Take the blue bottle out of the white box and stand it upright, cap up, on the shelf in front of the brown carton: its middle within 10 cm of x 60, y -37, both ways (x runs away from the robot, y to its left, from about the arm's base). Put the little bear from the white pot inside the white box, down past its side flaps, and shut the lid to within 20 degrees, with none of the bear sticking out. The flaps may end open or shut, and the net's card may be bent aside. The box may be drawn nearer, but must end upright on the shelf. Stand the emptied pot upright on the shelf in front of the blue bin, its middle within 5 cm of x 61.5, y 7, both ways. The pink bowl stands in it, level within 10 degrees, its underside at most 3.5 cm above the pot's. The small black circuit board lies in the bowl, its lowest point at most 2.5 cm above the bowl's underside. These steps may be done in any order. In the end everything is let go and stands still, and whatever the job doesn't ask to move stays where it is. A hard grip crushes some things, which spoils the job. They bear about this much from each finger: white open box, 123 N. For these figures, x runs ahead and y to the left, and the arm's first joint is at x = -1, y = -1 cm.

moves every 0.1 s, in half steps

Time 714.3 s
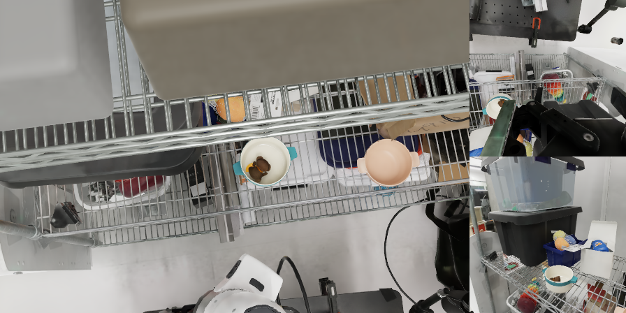C579 R487744237476597504404477482088e536666120

R515518520500500500460
R528536539500500500460
R542552558500500500460
R538544553500498500464
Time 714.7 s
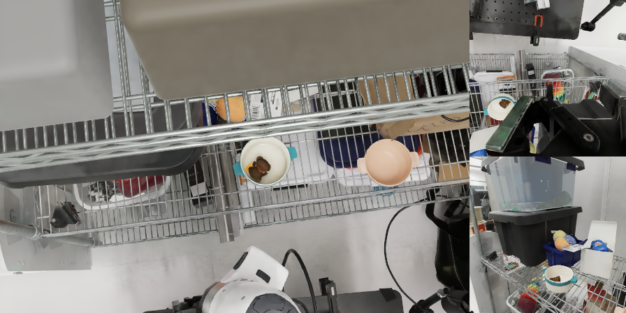C579 R490748241475597504404476483060e536665123

R542548558502498499474
R543548562501498497484
R548550571503498497493
R538538557
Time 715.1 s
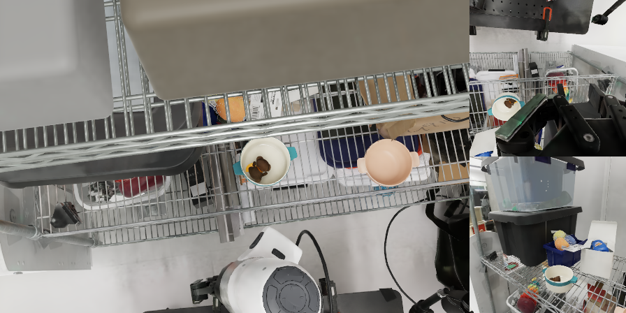C579 R496756248475597503404476484038e534663131

R539538561
R541540567
R548546575
R541536560
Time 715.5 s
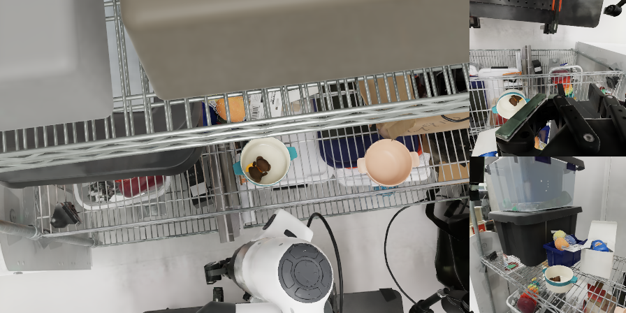C579 R500761254475597504404476484038e533661138

R542540564
R543544568
R548548575
R537538562
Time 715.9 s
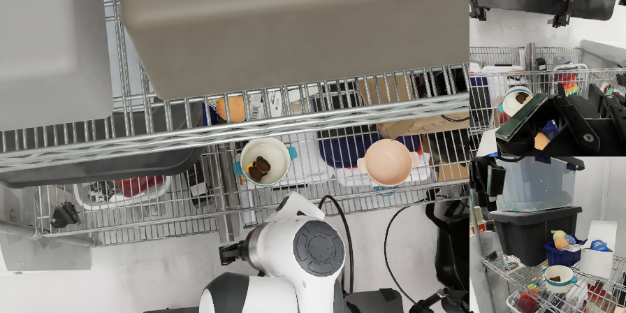C579 R507769262476597504404477484038e532660149

R537540564
R539544569
R544548576
R535538562
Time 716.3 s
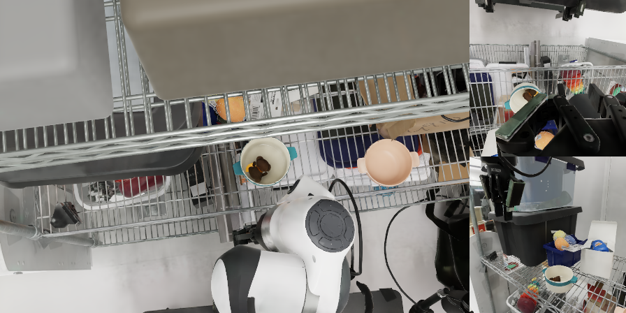C579 R512775269477597503404477483038e531661159

R536542564
R535546569
R540550577503502501500
R531540563
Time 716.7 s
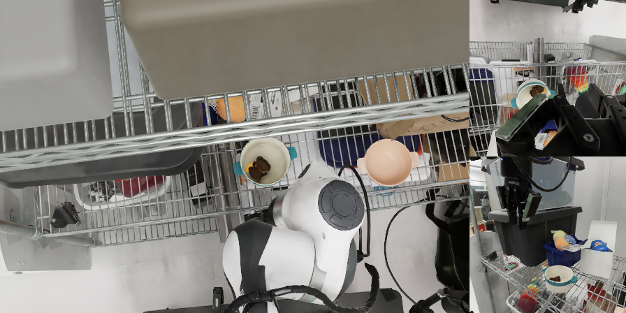C579 R517782277477597503404477484038e530663169

R534546565502506499500
R532552567502508499500
R537558574502510499500
R530546560502508499500
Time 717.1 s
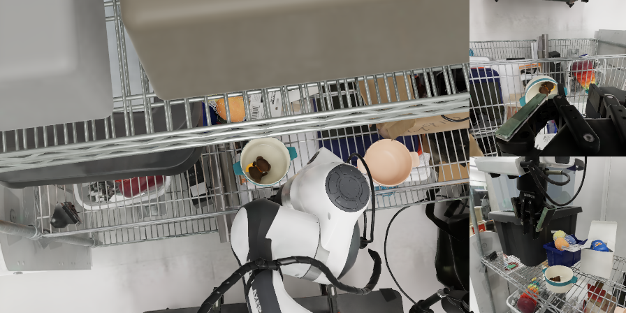C579 R522789284478597504403478489038e530666179

R531552562499512498500
R529558564499518496500
R531566570498524494500
R530576572498534492500
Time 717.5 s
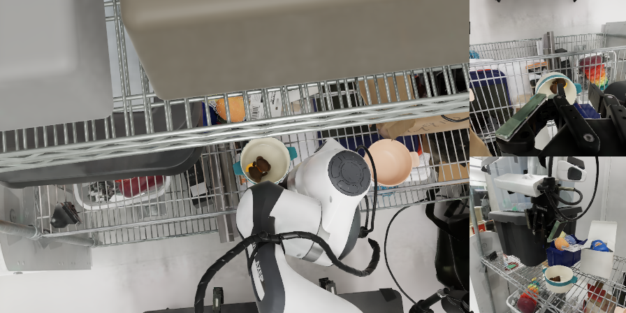C579 R526798290480598504402480497038e529670188

R528584573497540490500
R520570563498536492500
R518572561495538491500
R515574560494542489500
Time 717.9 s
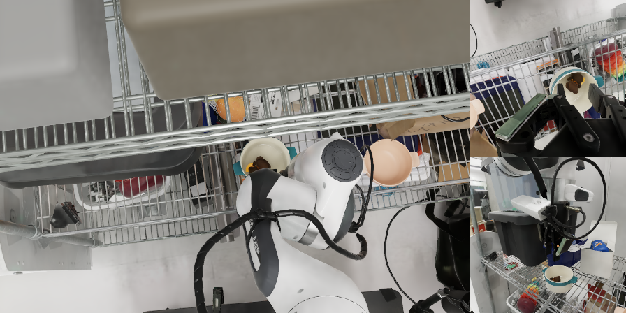C579 R529809297484599504402484515038e527676198

R512554551497534490500
R513560553496536489500
R515562552498536488500
R515552548499532490500
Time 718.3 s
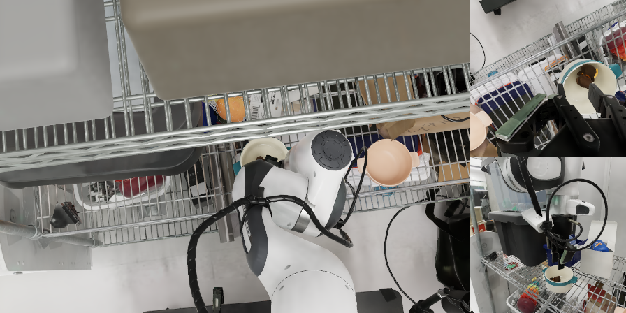C579 R531818302489599503406489533038e525683206

R513554540499524490500
R511550532499516492500
R507544529500512494500
R506538525503510495500
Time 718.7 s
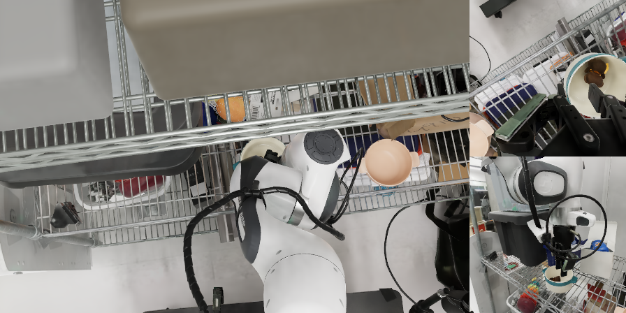C579 R531826305492600502409492540038e523688211

R506530523503508495500
R504524520503508497500
R502520518501506497500
R502520518501506497500
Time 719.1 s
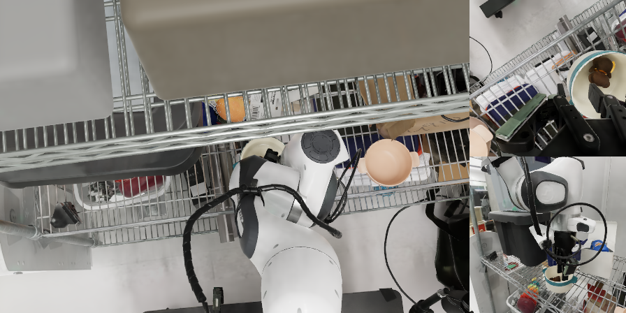C579 R532830305493600502410493542038e522691213

R500520519501506497500
R499518517504506499500
R501512515504506499500
R501506515
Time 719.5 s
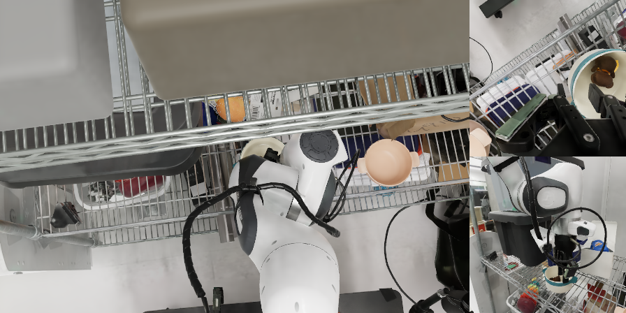C579 R532832306494600502410493544038e522693215

R500502513
R498500513
R498500513
R499500511
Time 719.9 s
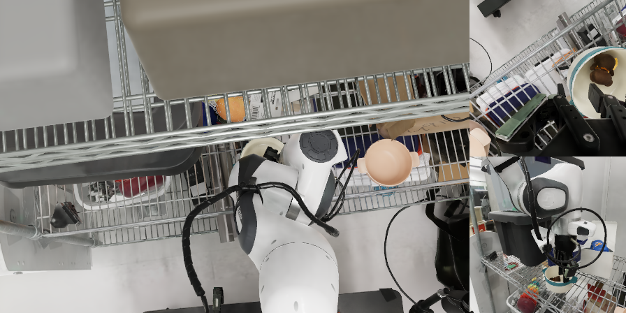C579 R532832307493600503411493545038e522693215

R500502506
hold
hold
hold
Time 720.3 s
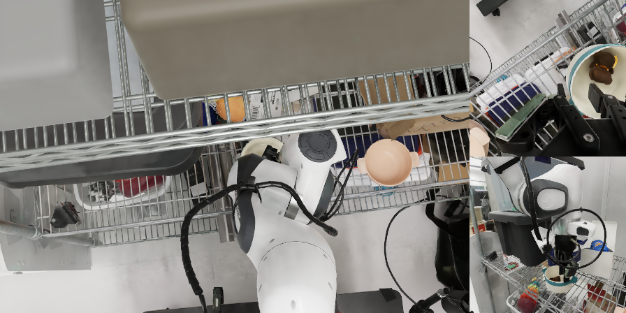C579 R532832308494600503411493545038e521694215

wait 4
R502514499
R502528499
R502538499
R501544502
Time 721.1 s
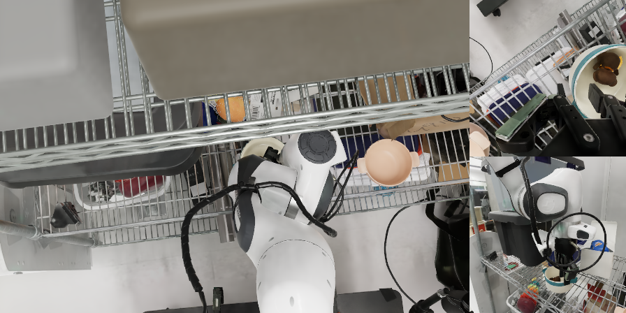C579 R533835307494600503411494546038e521695216

R497538503
R496530506
R494518506
R494508506
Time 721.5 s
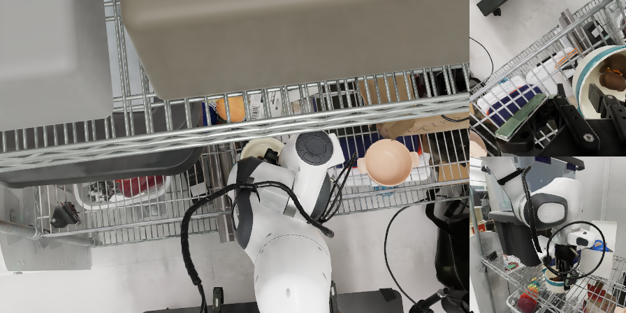C579 R533840307495600503411495546038e521698218

R495502504501498502462
R495500504501498502462
R496500501501498502466
R498502501499498503476
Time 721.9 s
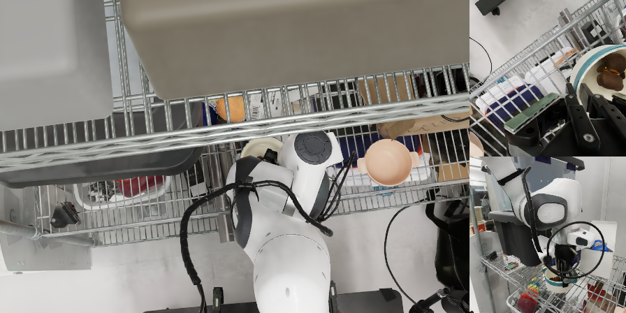C579 R532840308495600503411494546009e521698218

R502502499499498503486
hold
hold
hold
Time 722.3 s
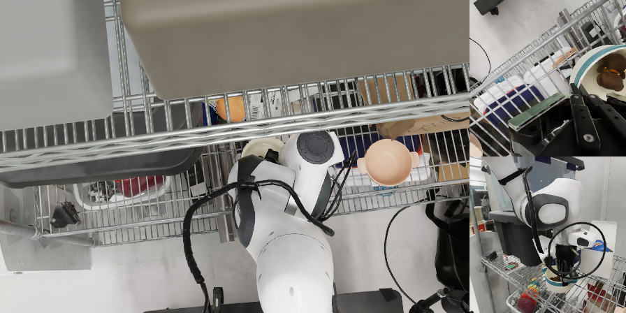C579 R532840308494600503411493545004e522699219

hold
hold
hold
hold
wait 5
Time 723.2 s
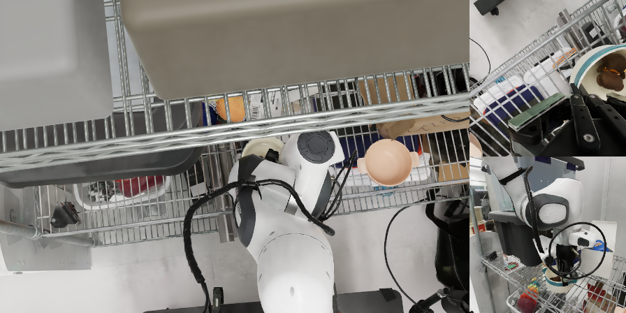C579 R532840308494600503411493545004e522699219

R499500496
R494480494500492500497
R487460494500486500497
R477460488500472500497
R467458488502462499497
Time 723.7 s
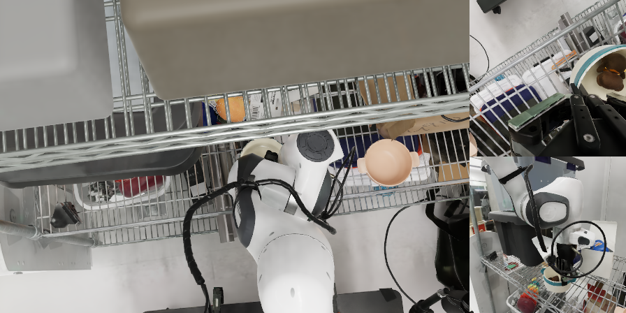C579 R531839308493600502408493537004e522698218

R458462488502454499497
R455466483502450499497
R456470481502450499497
R460472479502450499497
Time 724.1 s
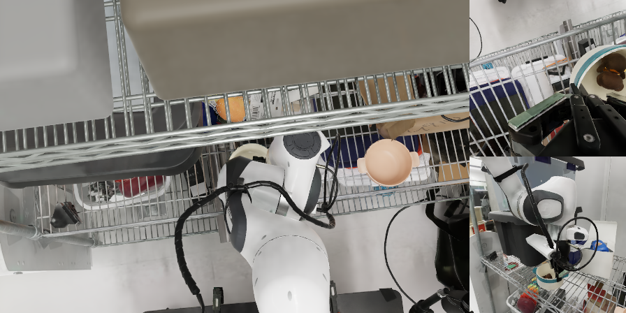C579 R525838307493600500401493514004e521697218

R462476479502450499497
R466478480503454501497
R475478481503464501497
R485484486503476501497
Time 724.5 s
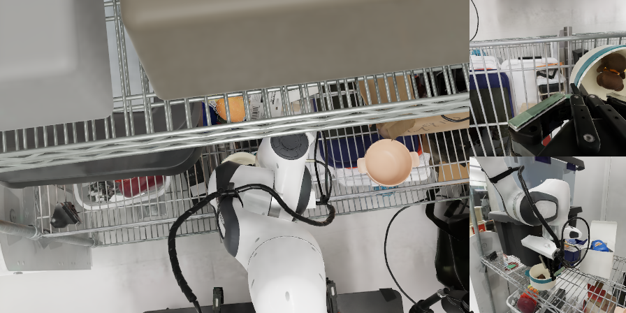C579 R519839305493600498401493492004e521697218

R494488489502486499497
R497492490502492499497
R498496492504494499497
R496500495504494499497
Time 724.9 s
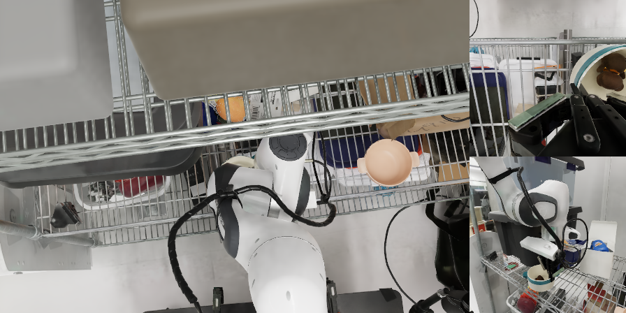C579 R519840304493600497401493488004e521697218

R497502499504494501497
hold
hold
hold
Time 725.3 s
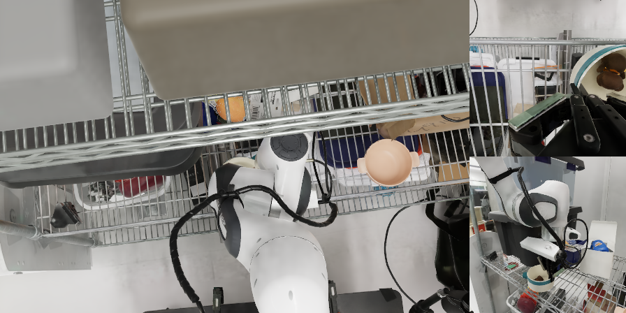C579 R519840304492600497401492486004e522697218

R496500501
R496500501
R496500499
R496500499
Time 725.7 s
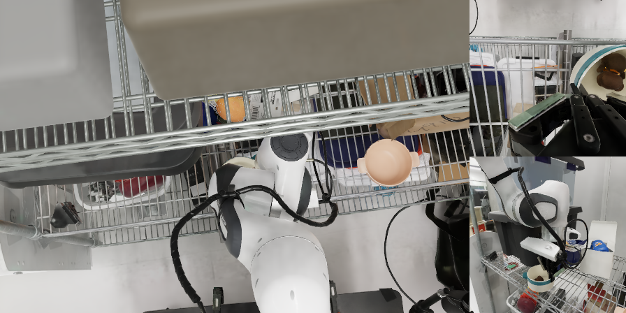C579 R519840304492600497401492486004e522697218

R496500499
R496500499504500499535
R496500499504500499535
R496498499504502499532
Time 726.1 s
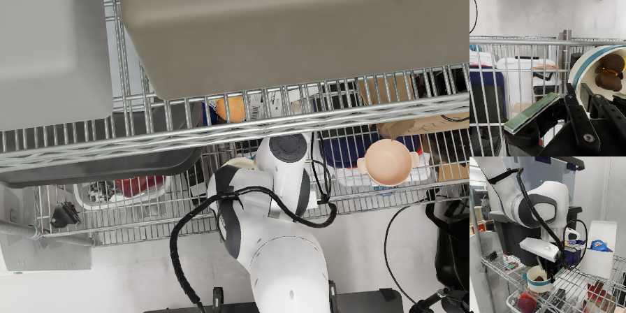C579 R518841304492600498401492485020e522697218

R501496502504502499522
R503494503501502497513
R505492503
R503492503
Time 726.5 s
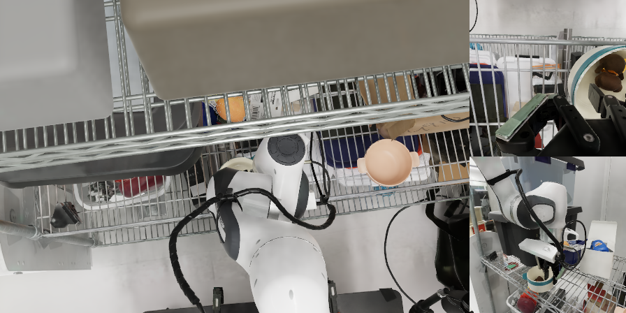C579 R518841304493600499401493485038e522697218

R503492503
R503492501
R503492501
R503494501
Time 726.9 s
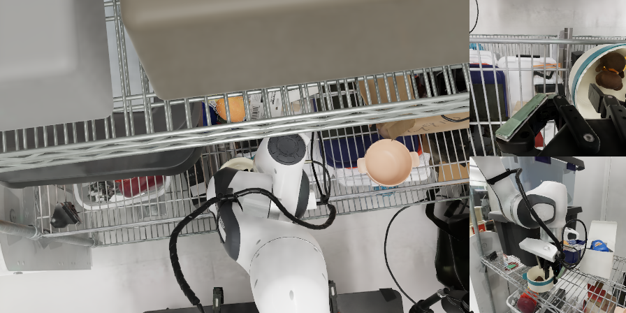C579 R519840304493600499401493486038e522697218

hold
hold
R497500497
R497500497
R497500497
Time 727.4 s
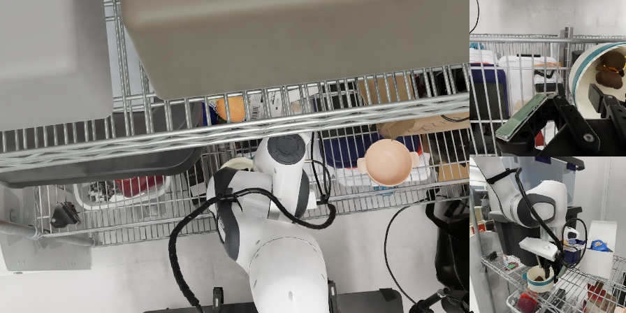C579 R519840305493600499401493486038e522697217

R499502496
R502454499501500502500
R503406503
R518374530512500505540
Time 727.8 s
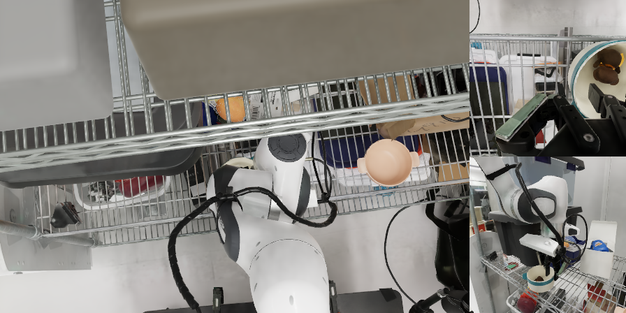C579 R519837305493600499401493486038e522695216

R531358551523500507540
R548370571533498510540
R559390580538496513538
R561408598544496513528
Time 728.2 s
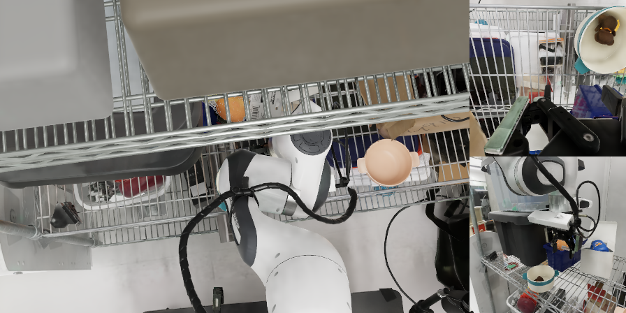C579 R524816316491599512401493486069e525687210

R559422609547494514519
R540440611542494514510
R526456612538494513500
R517466612535494512500
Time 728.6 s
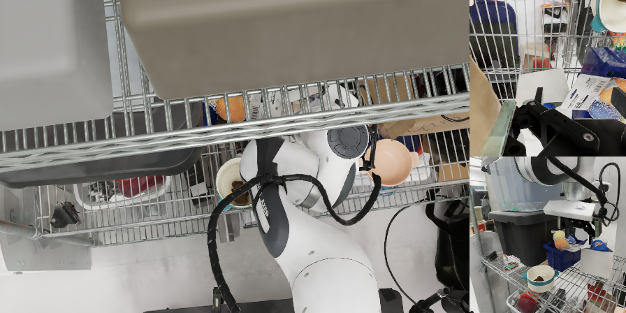C579 R533803331484593532402490482088e533686209

R511486591528494508500
R504502596524494509500
R500510605524496509500
R497510619526496508500
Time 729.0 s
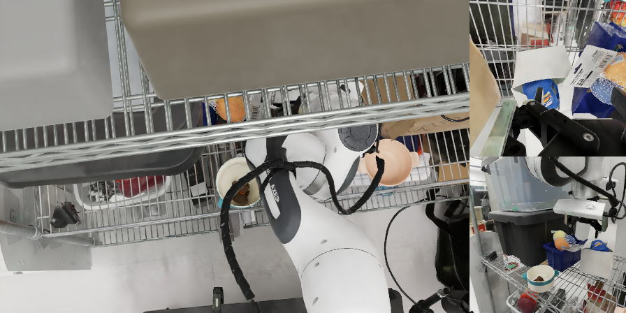C579 R533800340481590539403488479088e535689212

R502512602521496508500
R499518606521496508500
R498520610521496508500
R495520615522496510500
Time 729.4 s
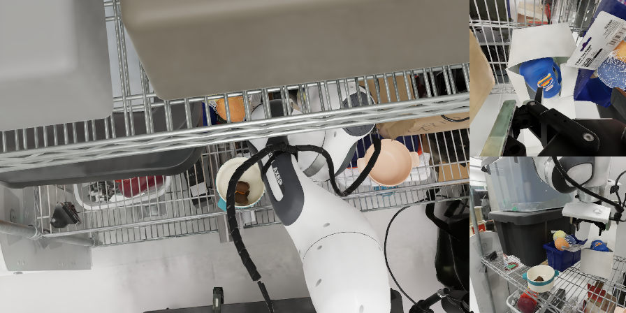C579 R530800353477586546404487475088e537698218

R497520602520496508500
R501526592517498507500
R503530581513498506500
R505532572511498507500
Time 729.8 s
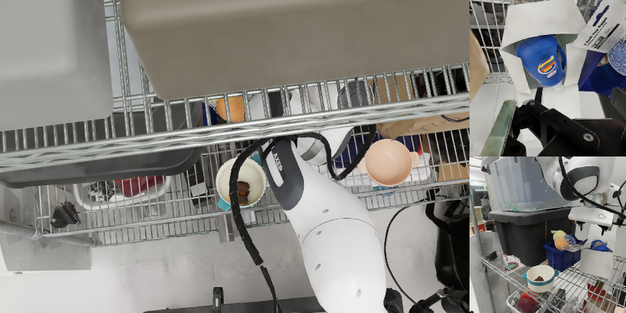C579 R529802363475583550404487474088e537707223

R504530564510498505500
R503528556508498504500
R503526547507498502500
R503522543507498502500
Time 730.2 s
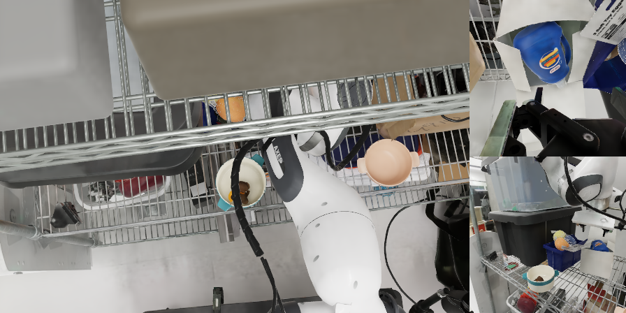C579 R528805369473582551405486473088e537714226

R506522538507498502500
R507522535
R509522535
R510520530
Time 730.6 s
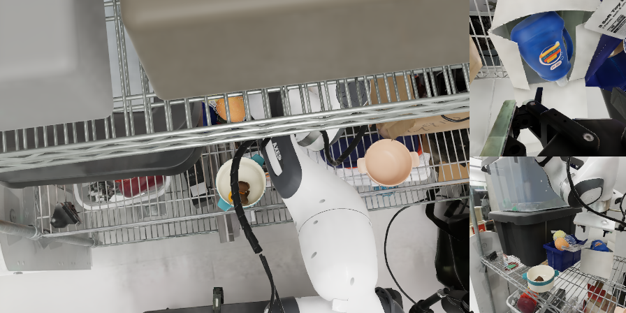C579 R527806372472581552405485472088e537718228

R512518523
R513516519
R513514515
R513512513
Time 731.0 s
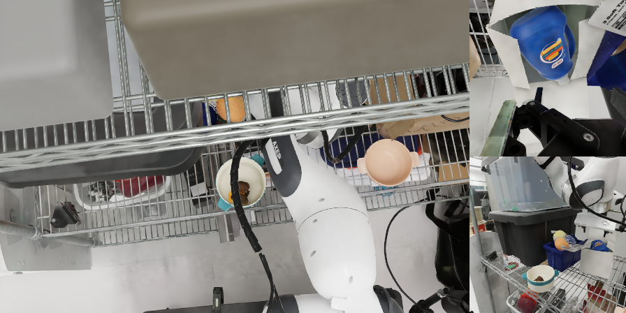C579 R527807373472581552405485472088e537721228

R514512510
R513512508
R511510507
R508506504
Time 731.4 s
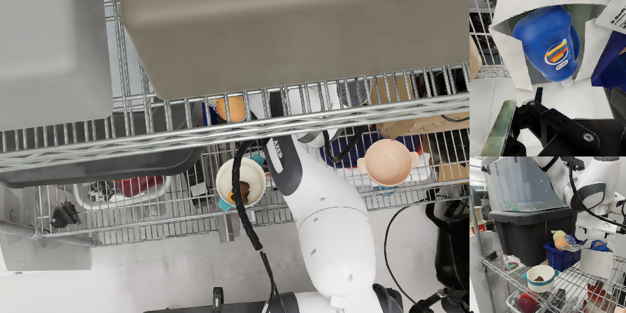C579 R528808374472580553405485473088e537723229

R505500503
hold
R499496498
R497496499
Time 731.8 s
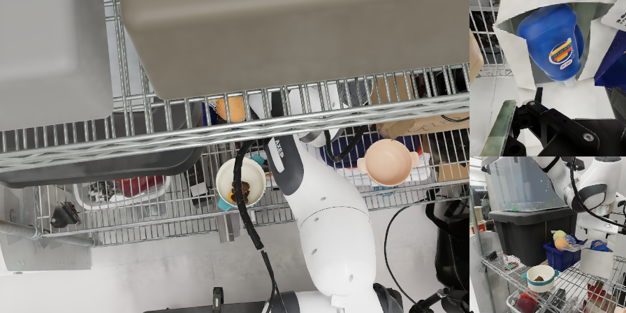C579 R529808375473580553405486472088e537724229

R497498497
R497498497
R497498497
R497498497
R497498497
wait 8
R491504511507502502500
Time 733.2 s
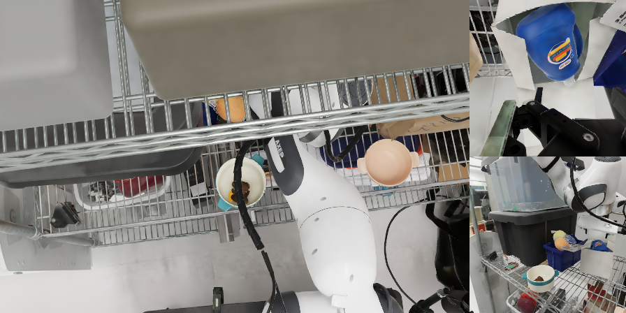C579 R529808375472580553405486472088e537724229

R483510525516502505500
R485510526516502503500
R488520529516504503500
R493528532514504504500
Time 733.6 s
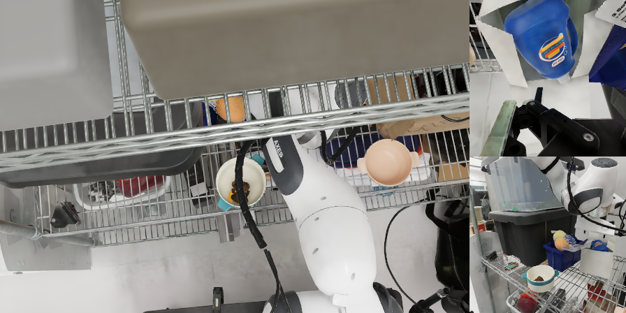C579 R526809376470577557406485471088e538725229

R499522530511504503500
R502524531511504501500
R505522534509506501500
R503522535509506501500
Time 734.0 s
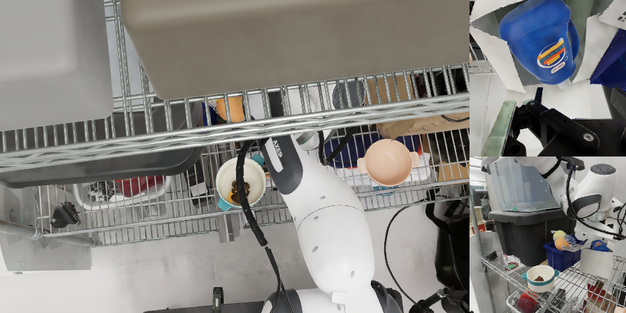C579 R525811377470576558406485470088e538727230

R501524535509506501500
R498524534508504499500
R496526533506504500500
R495522531506504500500
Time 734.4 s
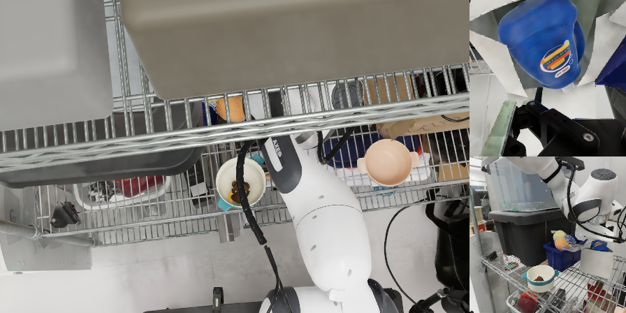C579 R525814379470575559406485471088e537732231

R496518527506504500500
R499514523
R500510521
R500506519
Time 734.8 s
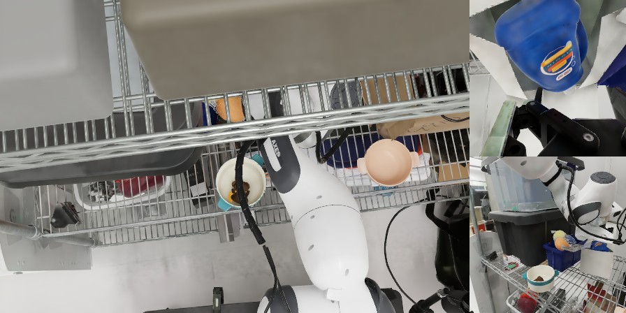C579 R525815380470574560405485471088e536735231

R499506517
R499504517
R503496516
R507488515
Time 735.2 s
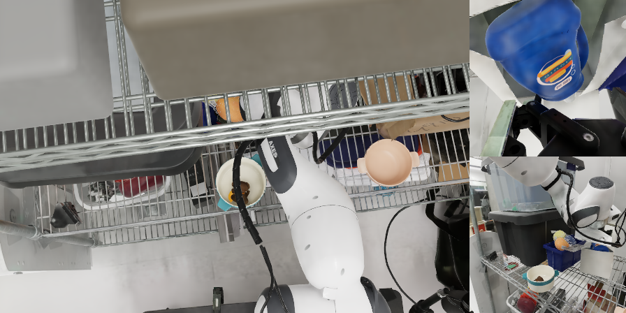C579 R524818381470574560405485471088e536738231

R508484512
R506486506
R505492503
hold
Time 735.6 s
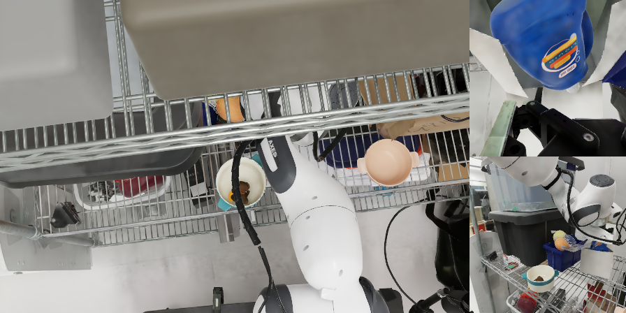C579 R525815383471573562405486472088e535739231

R501504496
R501504496
R499504496
R499504496
R499502496
R499502496
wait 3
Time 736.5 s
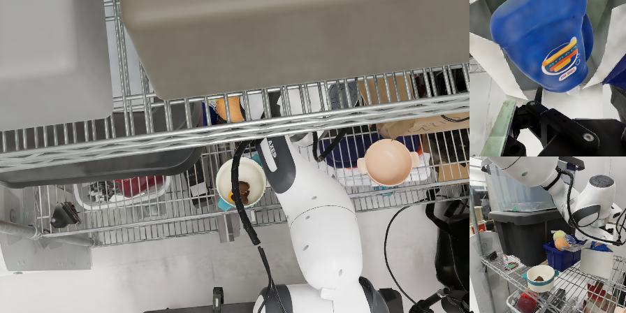C579 R525816382471573561405486472088e535739231

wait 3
R506496500
R513496502
R520486504
R527476506
R534470508
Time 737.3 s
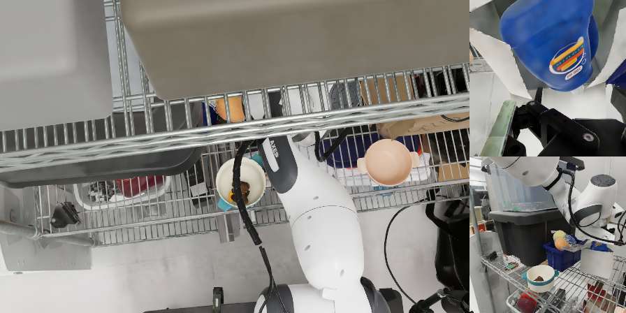C579 R526816383472573562405486473088e536739231

R540466508499500504500
R546470506500500506500
R552478504501500508500
R553486502502500512500
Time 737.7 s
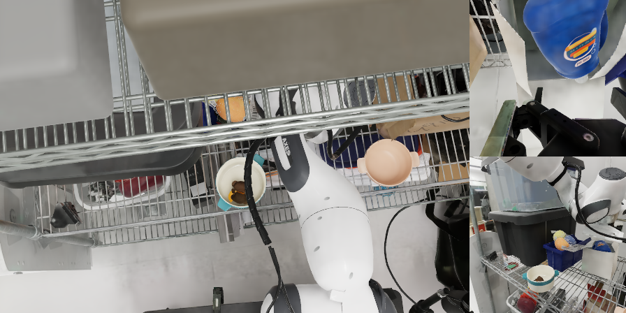C579 R533812384472573563404486474088e538738231

R551492500503500516500
R546498498506498517500
R541504495508498518500
R524496476504494513500
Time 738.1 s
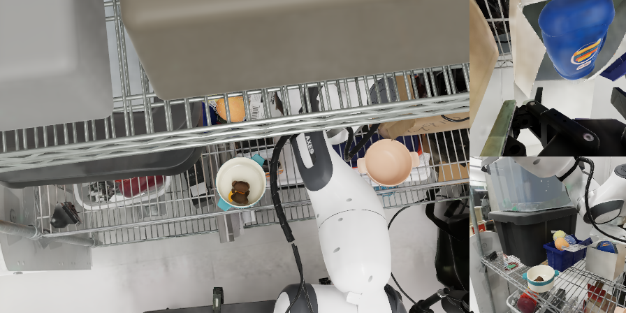C579 R541811383470571564405481476088e543738230

R508484453500488506500
R502482436491476499481
R499478427483466493481
R497478438485470494484
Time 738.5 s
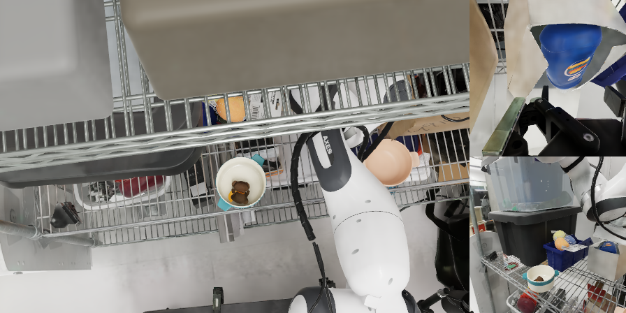C579 R543811377464573558407479469072e548731229

R501484439482468491495
R504494442482468489500
R505498444482468489500
R504496461489476493500
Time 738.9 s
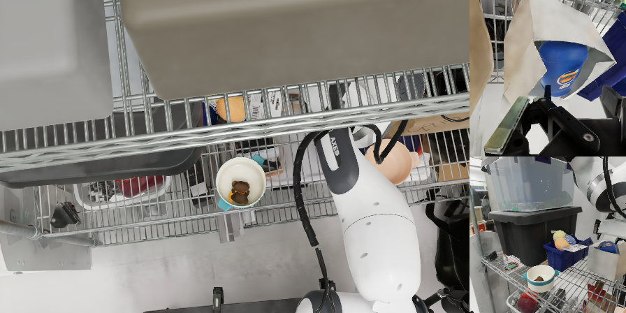C579 R543810370461579547411480459069e550726228

R504494467492478494500
R503494470492478494500
R501494470492478494500
R502490474492480496500
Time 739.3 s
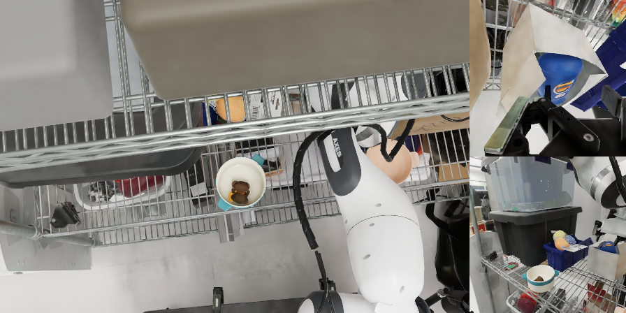C579 R544811366460582540413480454069e550725227

R503488478494480496500
R504488480494480496500
R503488484497482497500
R501488491499486498500
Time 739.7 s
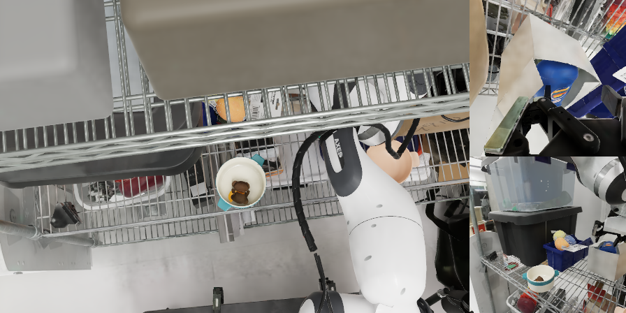C579 R545811362460585534416480449069e550724227

R499488498500490500500
R498488501500490500500
R498488501503492501500
R499488503503492501500
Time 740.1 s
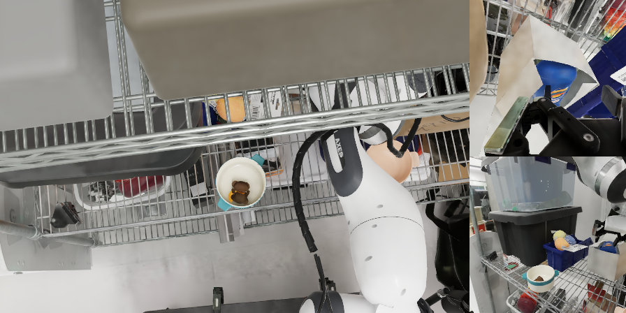C579 R545811362459585532417481447069e550724227

R499492503503494501500
R499494503
R499496503
R499500503
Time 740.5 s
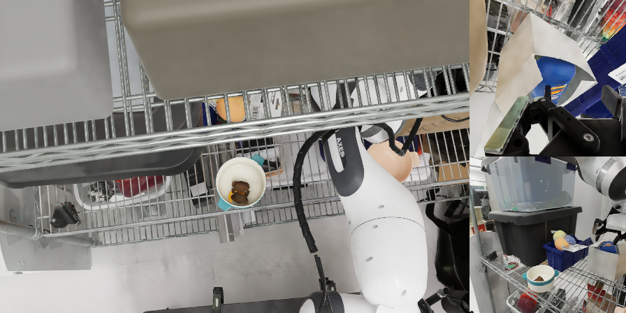C579 R545810362459585532418481445069e550724227

hold
R499504503
R499502503
R499502503
hold
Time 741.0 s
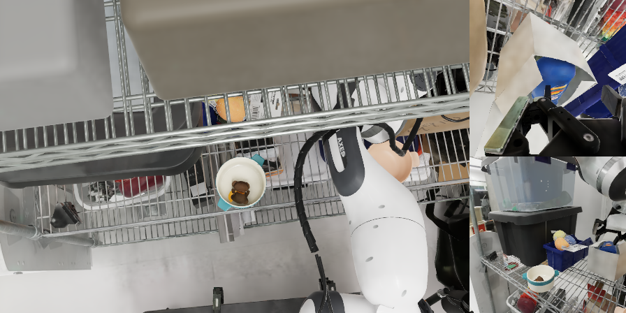C579 R545810362458585532419481445069e551724227

hold
hold
hold
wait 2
R499480498501514491460
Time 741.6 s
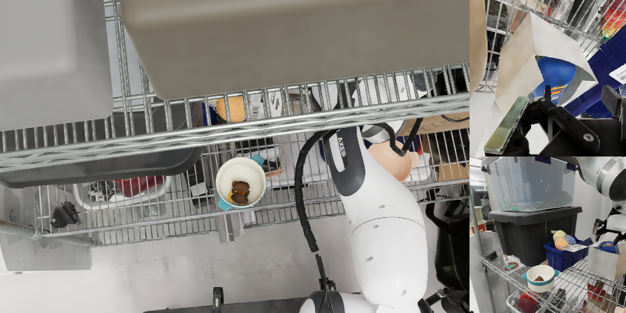C579 R545810362458585532418480446069e551725227

R501458496503528484460
R510454497503542476462
R515456487501548470473
R527468481500552468483
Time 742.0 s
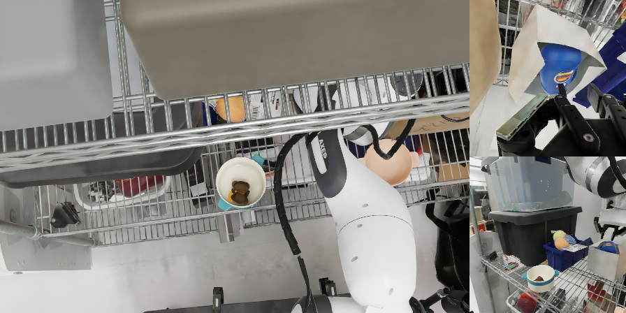C579 R545805366471586541409489460032e546718226

R541480478500552466493
R550490480500554468500
R555492482502554468500
R554492485503552470500
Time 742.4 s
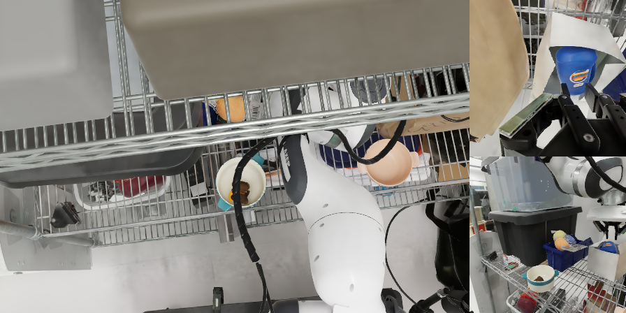C579 R551805366495589546401503483028e537713226

R548490486503548472500
R538488488505540477500
R531492492505530484500
R530500496504522486500
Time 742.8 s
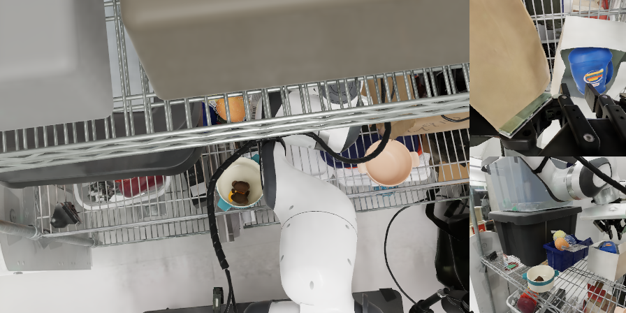C579 R554804366512588545401513500028e529713226

R532508500505518488500
R532512502505518488500
R528512508505516490500
R520506510506512492500
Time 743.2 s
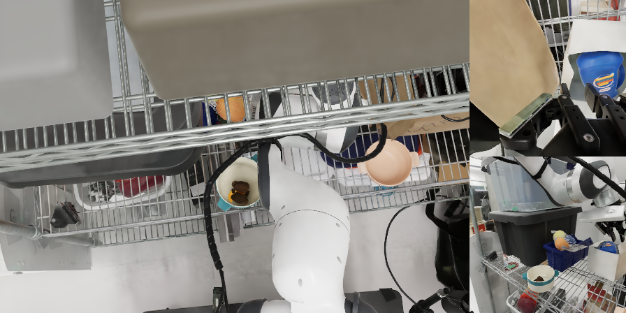C579 R557806365518588544402516507028e527714227

R514502510506508492500
R513498508506506494500
R513494506504506494500
R512494505504506494500
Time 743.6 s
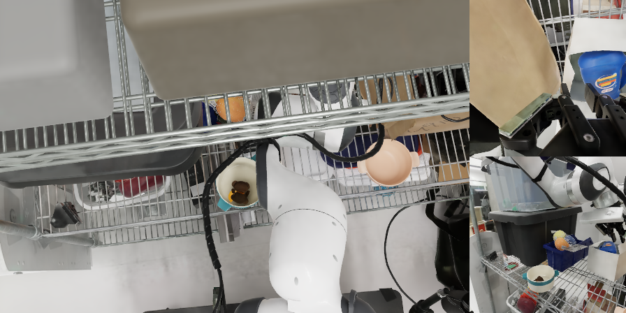C579 R558806366519588544402517508028e526716227

R512494505504506494500
R508496504503504497500
R504500501
hold
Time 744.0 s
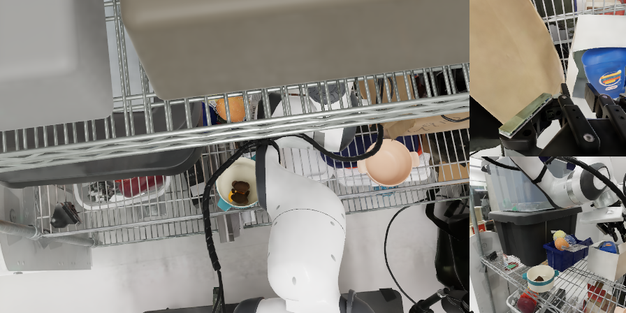C579 R558806367521587545402519510028e526716227

hold
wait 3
R503510503
R504520507
R508530512
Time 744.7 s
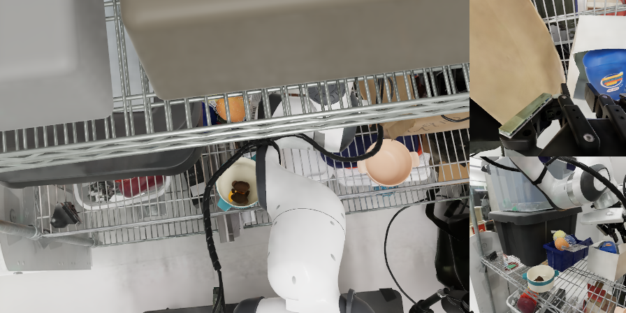C579 R559806366522587545402519511028e526716227

R511534520
R512532523
R510530524
R507520521
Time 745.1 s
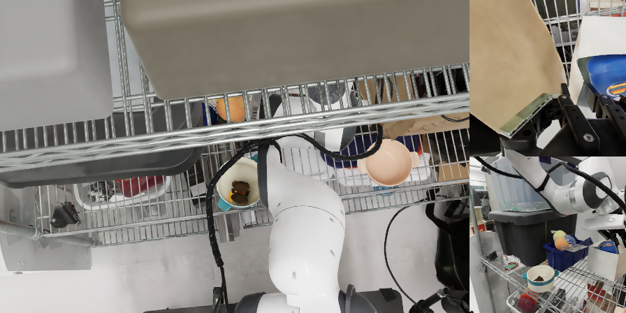C579 R560811368523586545403520511028e527721229

R503510516
R500502513
R499498509
R500498506499500503472
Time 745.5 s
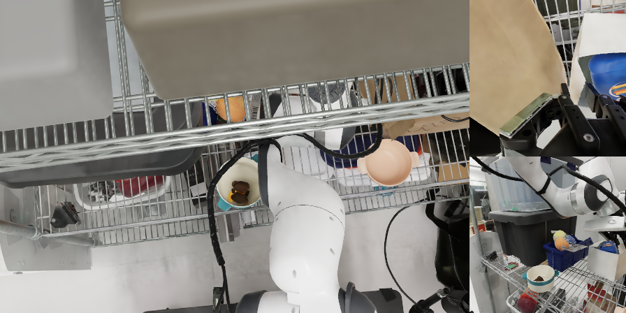C579 R561812369523586546403520511026e527724229

R499500504499500503472
R501504502499500503476
R499504498499500503486
R499504498499500503495
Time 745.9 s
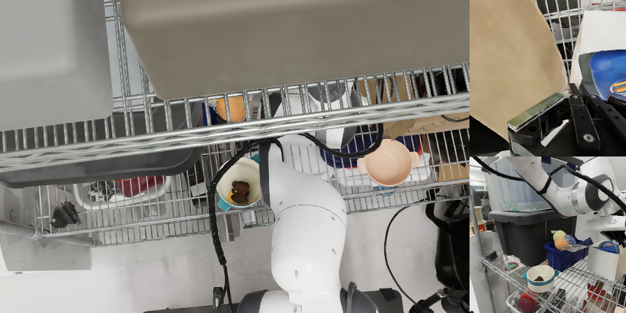C579 R561812370522586546403520511006e528724230

R497504497499500503495
R497504497498500501495
R497504497
R497504497
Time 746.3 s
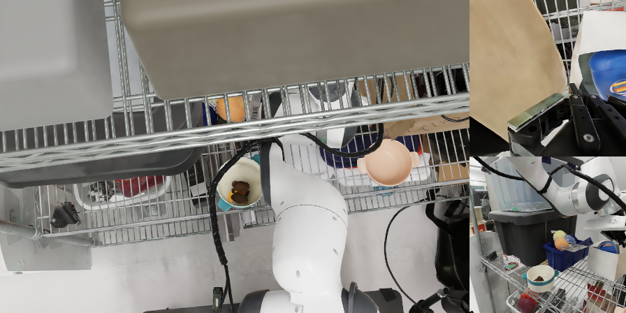C579 R561812370522586546402519511006e528724230

R499504496
R499504496
R499504496
R499504496
R499504496
R499504496
R500504494499498511495
R499504492500496521495
R500504487501494529495
R499504485503492535495
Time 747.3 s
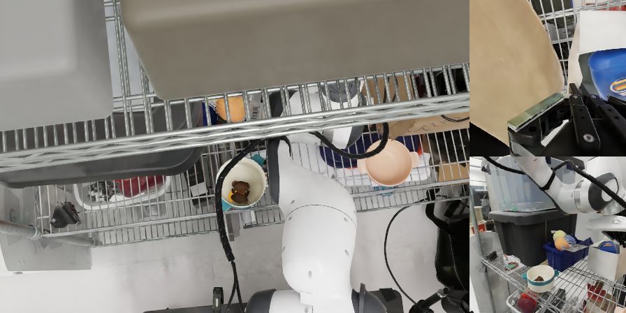C579 R561812370515587547401511510006e532724229

R499504484502492537495
R498504480502492537495
R497504478501492535495
R496506476499490536495
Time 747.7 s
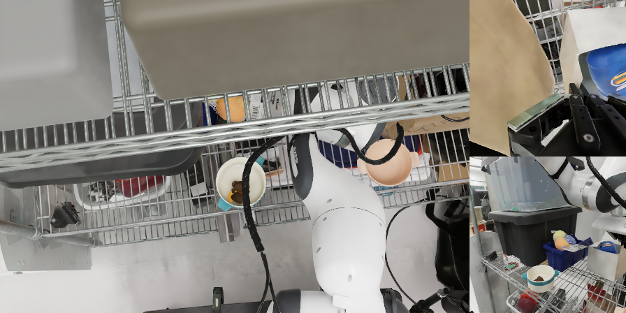C579 R562812370497587549401493507006e540722228

R496506474499490536495
R496506474499490536495
R496506476498490534495
R497506478498492534495
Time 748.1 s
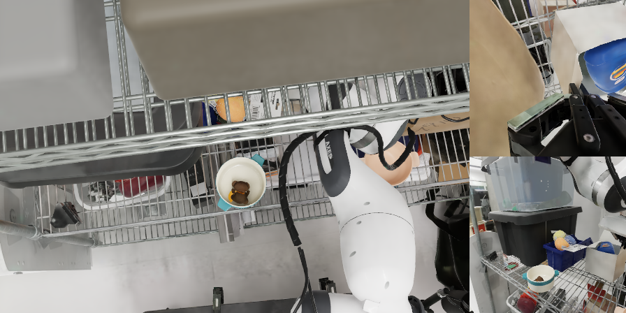C579 R562812367480585548403475504005e548722227

R497506484499494523523
R499506492501496515523
R499504498502498506521
R500496506504500501511
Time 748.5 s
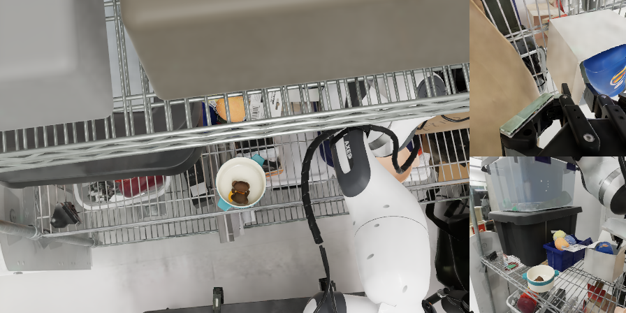C579 R561815364472584546406467502027e552723226

R501488510
R506484511
R508484510
R507488508
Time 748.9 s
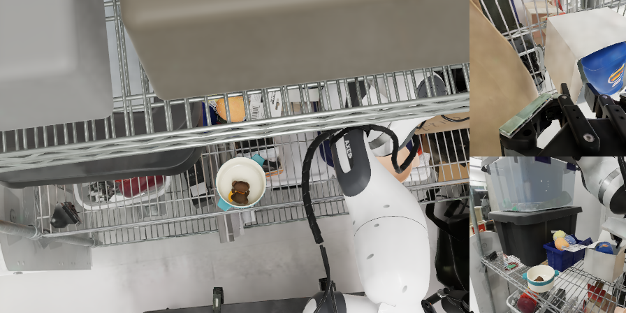C579 R561814365471584547406467501028e552723226

R506492504
R505496503
hold
hold
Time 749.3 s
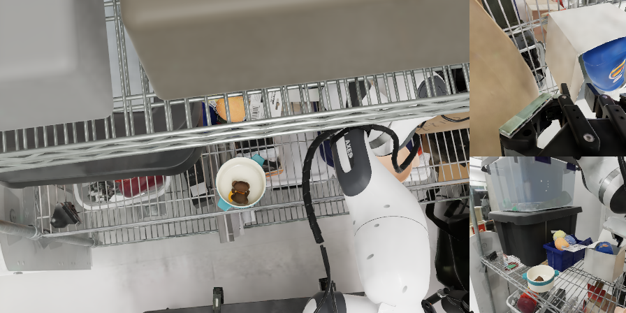C579 R562813366472583548405467502028e552723226

R510498497500500494500
R518496496498498488500
R517496494498498488500
R519496494497498484500
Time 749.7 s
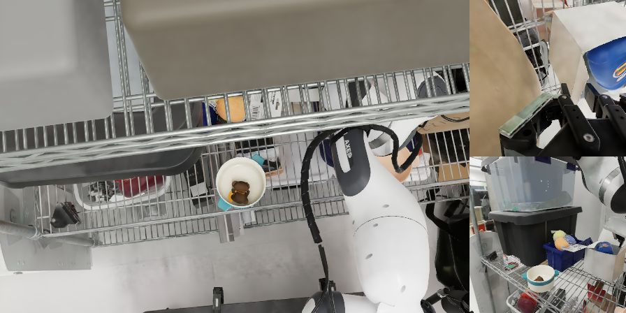C579 R563812366474583549405469501028e551723226

R521494493498500482500
R518496492496500482500
R516500491496500480500
R515504489496500476500
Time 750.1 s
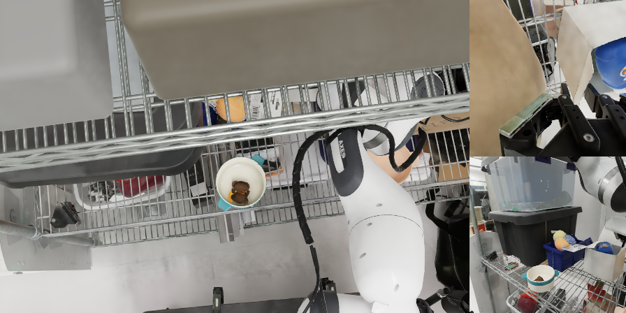C579 R566812367480585549403478500028e550722227

R519508487496502474500
R519512487495502472500
R514510485495504478500
R510508486494504487500
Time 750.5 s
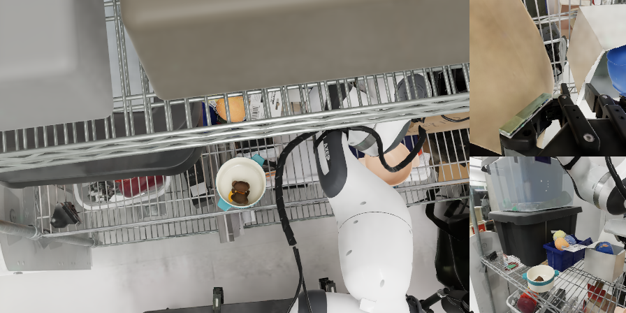C579 R568813367490586549401489499028e547722227

R506504485494504494500
R508500485494504496500
R506500485494504496500
R506500485495504497500
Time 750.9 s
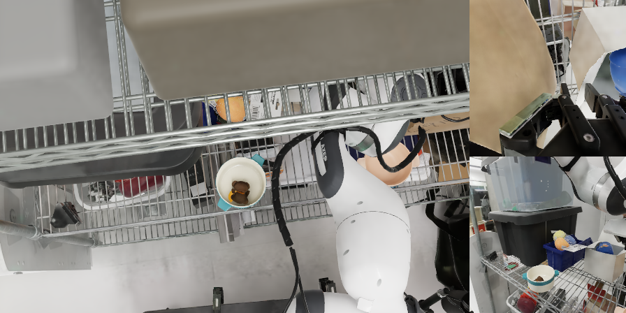C579 R568813367492587549400490500028e546722227

R500500487
R499500492
R498500494
hold
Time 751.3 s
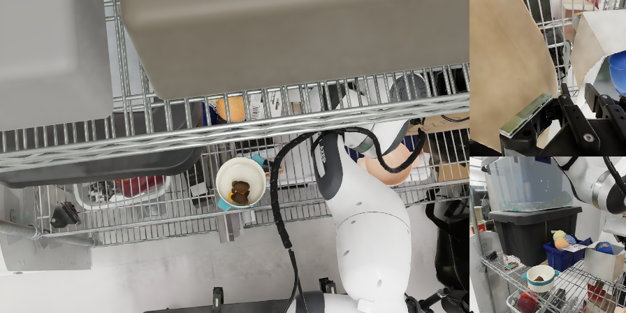C579 R569813366493588548400491501028e546720227

hold
hold
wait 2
R497478499500498500500
R494454494
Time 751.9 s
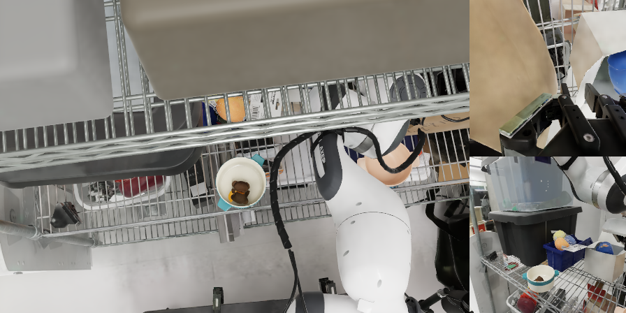C579 R568812365493588548400491501028e546719227

R472452486496484506540
R450458474489470512540
R431478470486462515538
R430494472486462515529
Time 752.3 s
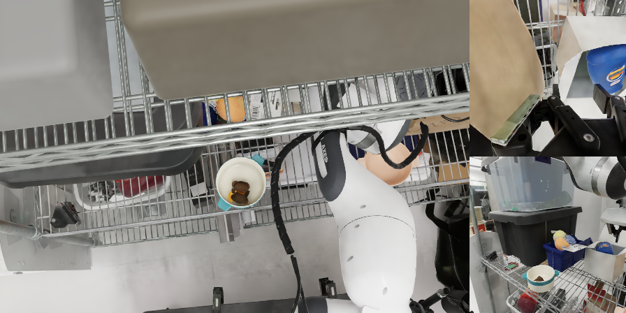C579 R562807363485589542401487491055e546715225

R440504477488466514519
R460504486493474511510
R467504496499482509500
R473504502500488506500
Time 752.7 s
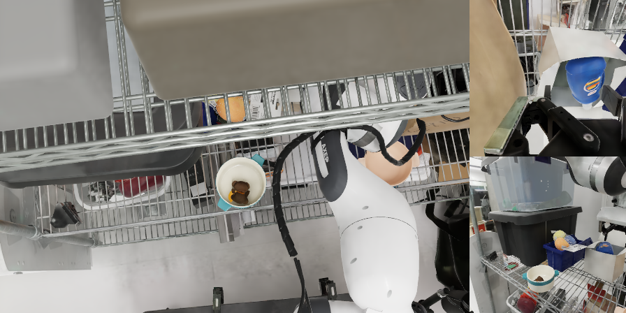C579 R555808360478590537403483482069e547715225

R473506502500490506500
R475508502500492506500
R477510501501492504500
R477512501501492504500
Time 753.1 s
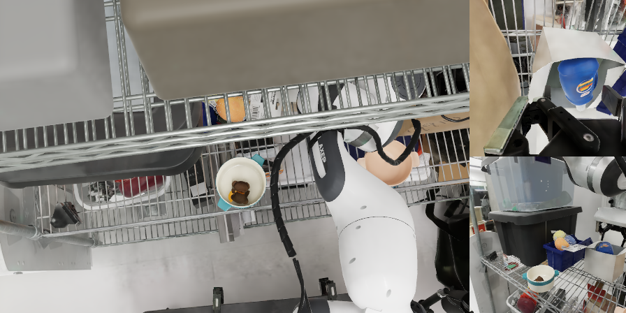C579 R552808360476590536403482481069e546714225

R478510503501492504500
R478508505501494504500
R485506507503494503500
R490504508503494503500
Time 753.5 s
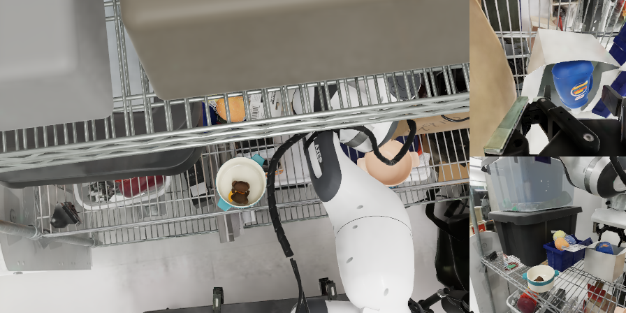C579 R549809359475590535404481480069e546714225

R494504508
R496502508
R496502508
R496502508
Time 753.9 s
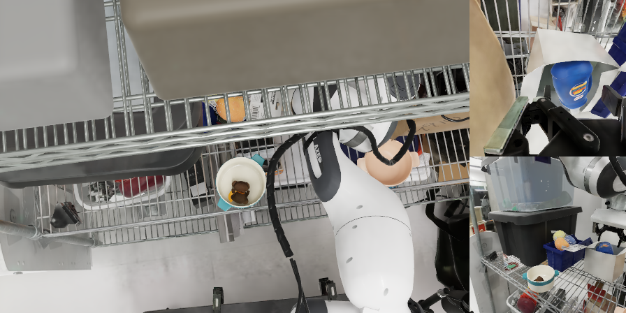C579 R549809359475590535404482479069e546715225

R498502507
R501502508
R502502508
R502502508
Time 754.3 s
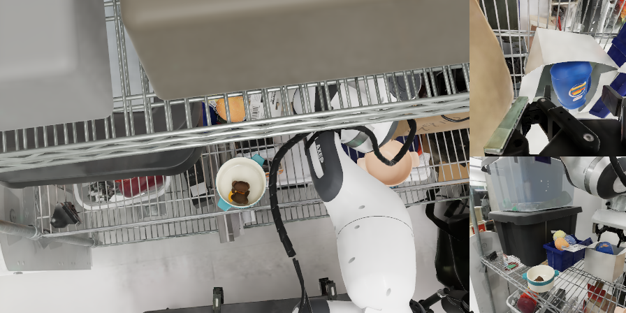C579 R549810359474590535404481477069e546715225

R501500508
R498500507
R497498505
R497498503
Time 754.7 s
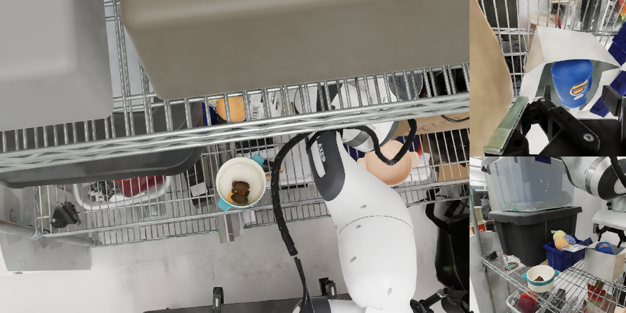C579 R549810360473589536405480477069e546716225

hold
hold
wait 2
R497514503497494499500
R495526510497488499500
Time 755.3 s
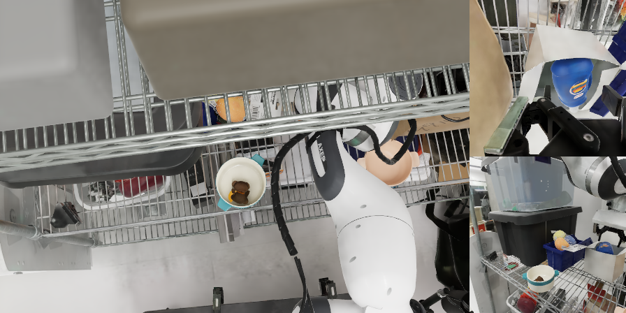C579 R549810361473589536405480476069e546717226

R492536513499488498500
R493540517499490498500
R495530512499494498500
R495526512
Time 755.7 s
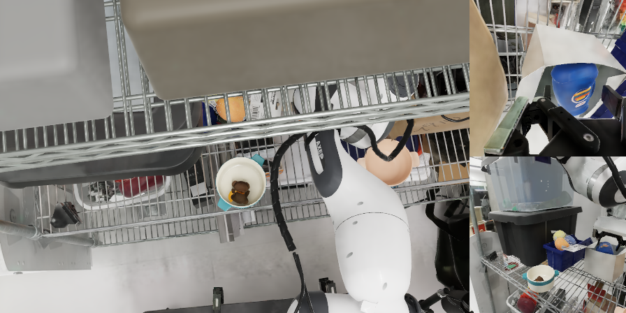C579 R547815362471589535406480473069e546723227

R495520512
R495518510
R498512507
R497514505
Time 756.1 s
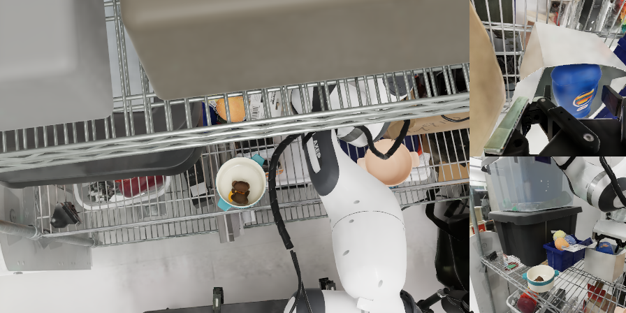C579 R546818364471589535406480472069e546726228

R499514504
R499516504
R499518504
R501514502
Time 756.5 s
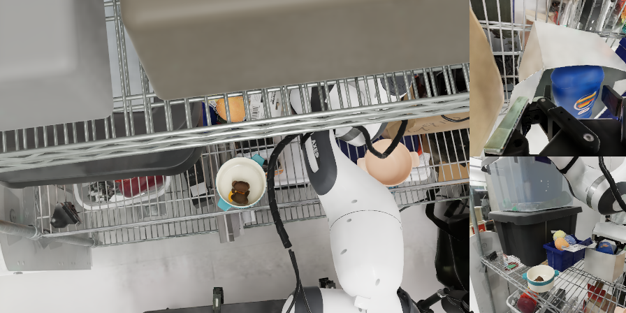C579 R546819364470589535406480472069e545729229

R503508501
R504504499
hold
R503502497
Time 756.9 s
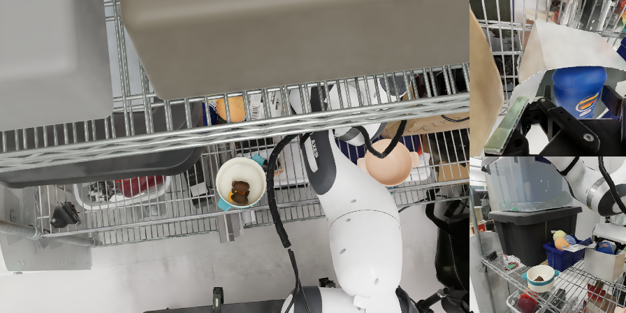C579 R545820365470589535406480472069e545730229

R503502497
R503502497
hold
hold
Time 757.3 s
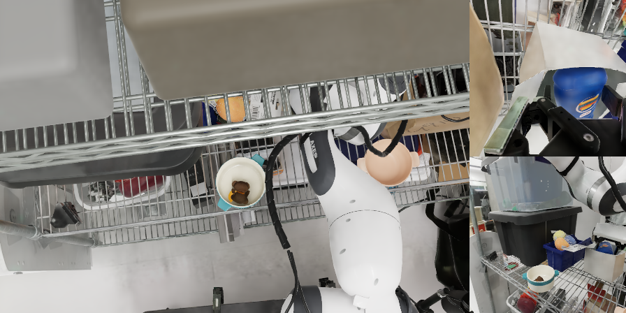C579 R546820365471589534406481471069e545730229

hold
hold
hold
hold
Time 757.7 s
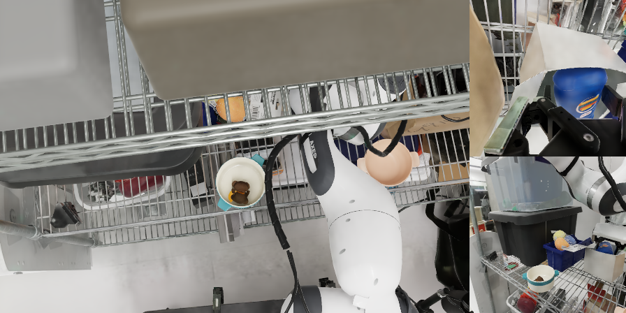C579 R546821365471590534406481472069e545730229

R500500500500500500460
R500500500500500500460
R501502502500500500460
R501502502500500500460
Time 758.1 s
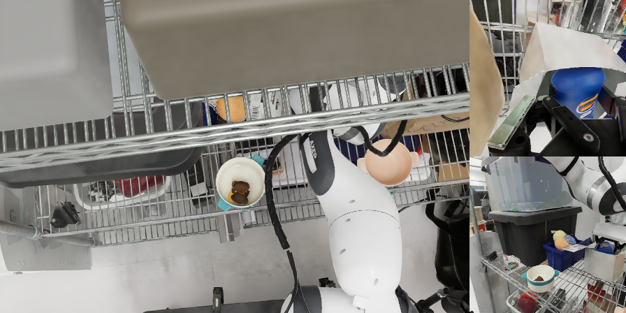C579 R546820365471590534406481472059e545730229

R501504502500500500460
R501504502500500500460
R506484500
R511464501
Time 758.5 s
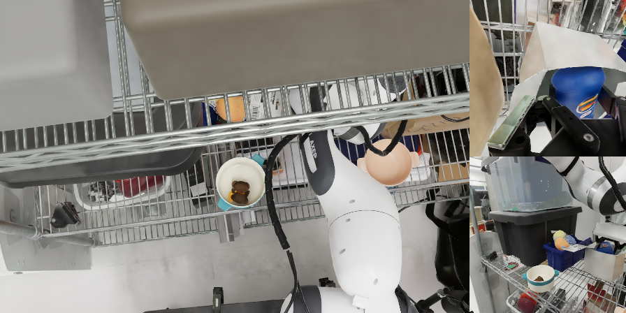C579 R546820365471590534406481472059e545731229

R520438502502504499490
R525416500504506501490
R524408465505516503490
R521406428501526504490
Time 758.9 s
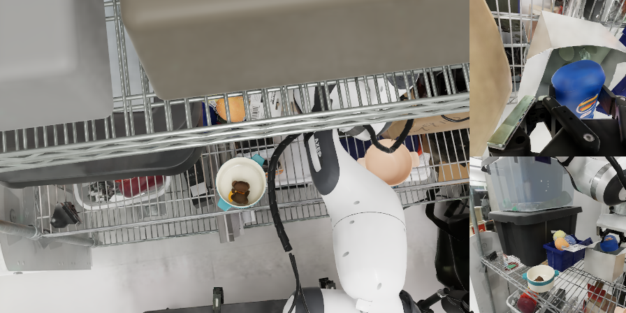C579 R549811367473589538405482475059e546725228

R512432393496528506490
R500456365489528506490
R495476350485526505490
R495486375488518502490
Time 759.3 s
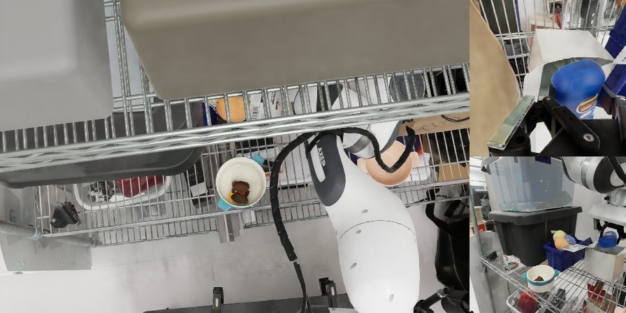C579 R550805356476590537403478488059e546708222

R495490375488518502490
R493490376488520502490
R493490370486524502490
R493488393490518501490
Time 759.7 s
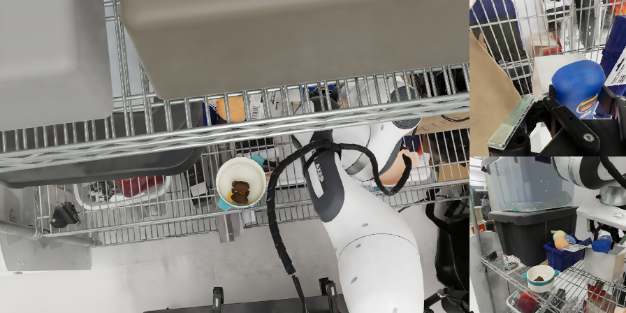C579 R550806344477592533403477497059e545698217

R491494394490520501490
R488502390490524503490
R487512382488528502490
R489508403492522501490
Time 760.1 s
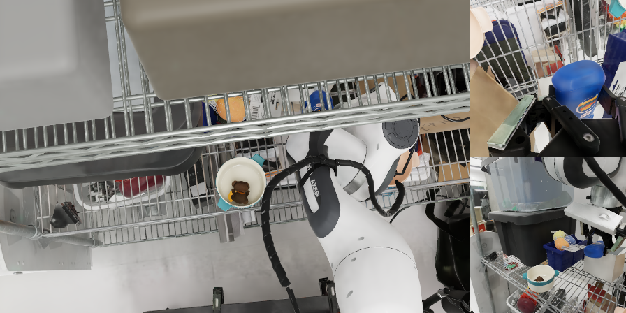C579 R549809331479594528404476510059e542691212

R489518407492524501490
R486528412490528503490
R485540410489532504490
R485554415488534502490
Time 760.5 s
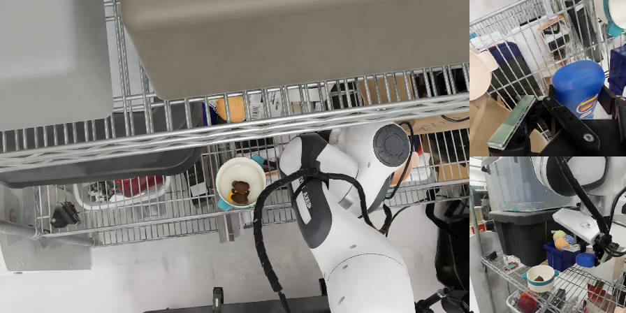C579 R548815321481595524406475524059e540688210

R485562421490534501490
R485566427490534501490
R485572435490534501490
R488578443492532501490
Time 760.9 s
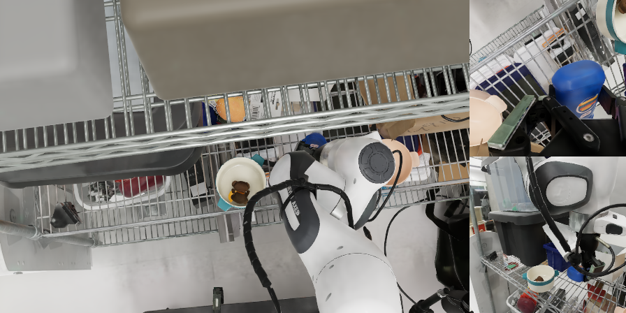C579 R545825312483597519412476541059e538689212

R491566454494526500490
R495562464496520499490
R497554472498516501490
R499548477500514500490
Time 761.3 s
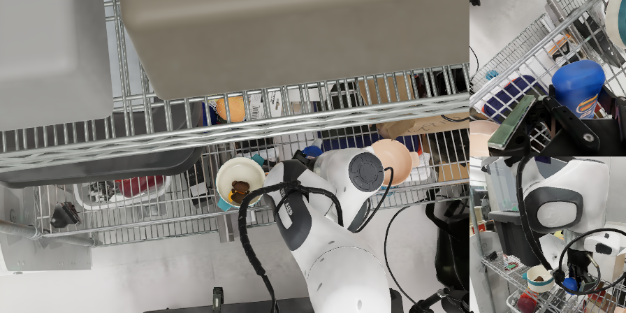C579 R545835307484597517416478550059e537693215

R499532484502510499490
R498528488504508499490
R496522493504504499490
R494520494
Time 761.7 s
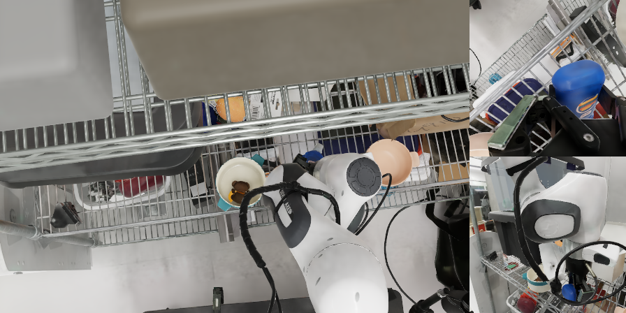C579 R545840306485598516418479552059e537695216

R492520496
R493520498
R494520500
R496522499
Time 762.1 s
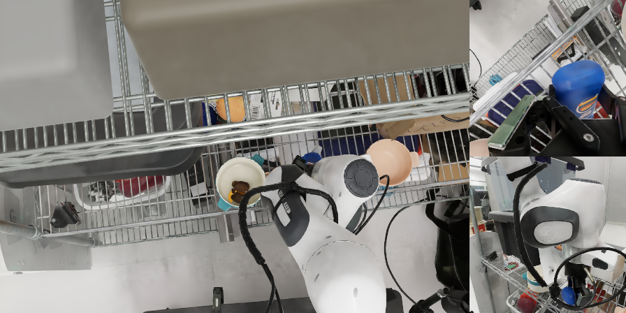C579 R545843305485598516418479553059e537697217

R496516499
R496510499
R496504499
R495504497
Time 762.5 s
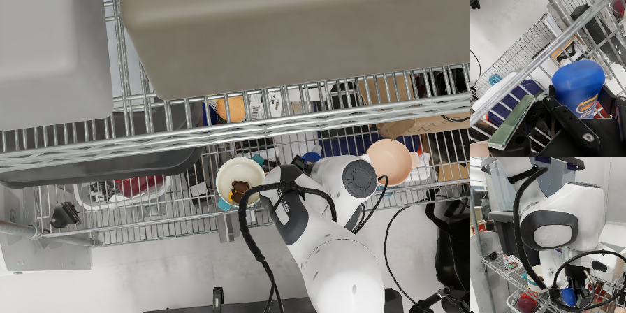C579 R545844306485597517418479553059e537698218

R496504495
R498504492
R501502489
R501502489
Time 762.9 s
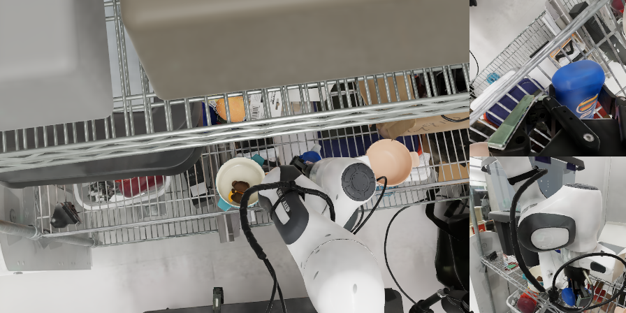C579 R544844306485597519418477553059e537698218

R501500491
R499500492
R499500492
R499500492
R500500494
R500498494
R500498494
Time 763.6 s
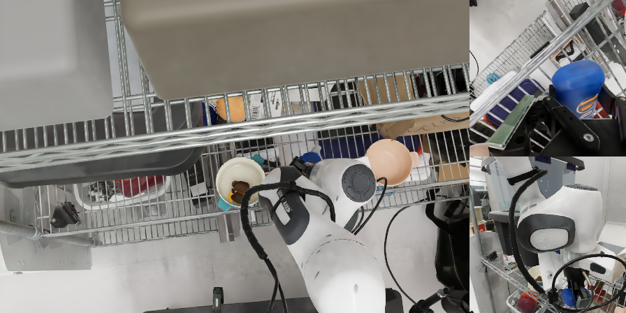C579 R544845306485597519418477552059e538698218

R501498496
hold
hold
hold
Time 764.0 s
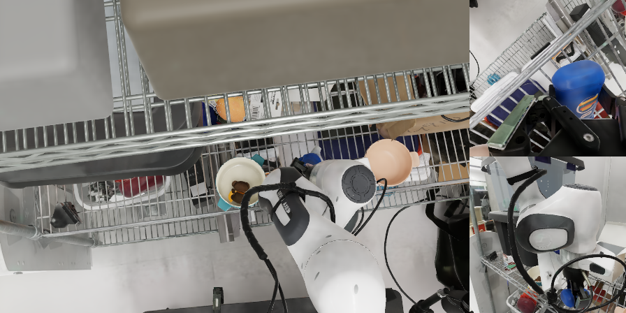C579 R544845305485597518418478553059e538698218

hold
hold
R501498502500500500520
R501498502500500500520
R501498502500500500520
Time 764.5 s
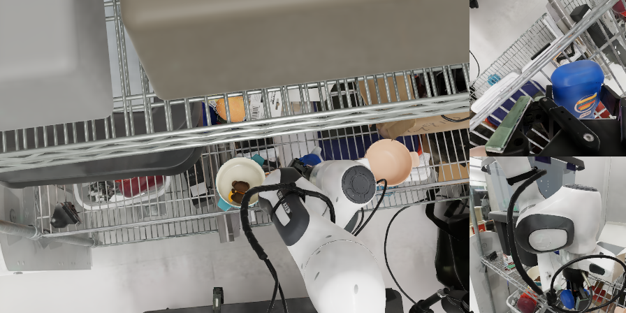C579 R544845304485597518418478553071e538698218

R501496504500500500513
R501494508
R501494508
R499494509
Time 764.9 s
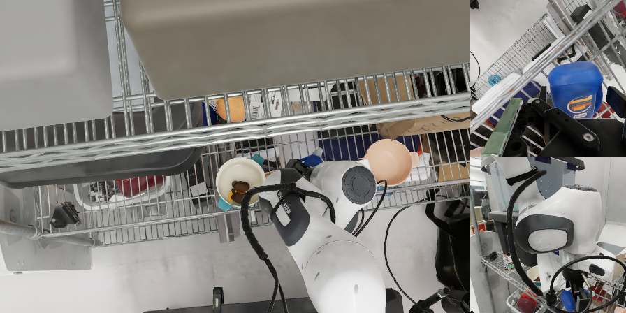C579 R544845304485597518418478553079e538698218

R499494509
R498496507
R499498503
hold
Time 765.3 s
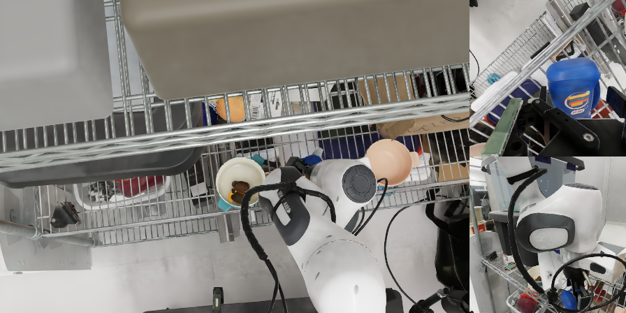C579 R544844305485597518418478553079e538698218

hold
hold
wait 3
R504470499
R507440496
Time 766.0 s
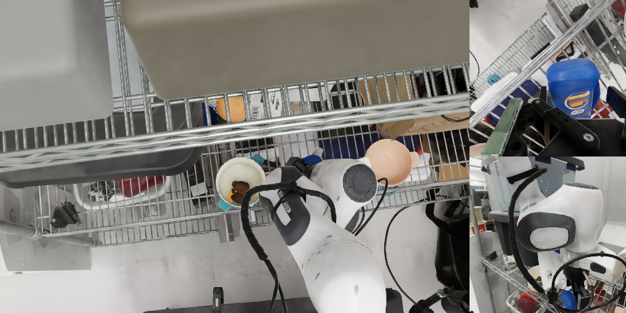C579 R544844305485597518418478553079e538697218

R485414494501494496500
R462400487501486491500
R432412480501480489500
R412432474500476487500
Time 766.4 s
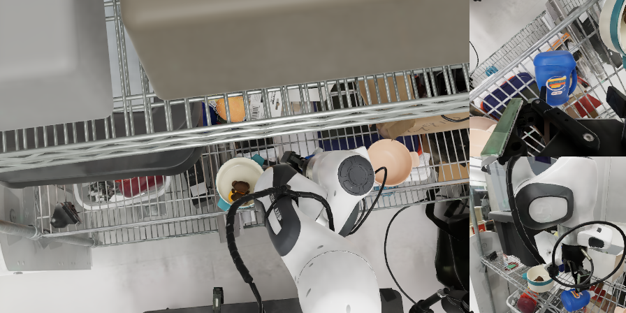C579 R540830307487597518413480545079e533690212

R413454472499476485500
R414474469501474485486
R417486470501472483486
R422492473501474485489
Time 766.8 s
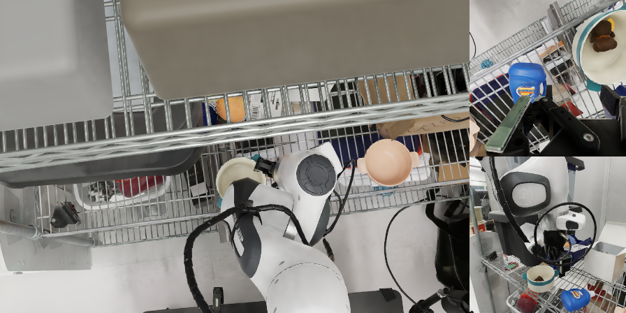C579 R525826304491598516406486532065e525685208

R420500475503474484500
R423506477506476485500
R432510478506478485500
R448510483507484489500
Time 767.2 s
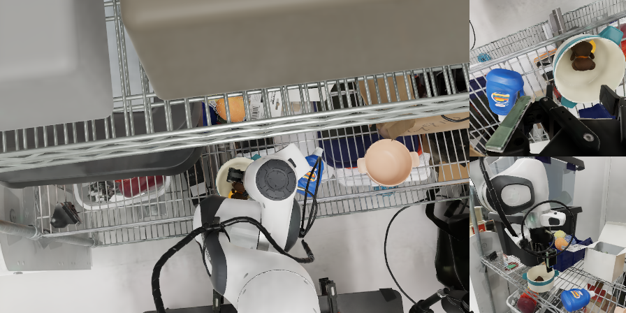C579 R513826301495599514402492519065e518684207

R463516491508488491500
R475522495506490494500
R483526499506492494500
R486528502506494494500
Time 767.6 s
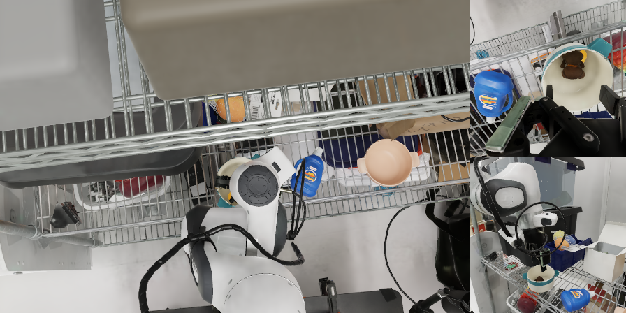C579 R508828299497599514401495514065e515685206

R487530506506496494500
R485530507507496496500
R486530509507496496500
R487528511507496496500
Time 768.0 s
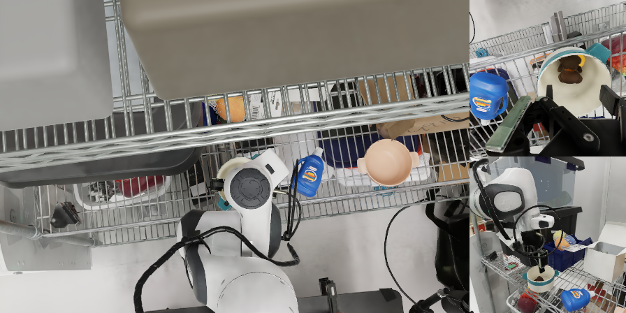C579 R506830298498599515401496512065e514686207

R487526511507496496500
R489522512508498498500
R494518513506500498500
R496516514506500498500
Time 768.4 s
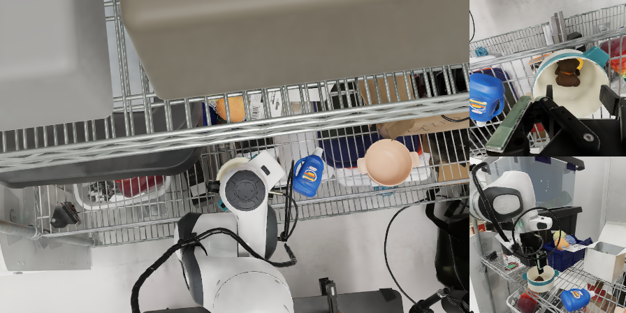C579 R504831297498599515401497510065e512687207

R499514515506500498500
R499514515506500498500
R499514515506500498500
R498514513
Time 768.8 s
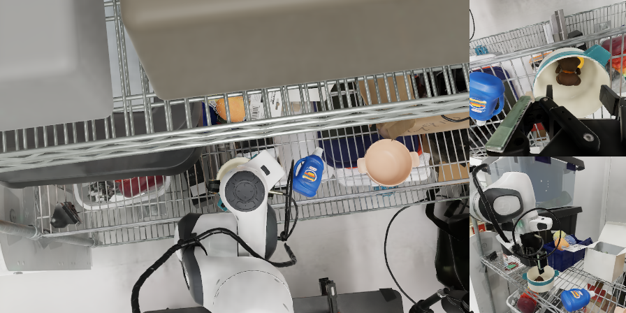C579 R505832298499599516401497510065e512687208

R497510509
R498506507
R499500503
hold
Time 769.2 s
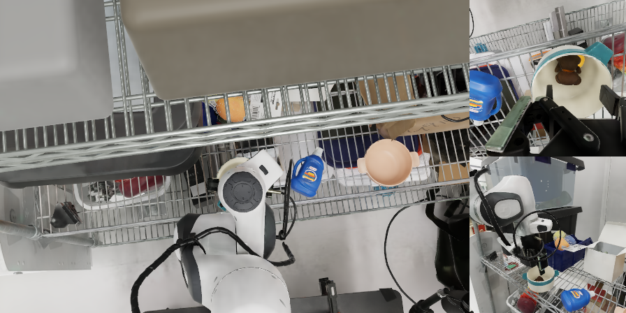C579 R504834299499599517401498510065e512689209

R500496500
R501496497
R501496497
R501498497
R501498497
R501498496
R501498496
R501498496
R501498496
R501498496
R501498496
R501498496
R501498496
R501498496
R504510499501514502500
R506522500500528506500
R506540504499524504500
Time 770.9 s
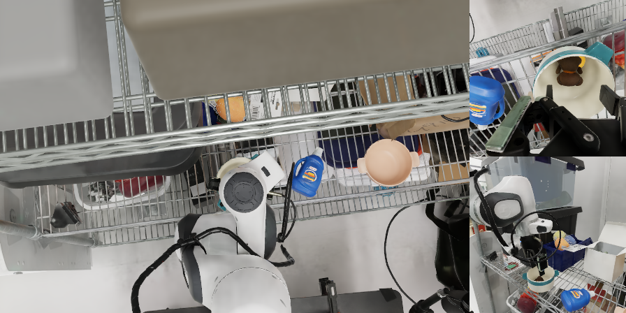C579 R505834299499599517401497516065e512689209

R502556512501516504500
R499566517503508501500
R497572522503506501500
R493562525
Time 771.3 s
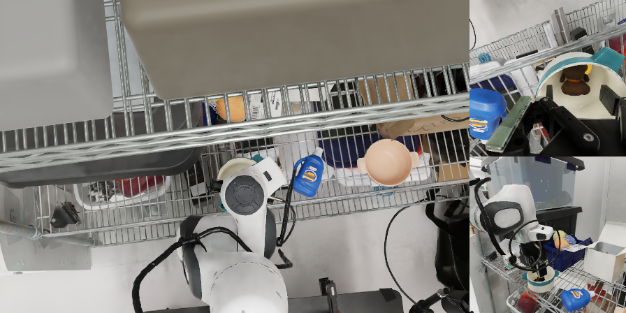C579 R506840298501599516402497520065e511692212

R492552526
R492538526
R493526523504502505500
R492520521504502505500
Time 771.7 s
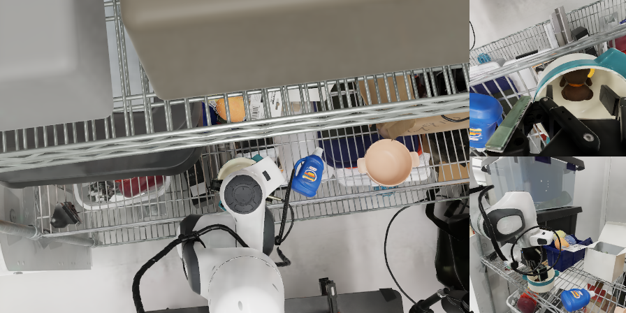C579 R506844299501599517402497521065e510695214

R491516518
R493516517501502504460
R490516516501502504460
R494516515501500504460
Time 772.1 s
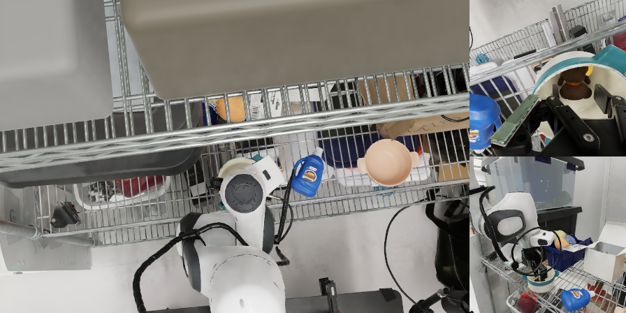C579 R505845300500599517403496522047e510696215

R497512509501500502460
R500508506500498500460
R501502502500498500468
R500500500500498500474
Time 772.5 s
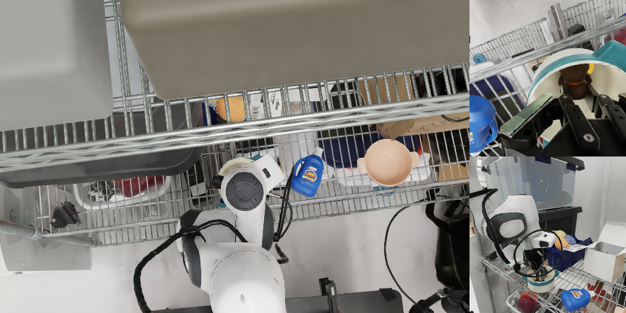C579 R505846301499598517403495522026e511698216

R499500498500500500474
R499500498500500500474
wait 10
R501452497
R501404497
R511360503
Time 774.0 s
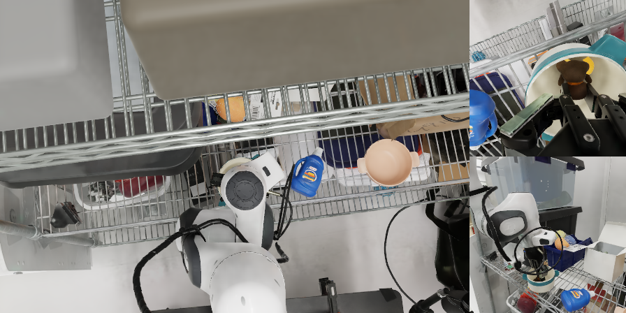C579 R505842303499598519403494522026e511696214

R523328501
R524360490
R556382499496500495490
R586406512498498492490
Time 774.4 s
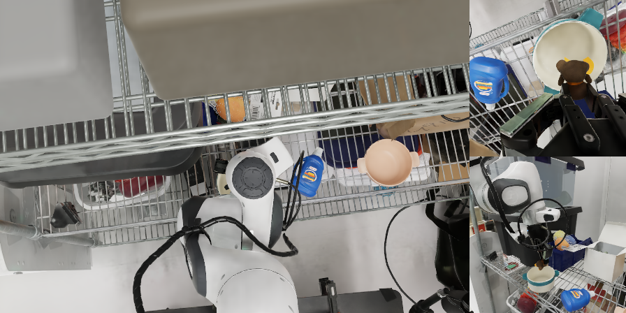C579 R507824307498598521403493522026e513686207

R602428522498498492490
R602440528498498492490
R595446532498498494490
R569458526498498494490
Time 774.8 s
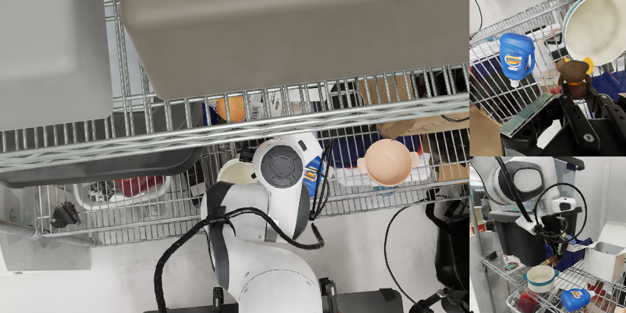C579 R523816313501597523403496522026e518684206

R566458527498496494490
R567456531498496494490
R575454537498496494490
R566460529
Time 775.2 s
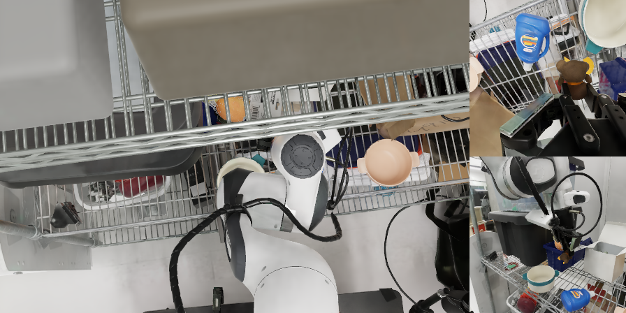C579 R532811318502597525402497521026e521684207

R565464540
R564466549498498494490
R568466560498498494490
R557476551498498494490
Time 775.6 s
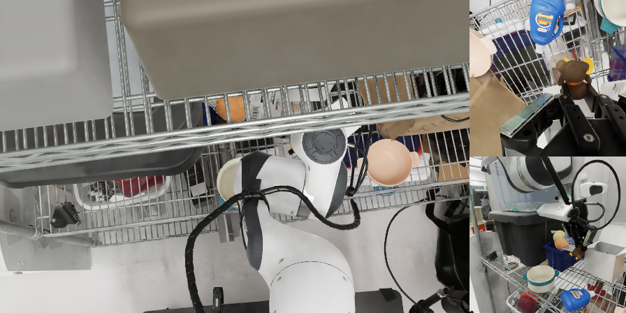C579 R540806325503596527402497521026e524685208

R550480562498498494490
R543484574498498494490
R541482588498498494490
R534486573
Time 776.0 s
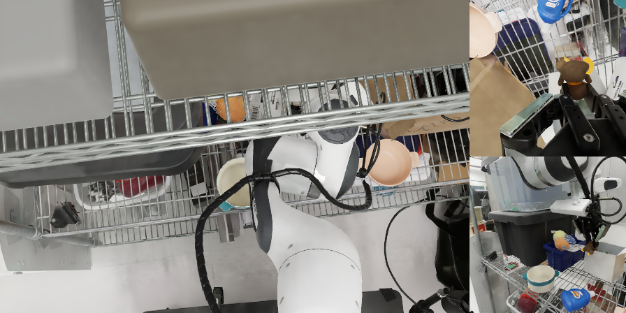C579 R545804334504596529402498520026e526689212

R526490580499498496490
R520494586499498496490
R515494598501498496490
R512496582
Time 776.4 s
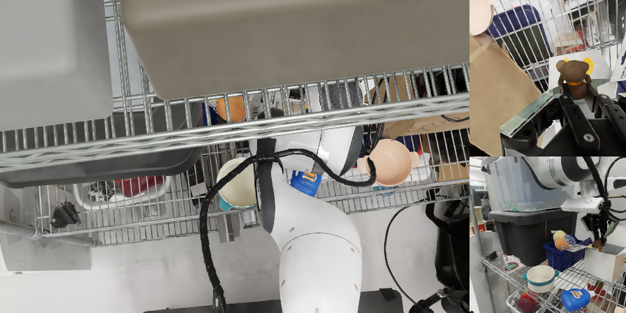C579 R548803346505595530402499519026e527697218

R511498587
R509498592499498498490
R507494586
R509498587501500497490
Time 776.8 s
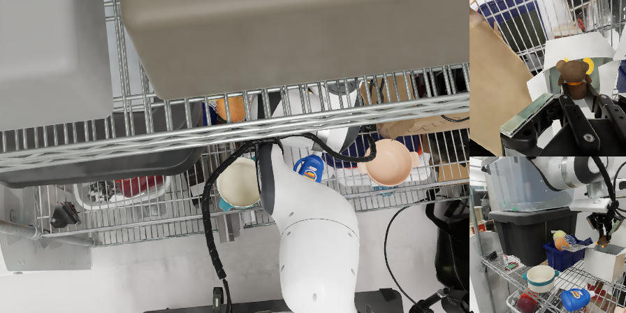C579 R548803357504595532402499517026e529707224

R509502585
R508516571
R507528554
R507540535
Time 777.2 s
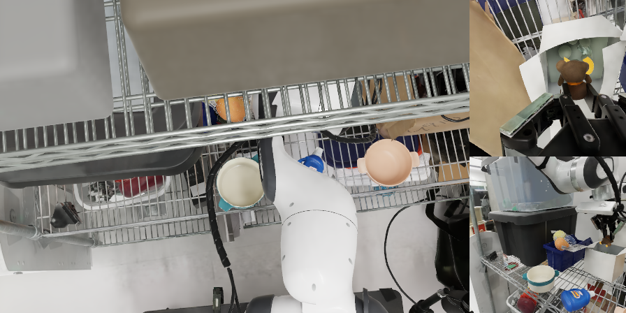C579 R548806365504594533401499516026e530719228

R507546523
R507544515
R506542511
R505536509
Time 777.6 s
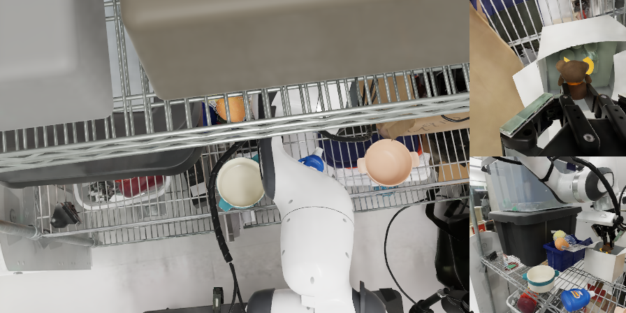C579 R548814367504595532401499516026e531727230

R505530509
R505524509
R507512508
R507506508
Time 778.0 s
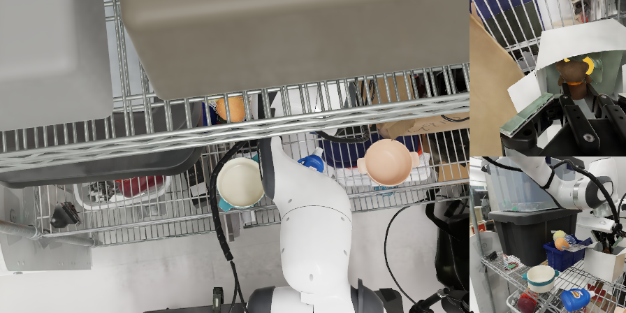C579 R548819367504595531401499516026e532731231

R507504508
R505506509
R505508509
R505510509
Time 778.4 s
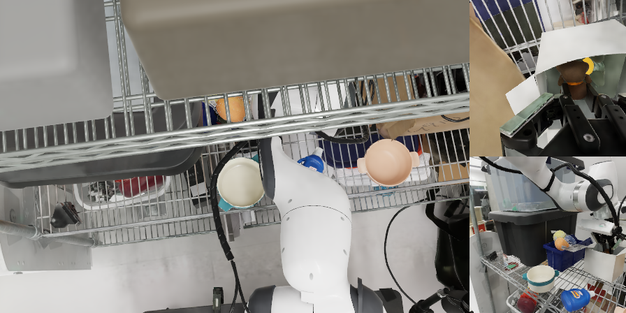C579 R548822367504595531401499516026e532733231

R505506509
R505502509
R505496509
R505492509
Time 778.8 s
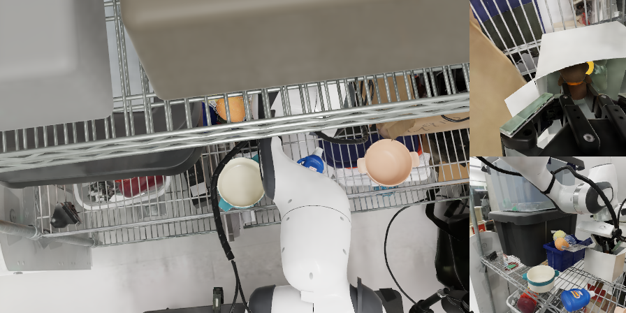C579 R548823367504595531401499516026e532734231

R505492509
R505492509
R504494507
R503496503
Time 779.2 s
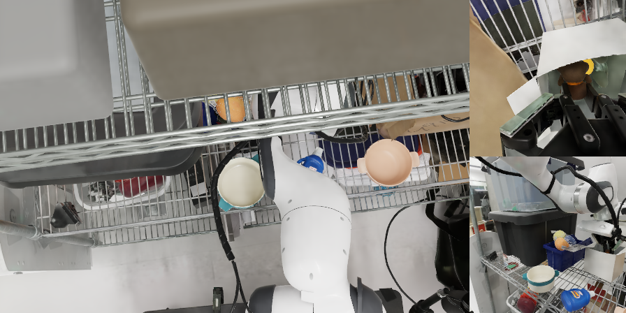C579 R548822368505595532402499518026e532735231

hold
hold
hold
hold
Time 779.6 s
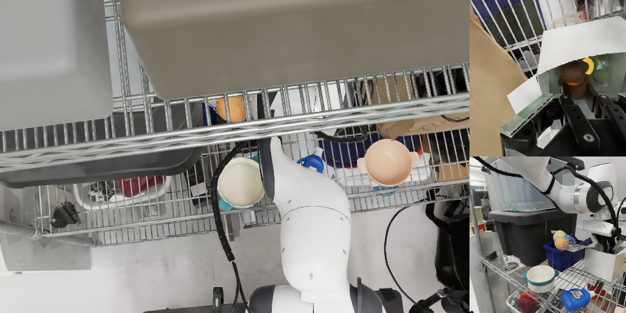C579 R549822368506595532402500518026e532735231

hold
R501500497500500500515
R501500497500500500515
R499500498500500500515
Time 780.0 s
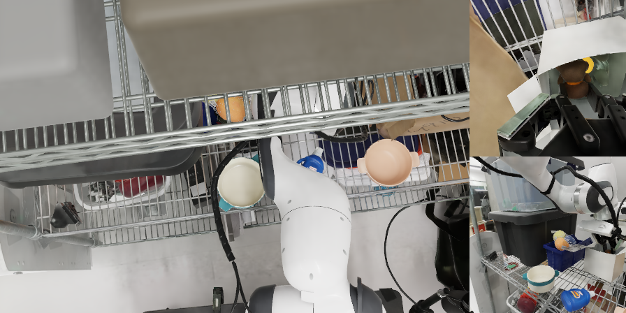C579 R549822368506595532402500518033e532735231

R499500498500500500508
hold
hold
hold
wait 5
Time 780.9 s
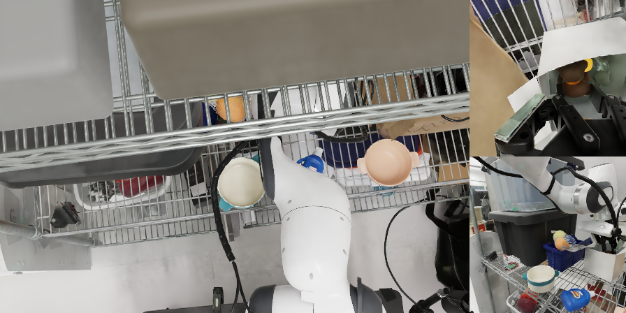C579 R549823368506595532402500518040e532735231

hold
hold
hold
R496452482
R493406466
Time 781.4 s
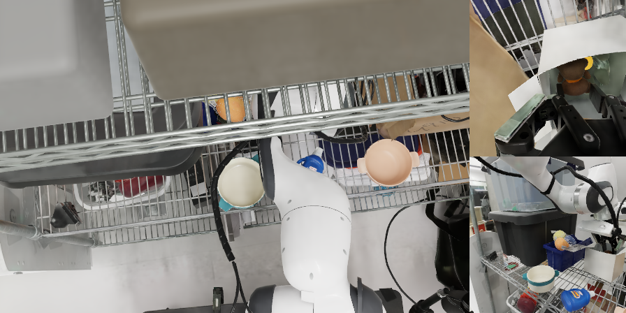C579 R549821368506594533402500519040e532733231

R506398441496502501494
R522404419490506503494
R538426404489508504495
R555462396489510504500
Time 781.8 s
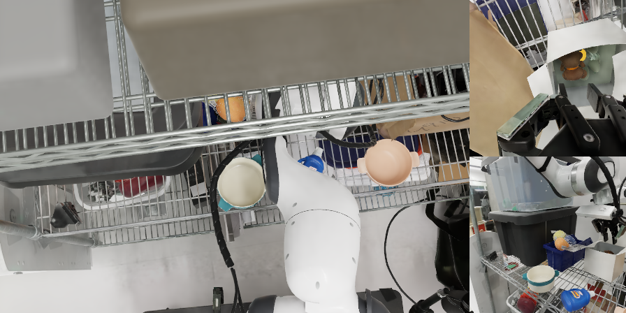C579 R551807361506595532403498522034e531716227

R563486395489510506500
R568502398489512506500
R554504421492508507500
R554502426494508506500
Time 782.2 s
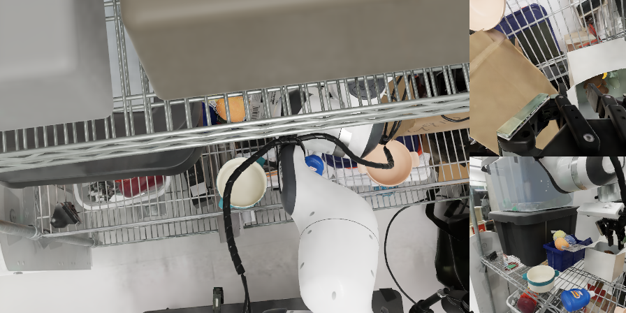C579 R560807349506596526404498528034e533705222

R554498428494510508500
R559498424494512508500
R552494439496508508500
R554494438496508508500
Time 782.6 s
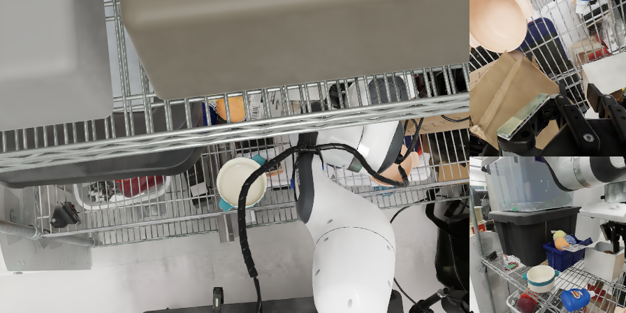C579 R568809339505597522406497534034e536699219

R557494435496510508500
R561496430494512508500
R553494443496510508500
R555498444496510508500
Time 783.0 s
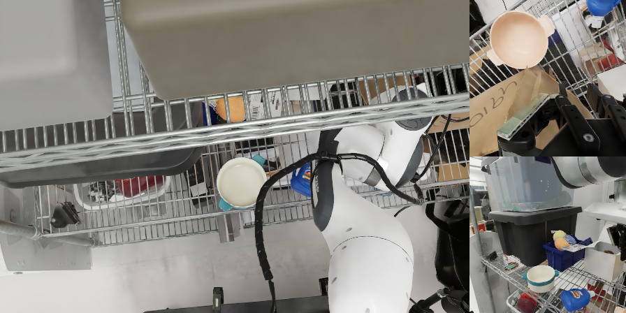C579 R575810330503598519408496539034e538695216

R557502442494512508500
R563508435494514508500
R552506447494510508500
R555512449495512510500
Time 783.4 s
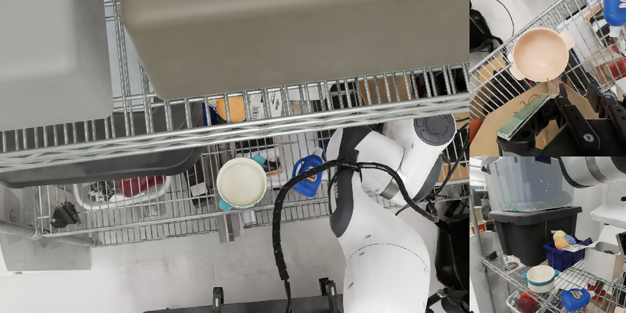C579 R584812320502599515411495546034e542693214

R555516450493512511500
R562524444491514511500
R551518456493512511500
R552526458493512511500
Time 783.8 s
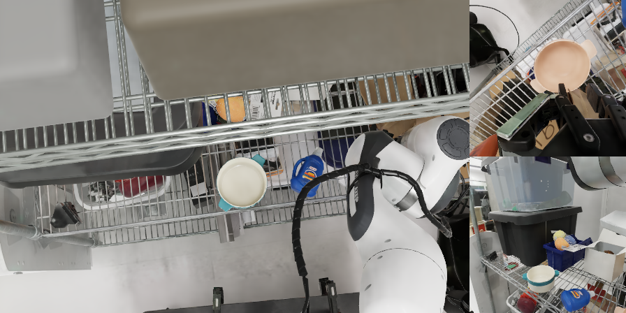C579 R591816313500599512415494552034e545693213

R555534461491514511500
R557542461491516511500
R553540470493514511500
R541546483494510508500
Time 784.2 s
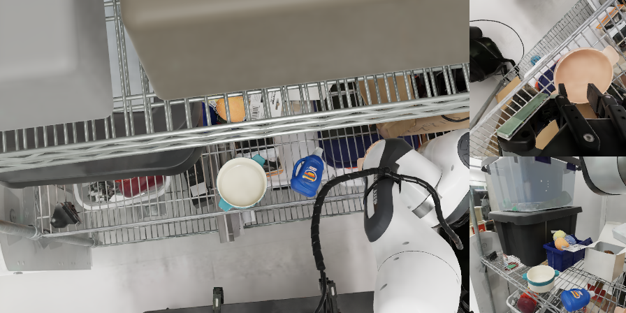C579 R598821306497600508419493559034e548694213

R528548495496506508500
R518546505496504506500
R516542512
R518536517
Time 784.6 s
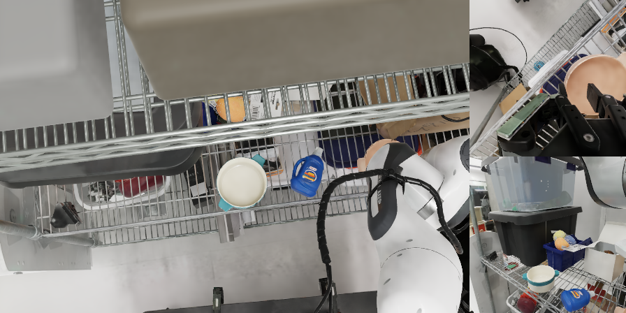C579 R600828302495600505421493561034e550697215

R519530521
R521526520
R522524522503502503500
R522524522
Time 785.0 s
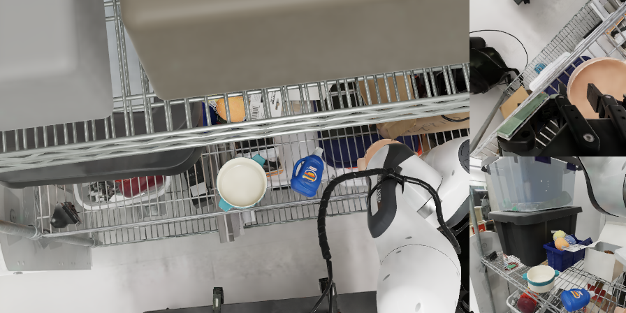C579 R600831301495600504422494562034e551699216

R522524522
R521520525
R519514525
R517510528
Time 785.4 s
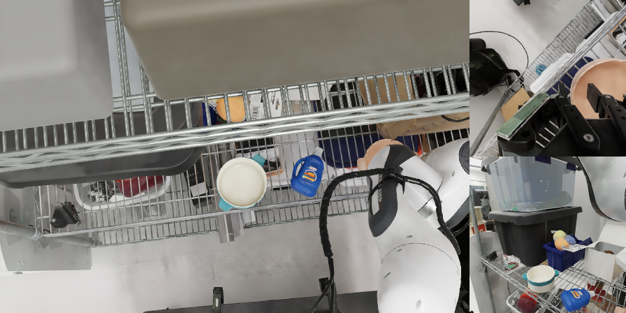C579 R601833300495600503422494562034e551700217

R517506528
R517506528
R517506526
R516506522
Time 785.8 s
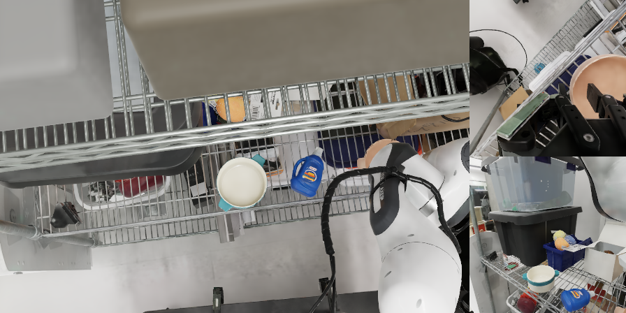C579 R602833302494600505422492562034e552701217

R512504517
R506502513
R500500506
R496498501
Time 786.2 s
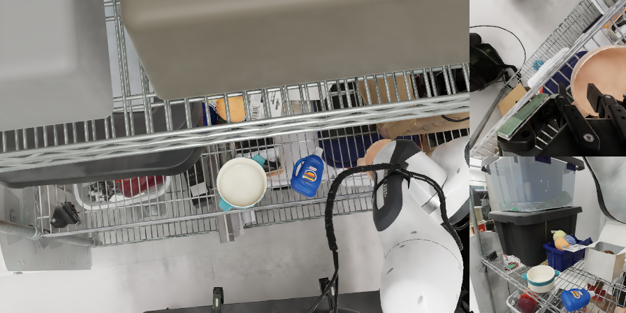C579 R603834304494600506422492562034e553703218

R495496497
R496496495
R496496495
R496496495
R496496495
R496496495
R498496494
R498496494
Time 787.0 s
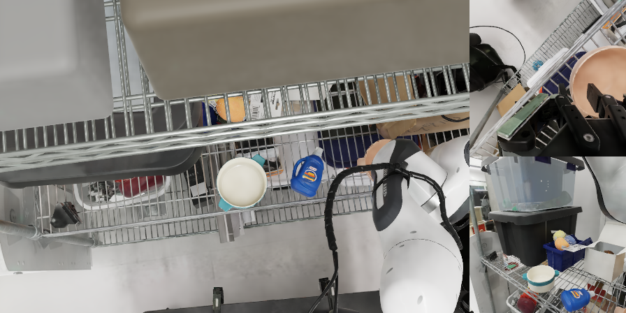C579 R603834304494600506422491562034e553703218

R499496496
R499496496
R499496496
R499496496
R499496496
R499498496
R501498496
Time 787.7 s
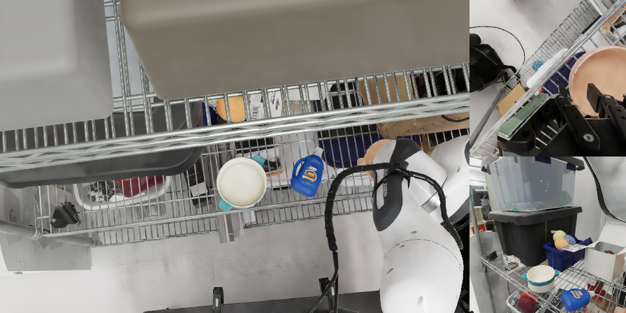C579 R603834304494600506422491562034e553703218

R501500496
hold
hold
hold
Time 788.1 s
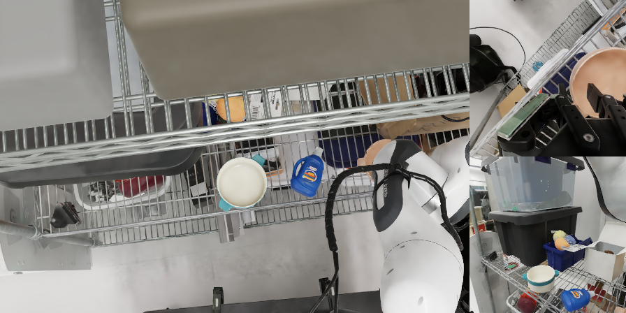C579 R603834304493600506422491562034e553703218

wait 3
R501512504
R502524506
R502532506
R502540508
R503542510
R504540513
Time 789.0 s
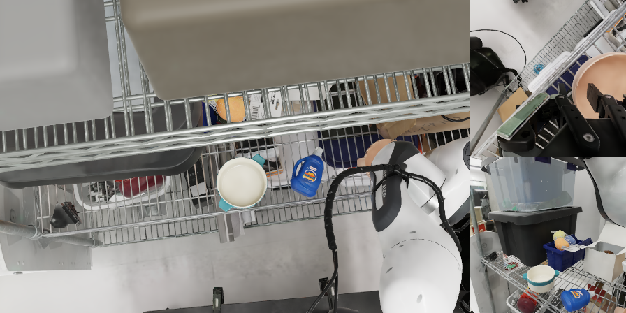C579 R602837302493600504422492562034e553704218

R506532517
R507524521
R508520525504500499466
R508518525504500499466
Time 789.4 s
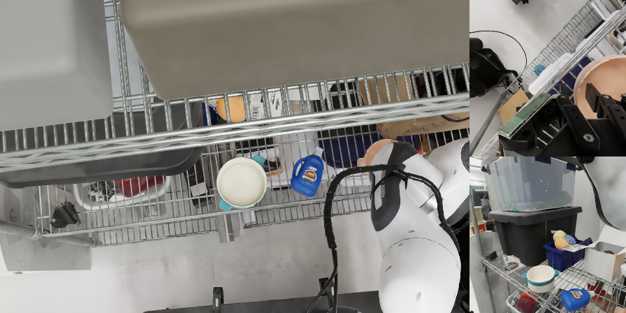C579 R602838302493600504422492562025e553705219

R507518523504502499470
R506516517504502499480
R505510509503502501490
R503504503
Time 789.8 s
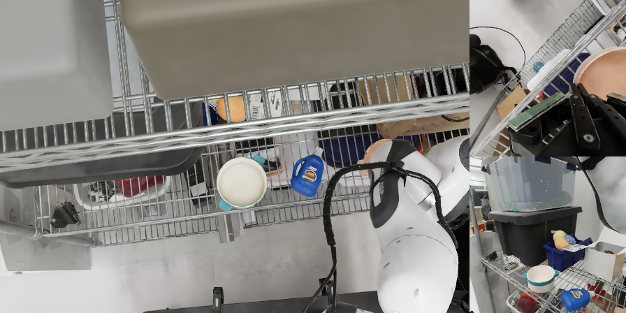C579 R603839305494600505422492562004e553707220

R502504499
R501504497
R501504497
R501504497
R501504496
R501504496
R501504496
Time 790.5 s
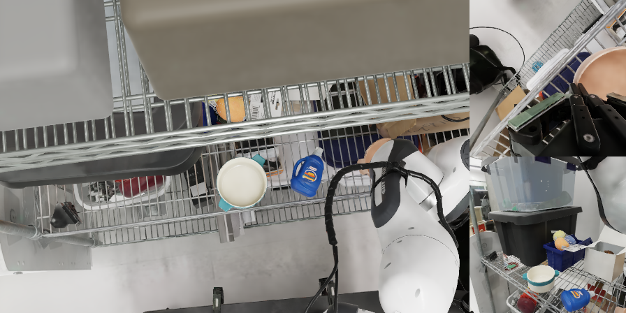C579 R603840305493600506423491563004e553707220

R501504496
R499504496
R499504496
R499504496
R499504496
R499476492
R499448485
R493404477
R486360469
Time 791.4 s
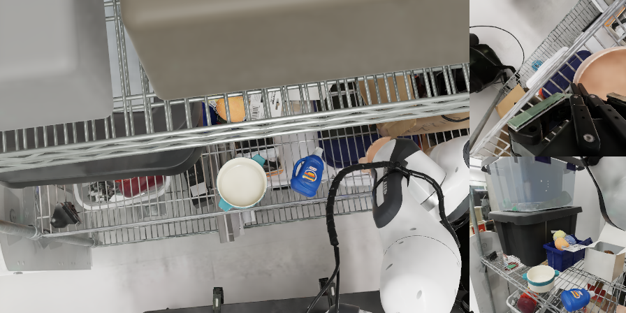C579 R604836306494600507423490563004e553705219

R454366462
R420388454
R393420450494498500496
R411452451491500499496
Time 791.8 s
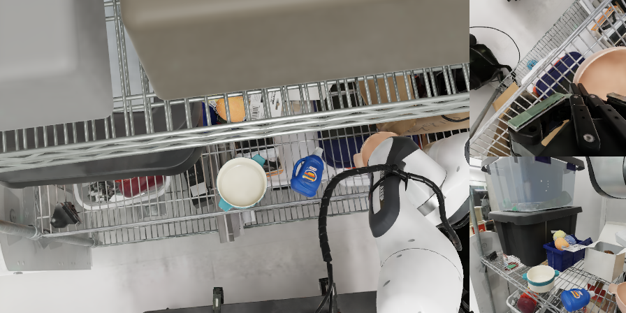C579 R595823305492599508422489561004e549695214

R413468453493502498496
R419474457494502496496
R413474459496504495496
R432472465498504494496
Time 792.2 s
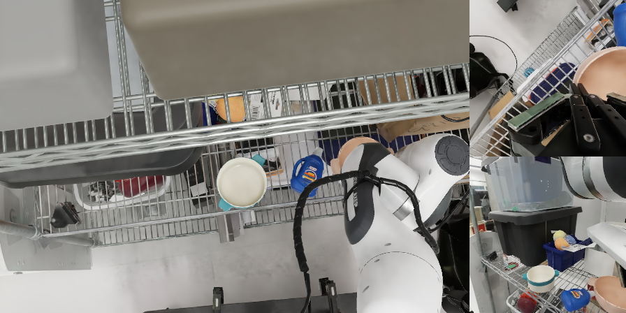C579 R583824302491599506422490561004e543691212

R424470466
R422468467
R410468464
R429468468
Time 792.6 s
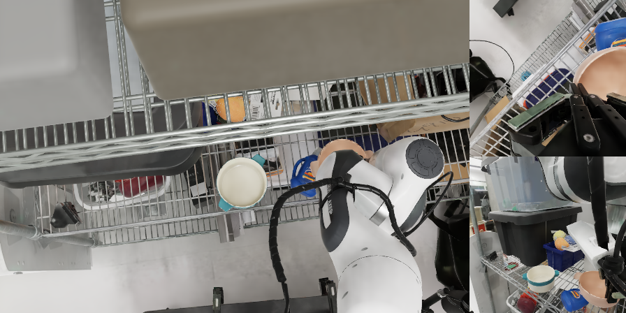C579 R571824301492600506422490562004e538688211

R422468468
R420470467
R411470466
R427470469
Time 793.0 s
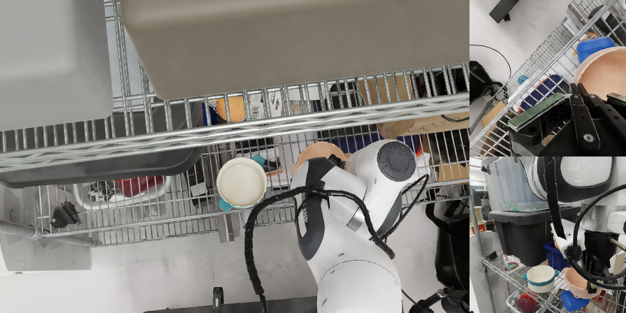C579 R560823300492600505422491562004e534686209

R423470470
R421470469
R410472470
R427472471
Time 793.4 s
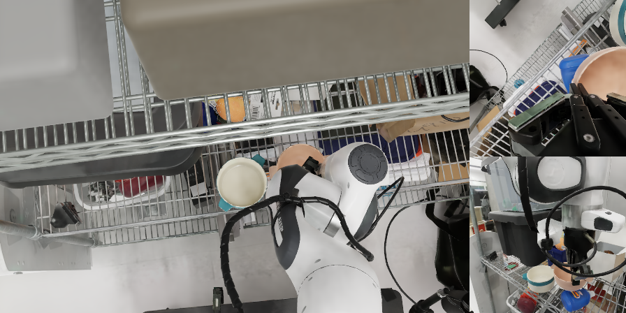C579 R548823298493600505422491562004e530684207

R424472472
R423472470
R412472470
R432472472
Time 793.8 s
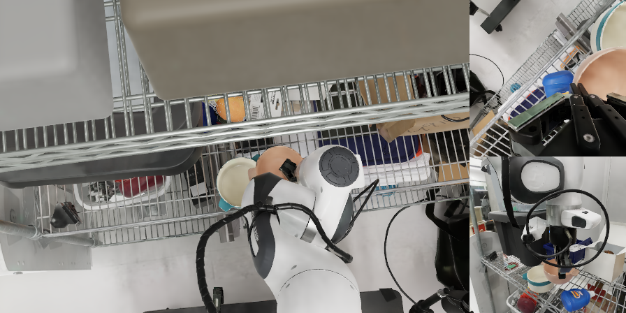C579 R536823297493600505422491562004e525683206

R427472471
R426472472
R430472472
R426476472
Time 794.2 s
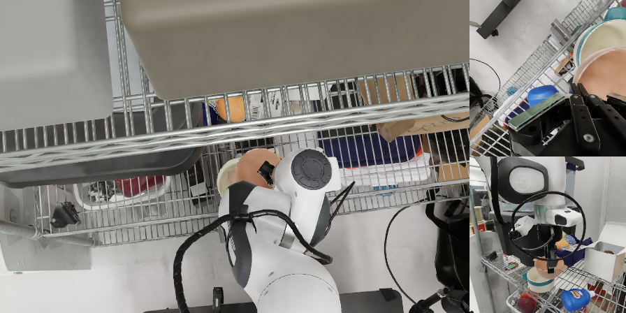C579 R527823296493600505422491562004e522682205

R426482472
R445500474
R465516476
R486528482
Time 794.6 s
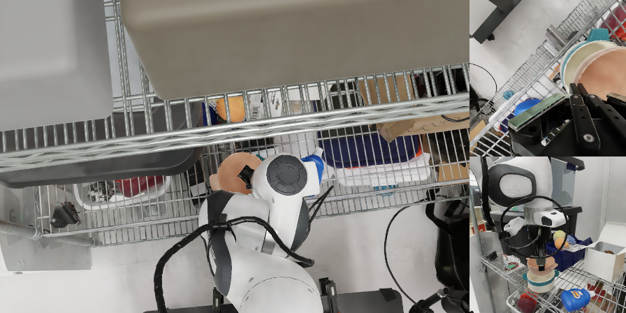C579 R516824294493600505422491562004e518682204

R499534485
R503534491
R500520494
R499512496
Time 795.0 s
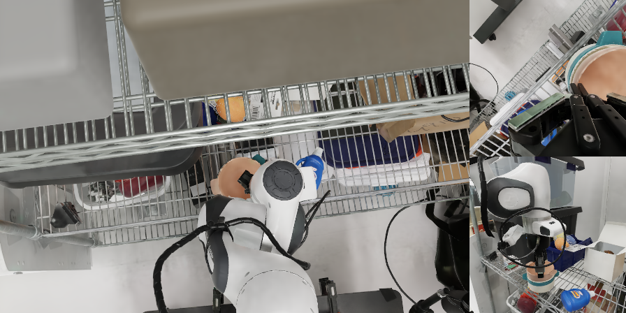C579 R517831293494600505422492562004e518685207

R497506499
R497506499
R497508499
R499512496
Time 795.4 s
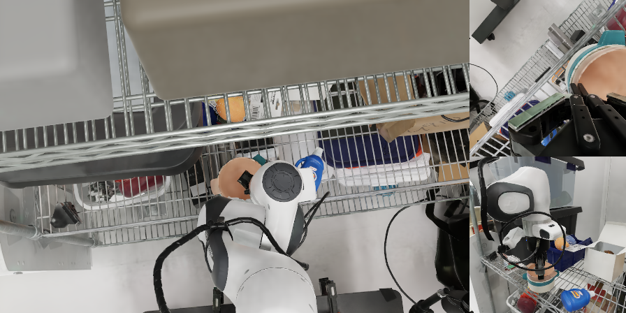C579 R516833293494600506422492562004e517686208

R499514496
R499510496
R499506496
R499504496
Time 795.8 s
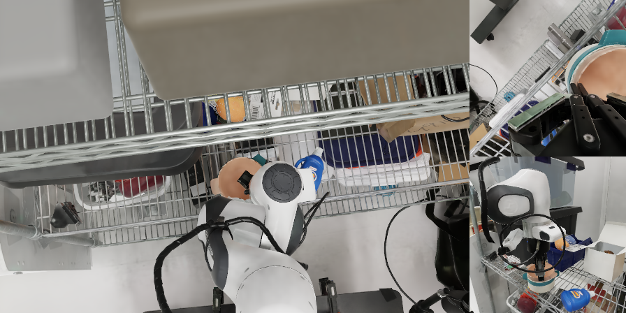C579 R516834293494600506423492563004e517687209

R499504496
R499504496
R499504496
R499504496
R499504496
R499504496
R499504496498498501522
R499504496498498501522
R499502496498498501520
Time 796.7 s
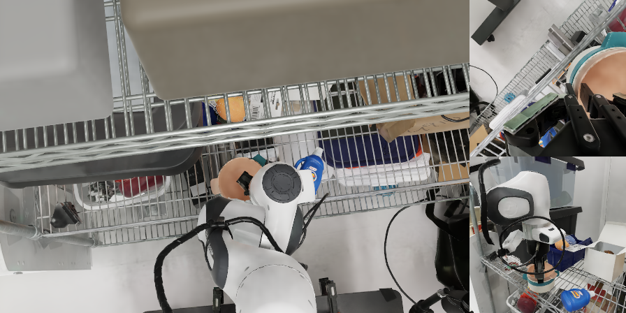C579 R516836292494600505422492563020e517687209

R500494500500500500510
R500486506
R500484506
R501486504
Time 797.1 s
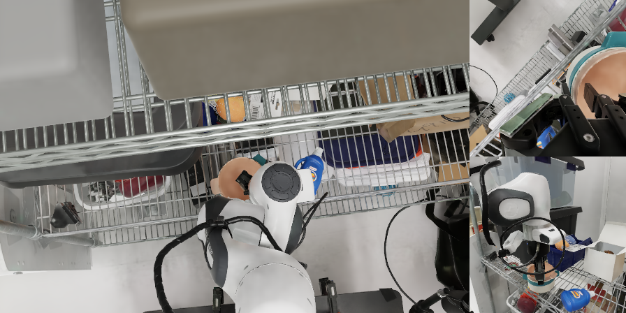C579 R516836293494600505422492562026e517688210

R501490497
R503490495
R502492493
R502494493
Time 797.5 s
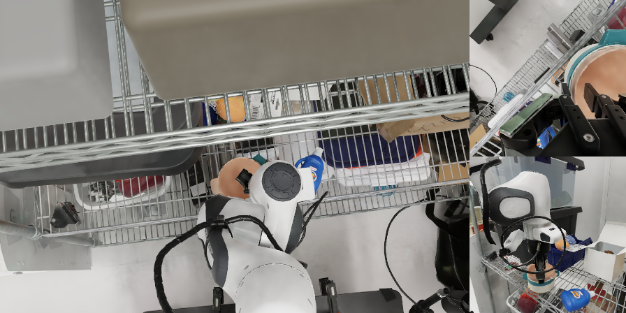C579 R516835294494600506422491562026e517687209

R501496491
R501498491
R501498491
R500500494
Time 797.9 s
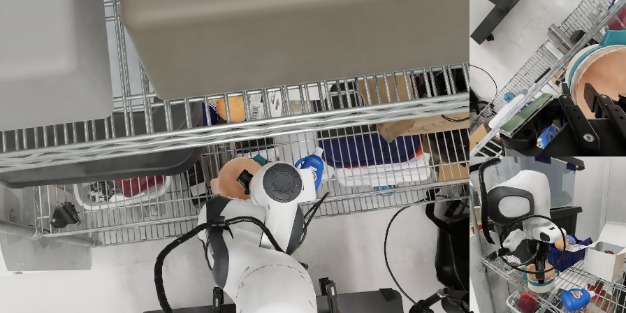C579 R516835293494600506422492563026e518687209

R499500496
R485458494499502503500
R474414492500504506500
R446416482499508511540
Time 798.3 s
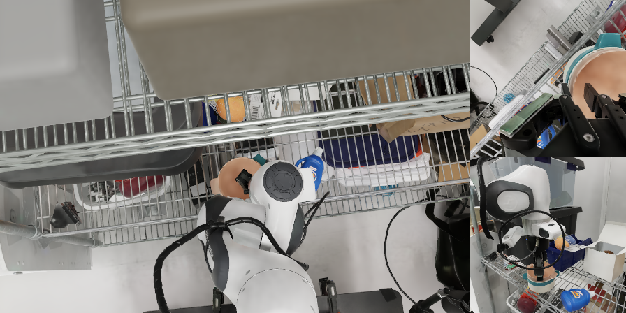C579 R515830293492600505423490563028e518684207

R424432472499512515540
R406462463498516520540
R422488468499514515540
R423500470498514513536
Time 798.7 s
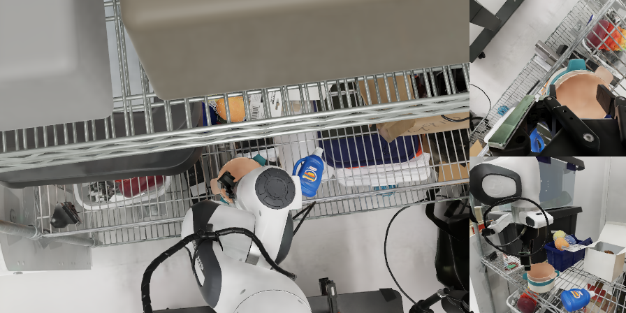C579 R504823289484599505427485567058e518679200

R421504477500514513526
R412502480501516515517
R427500488501514510508
R425500491502514508500
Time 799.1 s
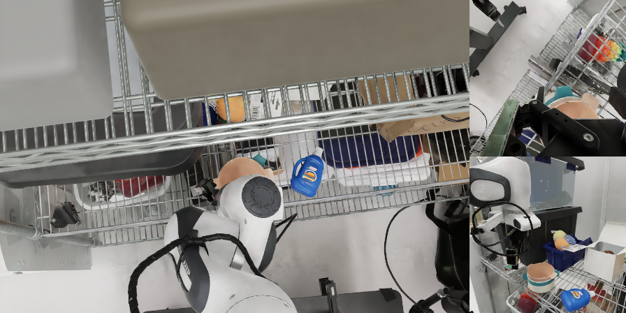C579 R491823284477597504432481571084e516678199

R422500494504514507500
R412502493504514507500
R425502497504510505500
R424504499505510503500
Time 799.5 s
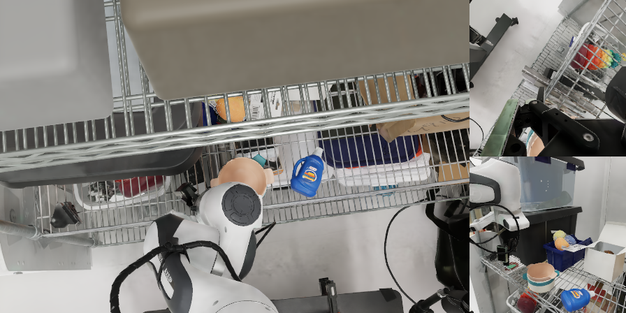C579 R479822281473596505436478573084e514678198

R419506503504508501500
R409508504504508499500
R423510508504508499500
R418514514504508499500
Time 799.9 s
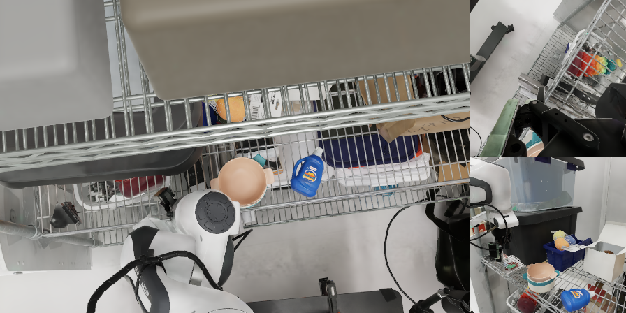C579 R468821279472596505437478574084e510678197

R416518519503506497500
R406520522503506497500
R421522523505506496500
R419526524504506494500
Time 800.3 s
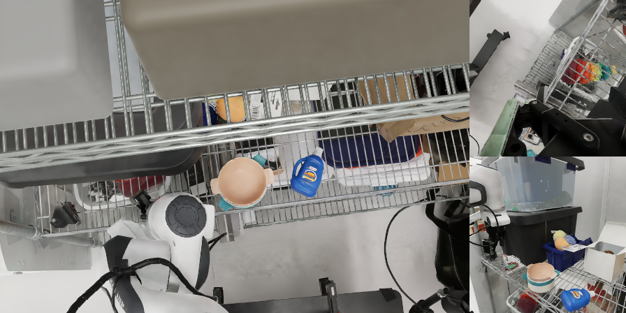C579 R457821278472596505438478575084e506680197

R418526525504504494500
R409526525504504494500
R423526527504504494500
R420526526504504494500
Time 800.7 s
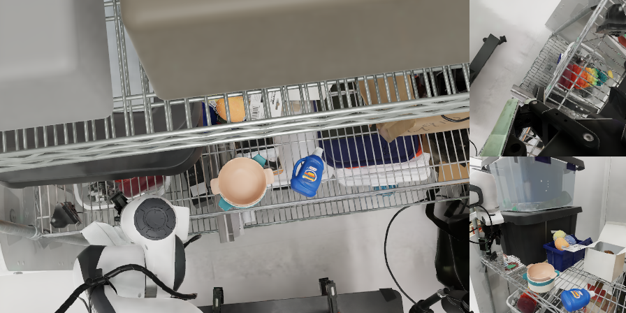C579 R444822277473596506438478575084e499682197

R416528525504504494500
R405528525504504494500
R419526524503504495500
R418532525503504495500
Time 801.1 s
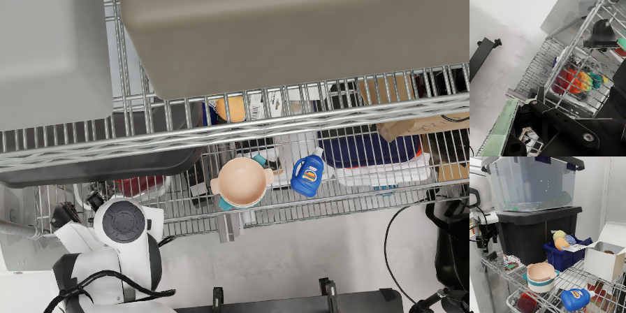C579 R432822277474596507438478575084e493686196

R414536528501504496500
R411540529500504494500
R421538528500504494500
R431544529502504493500
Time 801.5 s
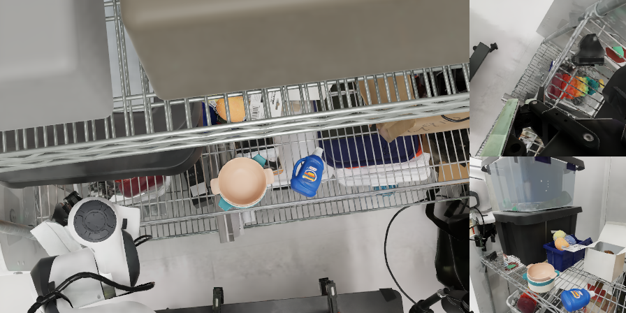C579 R422824278475596507439478576084e488690197

R442548529502504493500
R453550530501502496500
R459548528
R464544526501502496500
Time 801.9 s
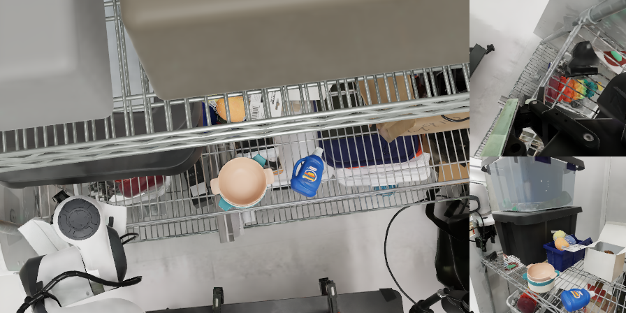C579 R415828280476597508439478576084e483696198

R468538525
R471534520501502496500
R472534517501502496500
R474534517501502496500
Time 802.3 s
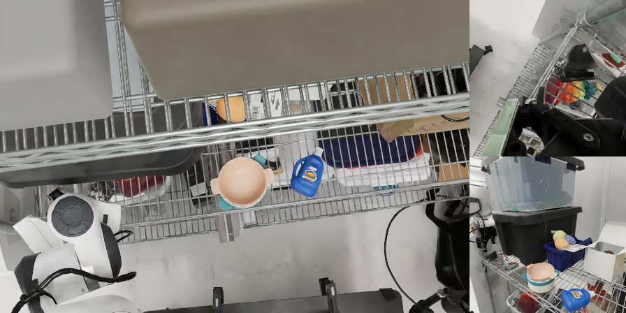C579 R411830281476597508439478576084e481699199

R476534516500504494500
R480532517501504496500
R484528516
R490526514
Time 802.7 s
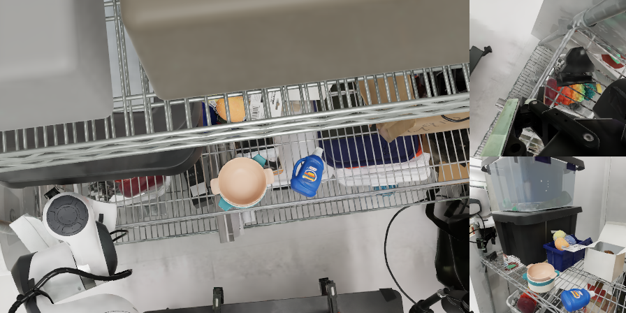C579 R410831282476597508439479577084e480701200

R492524513
R494522513
R493520511
R494516506
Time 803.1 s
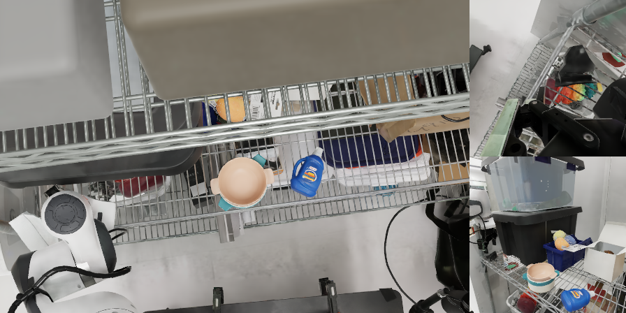C579 R409833283477597508440479577084e479703200

R495508504
hold
hold
R504494499
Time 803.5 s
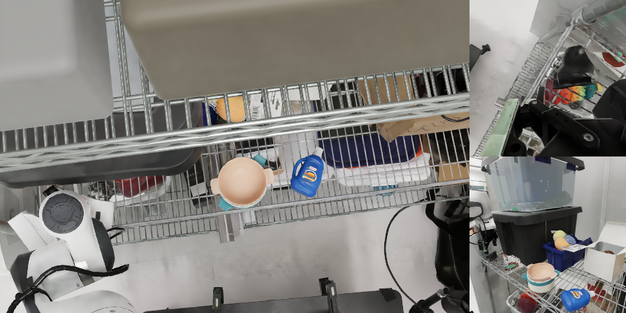C579 R408834283478597509440479577084e478704201

R503496497
R505496496
R503496495
R503496495
R503496495
R503496495
R503496495
R503496495
R503496495
R503496495
R503498497
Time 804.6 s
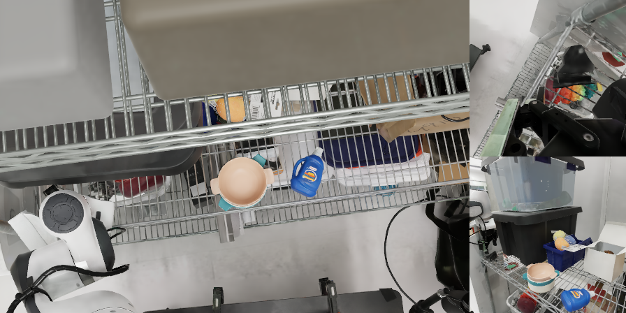C579 R408834283478597509440479577084e478704200

R503498497
hold
hold
hold
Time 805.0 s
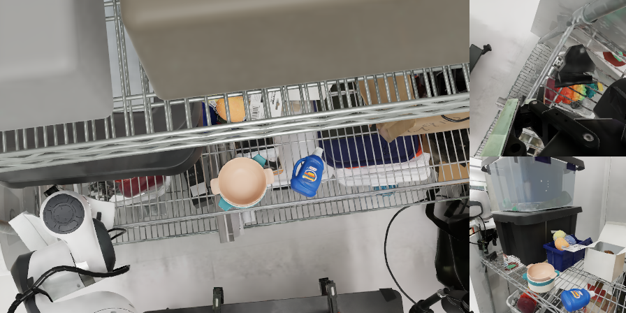C579 R409834283478597508440480577084e478704200

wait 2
R493512504
R489524506
R485536507
R484546509
R485542513
R483542518
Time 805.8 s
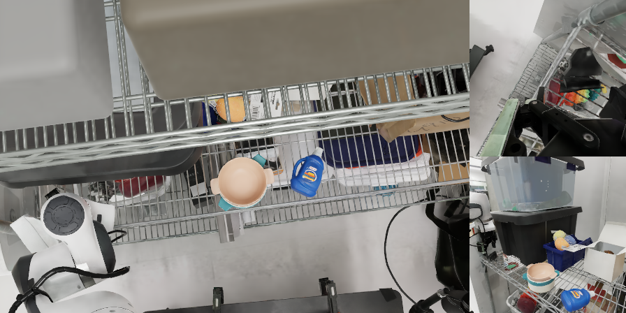C579 R409837281479597507439481577084e478705201

R480540523
R478538524
R480532523
R482532521
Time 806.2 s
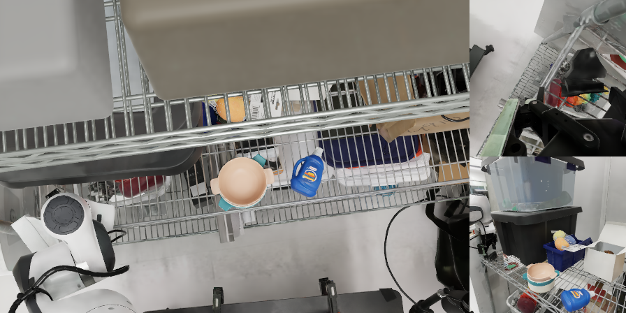C579 R408840281479598507439482577084e477707201

R482532521
R483534520
R483534520
R484530522505500503500
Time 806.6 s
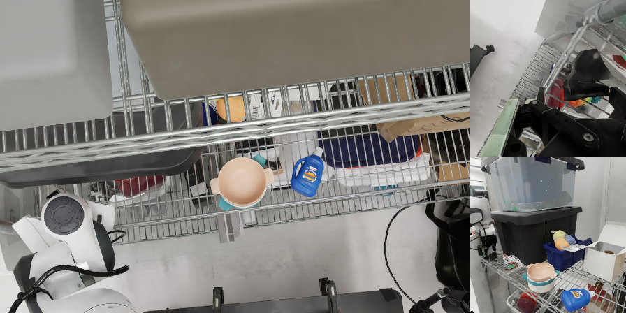C579 R408842281480598506439482577084e476709202

R484524522505500503500
R484520522505500503500
R486520521505502503500
R485520519505502503500
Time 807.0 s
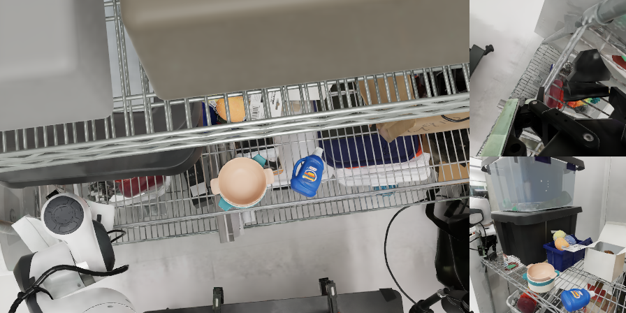C579 R408842281479598506439482577084e476710202

R487520519
R489520518
R493518511
R497518505
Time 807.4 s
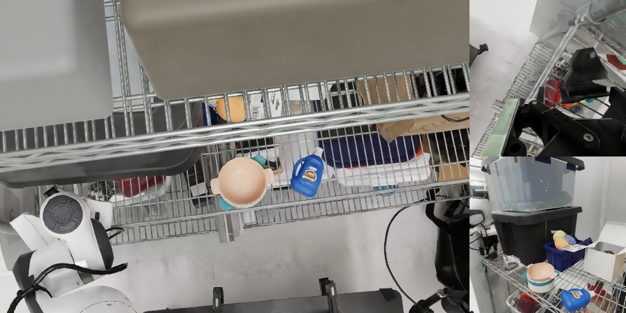C579 R406843284478597509439479577084e476711203

R500516500
R501516497
R503516497
R504516494
R504516494
R504510494
R504502494
R504496494
R504490494
R503488497501498502500
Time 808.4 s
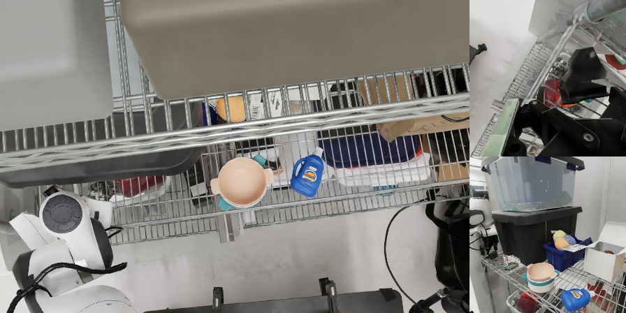C579 R405843285478597509439479577084e475712203

R502486499503498503500
R501486502504496505500
R499486504506494506500
R499488504506492506500
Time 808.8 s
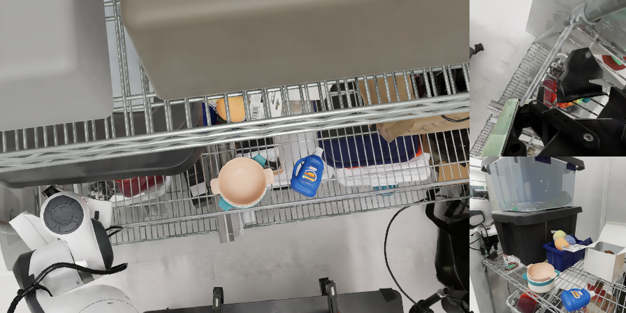C579 R405843286476597511439477576084e476712203

R500488506506490506500
R503488501506492504500
R504488499504494505500
R503488497
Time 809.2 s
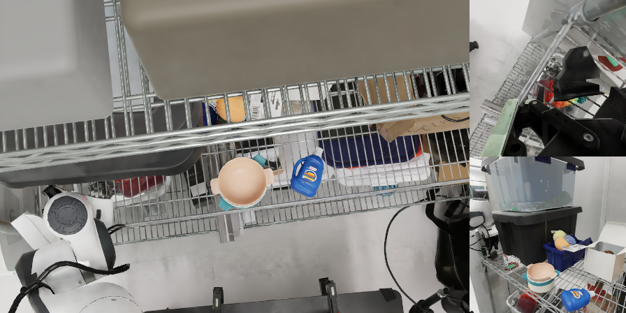C579 R404843287475596512437474573084e477713204

R503486495
R504486494
R504486494
R504486494
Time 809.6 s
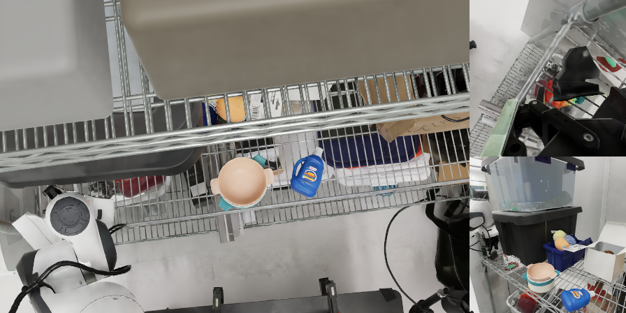C579 R404843287473595513437473572084e477712205

R504486492
R504488494
R503490495
R503496497
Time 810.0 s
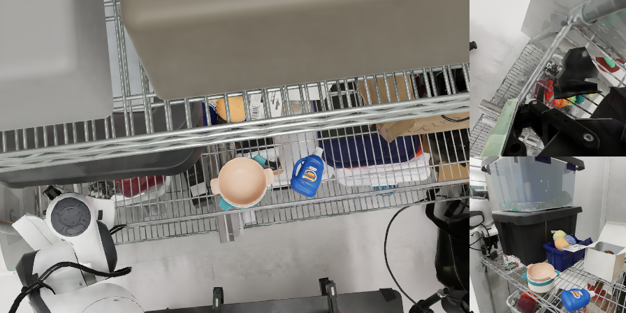C579 R405841286473595513437472572084e478711204

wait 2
R498504501
R499502503
R497502503
R497502503
R497502503
R497502503
R497502503
R497502503
R497502503
R497502503
R497502503
R499504503
R498504501
R500504500
R500504500
hold
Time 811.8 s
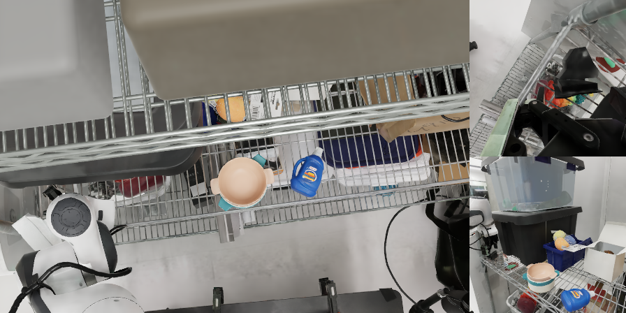C579 R405841286473595513437472572084e478710204

hold
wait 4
R498504501
R496508499
R496512499
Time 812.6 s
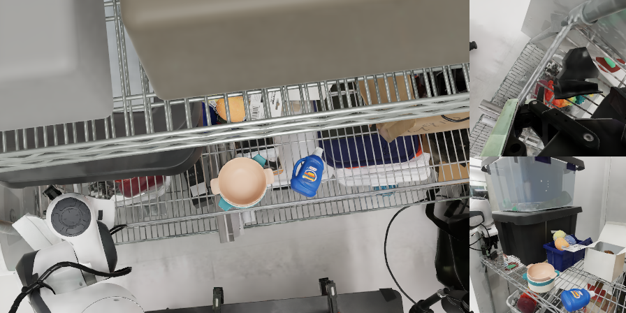C579 R405842286473595513437472572084e477711204

R496514499
R494516500
R494518502
R494518502
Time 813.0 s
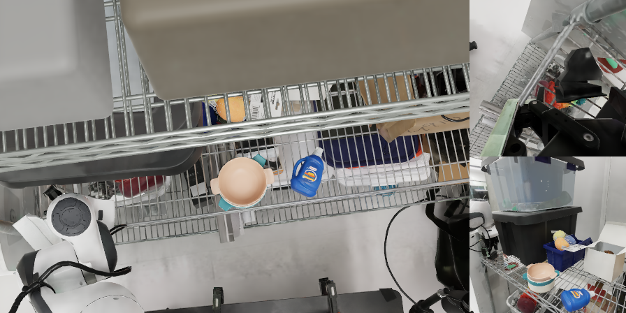C579 R404844286473596512436473572084e477713205

R494520502
R494514502
R495508504
R497504503
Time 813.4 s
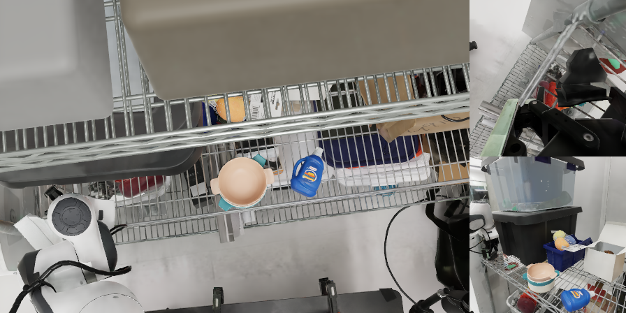C579 R404846286473596512436473572084e476715205

R497500503
hold
hold
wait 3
R500500500500502500460
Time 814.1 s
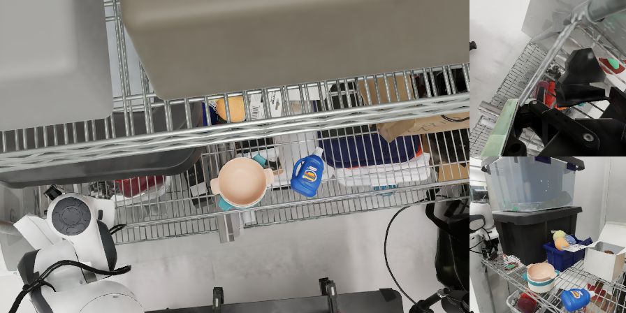C579 R404846286473596512436473572083e476715205

R500500500500502500460
R498500501500502500460
R500502500500502500460
R500502500500502500460
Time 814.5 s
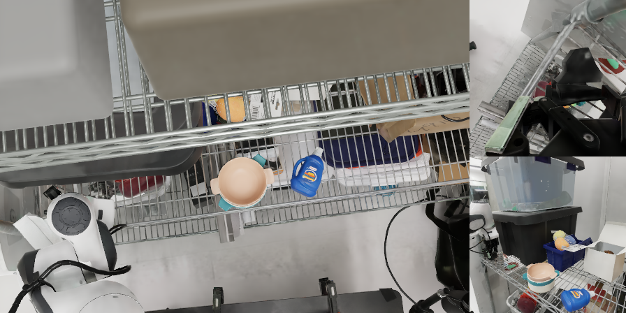C579 R404846287473595512437473572067e476715205

R500502500500500500460
R500502500500500500460
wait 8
R505488496
R510474492
R515462489
R521448487
R520450485
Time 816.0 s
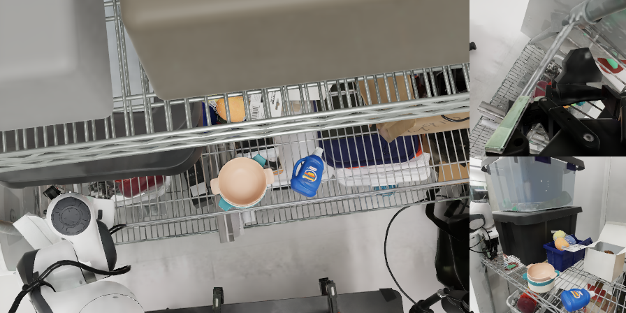C579 R404845287473595512437473573067e477714205

R520454485
R518464486
R518472486
R517476488
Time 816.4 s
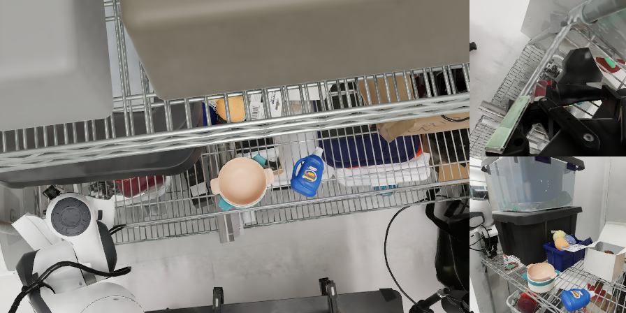C579 R405842286473595512437472573067e477711204

R515478489
R512484492
R508492493
R505500496
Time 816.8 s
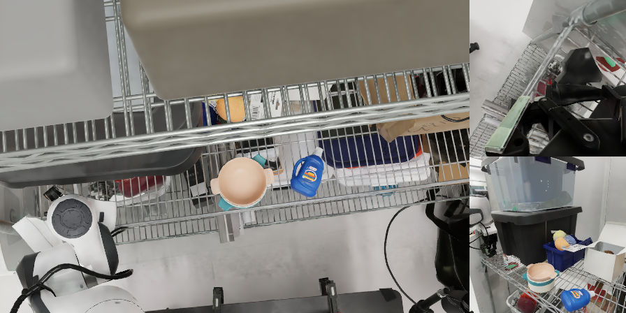C579 R406839285473595512437473573067e479708203

R502504499
R499506503
R497504505
R496504506
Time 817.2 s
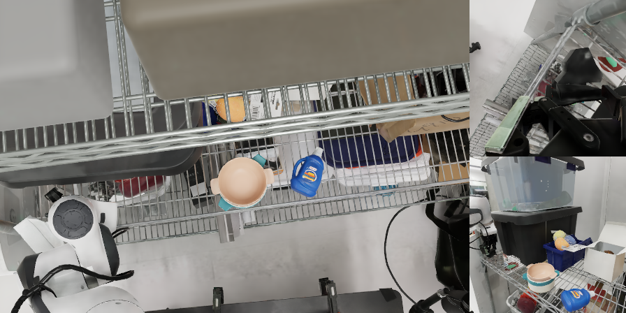C579 R407839284473596512437473573067e479707203

R496504506
R496504506
R496504506
R496504506
R497504505
R497504505
R497504505
R497504503
R497504503
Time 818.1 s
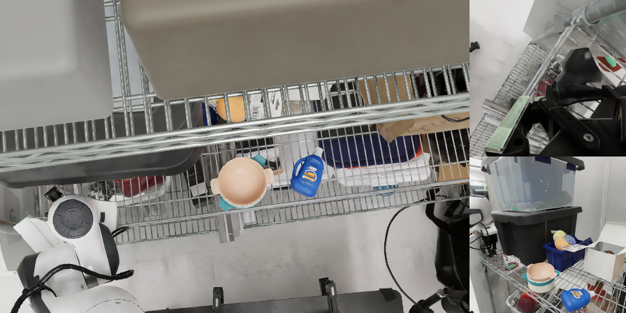C579 R406839285473596512437473573067e479708203

hold
hold
hold
hold
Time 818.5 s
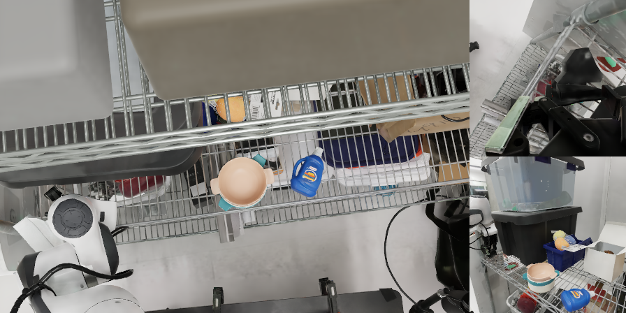C579 R406840285473595512437473572067e479708204

hold
R537468492
R575438484498500501490
R600426478
R614418469
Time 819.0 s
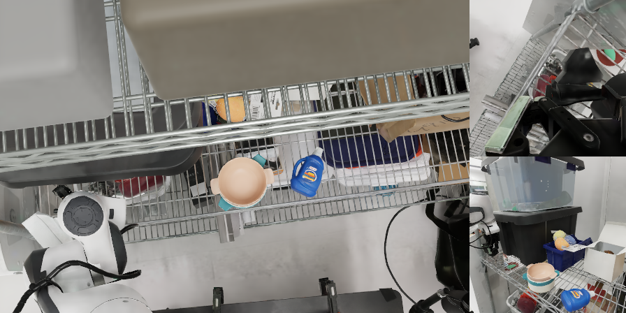C579 R413836287473595513437472573067e482704203

R612420462494500502490
R584438456494500502490
R582452454494500502490
R586460455
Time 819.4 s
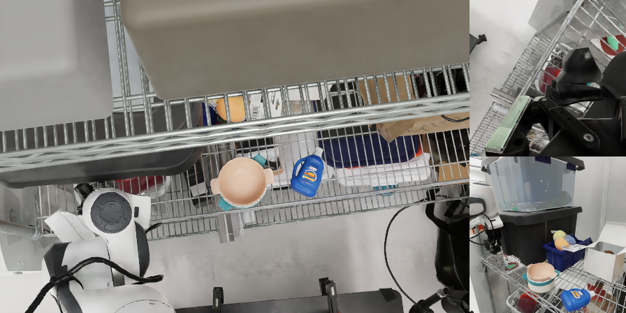C579 R426828286472595512438473574067e490694202

R596464458
R581468463
R583466465496498501490
R585466464
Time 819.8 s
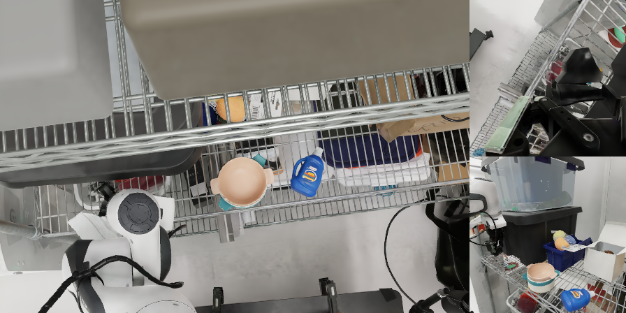C579 R438826285473596511438474574067e496689201

R593464463
R577468466
R580466468496498501490
R582466467
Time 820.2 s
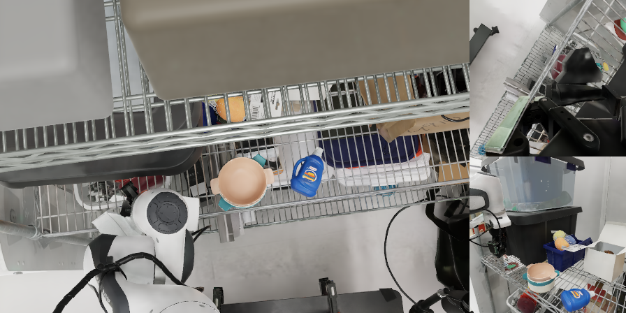C579 R451824284473596511438474574067e502684200

R589466465
R575468465
R577466465
R579466464494498502490
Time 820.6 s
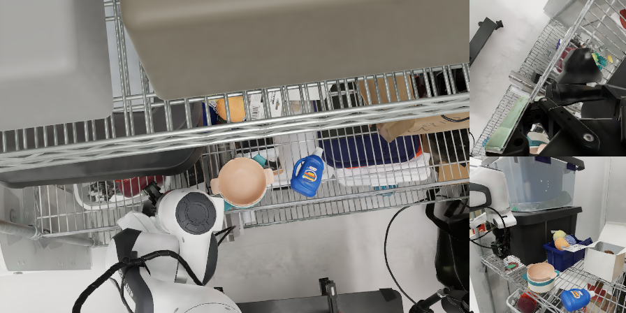C579 R463822284473596511439474575067e508681199

R587466463494498500490
R570468463494498500490
R573468472495494497490
R578470481494492496490
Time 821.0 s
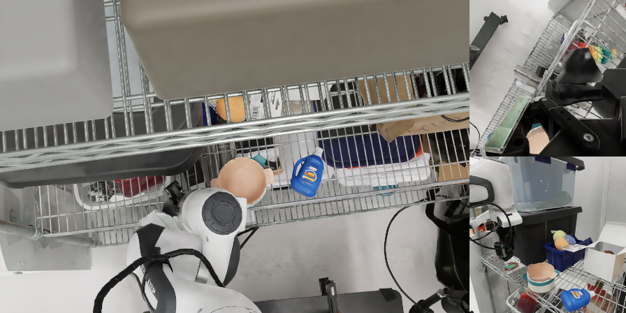C579 R474820284474596511439475575067e512678197

R589470488496490493490
R573474487496492493490
R573478499498488488490
R572480508499484484490
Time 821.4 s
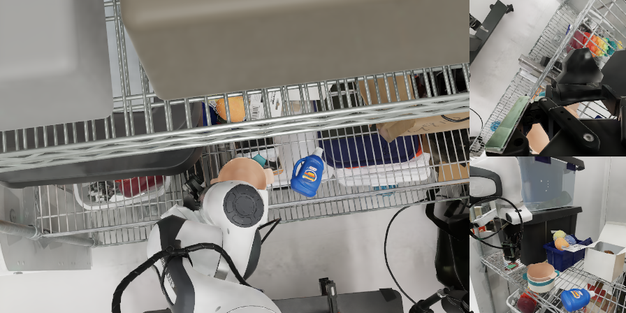C579 R486818287478597511435477572067e515677197

R576482520500482481490
R558482517499486484490
R554486529500484481490
R551490540501482477490
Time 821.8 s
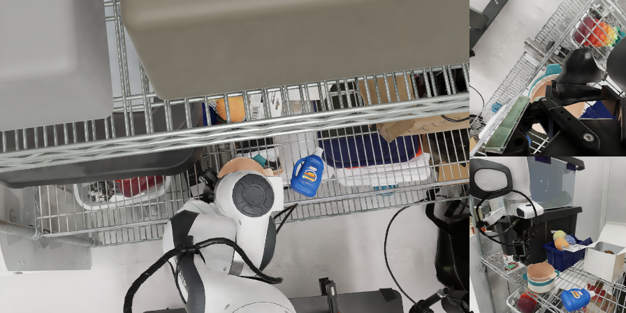C579 R496816292486598513428481566067e516677197

R555496552502480474490
R560500561501480472490
R561506566503482470490
R548508550501486477490
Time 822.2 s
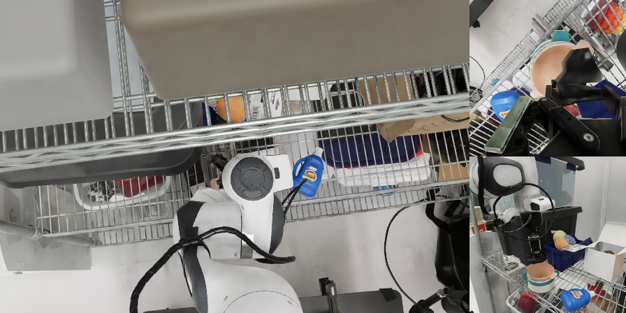C579 R505815302496599516419488558067e515679200

R535522537500490479490
R525534525499492484490
R514548512498494486490
R506560504497498490490
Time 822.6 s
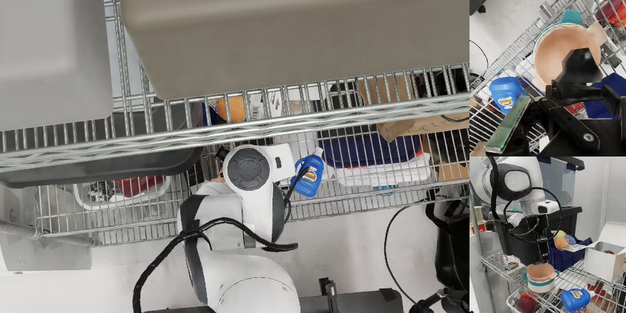C579 R509819306502599516416493554067e513683204

R500562500498498494490
R497558499
R496548499
R494532500
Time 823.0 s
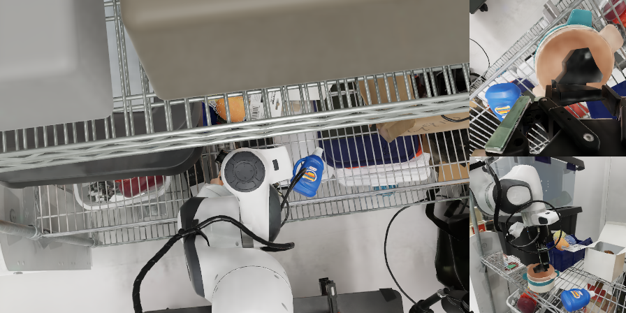C579 R509827306504599516416495553067e511688208

R494524500
R493518498
R493518498
R492520496
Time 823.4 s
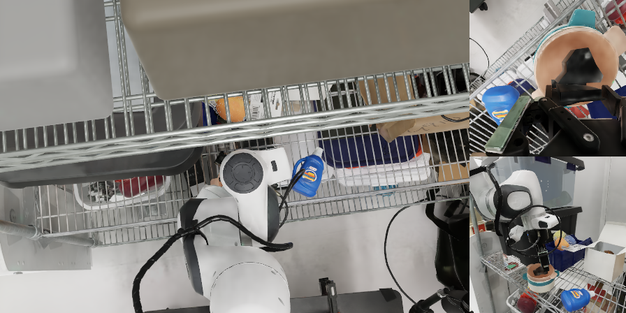C579 R509830306504599516415495553067e510690209

R492522496
R493524498
R493518498
R494512500
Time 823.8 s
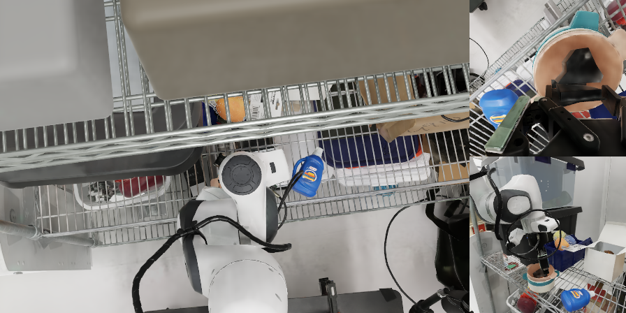C579 R509833305505599516415496553067e510691211

R494506500
R494502500
R495502497
R495502497
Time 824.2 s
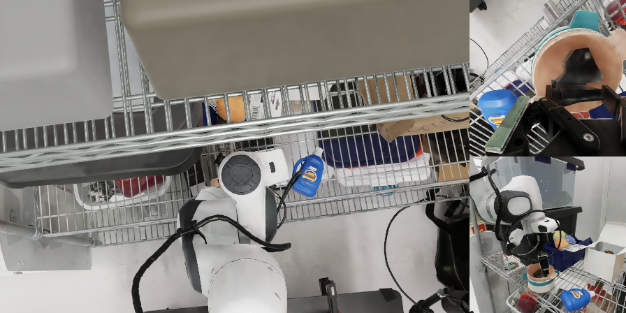C579 R508833306505599516415495553067e510692211

R495502497
hold
hold
hold
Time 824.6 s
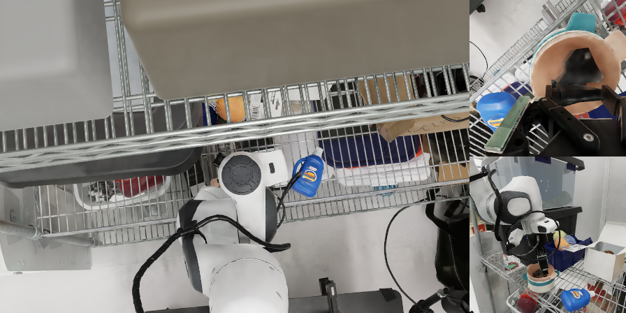C579 R508834305504599516416495554067e510692211

hold
hold
R501500497499500498514
R501500497499500498509
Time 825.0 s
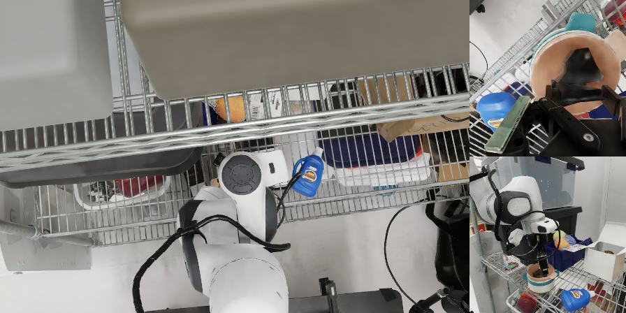C579 R508834305504599516416494554070e510692211

R501500497499500498509
hold
hold
hold
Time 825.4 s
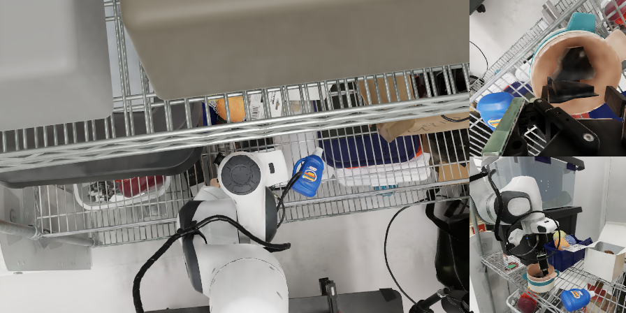C579 R508834305504599516416495554076e510692211

hold
hold
hold
hold
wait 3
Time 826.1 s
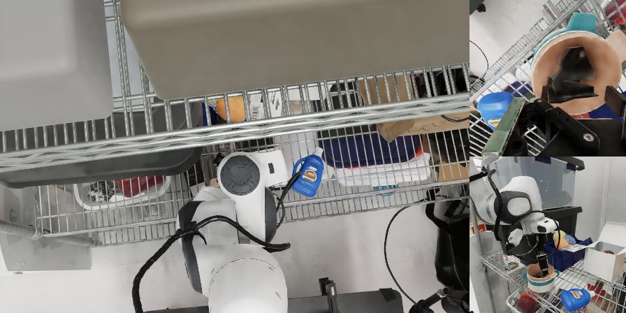C579 R508834305504599516416495554076e510692211

hold
hold
hold
R513460500498500501500
R524420503497498503500
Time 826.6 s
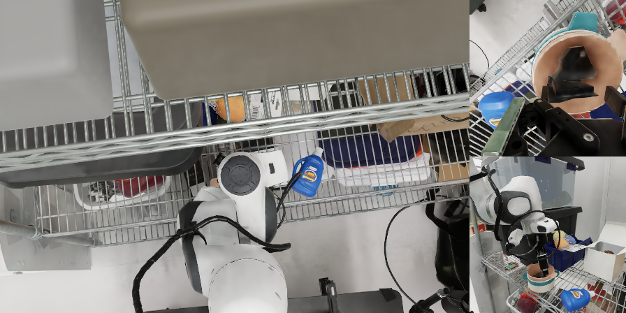C579 R509833306505599516416495554076e511691211

R550420505488496508512
R571430506479492513512
R585454508474488517509
R590476513473488521500
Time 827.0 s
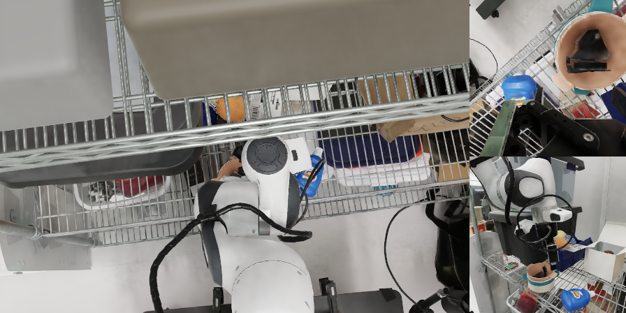C579 R520824306502600506415499553088e517687209

R585492516472486524500
R574500522472486524500
R570514528471486526500
R568524535469484527500
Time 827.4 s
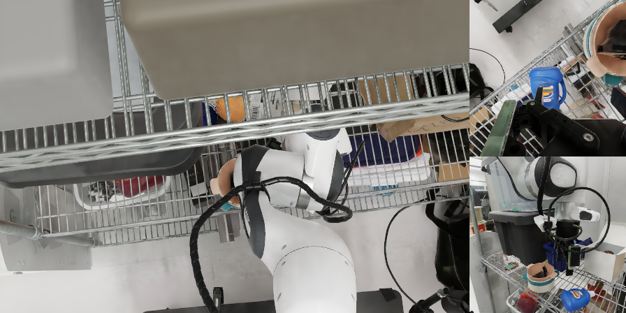C579 R533823305495600492413500550088e526690213

R552528536475486525500
R542540539475486525500
R527548538477488526500
R518550536477488526500
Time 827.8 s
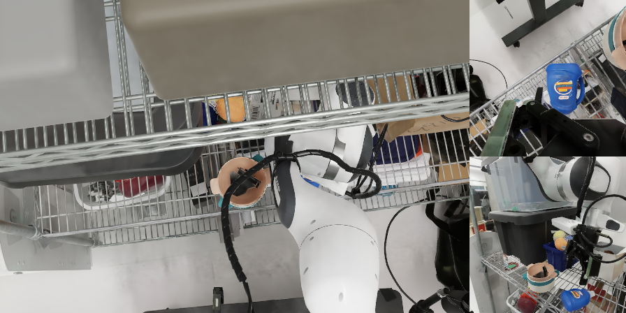C579 R544828306487596475411500545088e534702221

R507538535486492521500
R503536535488492521500
R498528532489492518500
R495524529492492520500
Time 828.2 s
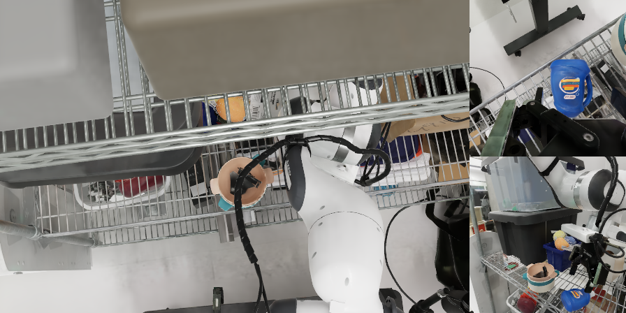C579 R546833308484593466410500543088e537714226

R497522528493494517500
R498522526493496517500
R499520523495496516500
R501518523495496518500
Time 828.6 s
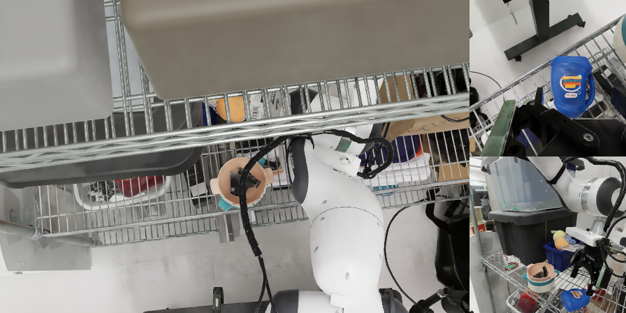C579 R547836309482590461409499541088e539723229

R501518523495496518500
R499512521499496515500
R498508520501498515500
R495502518502498512500
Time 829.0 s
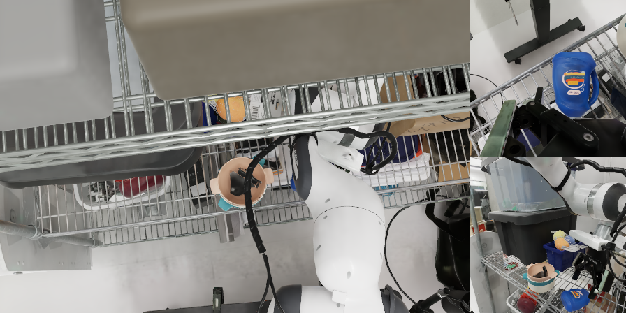C579 R548839309480589458409499540088e541730230

R492498515504498511500
R492496515504498511500
R493494511504498511500
R494496508504500511500
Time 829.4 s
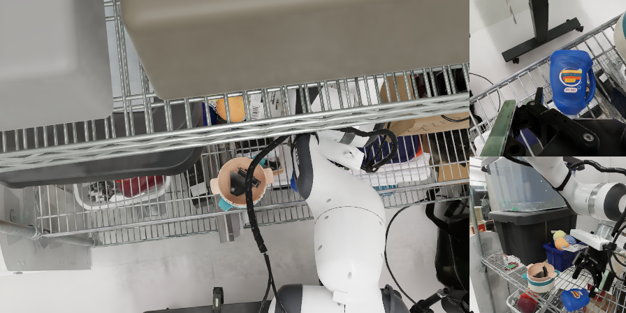C579 R547838311479589459408496540088e541732230

R497498505502500508500
hold
hold
R496502499
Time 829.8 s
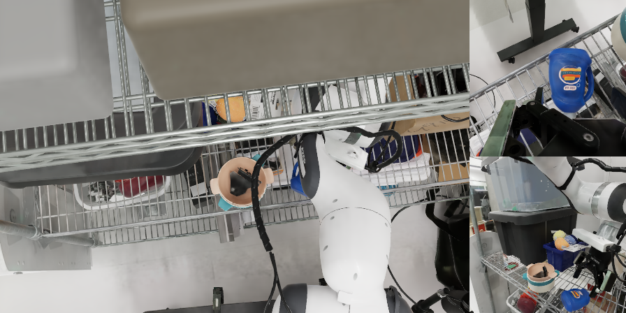C579 R547838311476588460408493540088e543732230

R496500499
hold
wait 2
R498514492499496498500
R494528487499494498500
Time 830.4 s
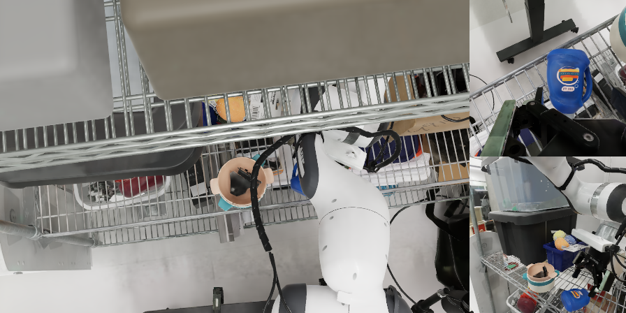C579 R546838311476588460408493539088e542732230

R492542482499494498500
R493552477
R496548480
R499542484
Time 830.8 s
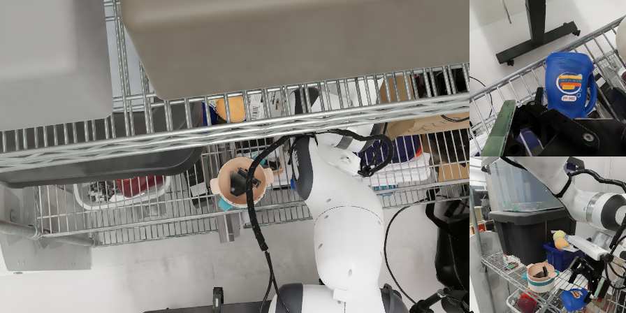C579 R544845308476587457408493538088e541734230

R503526491
R504514494
R506506498
R506504500
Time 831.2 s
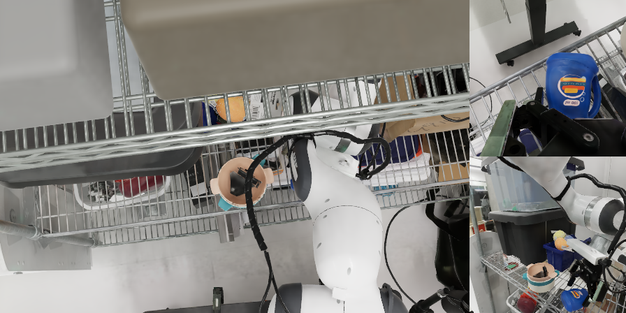C579 R544847307476587457408493538088e541734230

R506504500504498499460
R504504501504498499460
R504502499503498497460
R503498497501500497460
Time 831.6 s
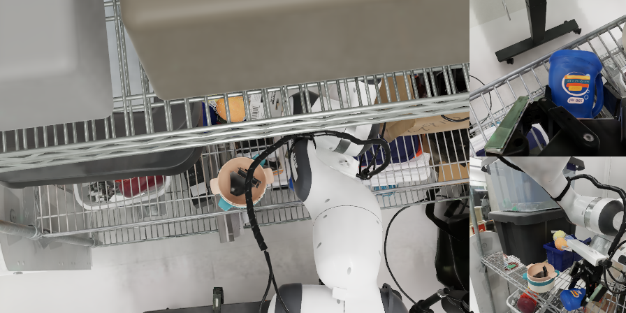C579 R544847308476588458407493537068e541734230

R503498495501500497460
R503498495499500498460
R503498495499500498460
R503500497
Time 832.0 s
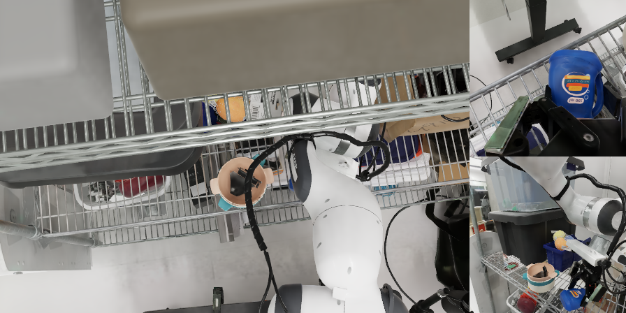C579 R544847307477588459407493537068e541732230

hold
hold
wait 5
R506472500508502493490
R512444498517506486490
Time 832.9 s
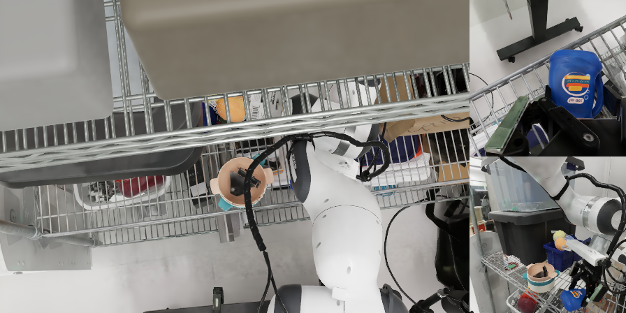C579 R545847308479590461407494537068e540729230

R526432496528510476490
R534424489532514471490
R540430481534516468490
R544442475536518467490
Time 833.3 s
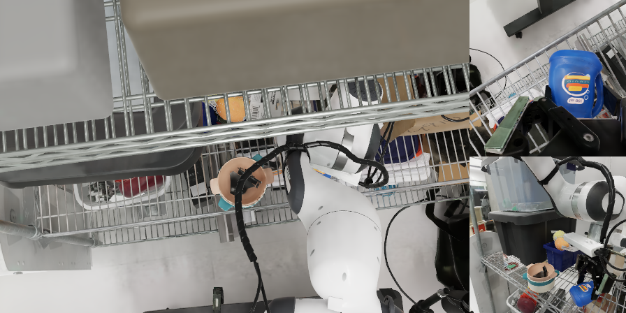C579 R552838312491597479409501541068e536712225

R546454474536518469490
R547464476538520469490
R548468480538520469490
R550470486538520469490
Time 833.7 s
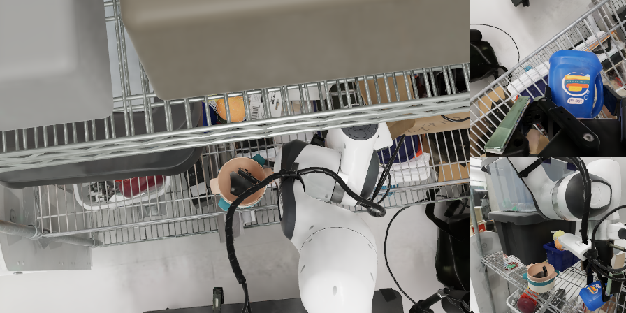C579 R562833312508600500413507549068e531700220

R551472490540518468490
R555476495540518468490
R558480498540518468490
R559486500541518470490
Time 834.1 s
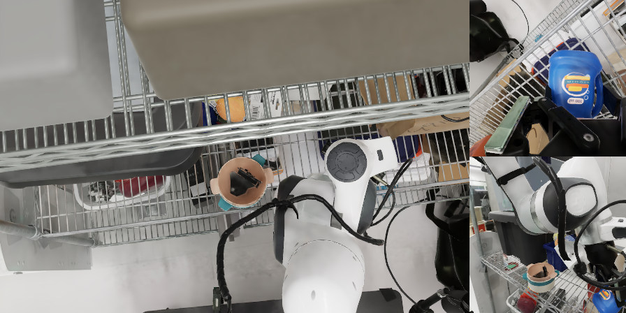C579 R572830311526595519419511557068e524696217

R563490505541518470490
R566498510540518468490
R573508516541516466490
R574516522541516464490
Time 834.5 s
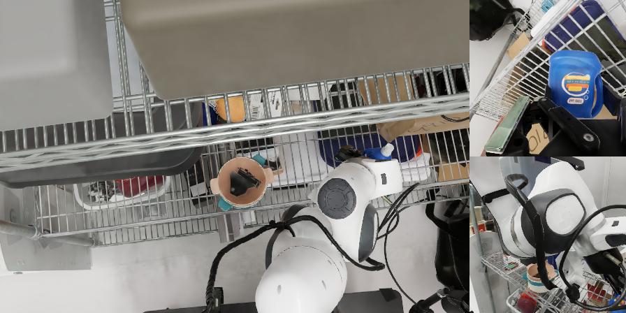C579 R581827311540585533425510565068e516699218

R580522525543516463490
R581524528543516463490
R584524532545514462490
R583524534544514460490
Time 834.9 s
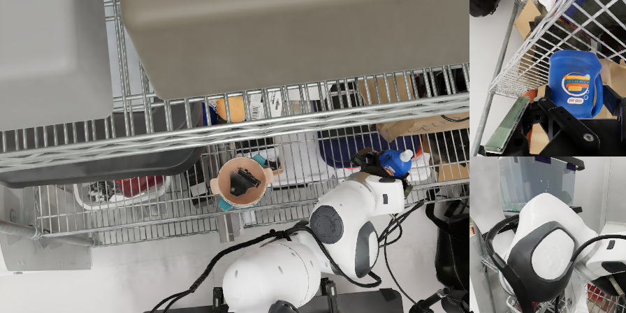C579 R595827310559567545434508574068e502718222

R558524536532508471490
R548530539529506474490
R541532537526504477490
R536528534523504480490
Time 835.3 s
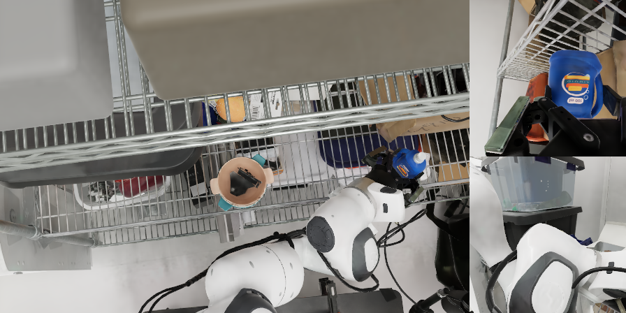C579 R604828312569552550439506579068e495737224

R527538531518502484490
R517548526515500489490
R511552522510500492490
R506546519507500496490
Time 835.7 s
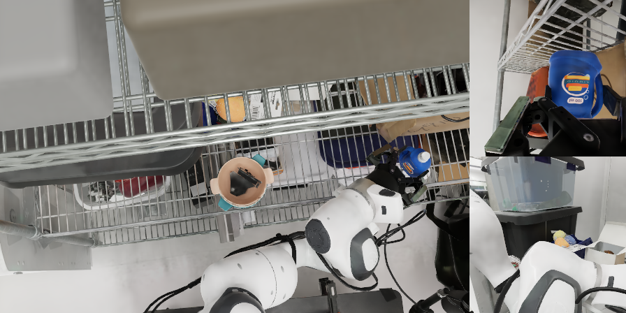C579 R607830313573544553440504580068e493750222

R503544516
R501544515
R497548511
R499550509
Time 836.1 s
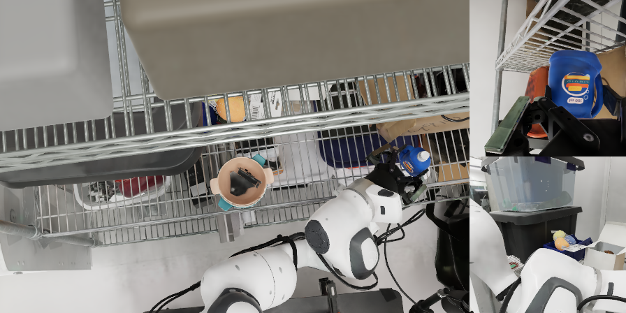C579 R607832314573542554439504579068e493755222

R498550507
R500546506
R499542504
R499538504
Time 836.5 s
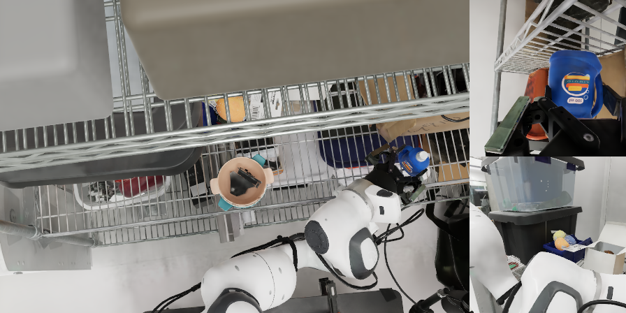C579 R607833315573541554439504579068e493757221

R499536504
R499536504
R499536504
R499534503
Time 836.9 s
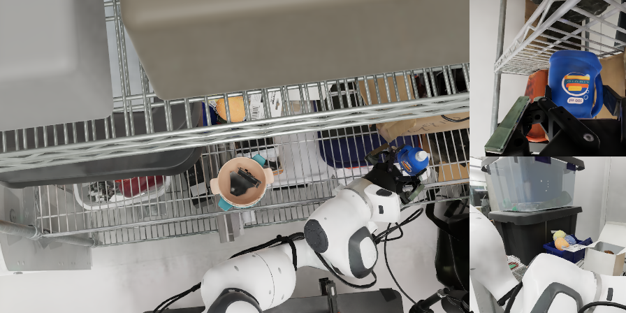C579 R607835315573542554439504580068e494758221

R500528500
R500518500
R499508498
hold
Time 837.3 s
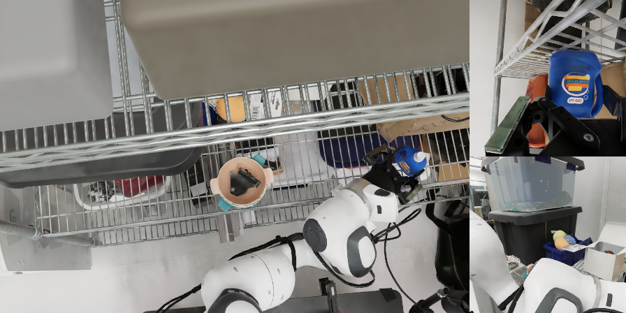C579 R607838315573542554440504580068e494761221

hold
hold
R500500500501500502520
R500500500501500502520
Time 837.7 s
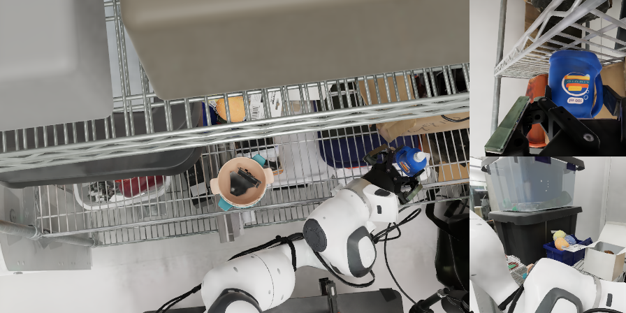C579 R607838315573542554440504580071e494761221

R500500500501500502520
R500498500501500502513
hold
hold
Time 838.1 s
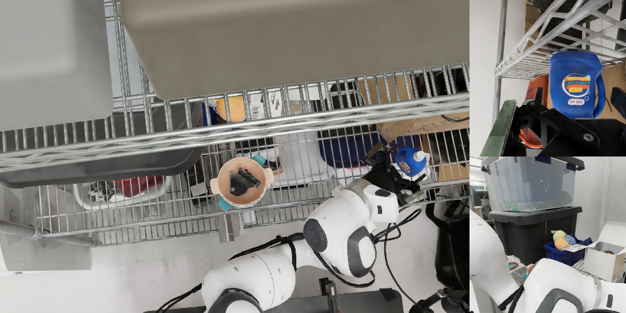C579 R607838315573542553440503580088e494761221

hold
hold
hold
hold
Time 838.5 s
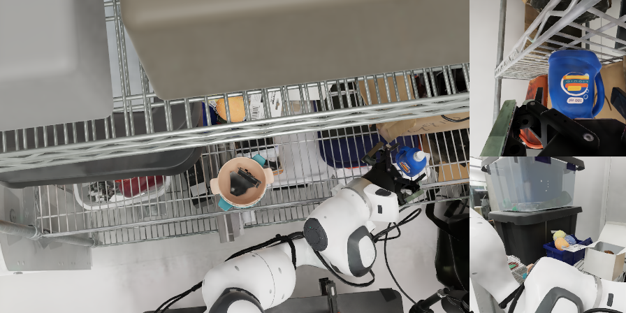C579 R607838315573542553440502580088e494760221

hold
hold
hold
hold
hold
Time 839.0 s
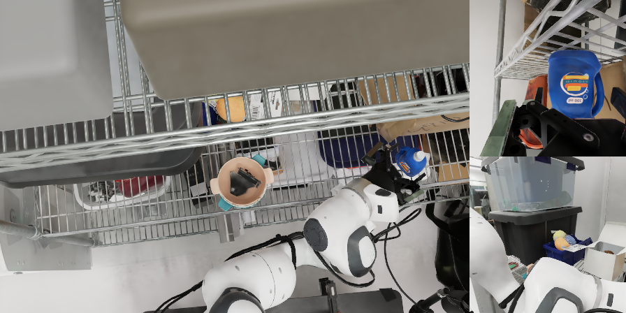C579 R607838316573542554440502580088e494760221

hold
R477488482
R455474466
R450472462
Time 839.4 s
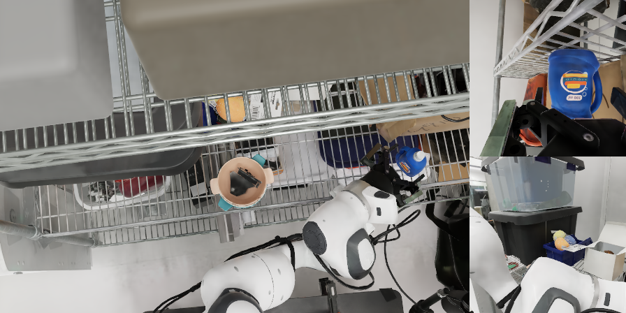C579 R605837314573542555439503579088e493758221

R430458460496506508500
R416448460496510514500
R414440482494518527460
R417442497490524541460
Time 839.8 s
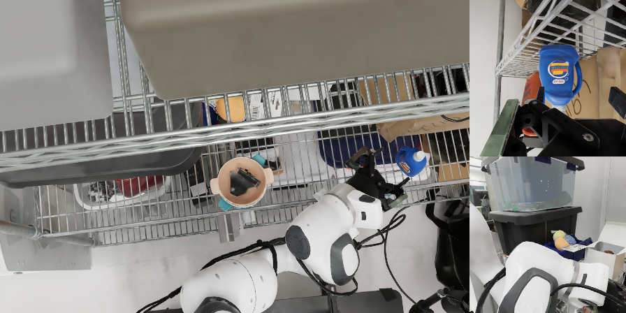C579 R594831312571546553441499581079e486747218

R425444514487528550460
R430446523486530555460
R433446526487530557468
R434450530487530557478
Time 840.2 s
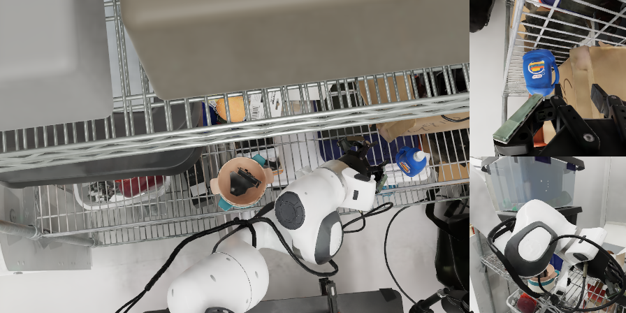C579 R583823316564565542453490588039e486725216

R434454536488530554488
R435456540488530554500
R433462545488530552500
R429464548489530552500
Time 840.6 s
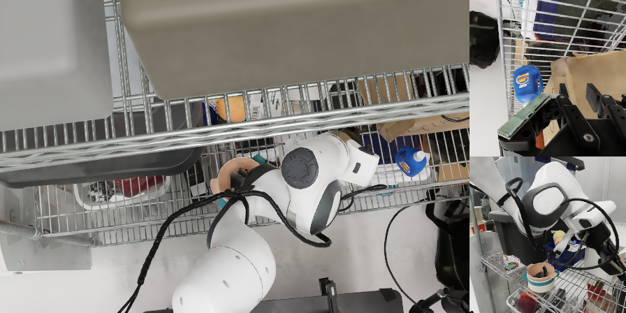C579 R573815323548582531467485593032e492711215

R450478533491524537500
R445486537493524536500
R437496539491526537500
R440506534492526532500
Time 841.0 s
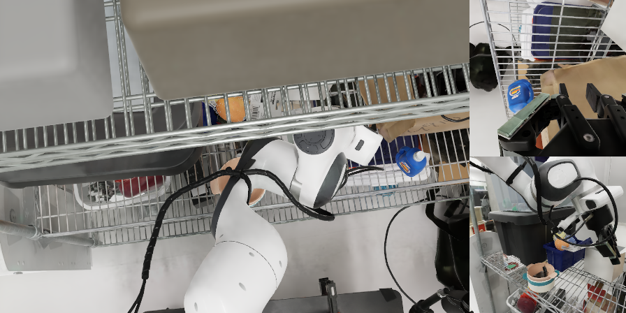C579 R567810329537589526476482596032e498705215

R434504543490526533500
R428506549490526535500
R424510552490526535500
R420514558490524535500
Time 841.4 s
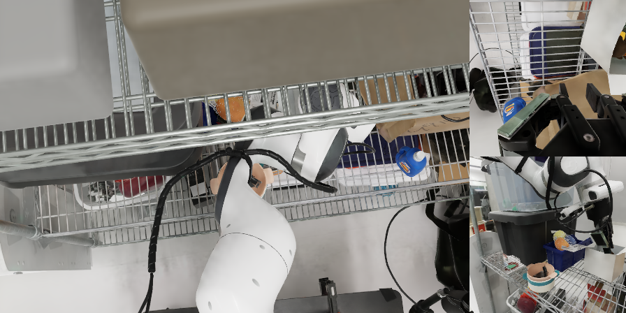C579 R557806337523595520488482598032e504706218

R420520559490524533500
R422530557489524531500
R432540549489522525500
R442558542487518519500
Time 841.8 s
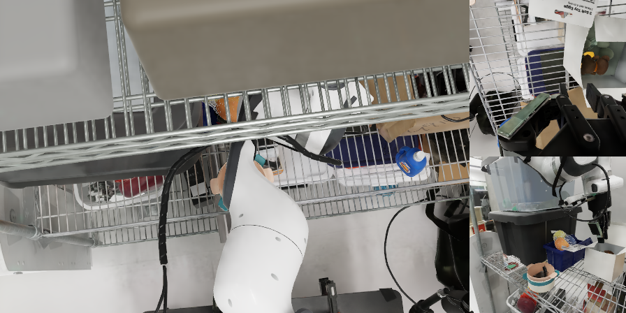C579 R548802346510598519497482598032e511709222

R450570533487516513500
R454576526487514511500
R457578518488514508500
R460574513488514508500
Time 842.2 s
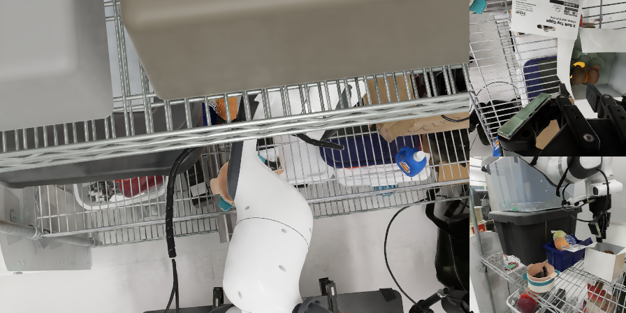C579 R545804351505598518501482598032e514715225

R462570506488512508500
R463568504488512508500
R463568502488512508500
R462568500487512506500
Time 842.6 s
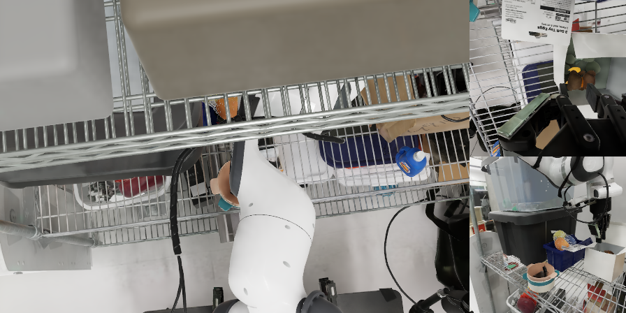C579 R544806354503598517503483598032e517718227

R463566495487510506500
R466564492487508504500
R468564487487508504500
R472562484487508504500
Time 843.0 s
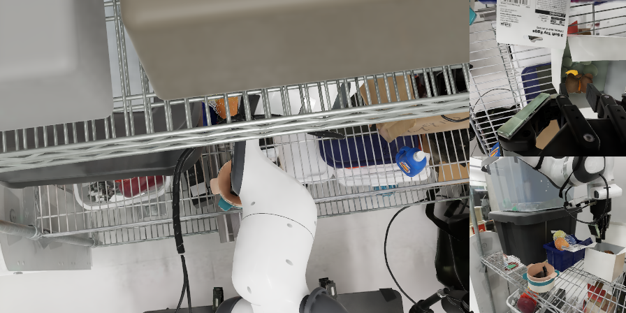C579 R543806355502598517504483598032e518721228

R471562482488508502500
R471562482488510502500
R476556485490508501500
R483546487491506499500
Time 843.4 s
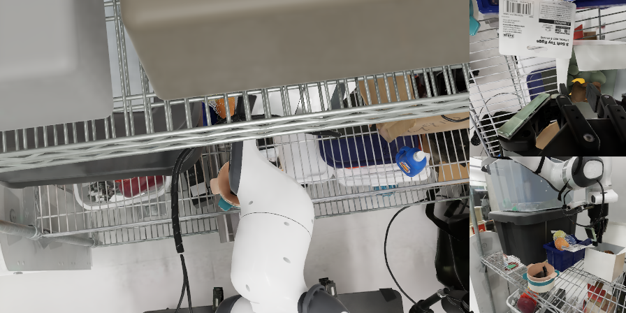C579 R540812354500599513507487599032e518724229

R493530492495502497500
R501510496
R506496498
R506488498
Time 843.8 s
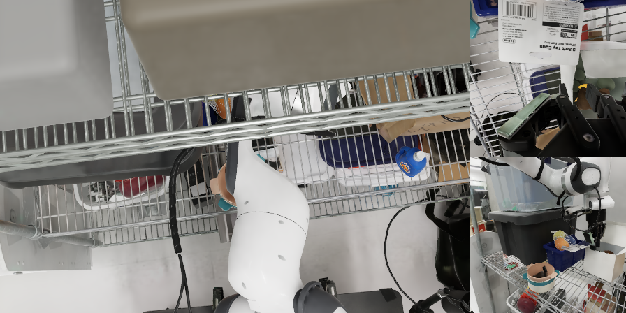C579 R539815353502599512507488599032e518727229

R503490497
R501494496
R498498494
R498498494
R498498494
R498498494
R498498494
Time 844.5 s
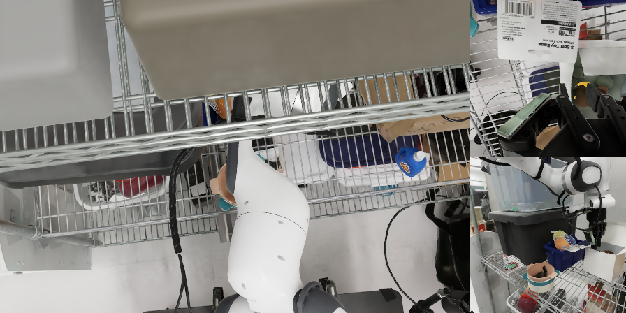C579 R539814353502599512507488599032e518727229

R498498494
R499498496
hold
hold
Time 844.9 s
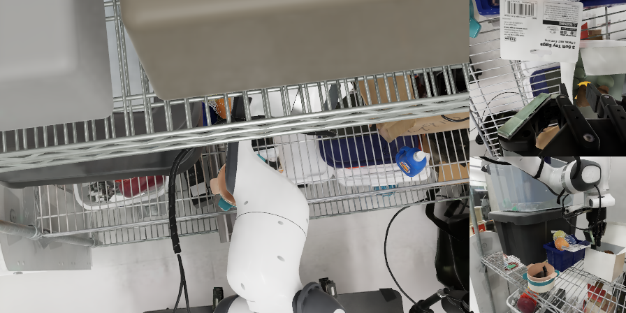C579 R539814353502599512508488599032e517726229

hold
hold
hold
hold
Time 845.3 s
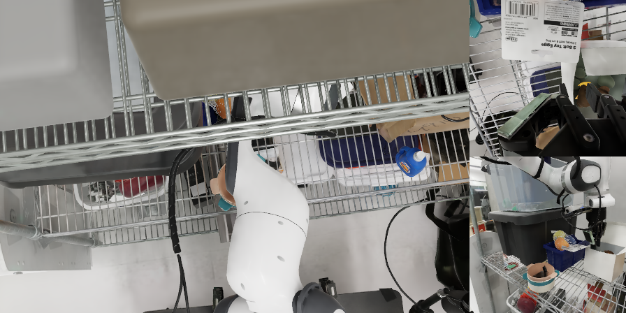C579 R539814353501599511508489599032e517726229

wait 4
R505510503
R506522504
R506534506
R508542510
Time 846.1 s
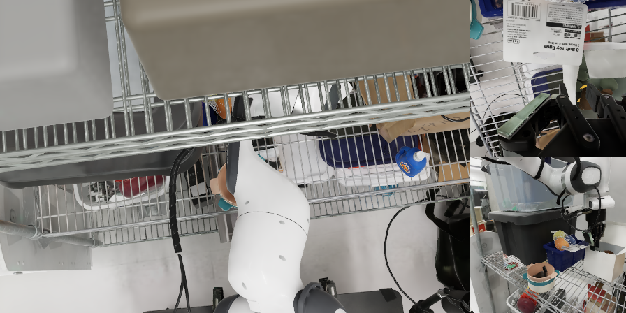C579 R538816352500599511508489599032e517726229

R511544513
R509544516
R510534518
R509524520
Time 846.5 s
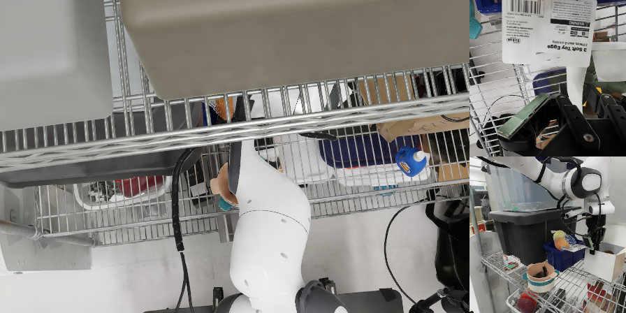C579 R539820351500600510508490599032e518728229

R507514521
R507510521
R507510521505498496468
R506512519503498497468
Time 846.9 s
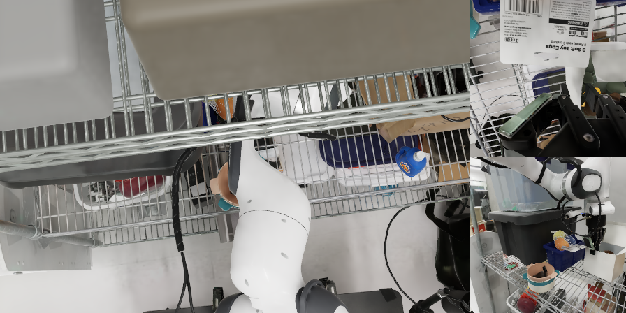C579 R539820352500599510508490599023e518728230

R506512517503498497472
R504510513503500497482
R501506508501500497491
R499504504
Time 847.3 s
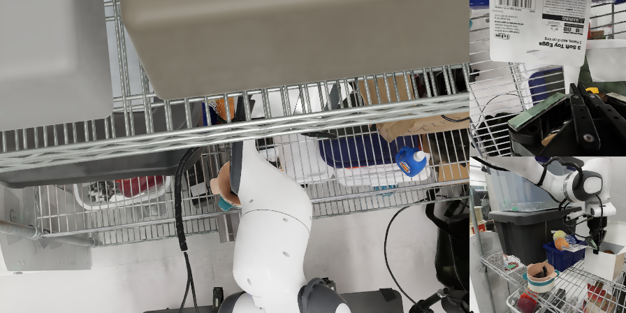C579 R540821354501599512507488599004e519731230

hold
R499504498
R501504496
R501504496
R501504496
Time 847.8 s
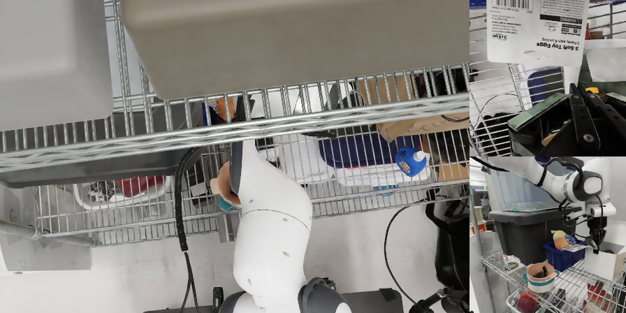C579 R540821354501599512506488599004e520731230

R501504496
R501504496
R501504496
R501504496
R501504496
R517502474497496499497
R531502452497492499497
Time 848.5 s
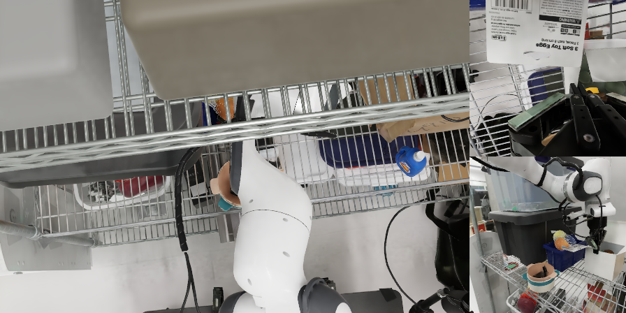C579 R540821354501599512507488599004e520731230

R545500431496488499497
R553500409494486500497
R548500390492486502497
R541498375492486502497
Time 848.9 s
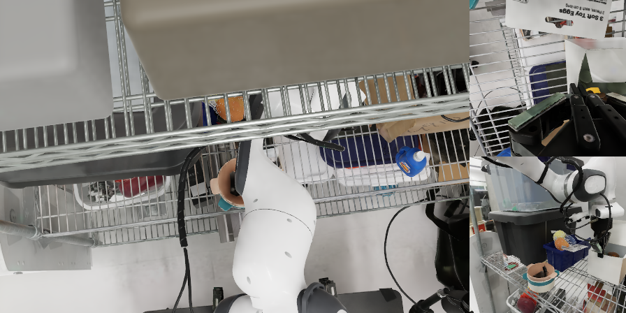C579 R548822348503599512502488599004e517723228

R522498388493490504497
R512498381493490504497
R505498372494490506497
R500498382494492506497
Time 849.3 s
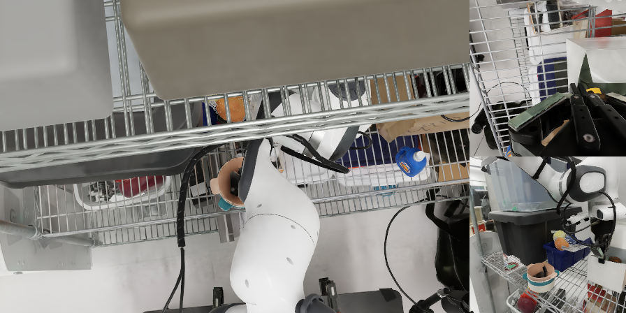C579 R553822337503599511498489599004e514714225

R499498374494492506497
R499498368494492506497
R498498379496492506497
R497498375496492508497
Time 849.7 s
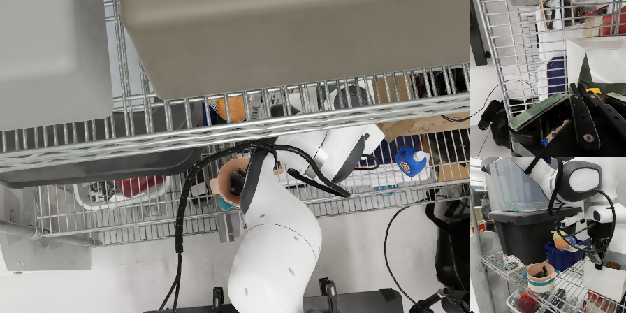C579 R555822326504599510496490599004e512705221

R496496377496490508497
R497496381496490508497
R491496402496492508497
R490496411496494508497
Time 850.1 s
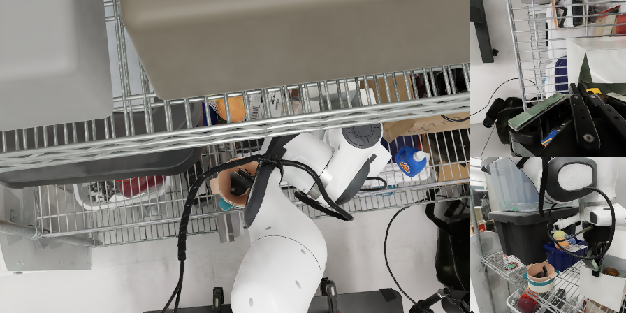C579 R557822316503600509494491599004e511699217

R487496420496494508497
R488496424498494507497
R488496430498494507497
R489496434498494507497
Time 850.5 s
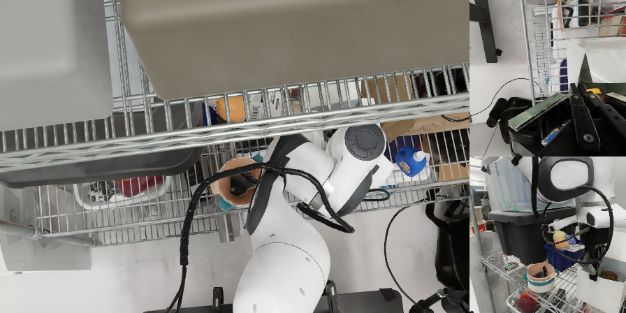C579 R558822310502600508494492599004e511695214

R488496439498494507497
R487496441498494507497
R488496443497494505497
R488496443499494504497
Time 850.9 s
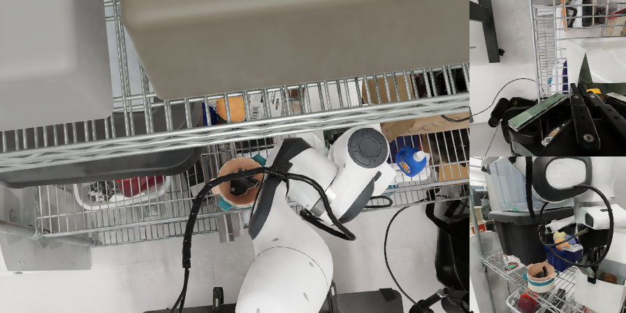C579 R558822307502600508493492599004e512693213

R486496450499494504497
R486496456499496504497
R485496461498496507497
R484496463498496507497
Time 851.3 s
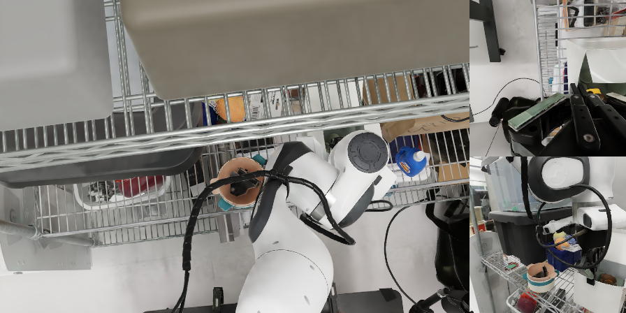C579 R558822305502600508493492599004e512693212

R484496465498496507497
R484496465498496507497
R485496467499496504497
R488496475
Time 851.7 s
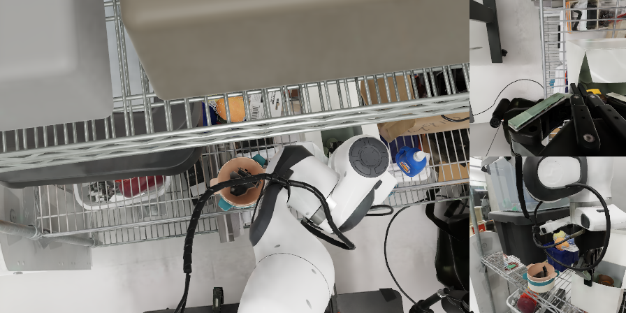C579 R557822302501600507491493599004e512691211

R491496486
R497496497
R501496504
R505496509
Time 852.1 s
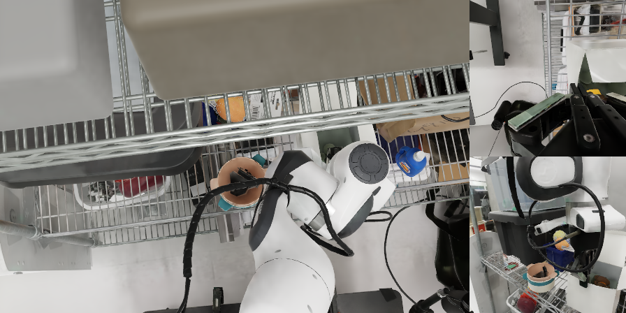C579 R556822300499600507491493599004e512689210

R506496511
R506496511
R506496511
R504496511
R503498510
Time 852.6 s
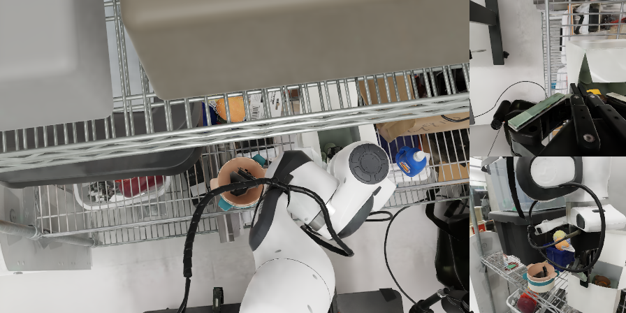C579 R556822300500600507491493599004e512689210

R502498508
R501498508
R502500506
R501500504
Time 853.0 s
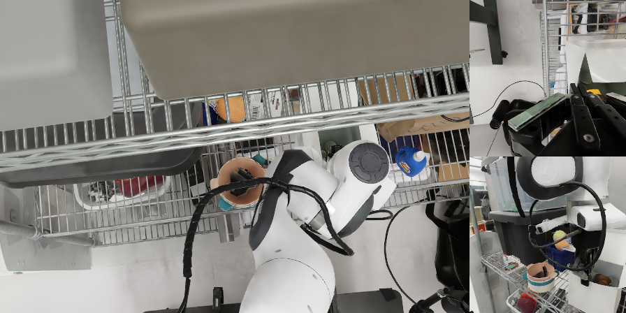C579 R556821301500600508491492599004e512689210

hold
hold
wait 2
R502504499498500501521
R502504499498500501521
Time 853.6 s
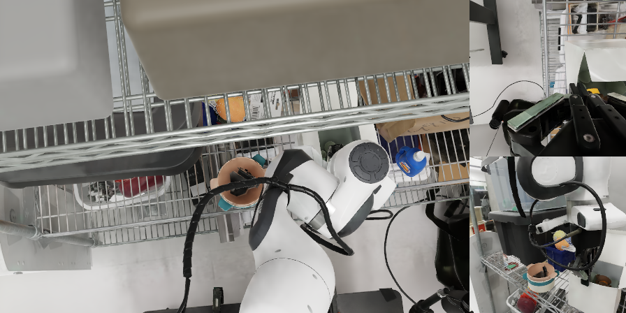C579 R556821301500600508491492599010e512689210

R502504499498500501519
R501506497498500501509
R499506496
R499506496
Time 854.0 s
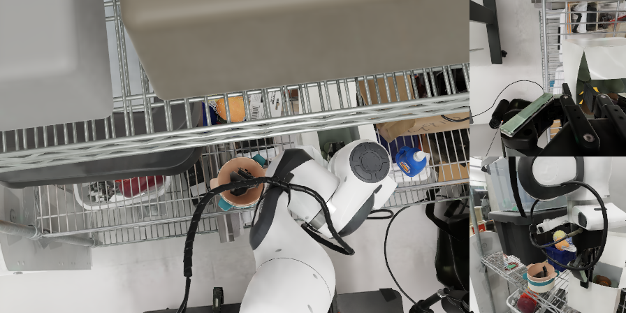C579 R557821301500600508491492599025e512689210

R497504497
R497502499
hold
hold
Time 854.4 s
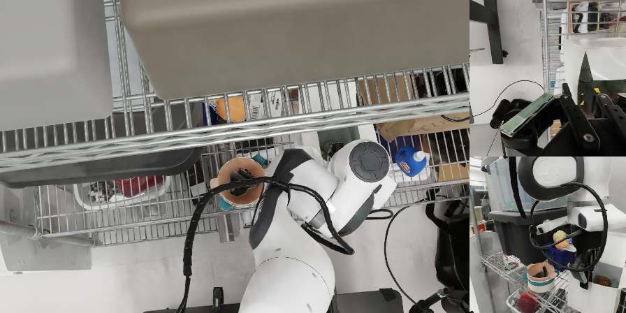C579 R557821301500600508491492599025e512690210

hold
hold
hold
R498462507500492500500
R497422516501484497500
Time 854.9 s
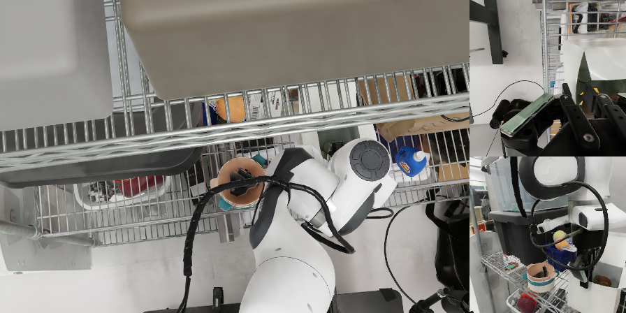C579 R557821301500600508490492599025e512690210

R497410530503468495476
R493408538502458493476
R490422539502450493479
R492438540501446491489
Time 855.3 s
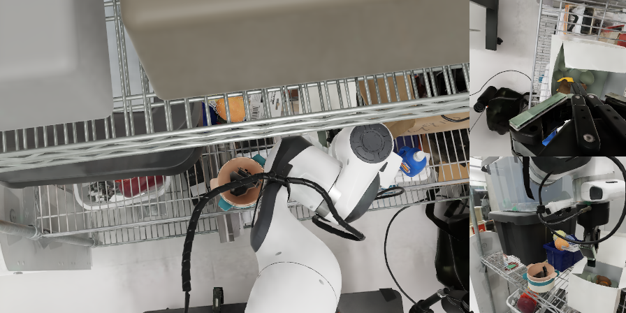C579 R556809309502600509470492595001e513687208

R495448542501444489500
R497452543501444489500
R496454547503444489500
R497454549503444489500
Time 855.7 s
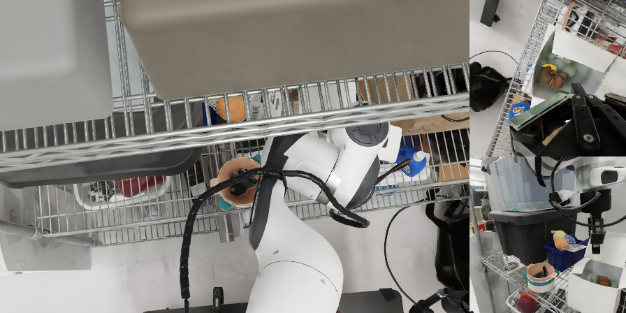C579 R556802316505599512445493583000e515687208

R495456550501444489500
R496456552501444489500
R496458554501442491500
R498462558503442489500
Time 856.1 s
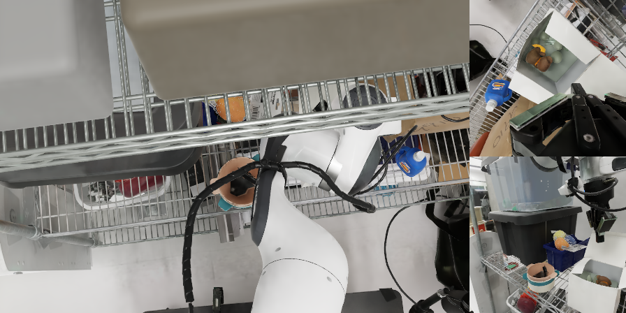C579 R555795324505599515424495565000e517687209

R498468559503442489500
R498472564503442489500
R496478566503442489500
R498482570503442489500
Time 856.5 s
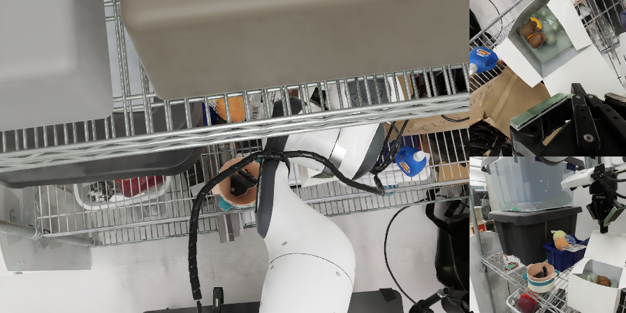C579 R554790333504598518409496541000e520689211

R499488574503444491500
R498492578504444492500
R499498580504446492500
R498502577504450494500
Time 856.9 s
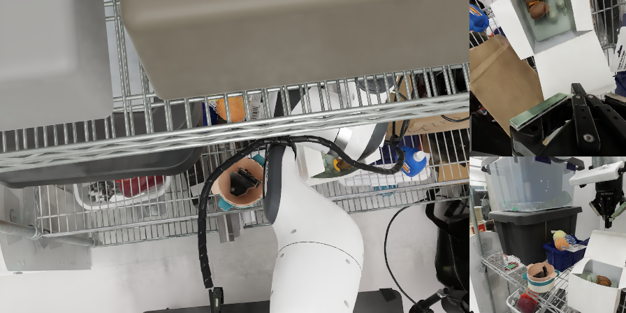C579 R554788342501598522401498515000e524694216

R497506568503458495500
R495508550503470495500
R495508544503476497500
R493506538503478497500
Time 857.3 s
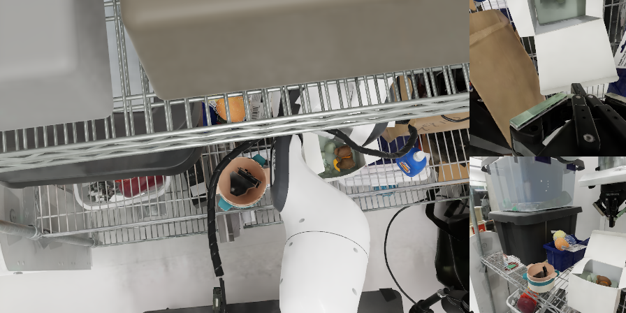C579 R554788349499597523400499501000e527700220

R491504537501480497500
R492502534501480497500
R493504532501482497500
R493504532501482497500
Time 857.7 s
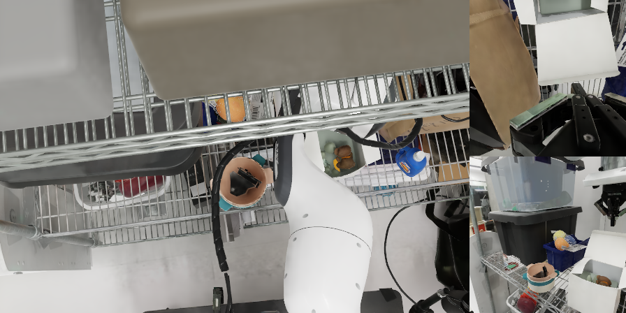C579 R554788352497597523400499493000e529703222

R493506532502482499500
R493506525502486499500
R494506521502490499500
R492506515501494497500
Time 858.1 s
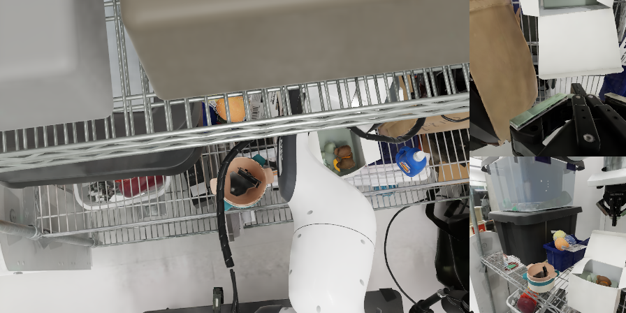C579 R555788355496597523401499488000e531707223

R491504511
R490504508
R490504508
R491504505
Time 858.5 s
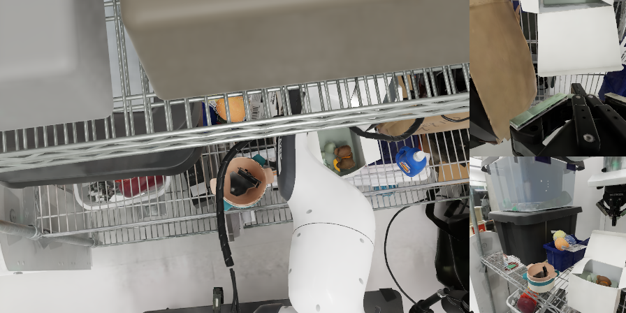C579 R554788356496597524401499486000e531708224

R495504504
hold
hold
hold
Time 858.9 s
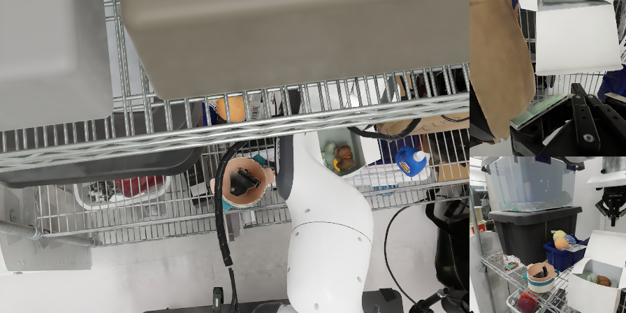C579 R553789356496597524401500486000e531709225

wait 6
R491524505498498501500
R483548512497494499500
R481570519497494499500
R485582524
R490582526
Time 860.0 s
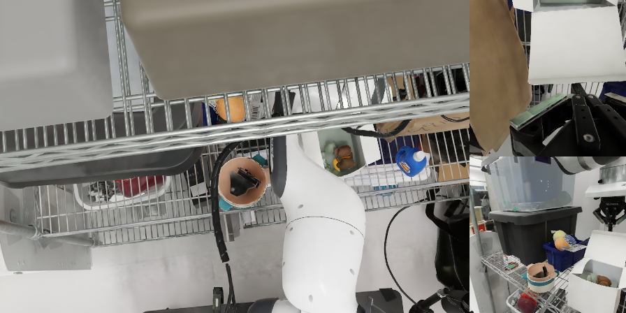C579 R551798357497598521401501483000e530714226

R495576529
R500552521
R504530511506502504500
R508502498506502504500
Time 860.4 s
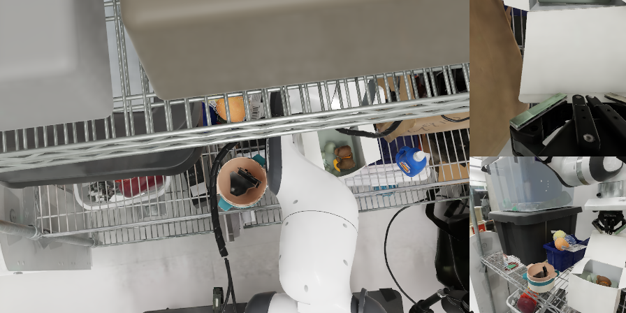C579 R551806357498598519402502482000e530719228

R508484485506502504500
R505472471506502504500
R503464459504500505500
R499458446504500505500
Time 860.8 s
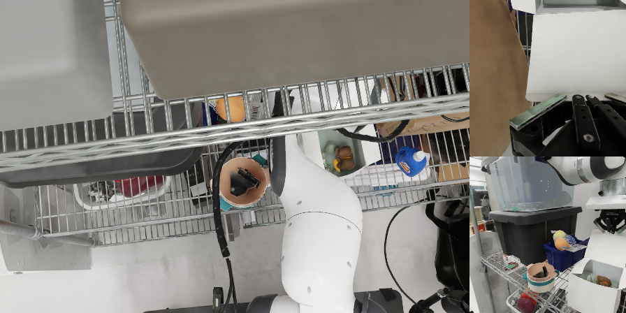C579 R553804356498598521402502483000e530715227

R496456436502500506500
R492464437502500506500
R492472442
R492480450
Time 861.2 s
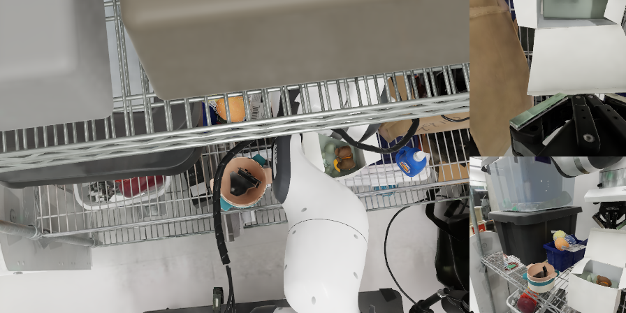C579 R554799350497598521402501483000e529706223

R492484456
R492488463
R493488465
R494488468
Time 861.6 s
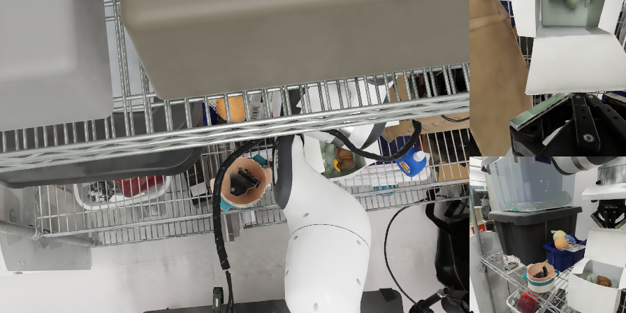C579 R554798347497598520402500483000e529702221

R494488475
R493490479
R493492485
R494494487
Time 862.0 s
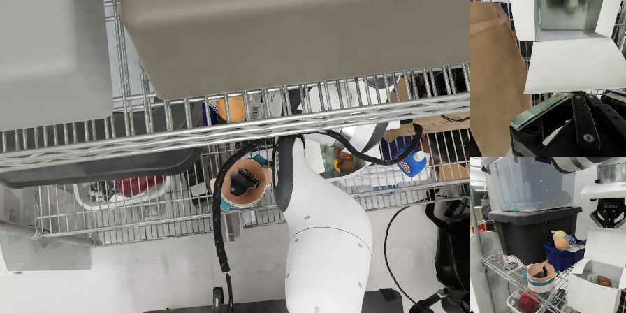C579 R553797345496598520402500483000e529700220

R494494489
R494494489
R494494489
R494498489
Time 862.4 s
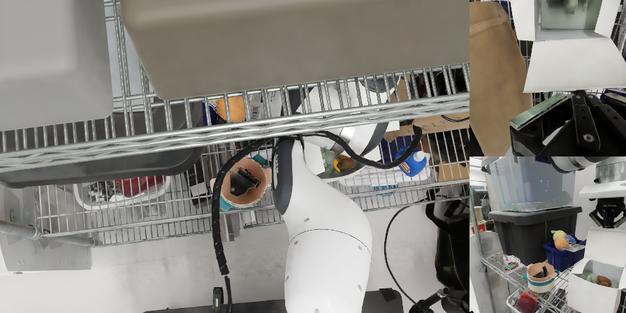C579 R553797345497598522402500483000e528699219

R495500491
R498502494
hold
hold
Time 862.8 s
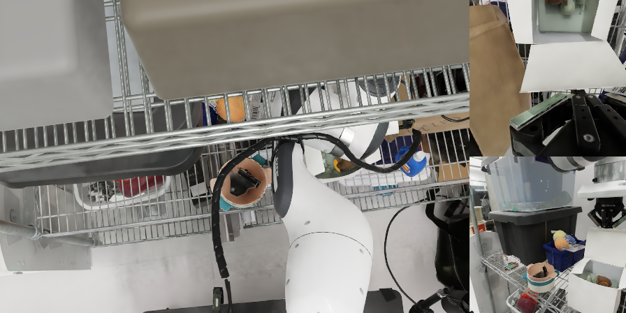C579 R553796343496598522402500483000e528697218

R501502504
R502502506
R502500506
R504500505
R504500505
R504500505
R502500506
R502500506
R500502506
R499502504
R501502504
R501504502
R501504502
R504502473
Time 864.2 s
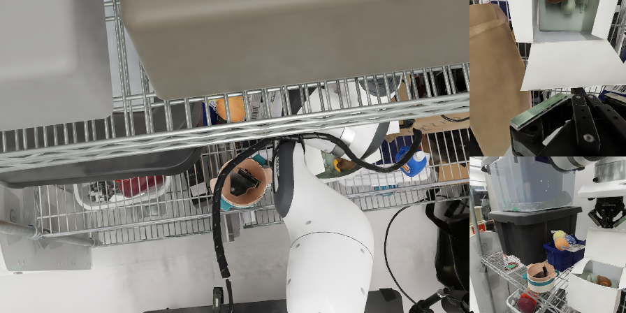C579 R553796343496597522402500483000e528697218

R509496444
R513500416
R513500393
R505494404
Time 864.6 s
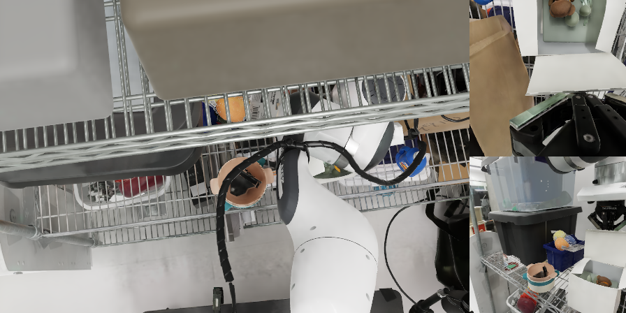C579 R556798337497597522401500483000e529693215

R501504399
R496516396
R492514412
R492526416
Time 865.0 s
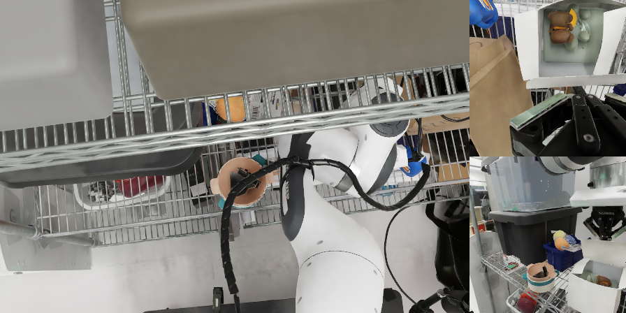C579 R557802327497598521402501483000e529688211

R492530425
R493528433
R493528441
R492524450
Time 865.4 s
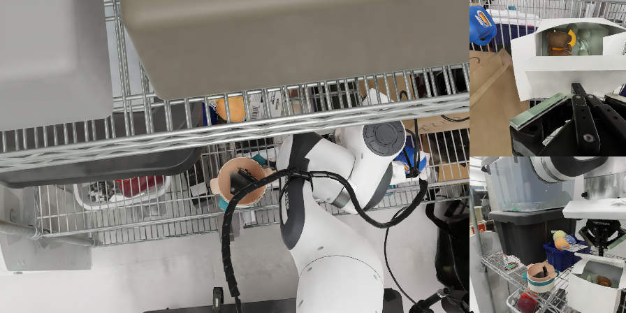C579 R558808321498598521402502482000e529686210

R493520458
R493512465
R494508468
R495508472
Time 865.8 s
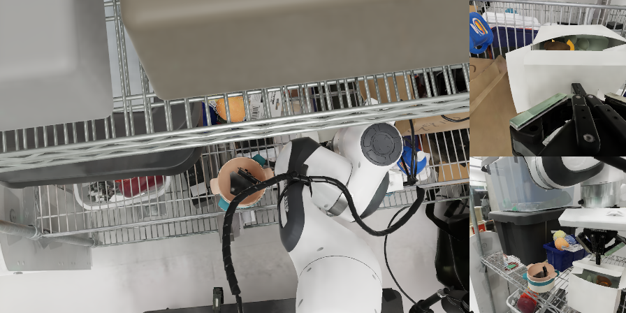C579 R557811318497598521402501482000e529686210

R496508474
R496510476
R497510478
R498508480
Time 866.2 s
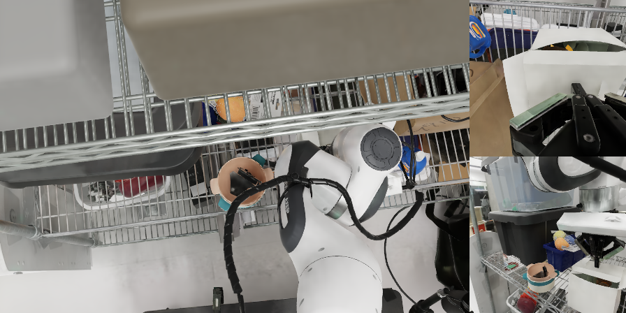C579 R557813317497598521402501482000e529686210

R499504484
R498500486
R498500488
R498498488
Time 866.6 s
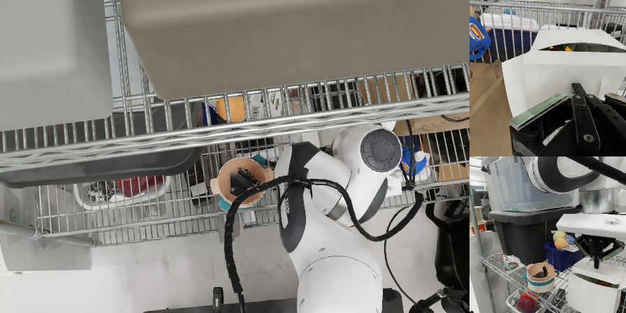C579 R557814316497598521402501482000e529686210

R498498488
R498498488
R498496488
R497494490
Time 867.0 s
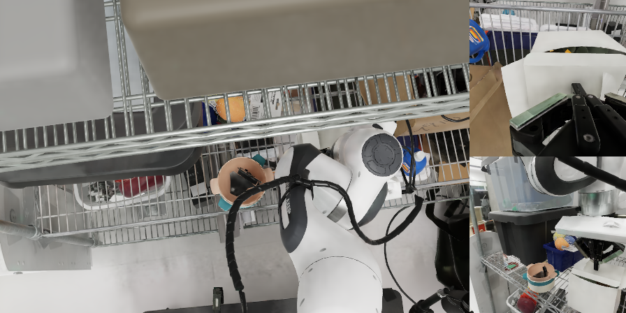C579 R558815315496598522402500483000e529686210

R496492493
R497492497
R497494499
hold
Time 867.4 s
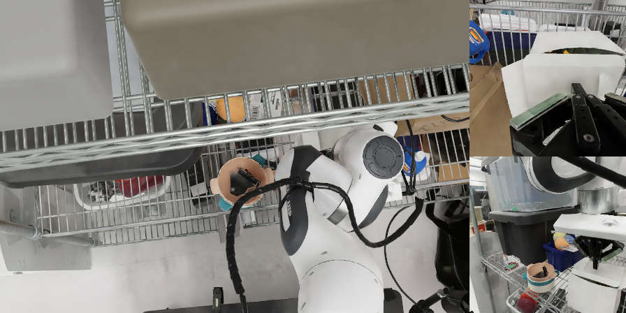C579 R557813315496597522402500483000e530685208

hold
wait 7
R501460491
R501416479
R503380457500500500540
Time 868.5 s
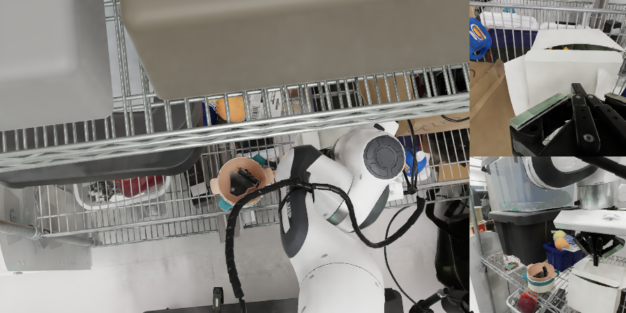C579 R557809315496597523402501482002e529683206

R503356432498502501540
R501352411496502501540
R498356398494504502540
R496400415494504502540
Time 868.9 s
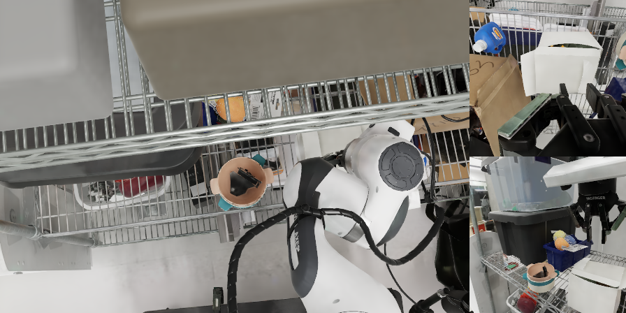C579 R558788307497597524402501481036e530672193

R495442439495504504540
R495478459494504502540
R500500475494504500538
R503506484495504497528
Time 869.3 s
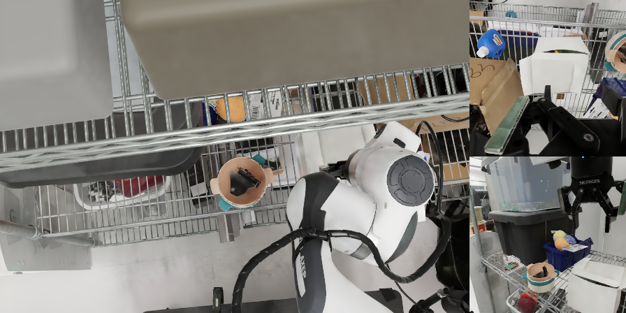C579 R557783302495597524402499481074e532668185

R505502490495504497519
R504498494497504499510
R503496497
R504494499
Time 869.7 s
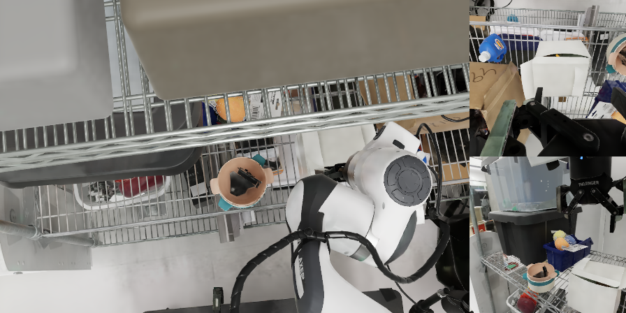C579 R558784301496597523401500483088e531668185

R502494499
R500494500
R498496501
hold
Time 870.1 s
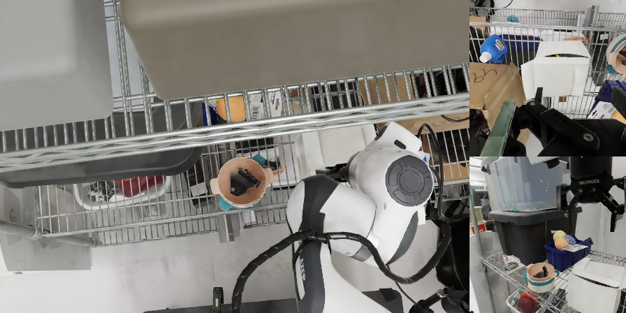C579 R558783301496597523401500483088e531668185

hold
hold
hold
hold
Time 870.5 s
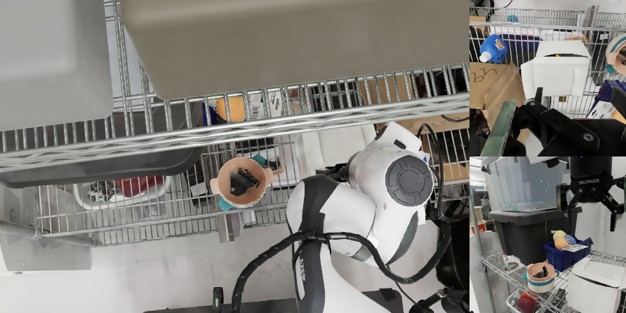C579 R558783301496597523401500483088e531668184

hold
hold
hold
hold
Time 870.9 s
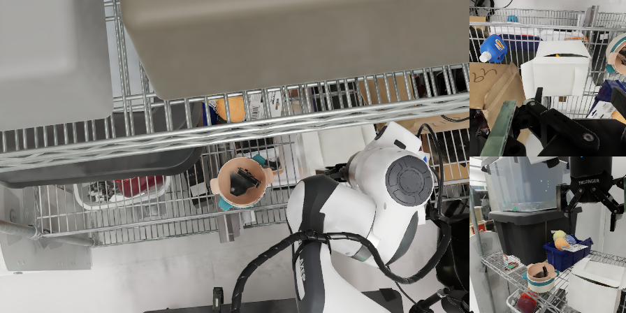C579 R558783301496597523401500483088e531668184

hold
hold
hold
hold
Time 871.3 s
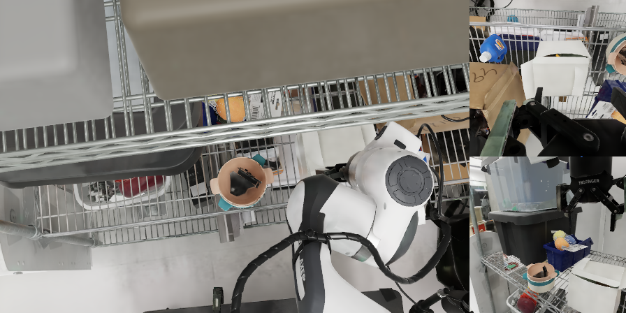C579 R558783301496597523401500483088e531668184

done
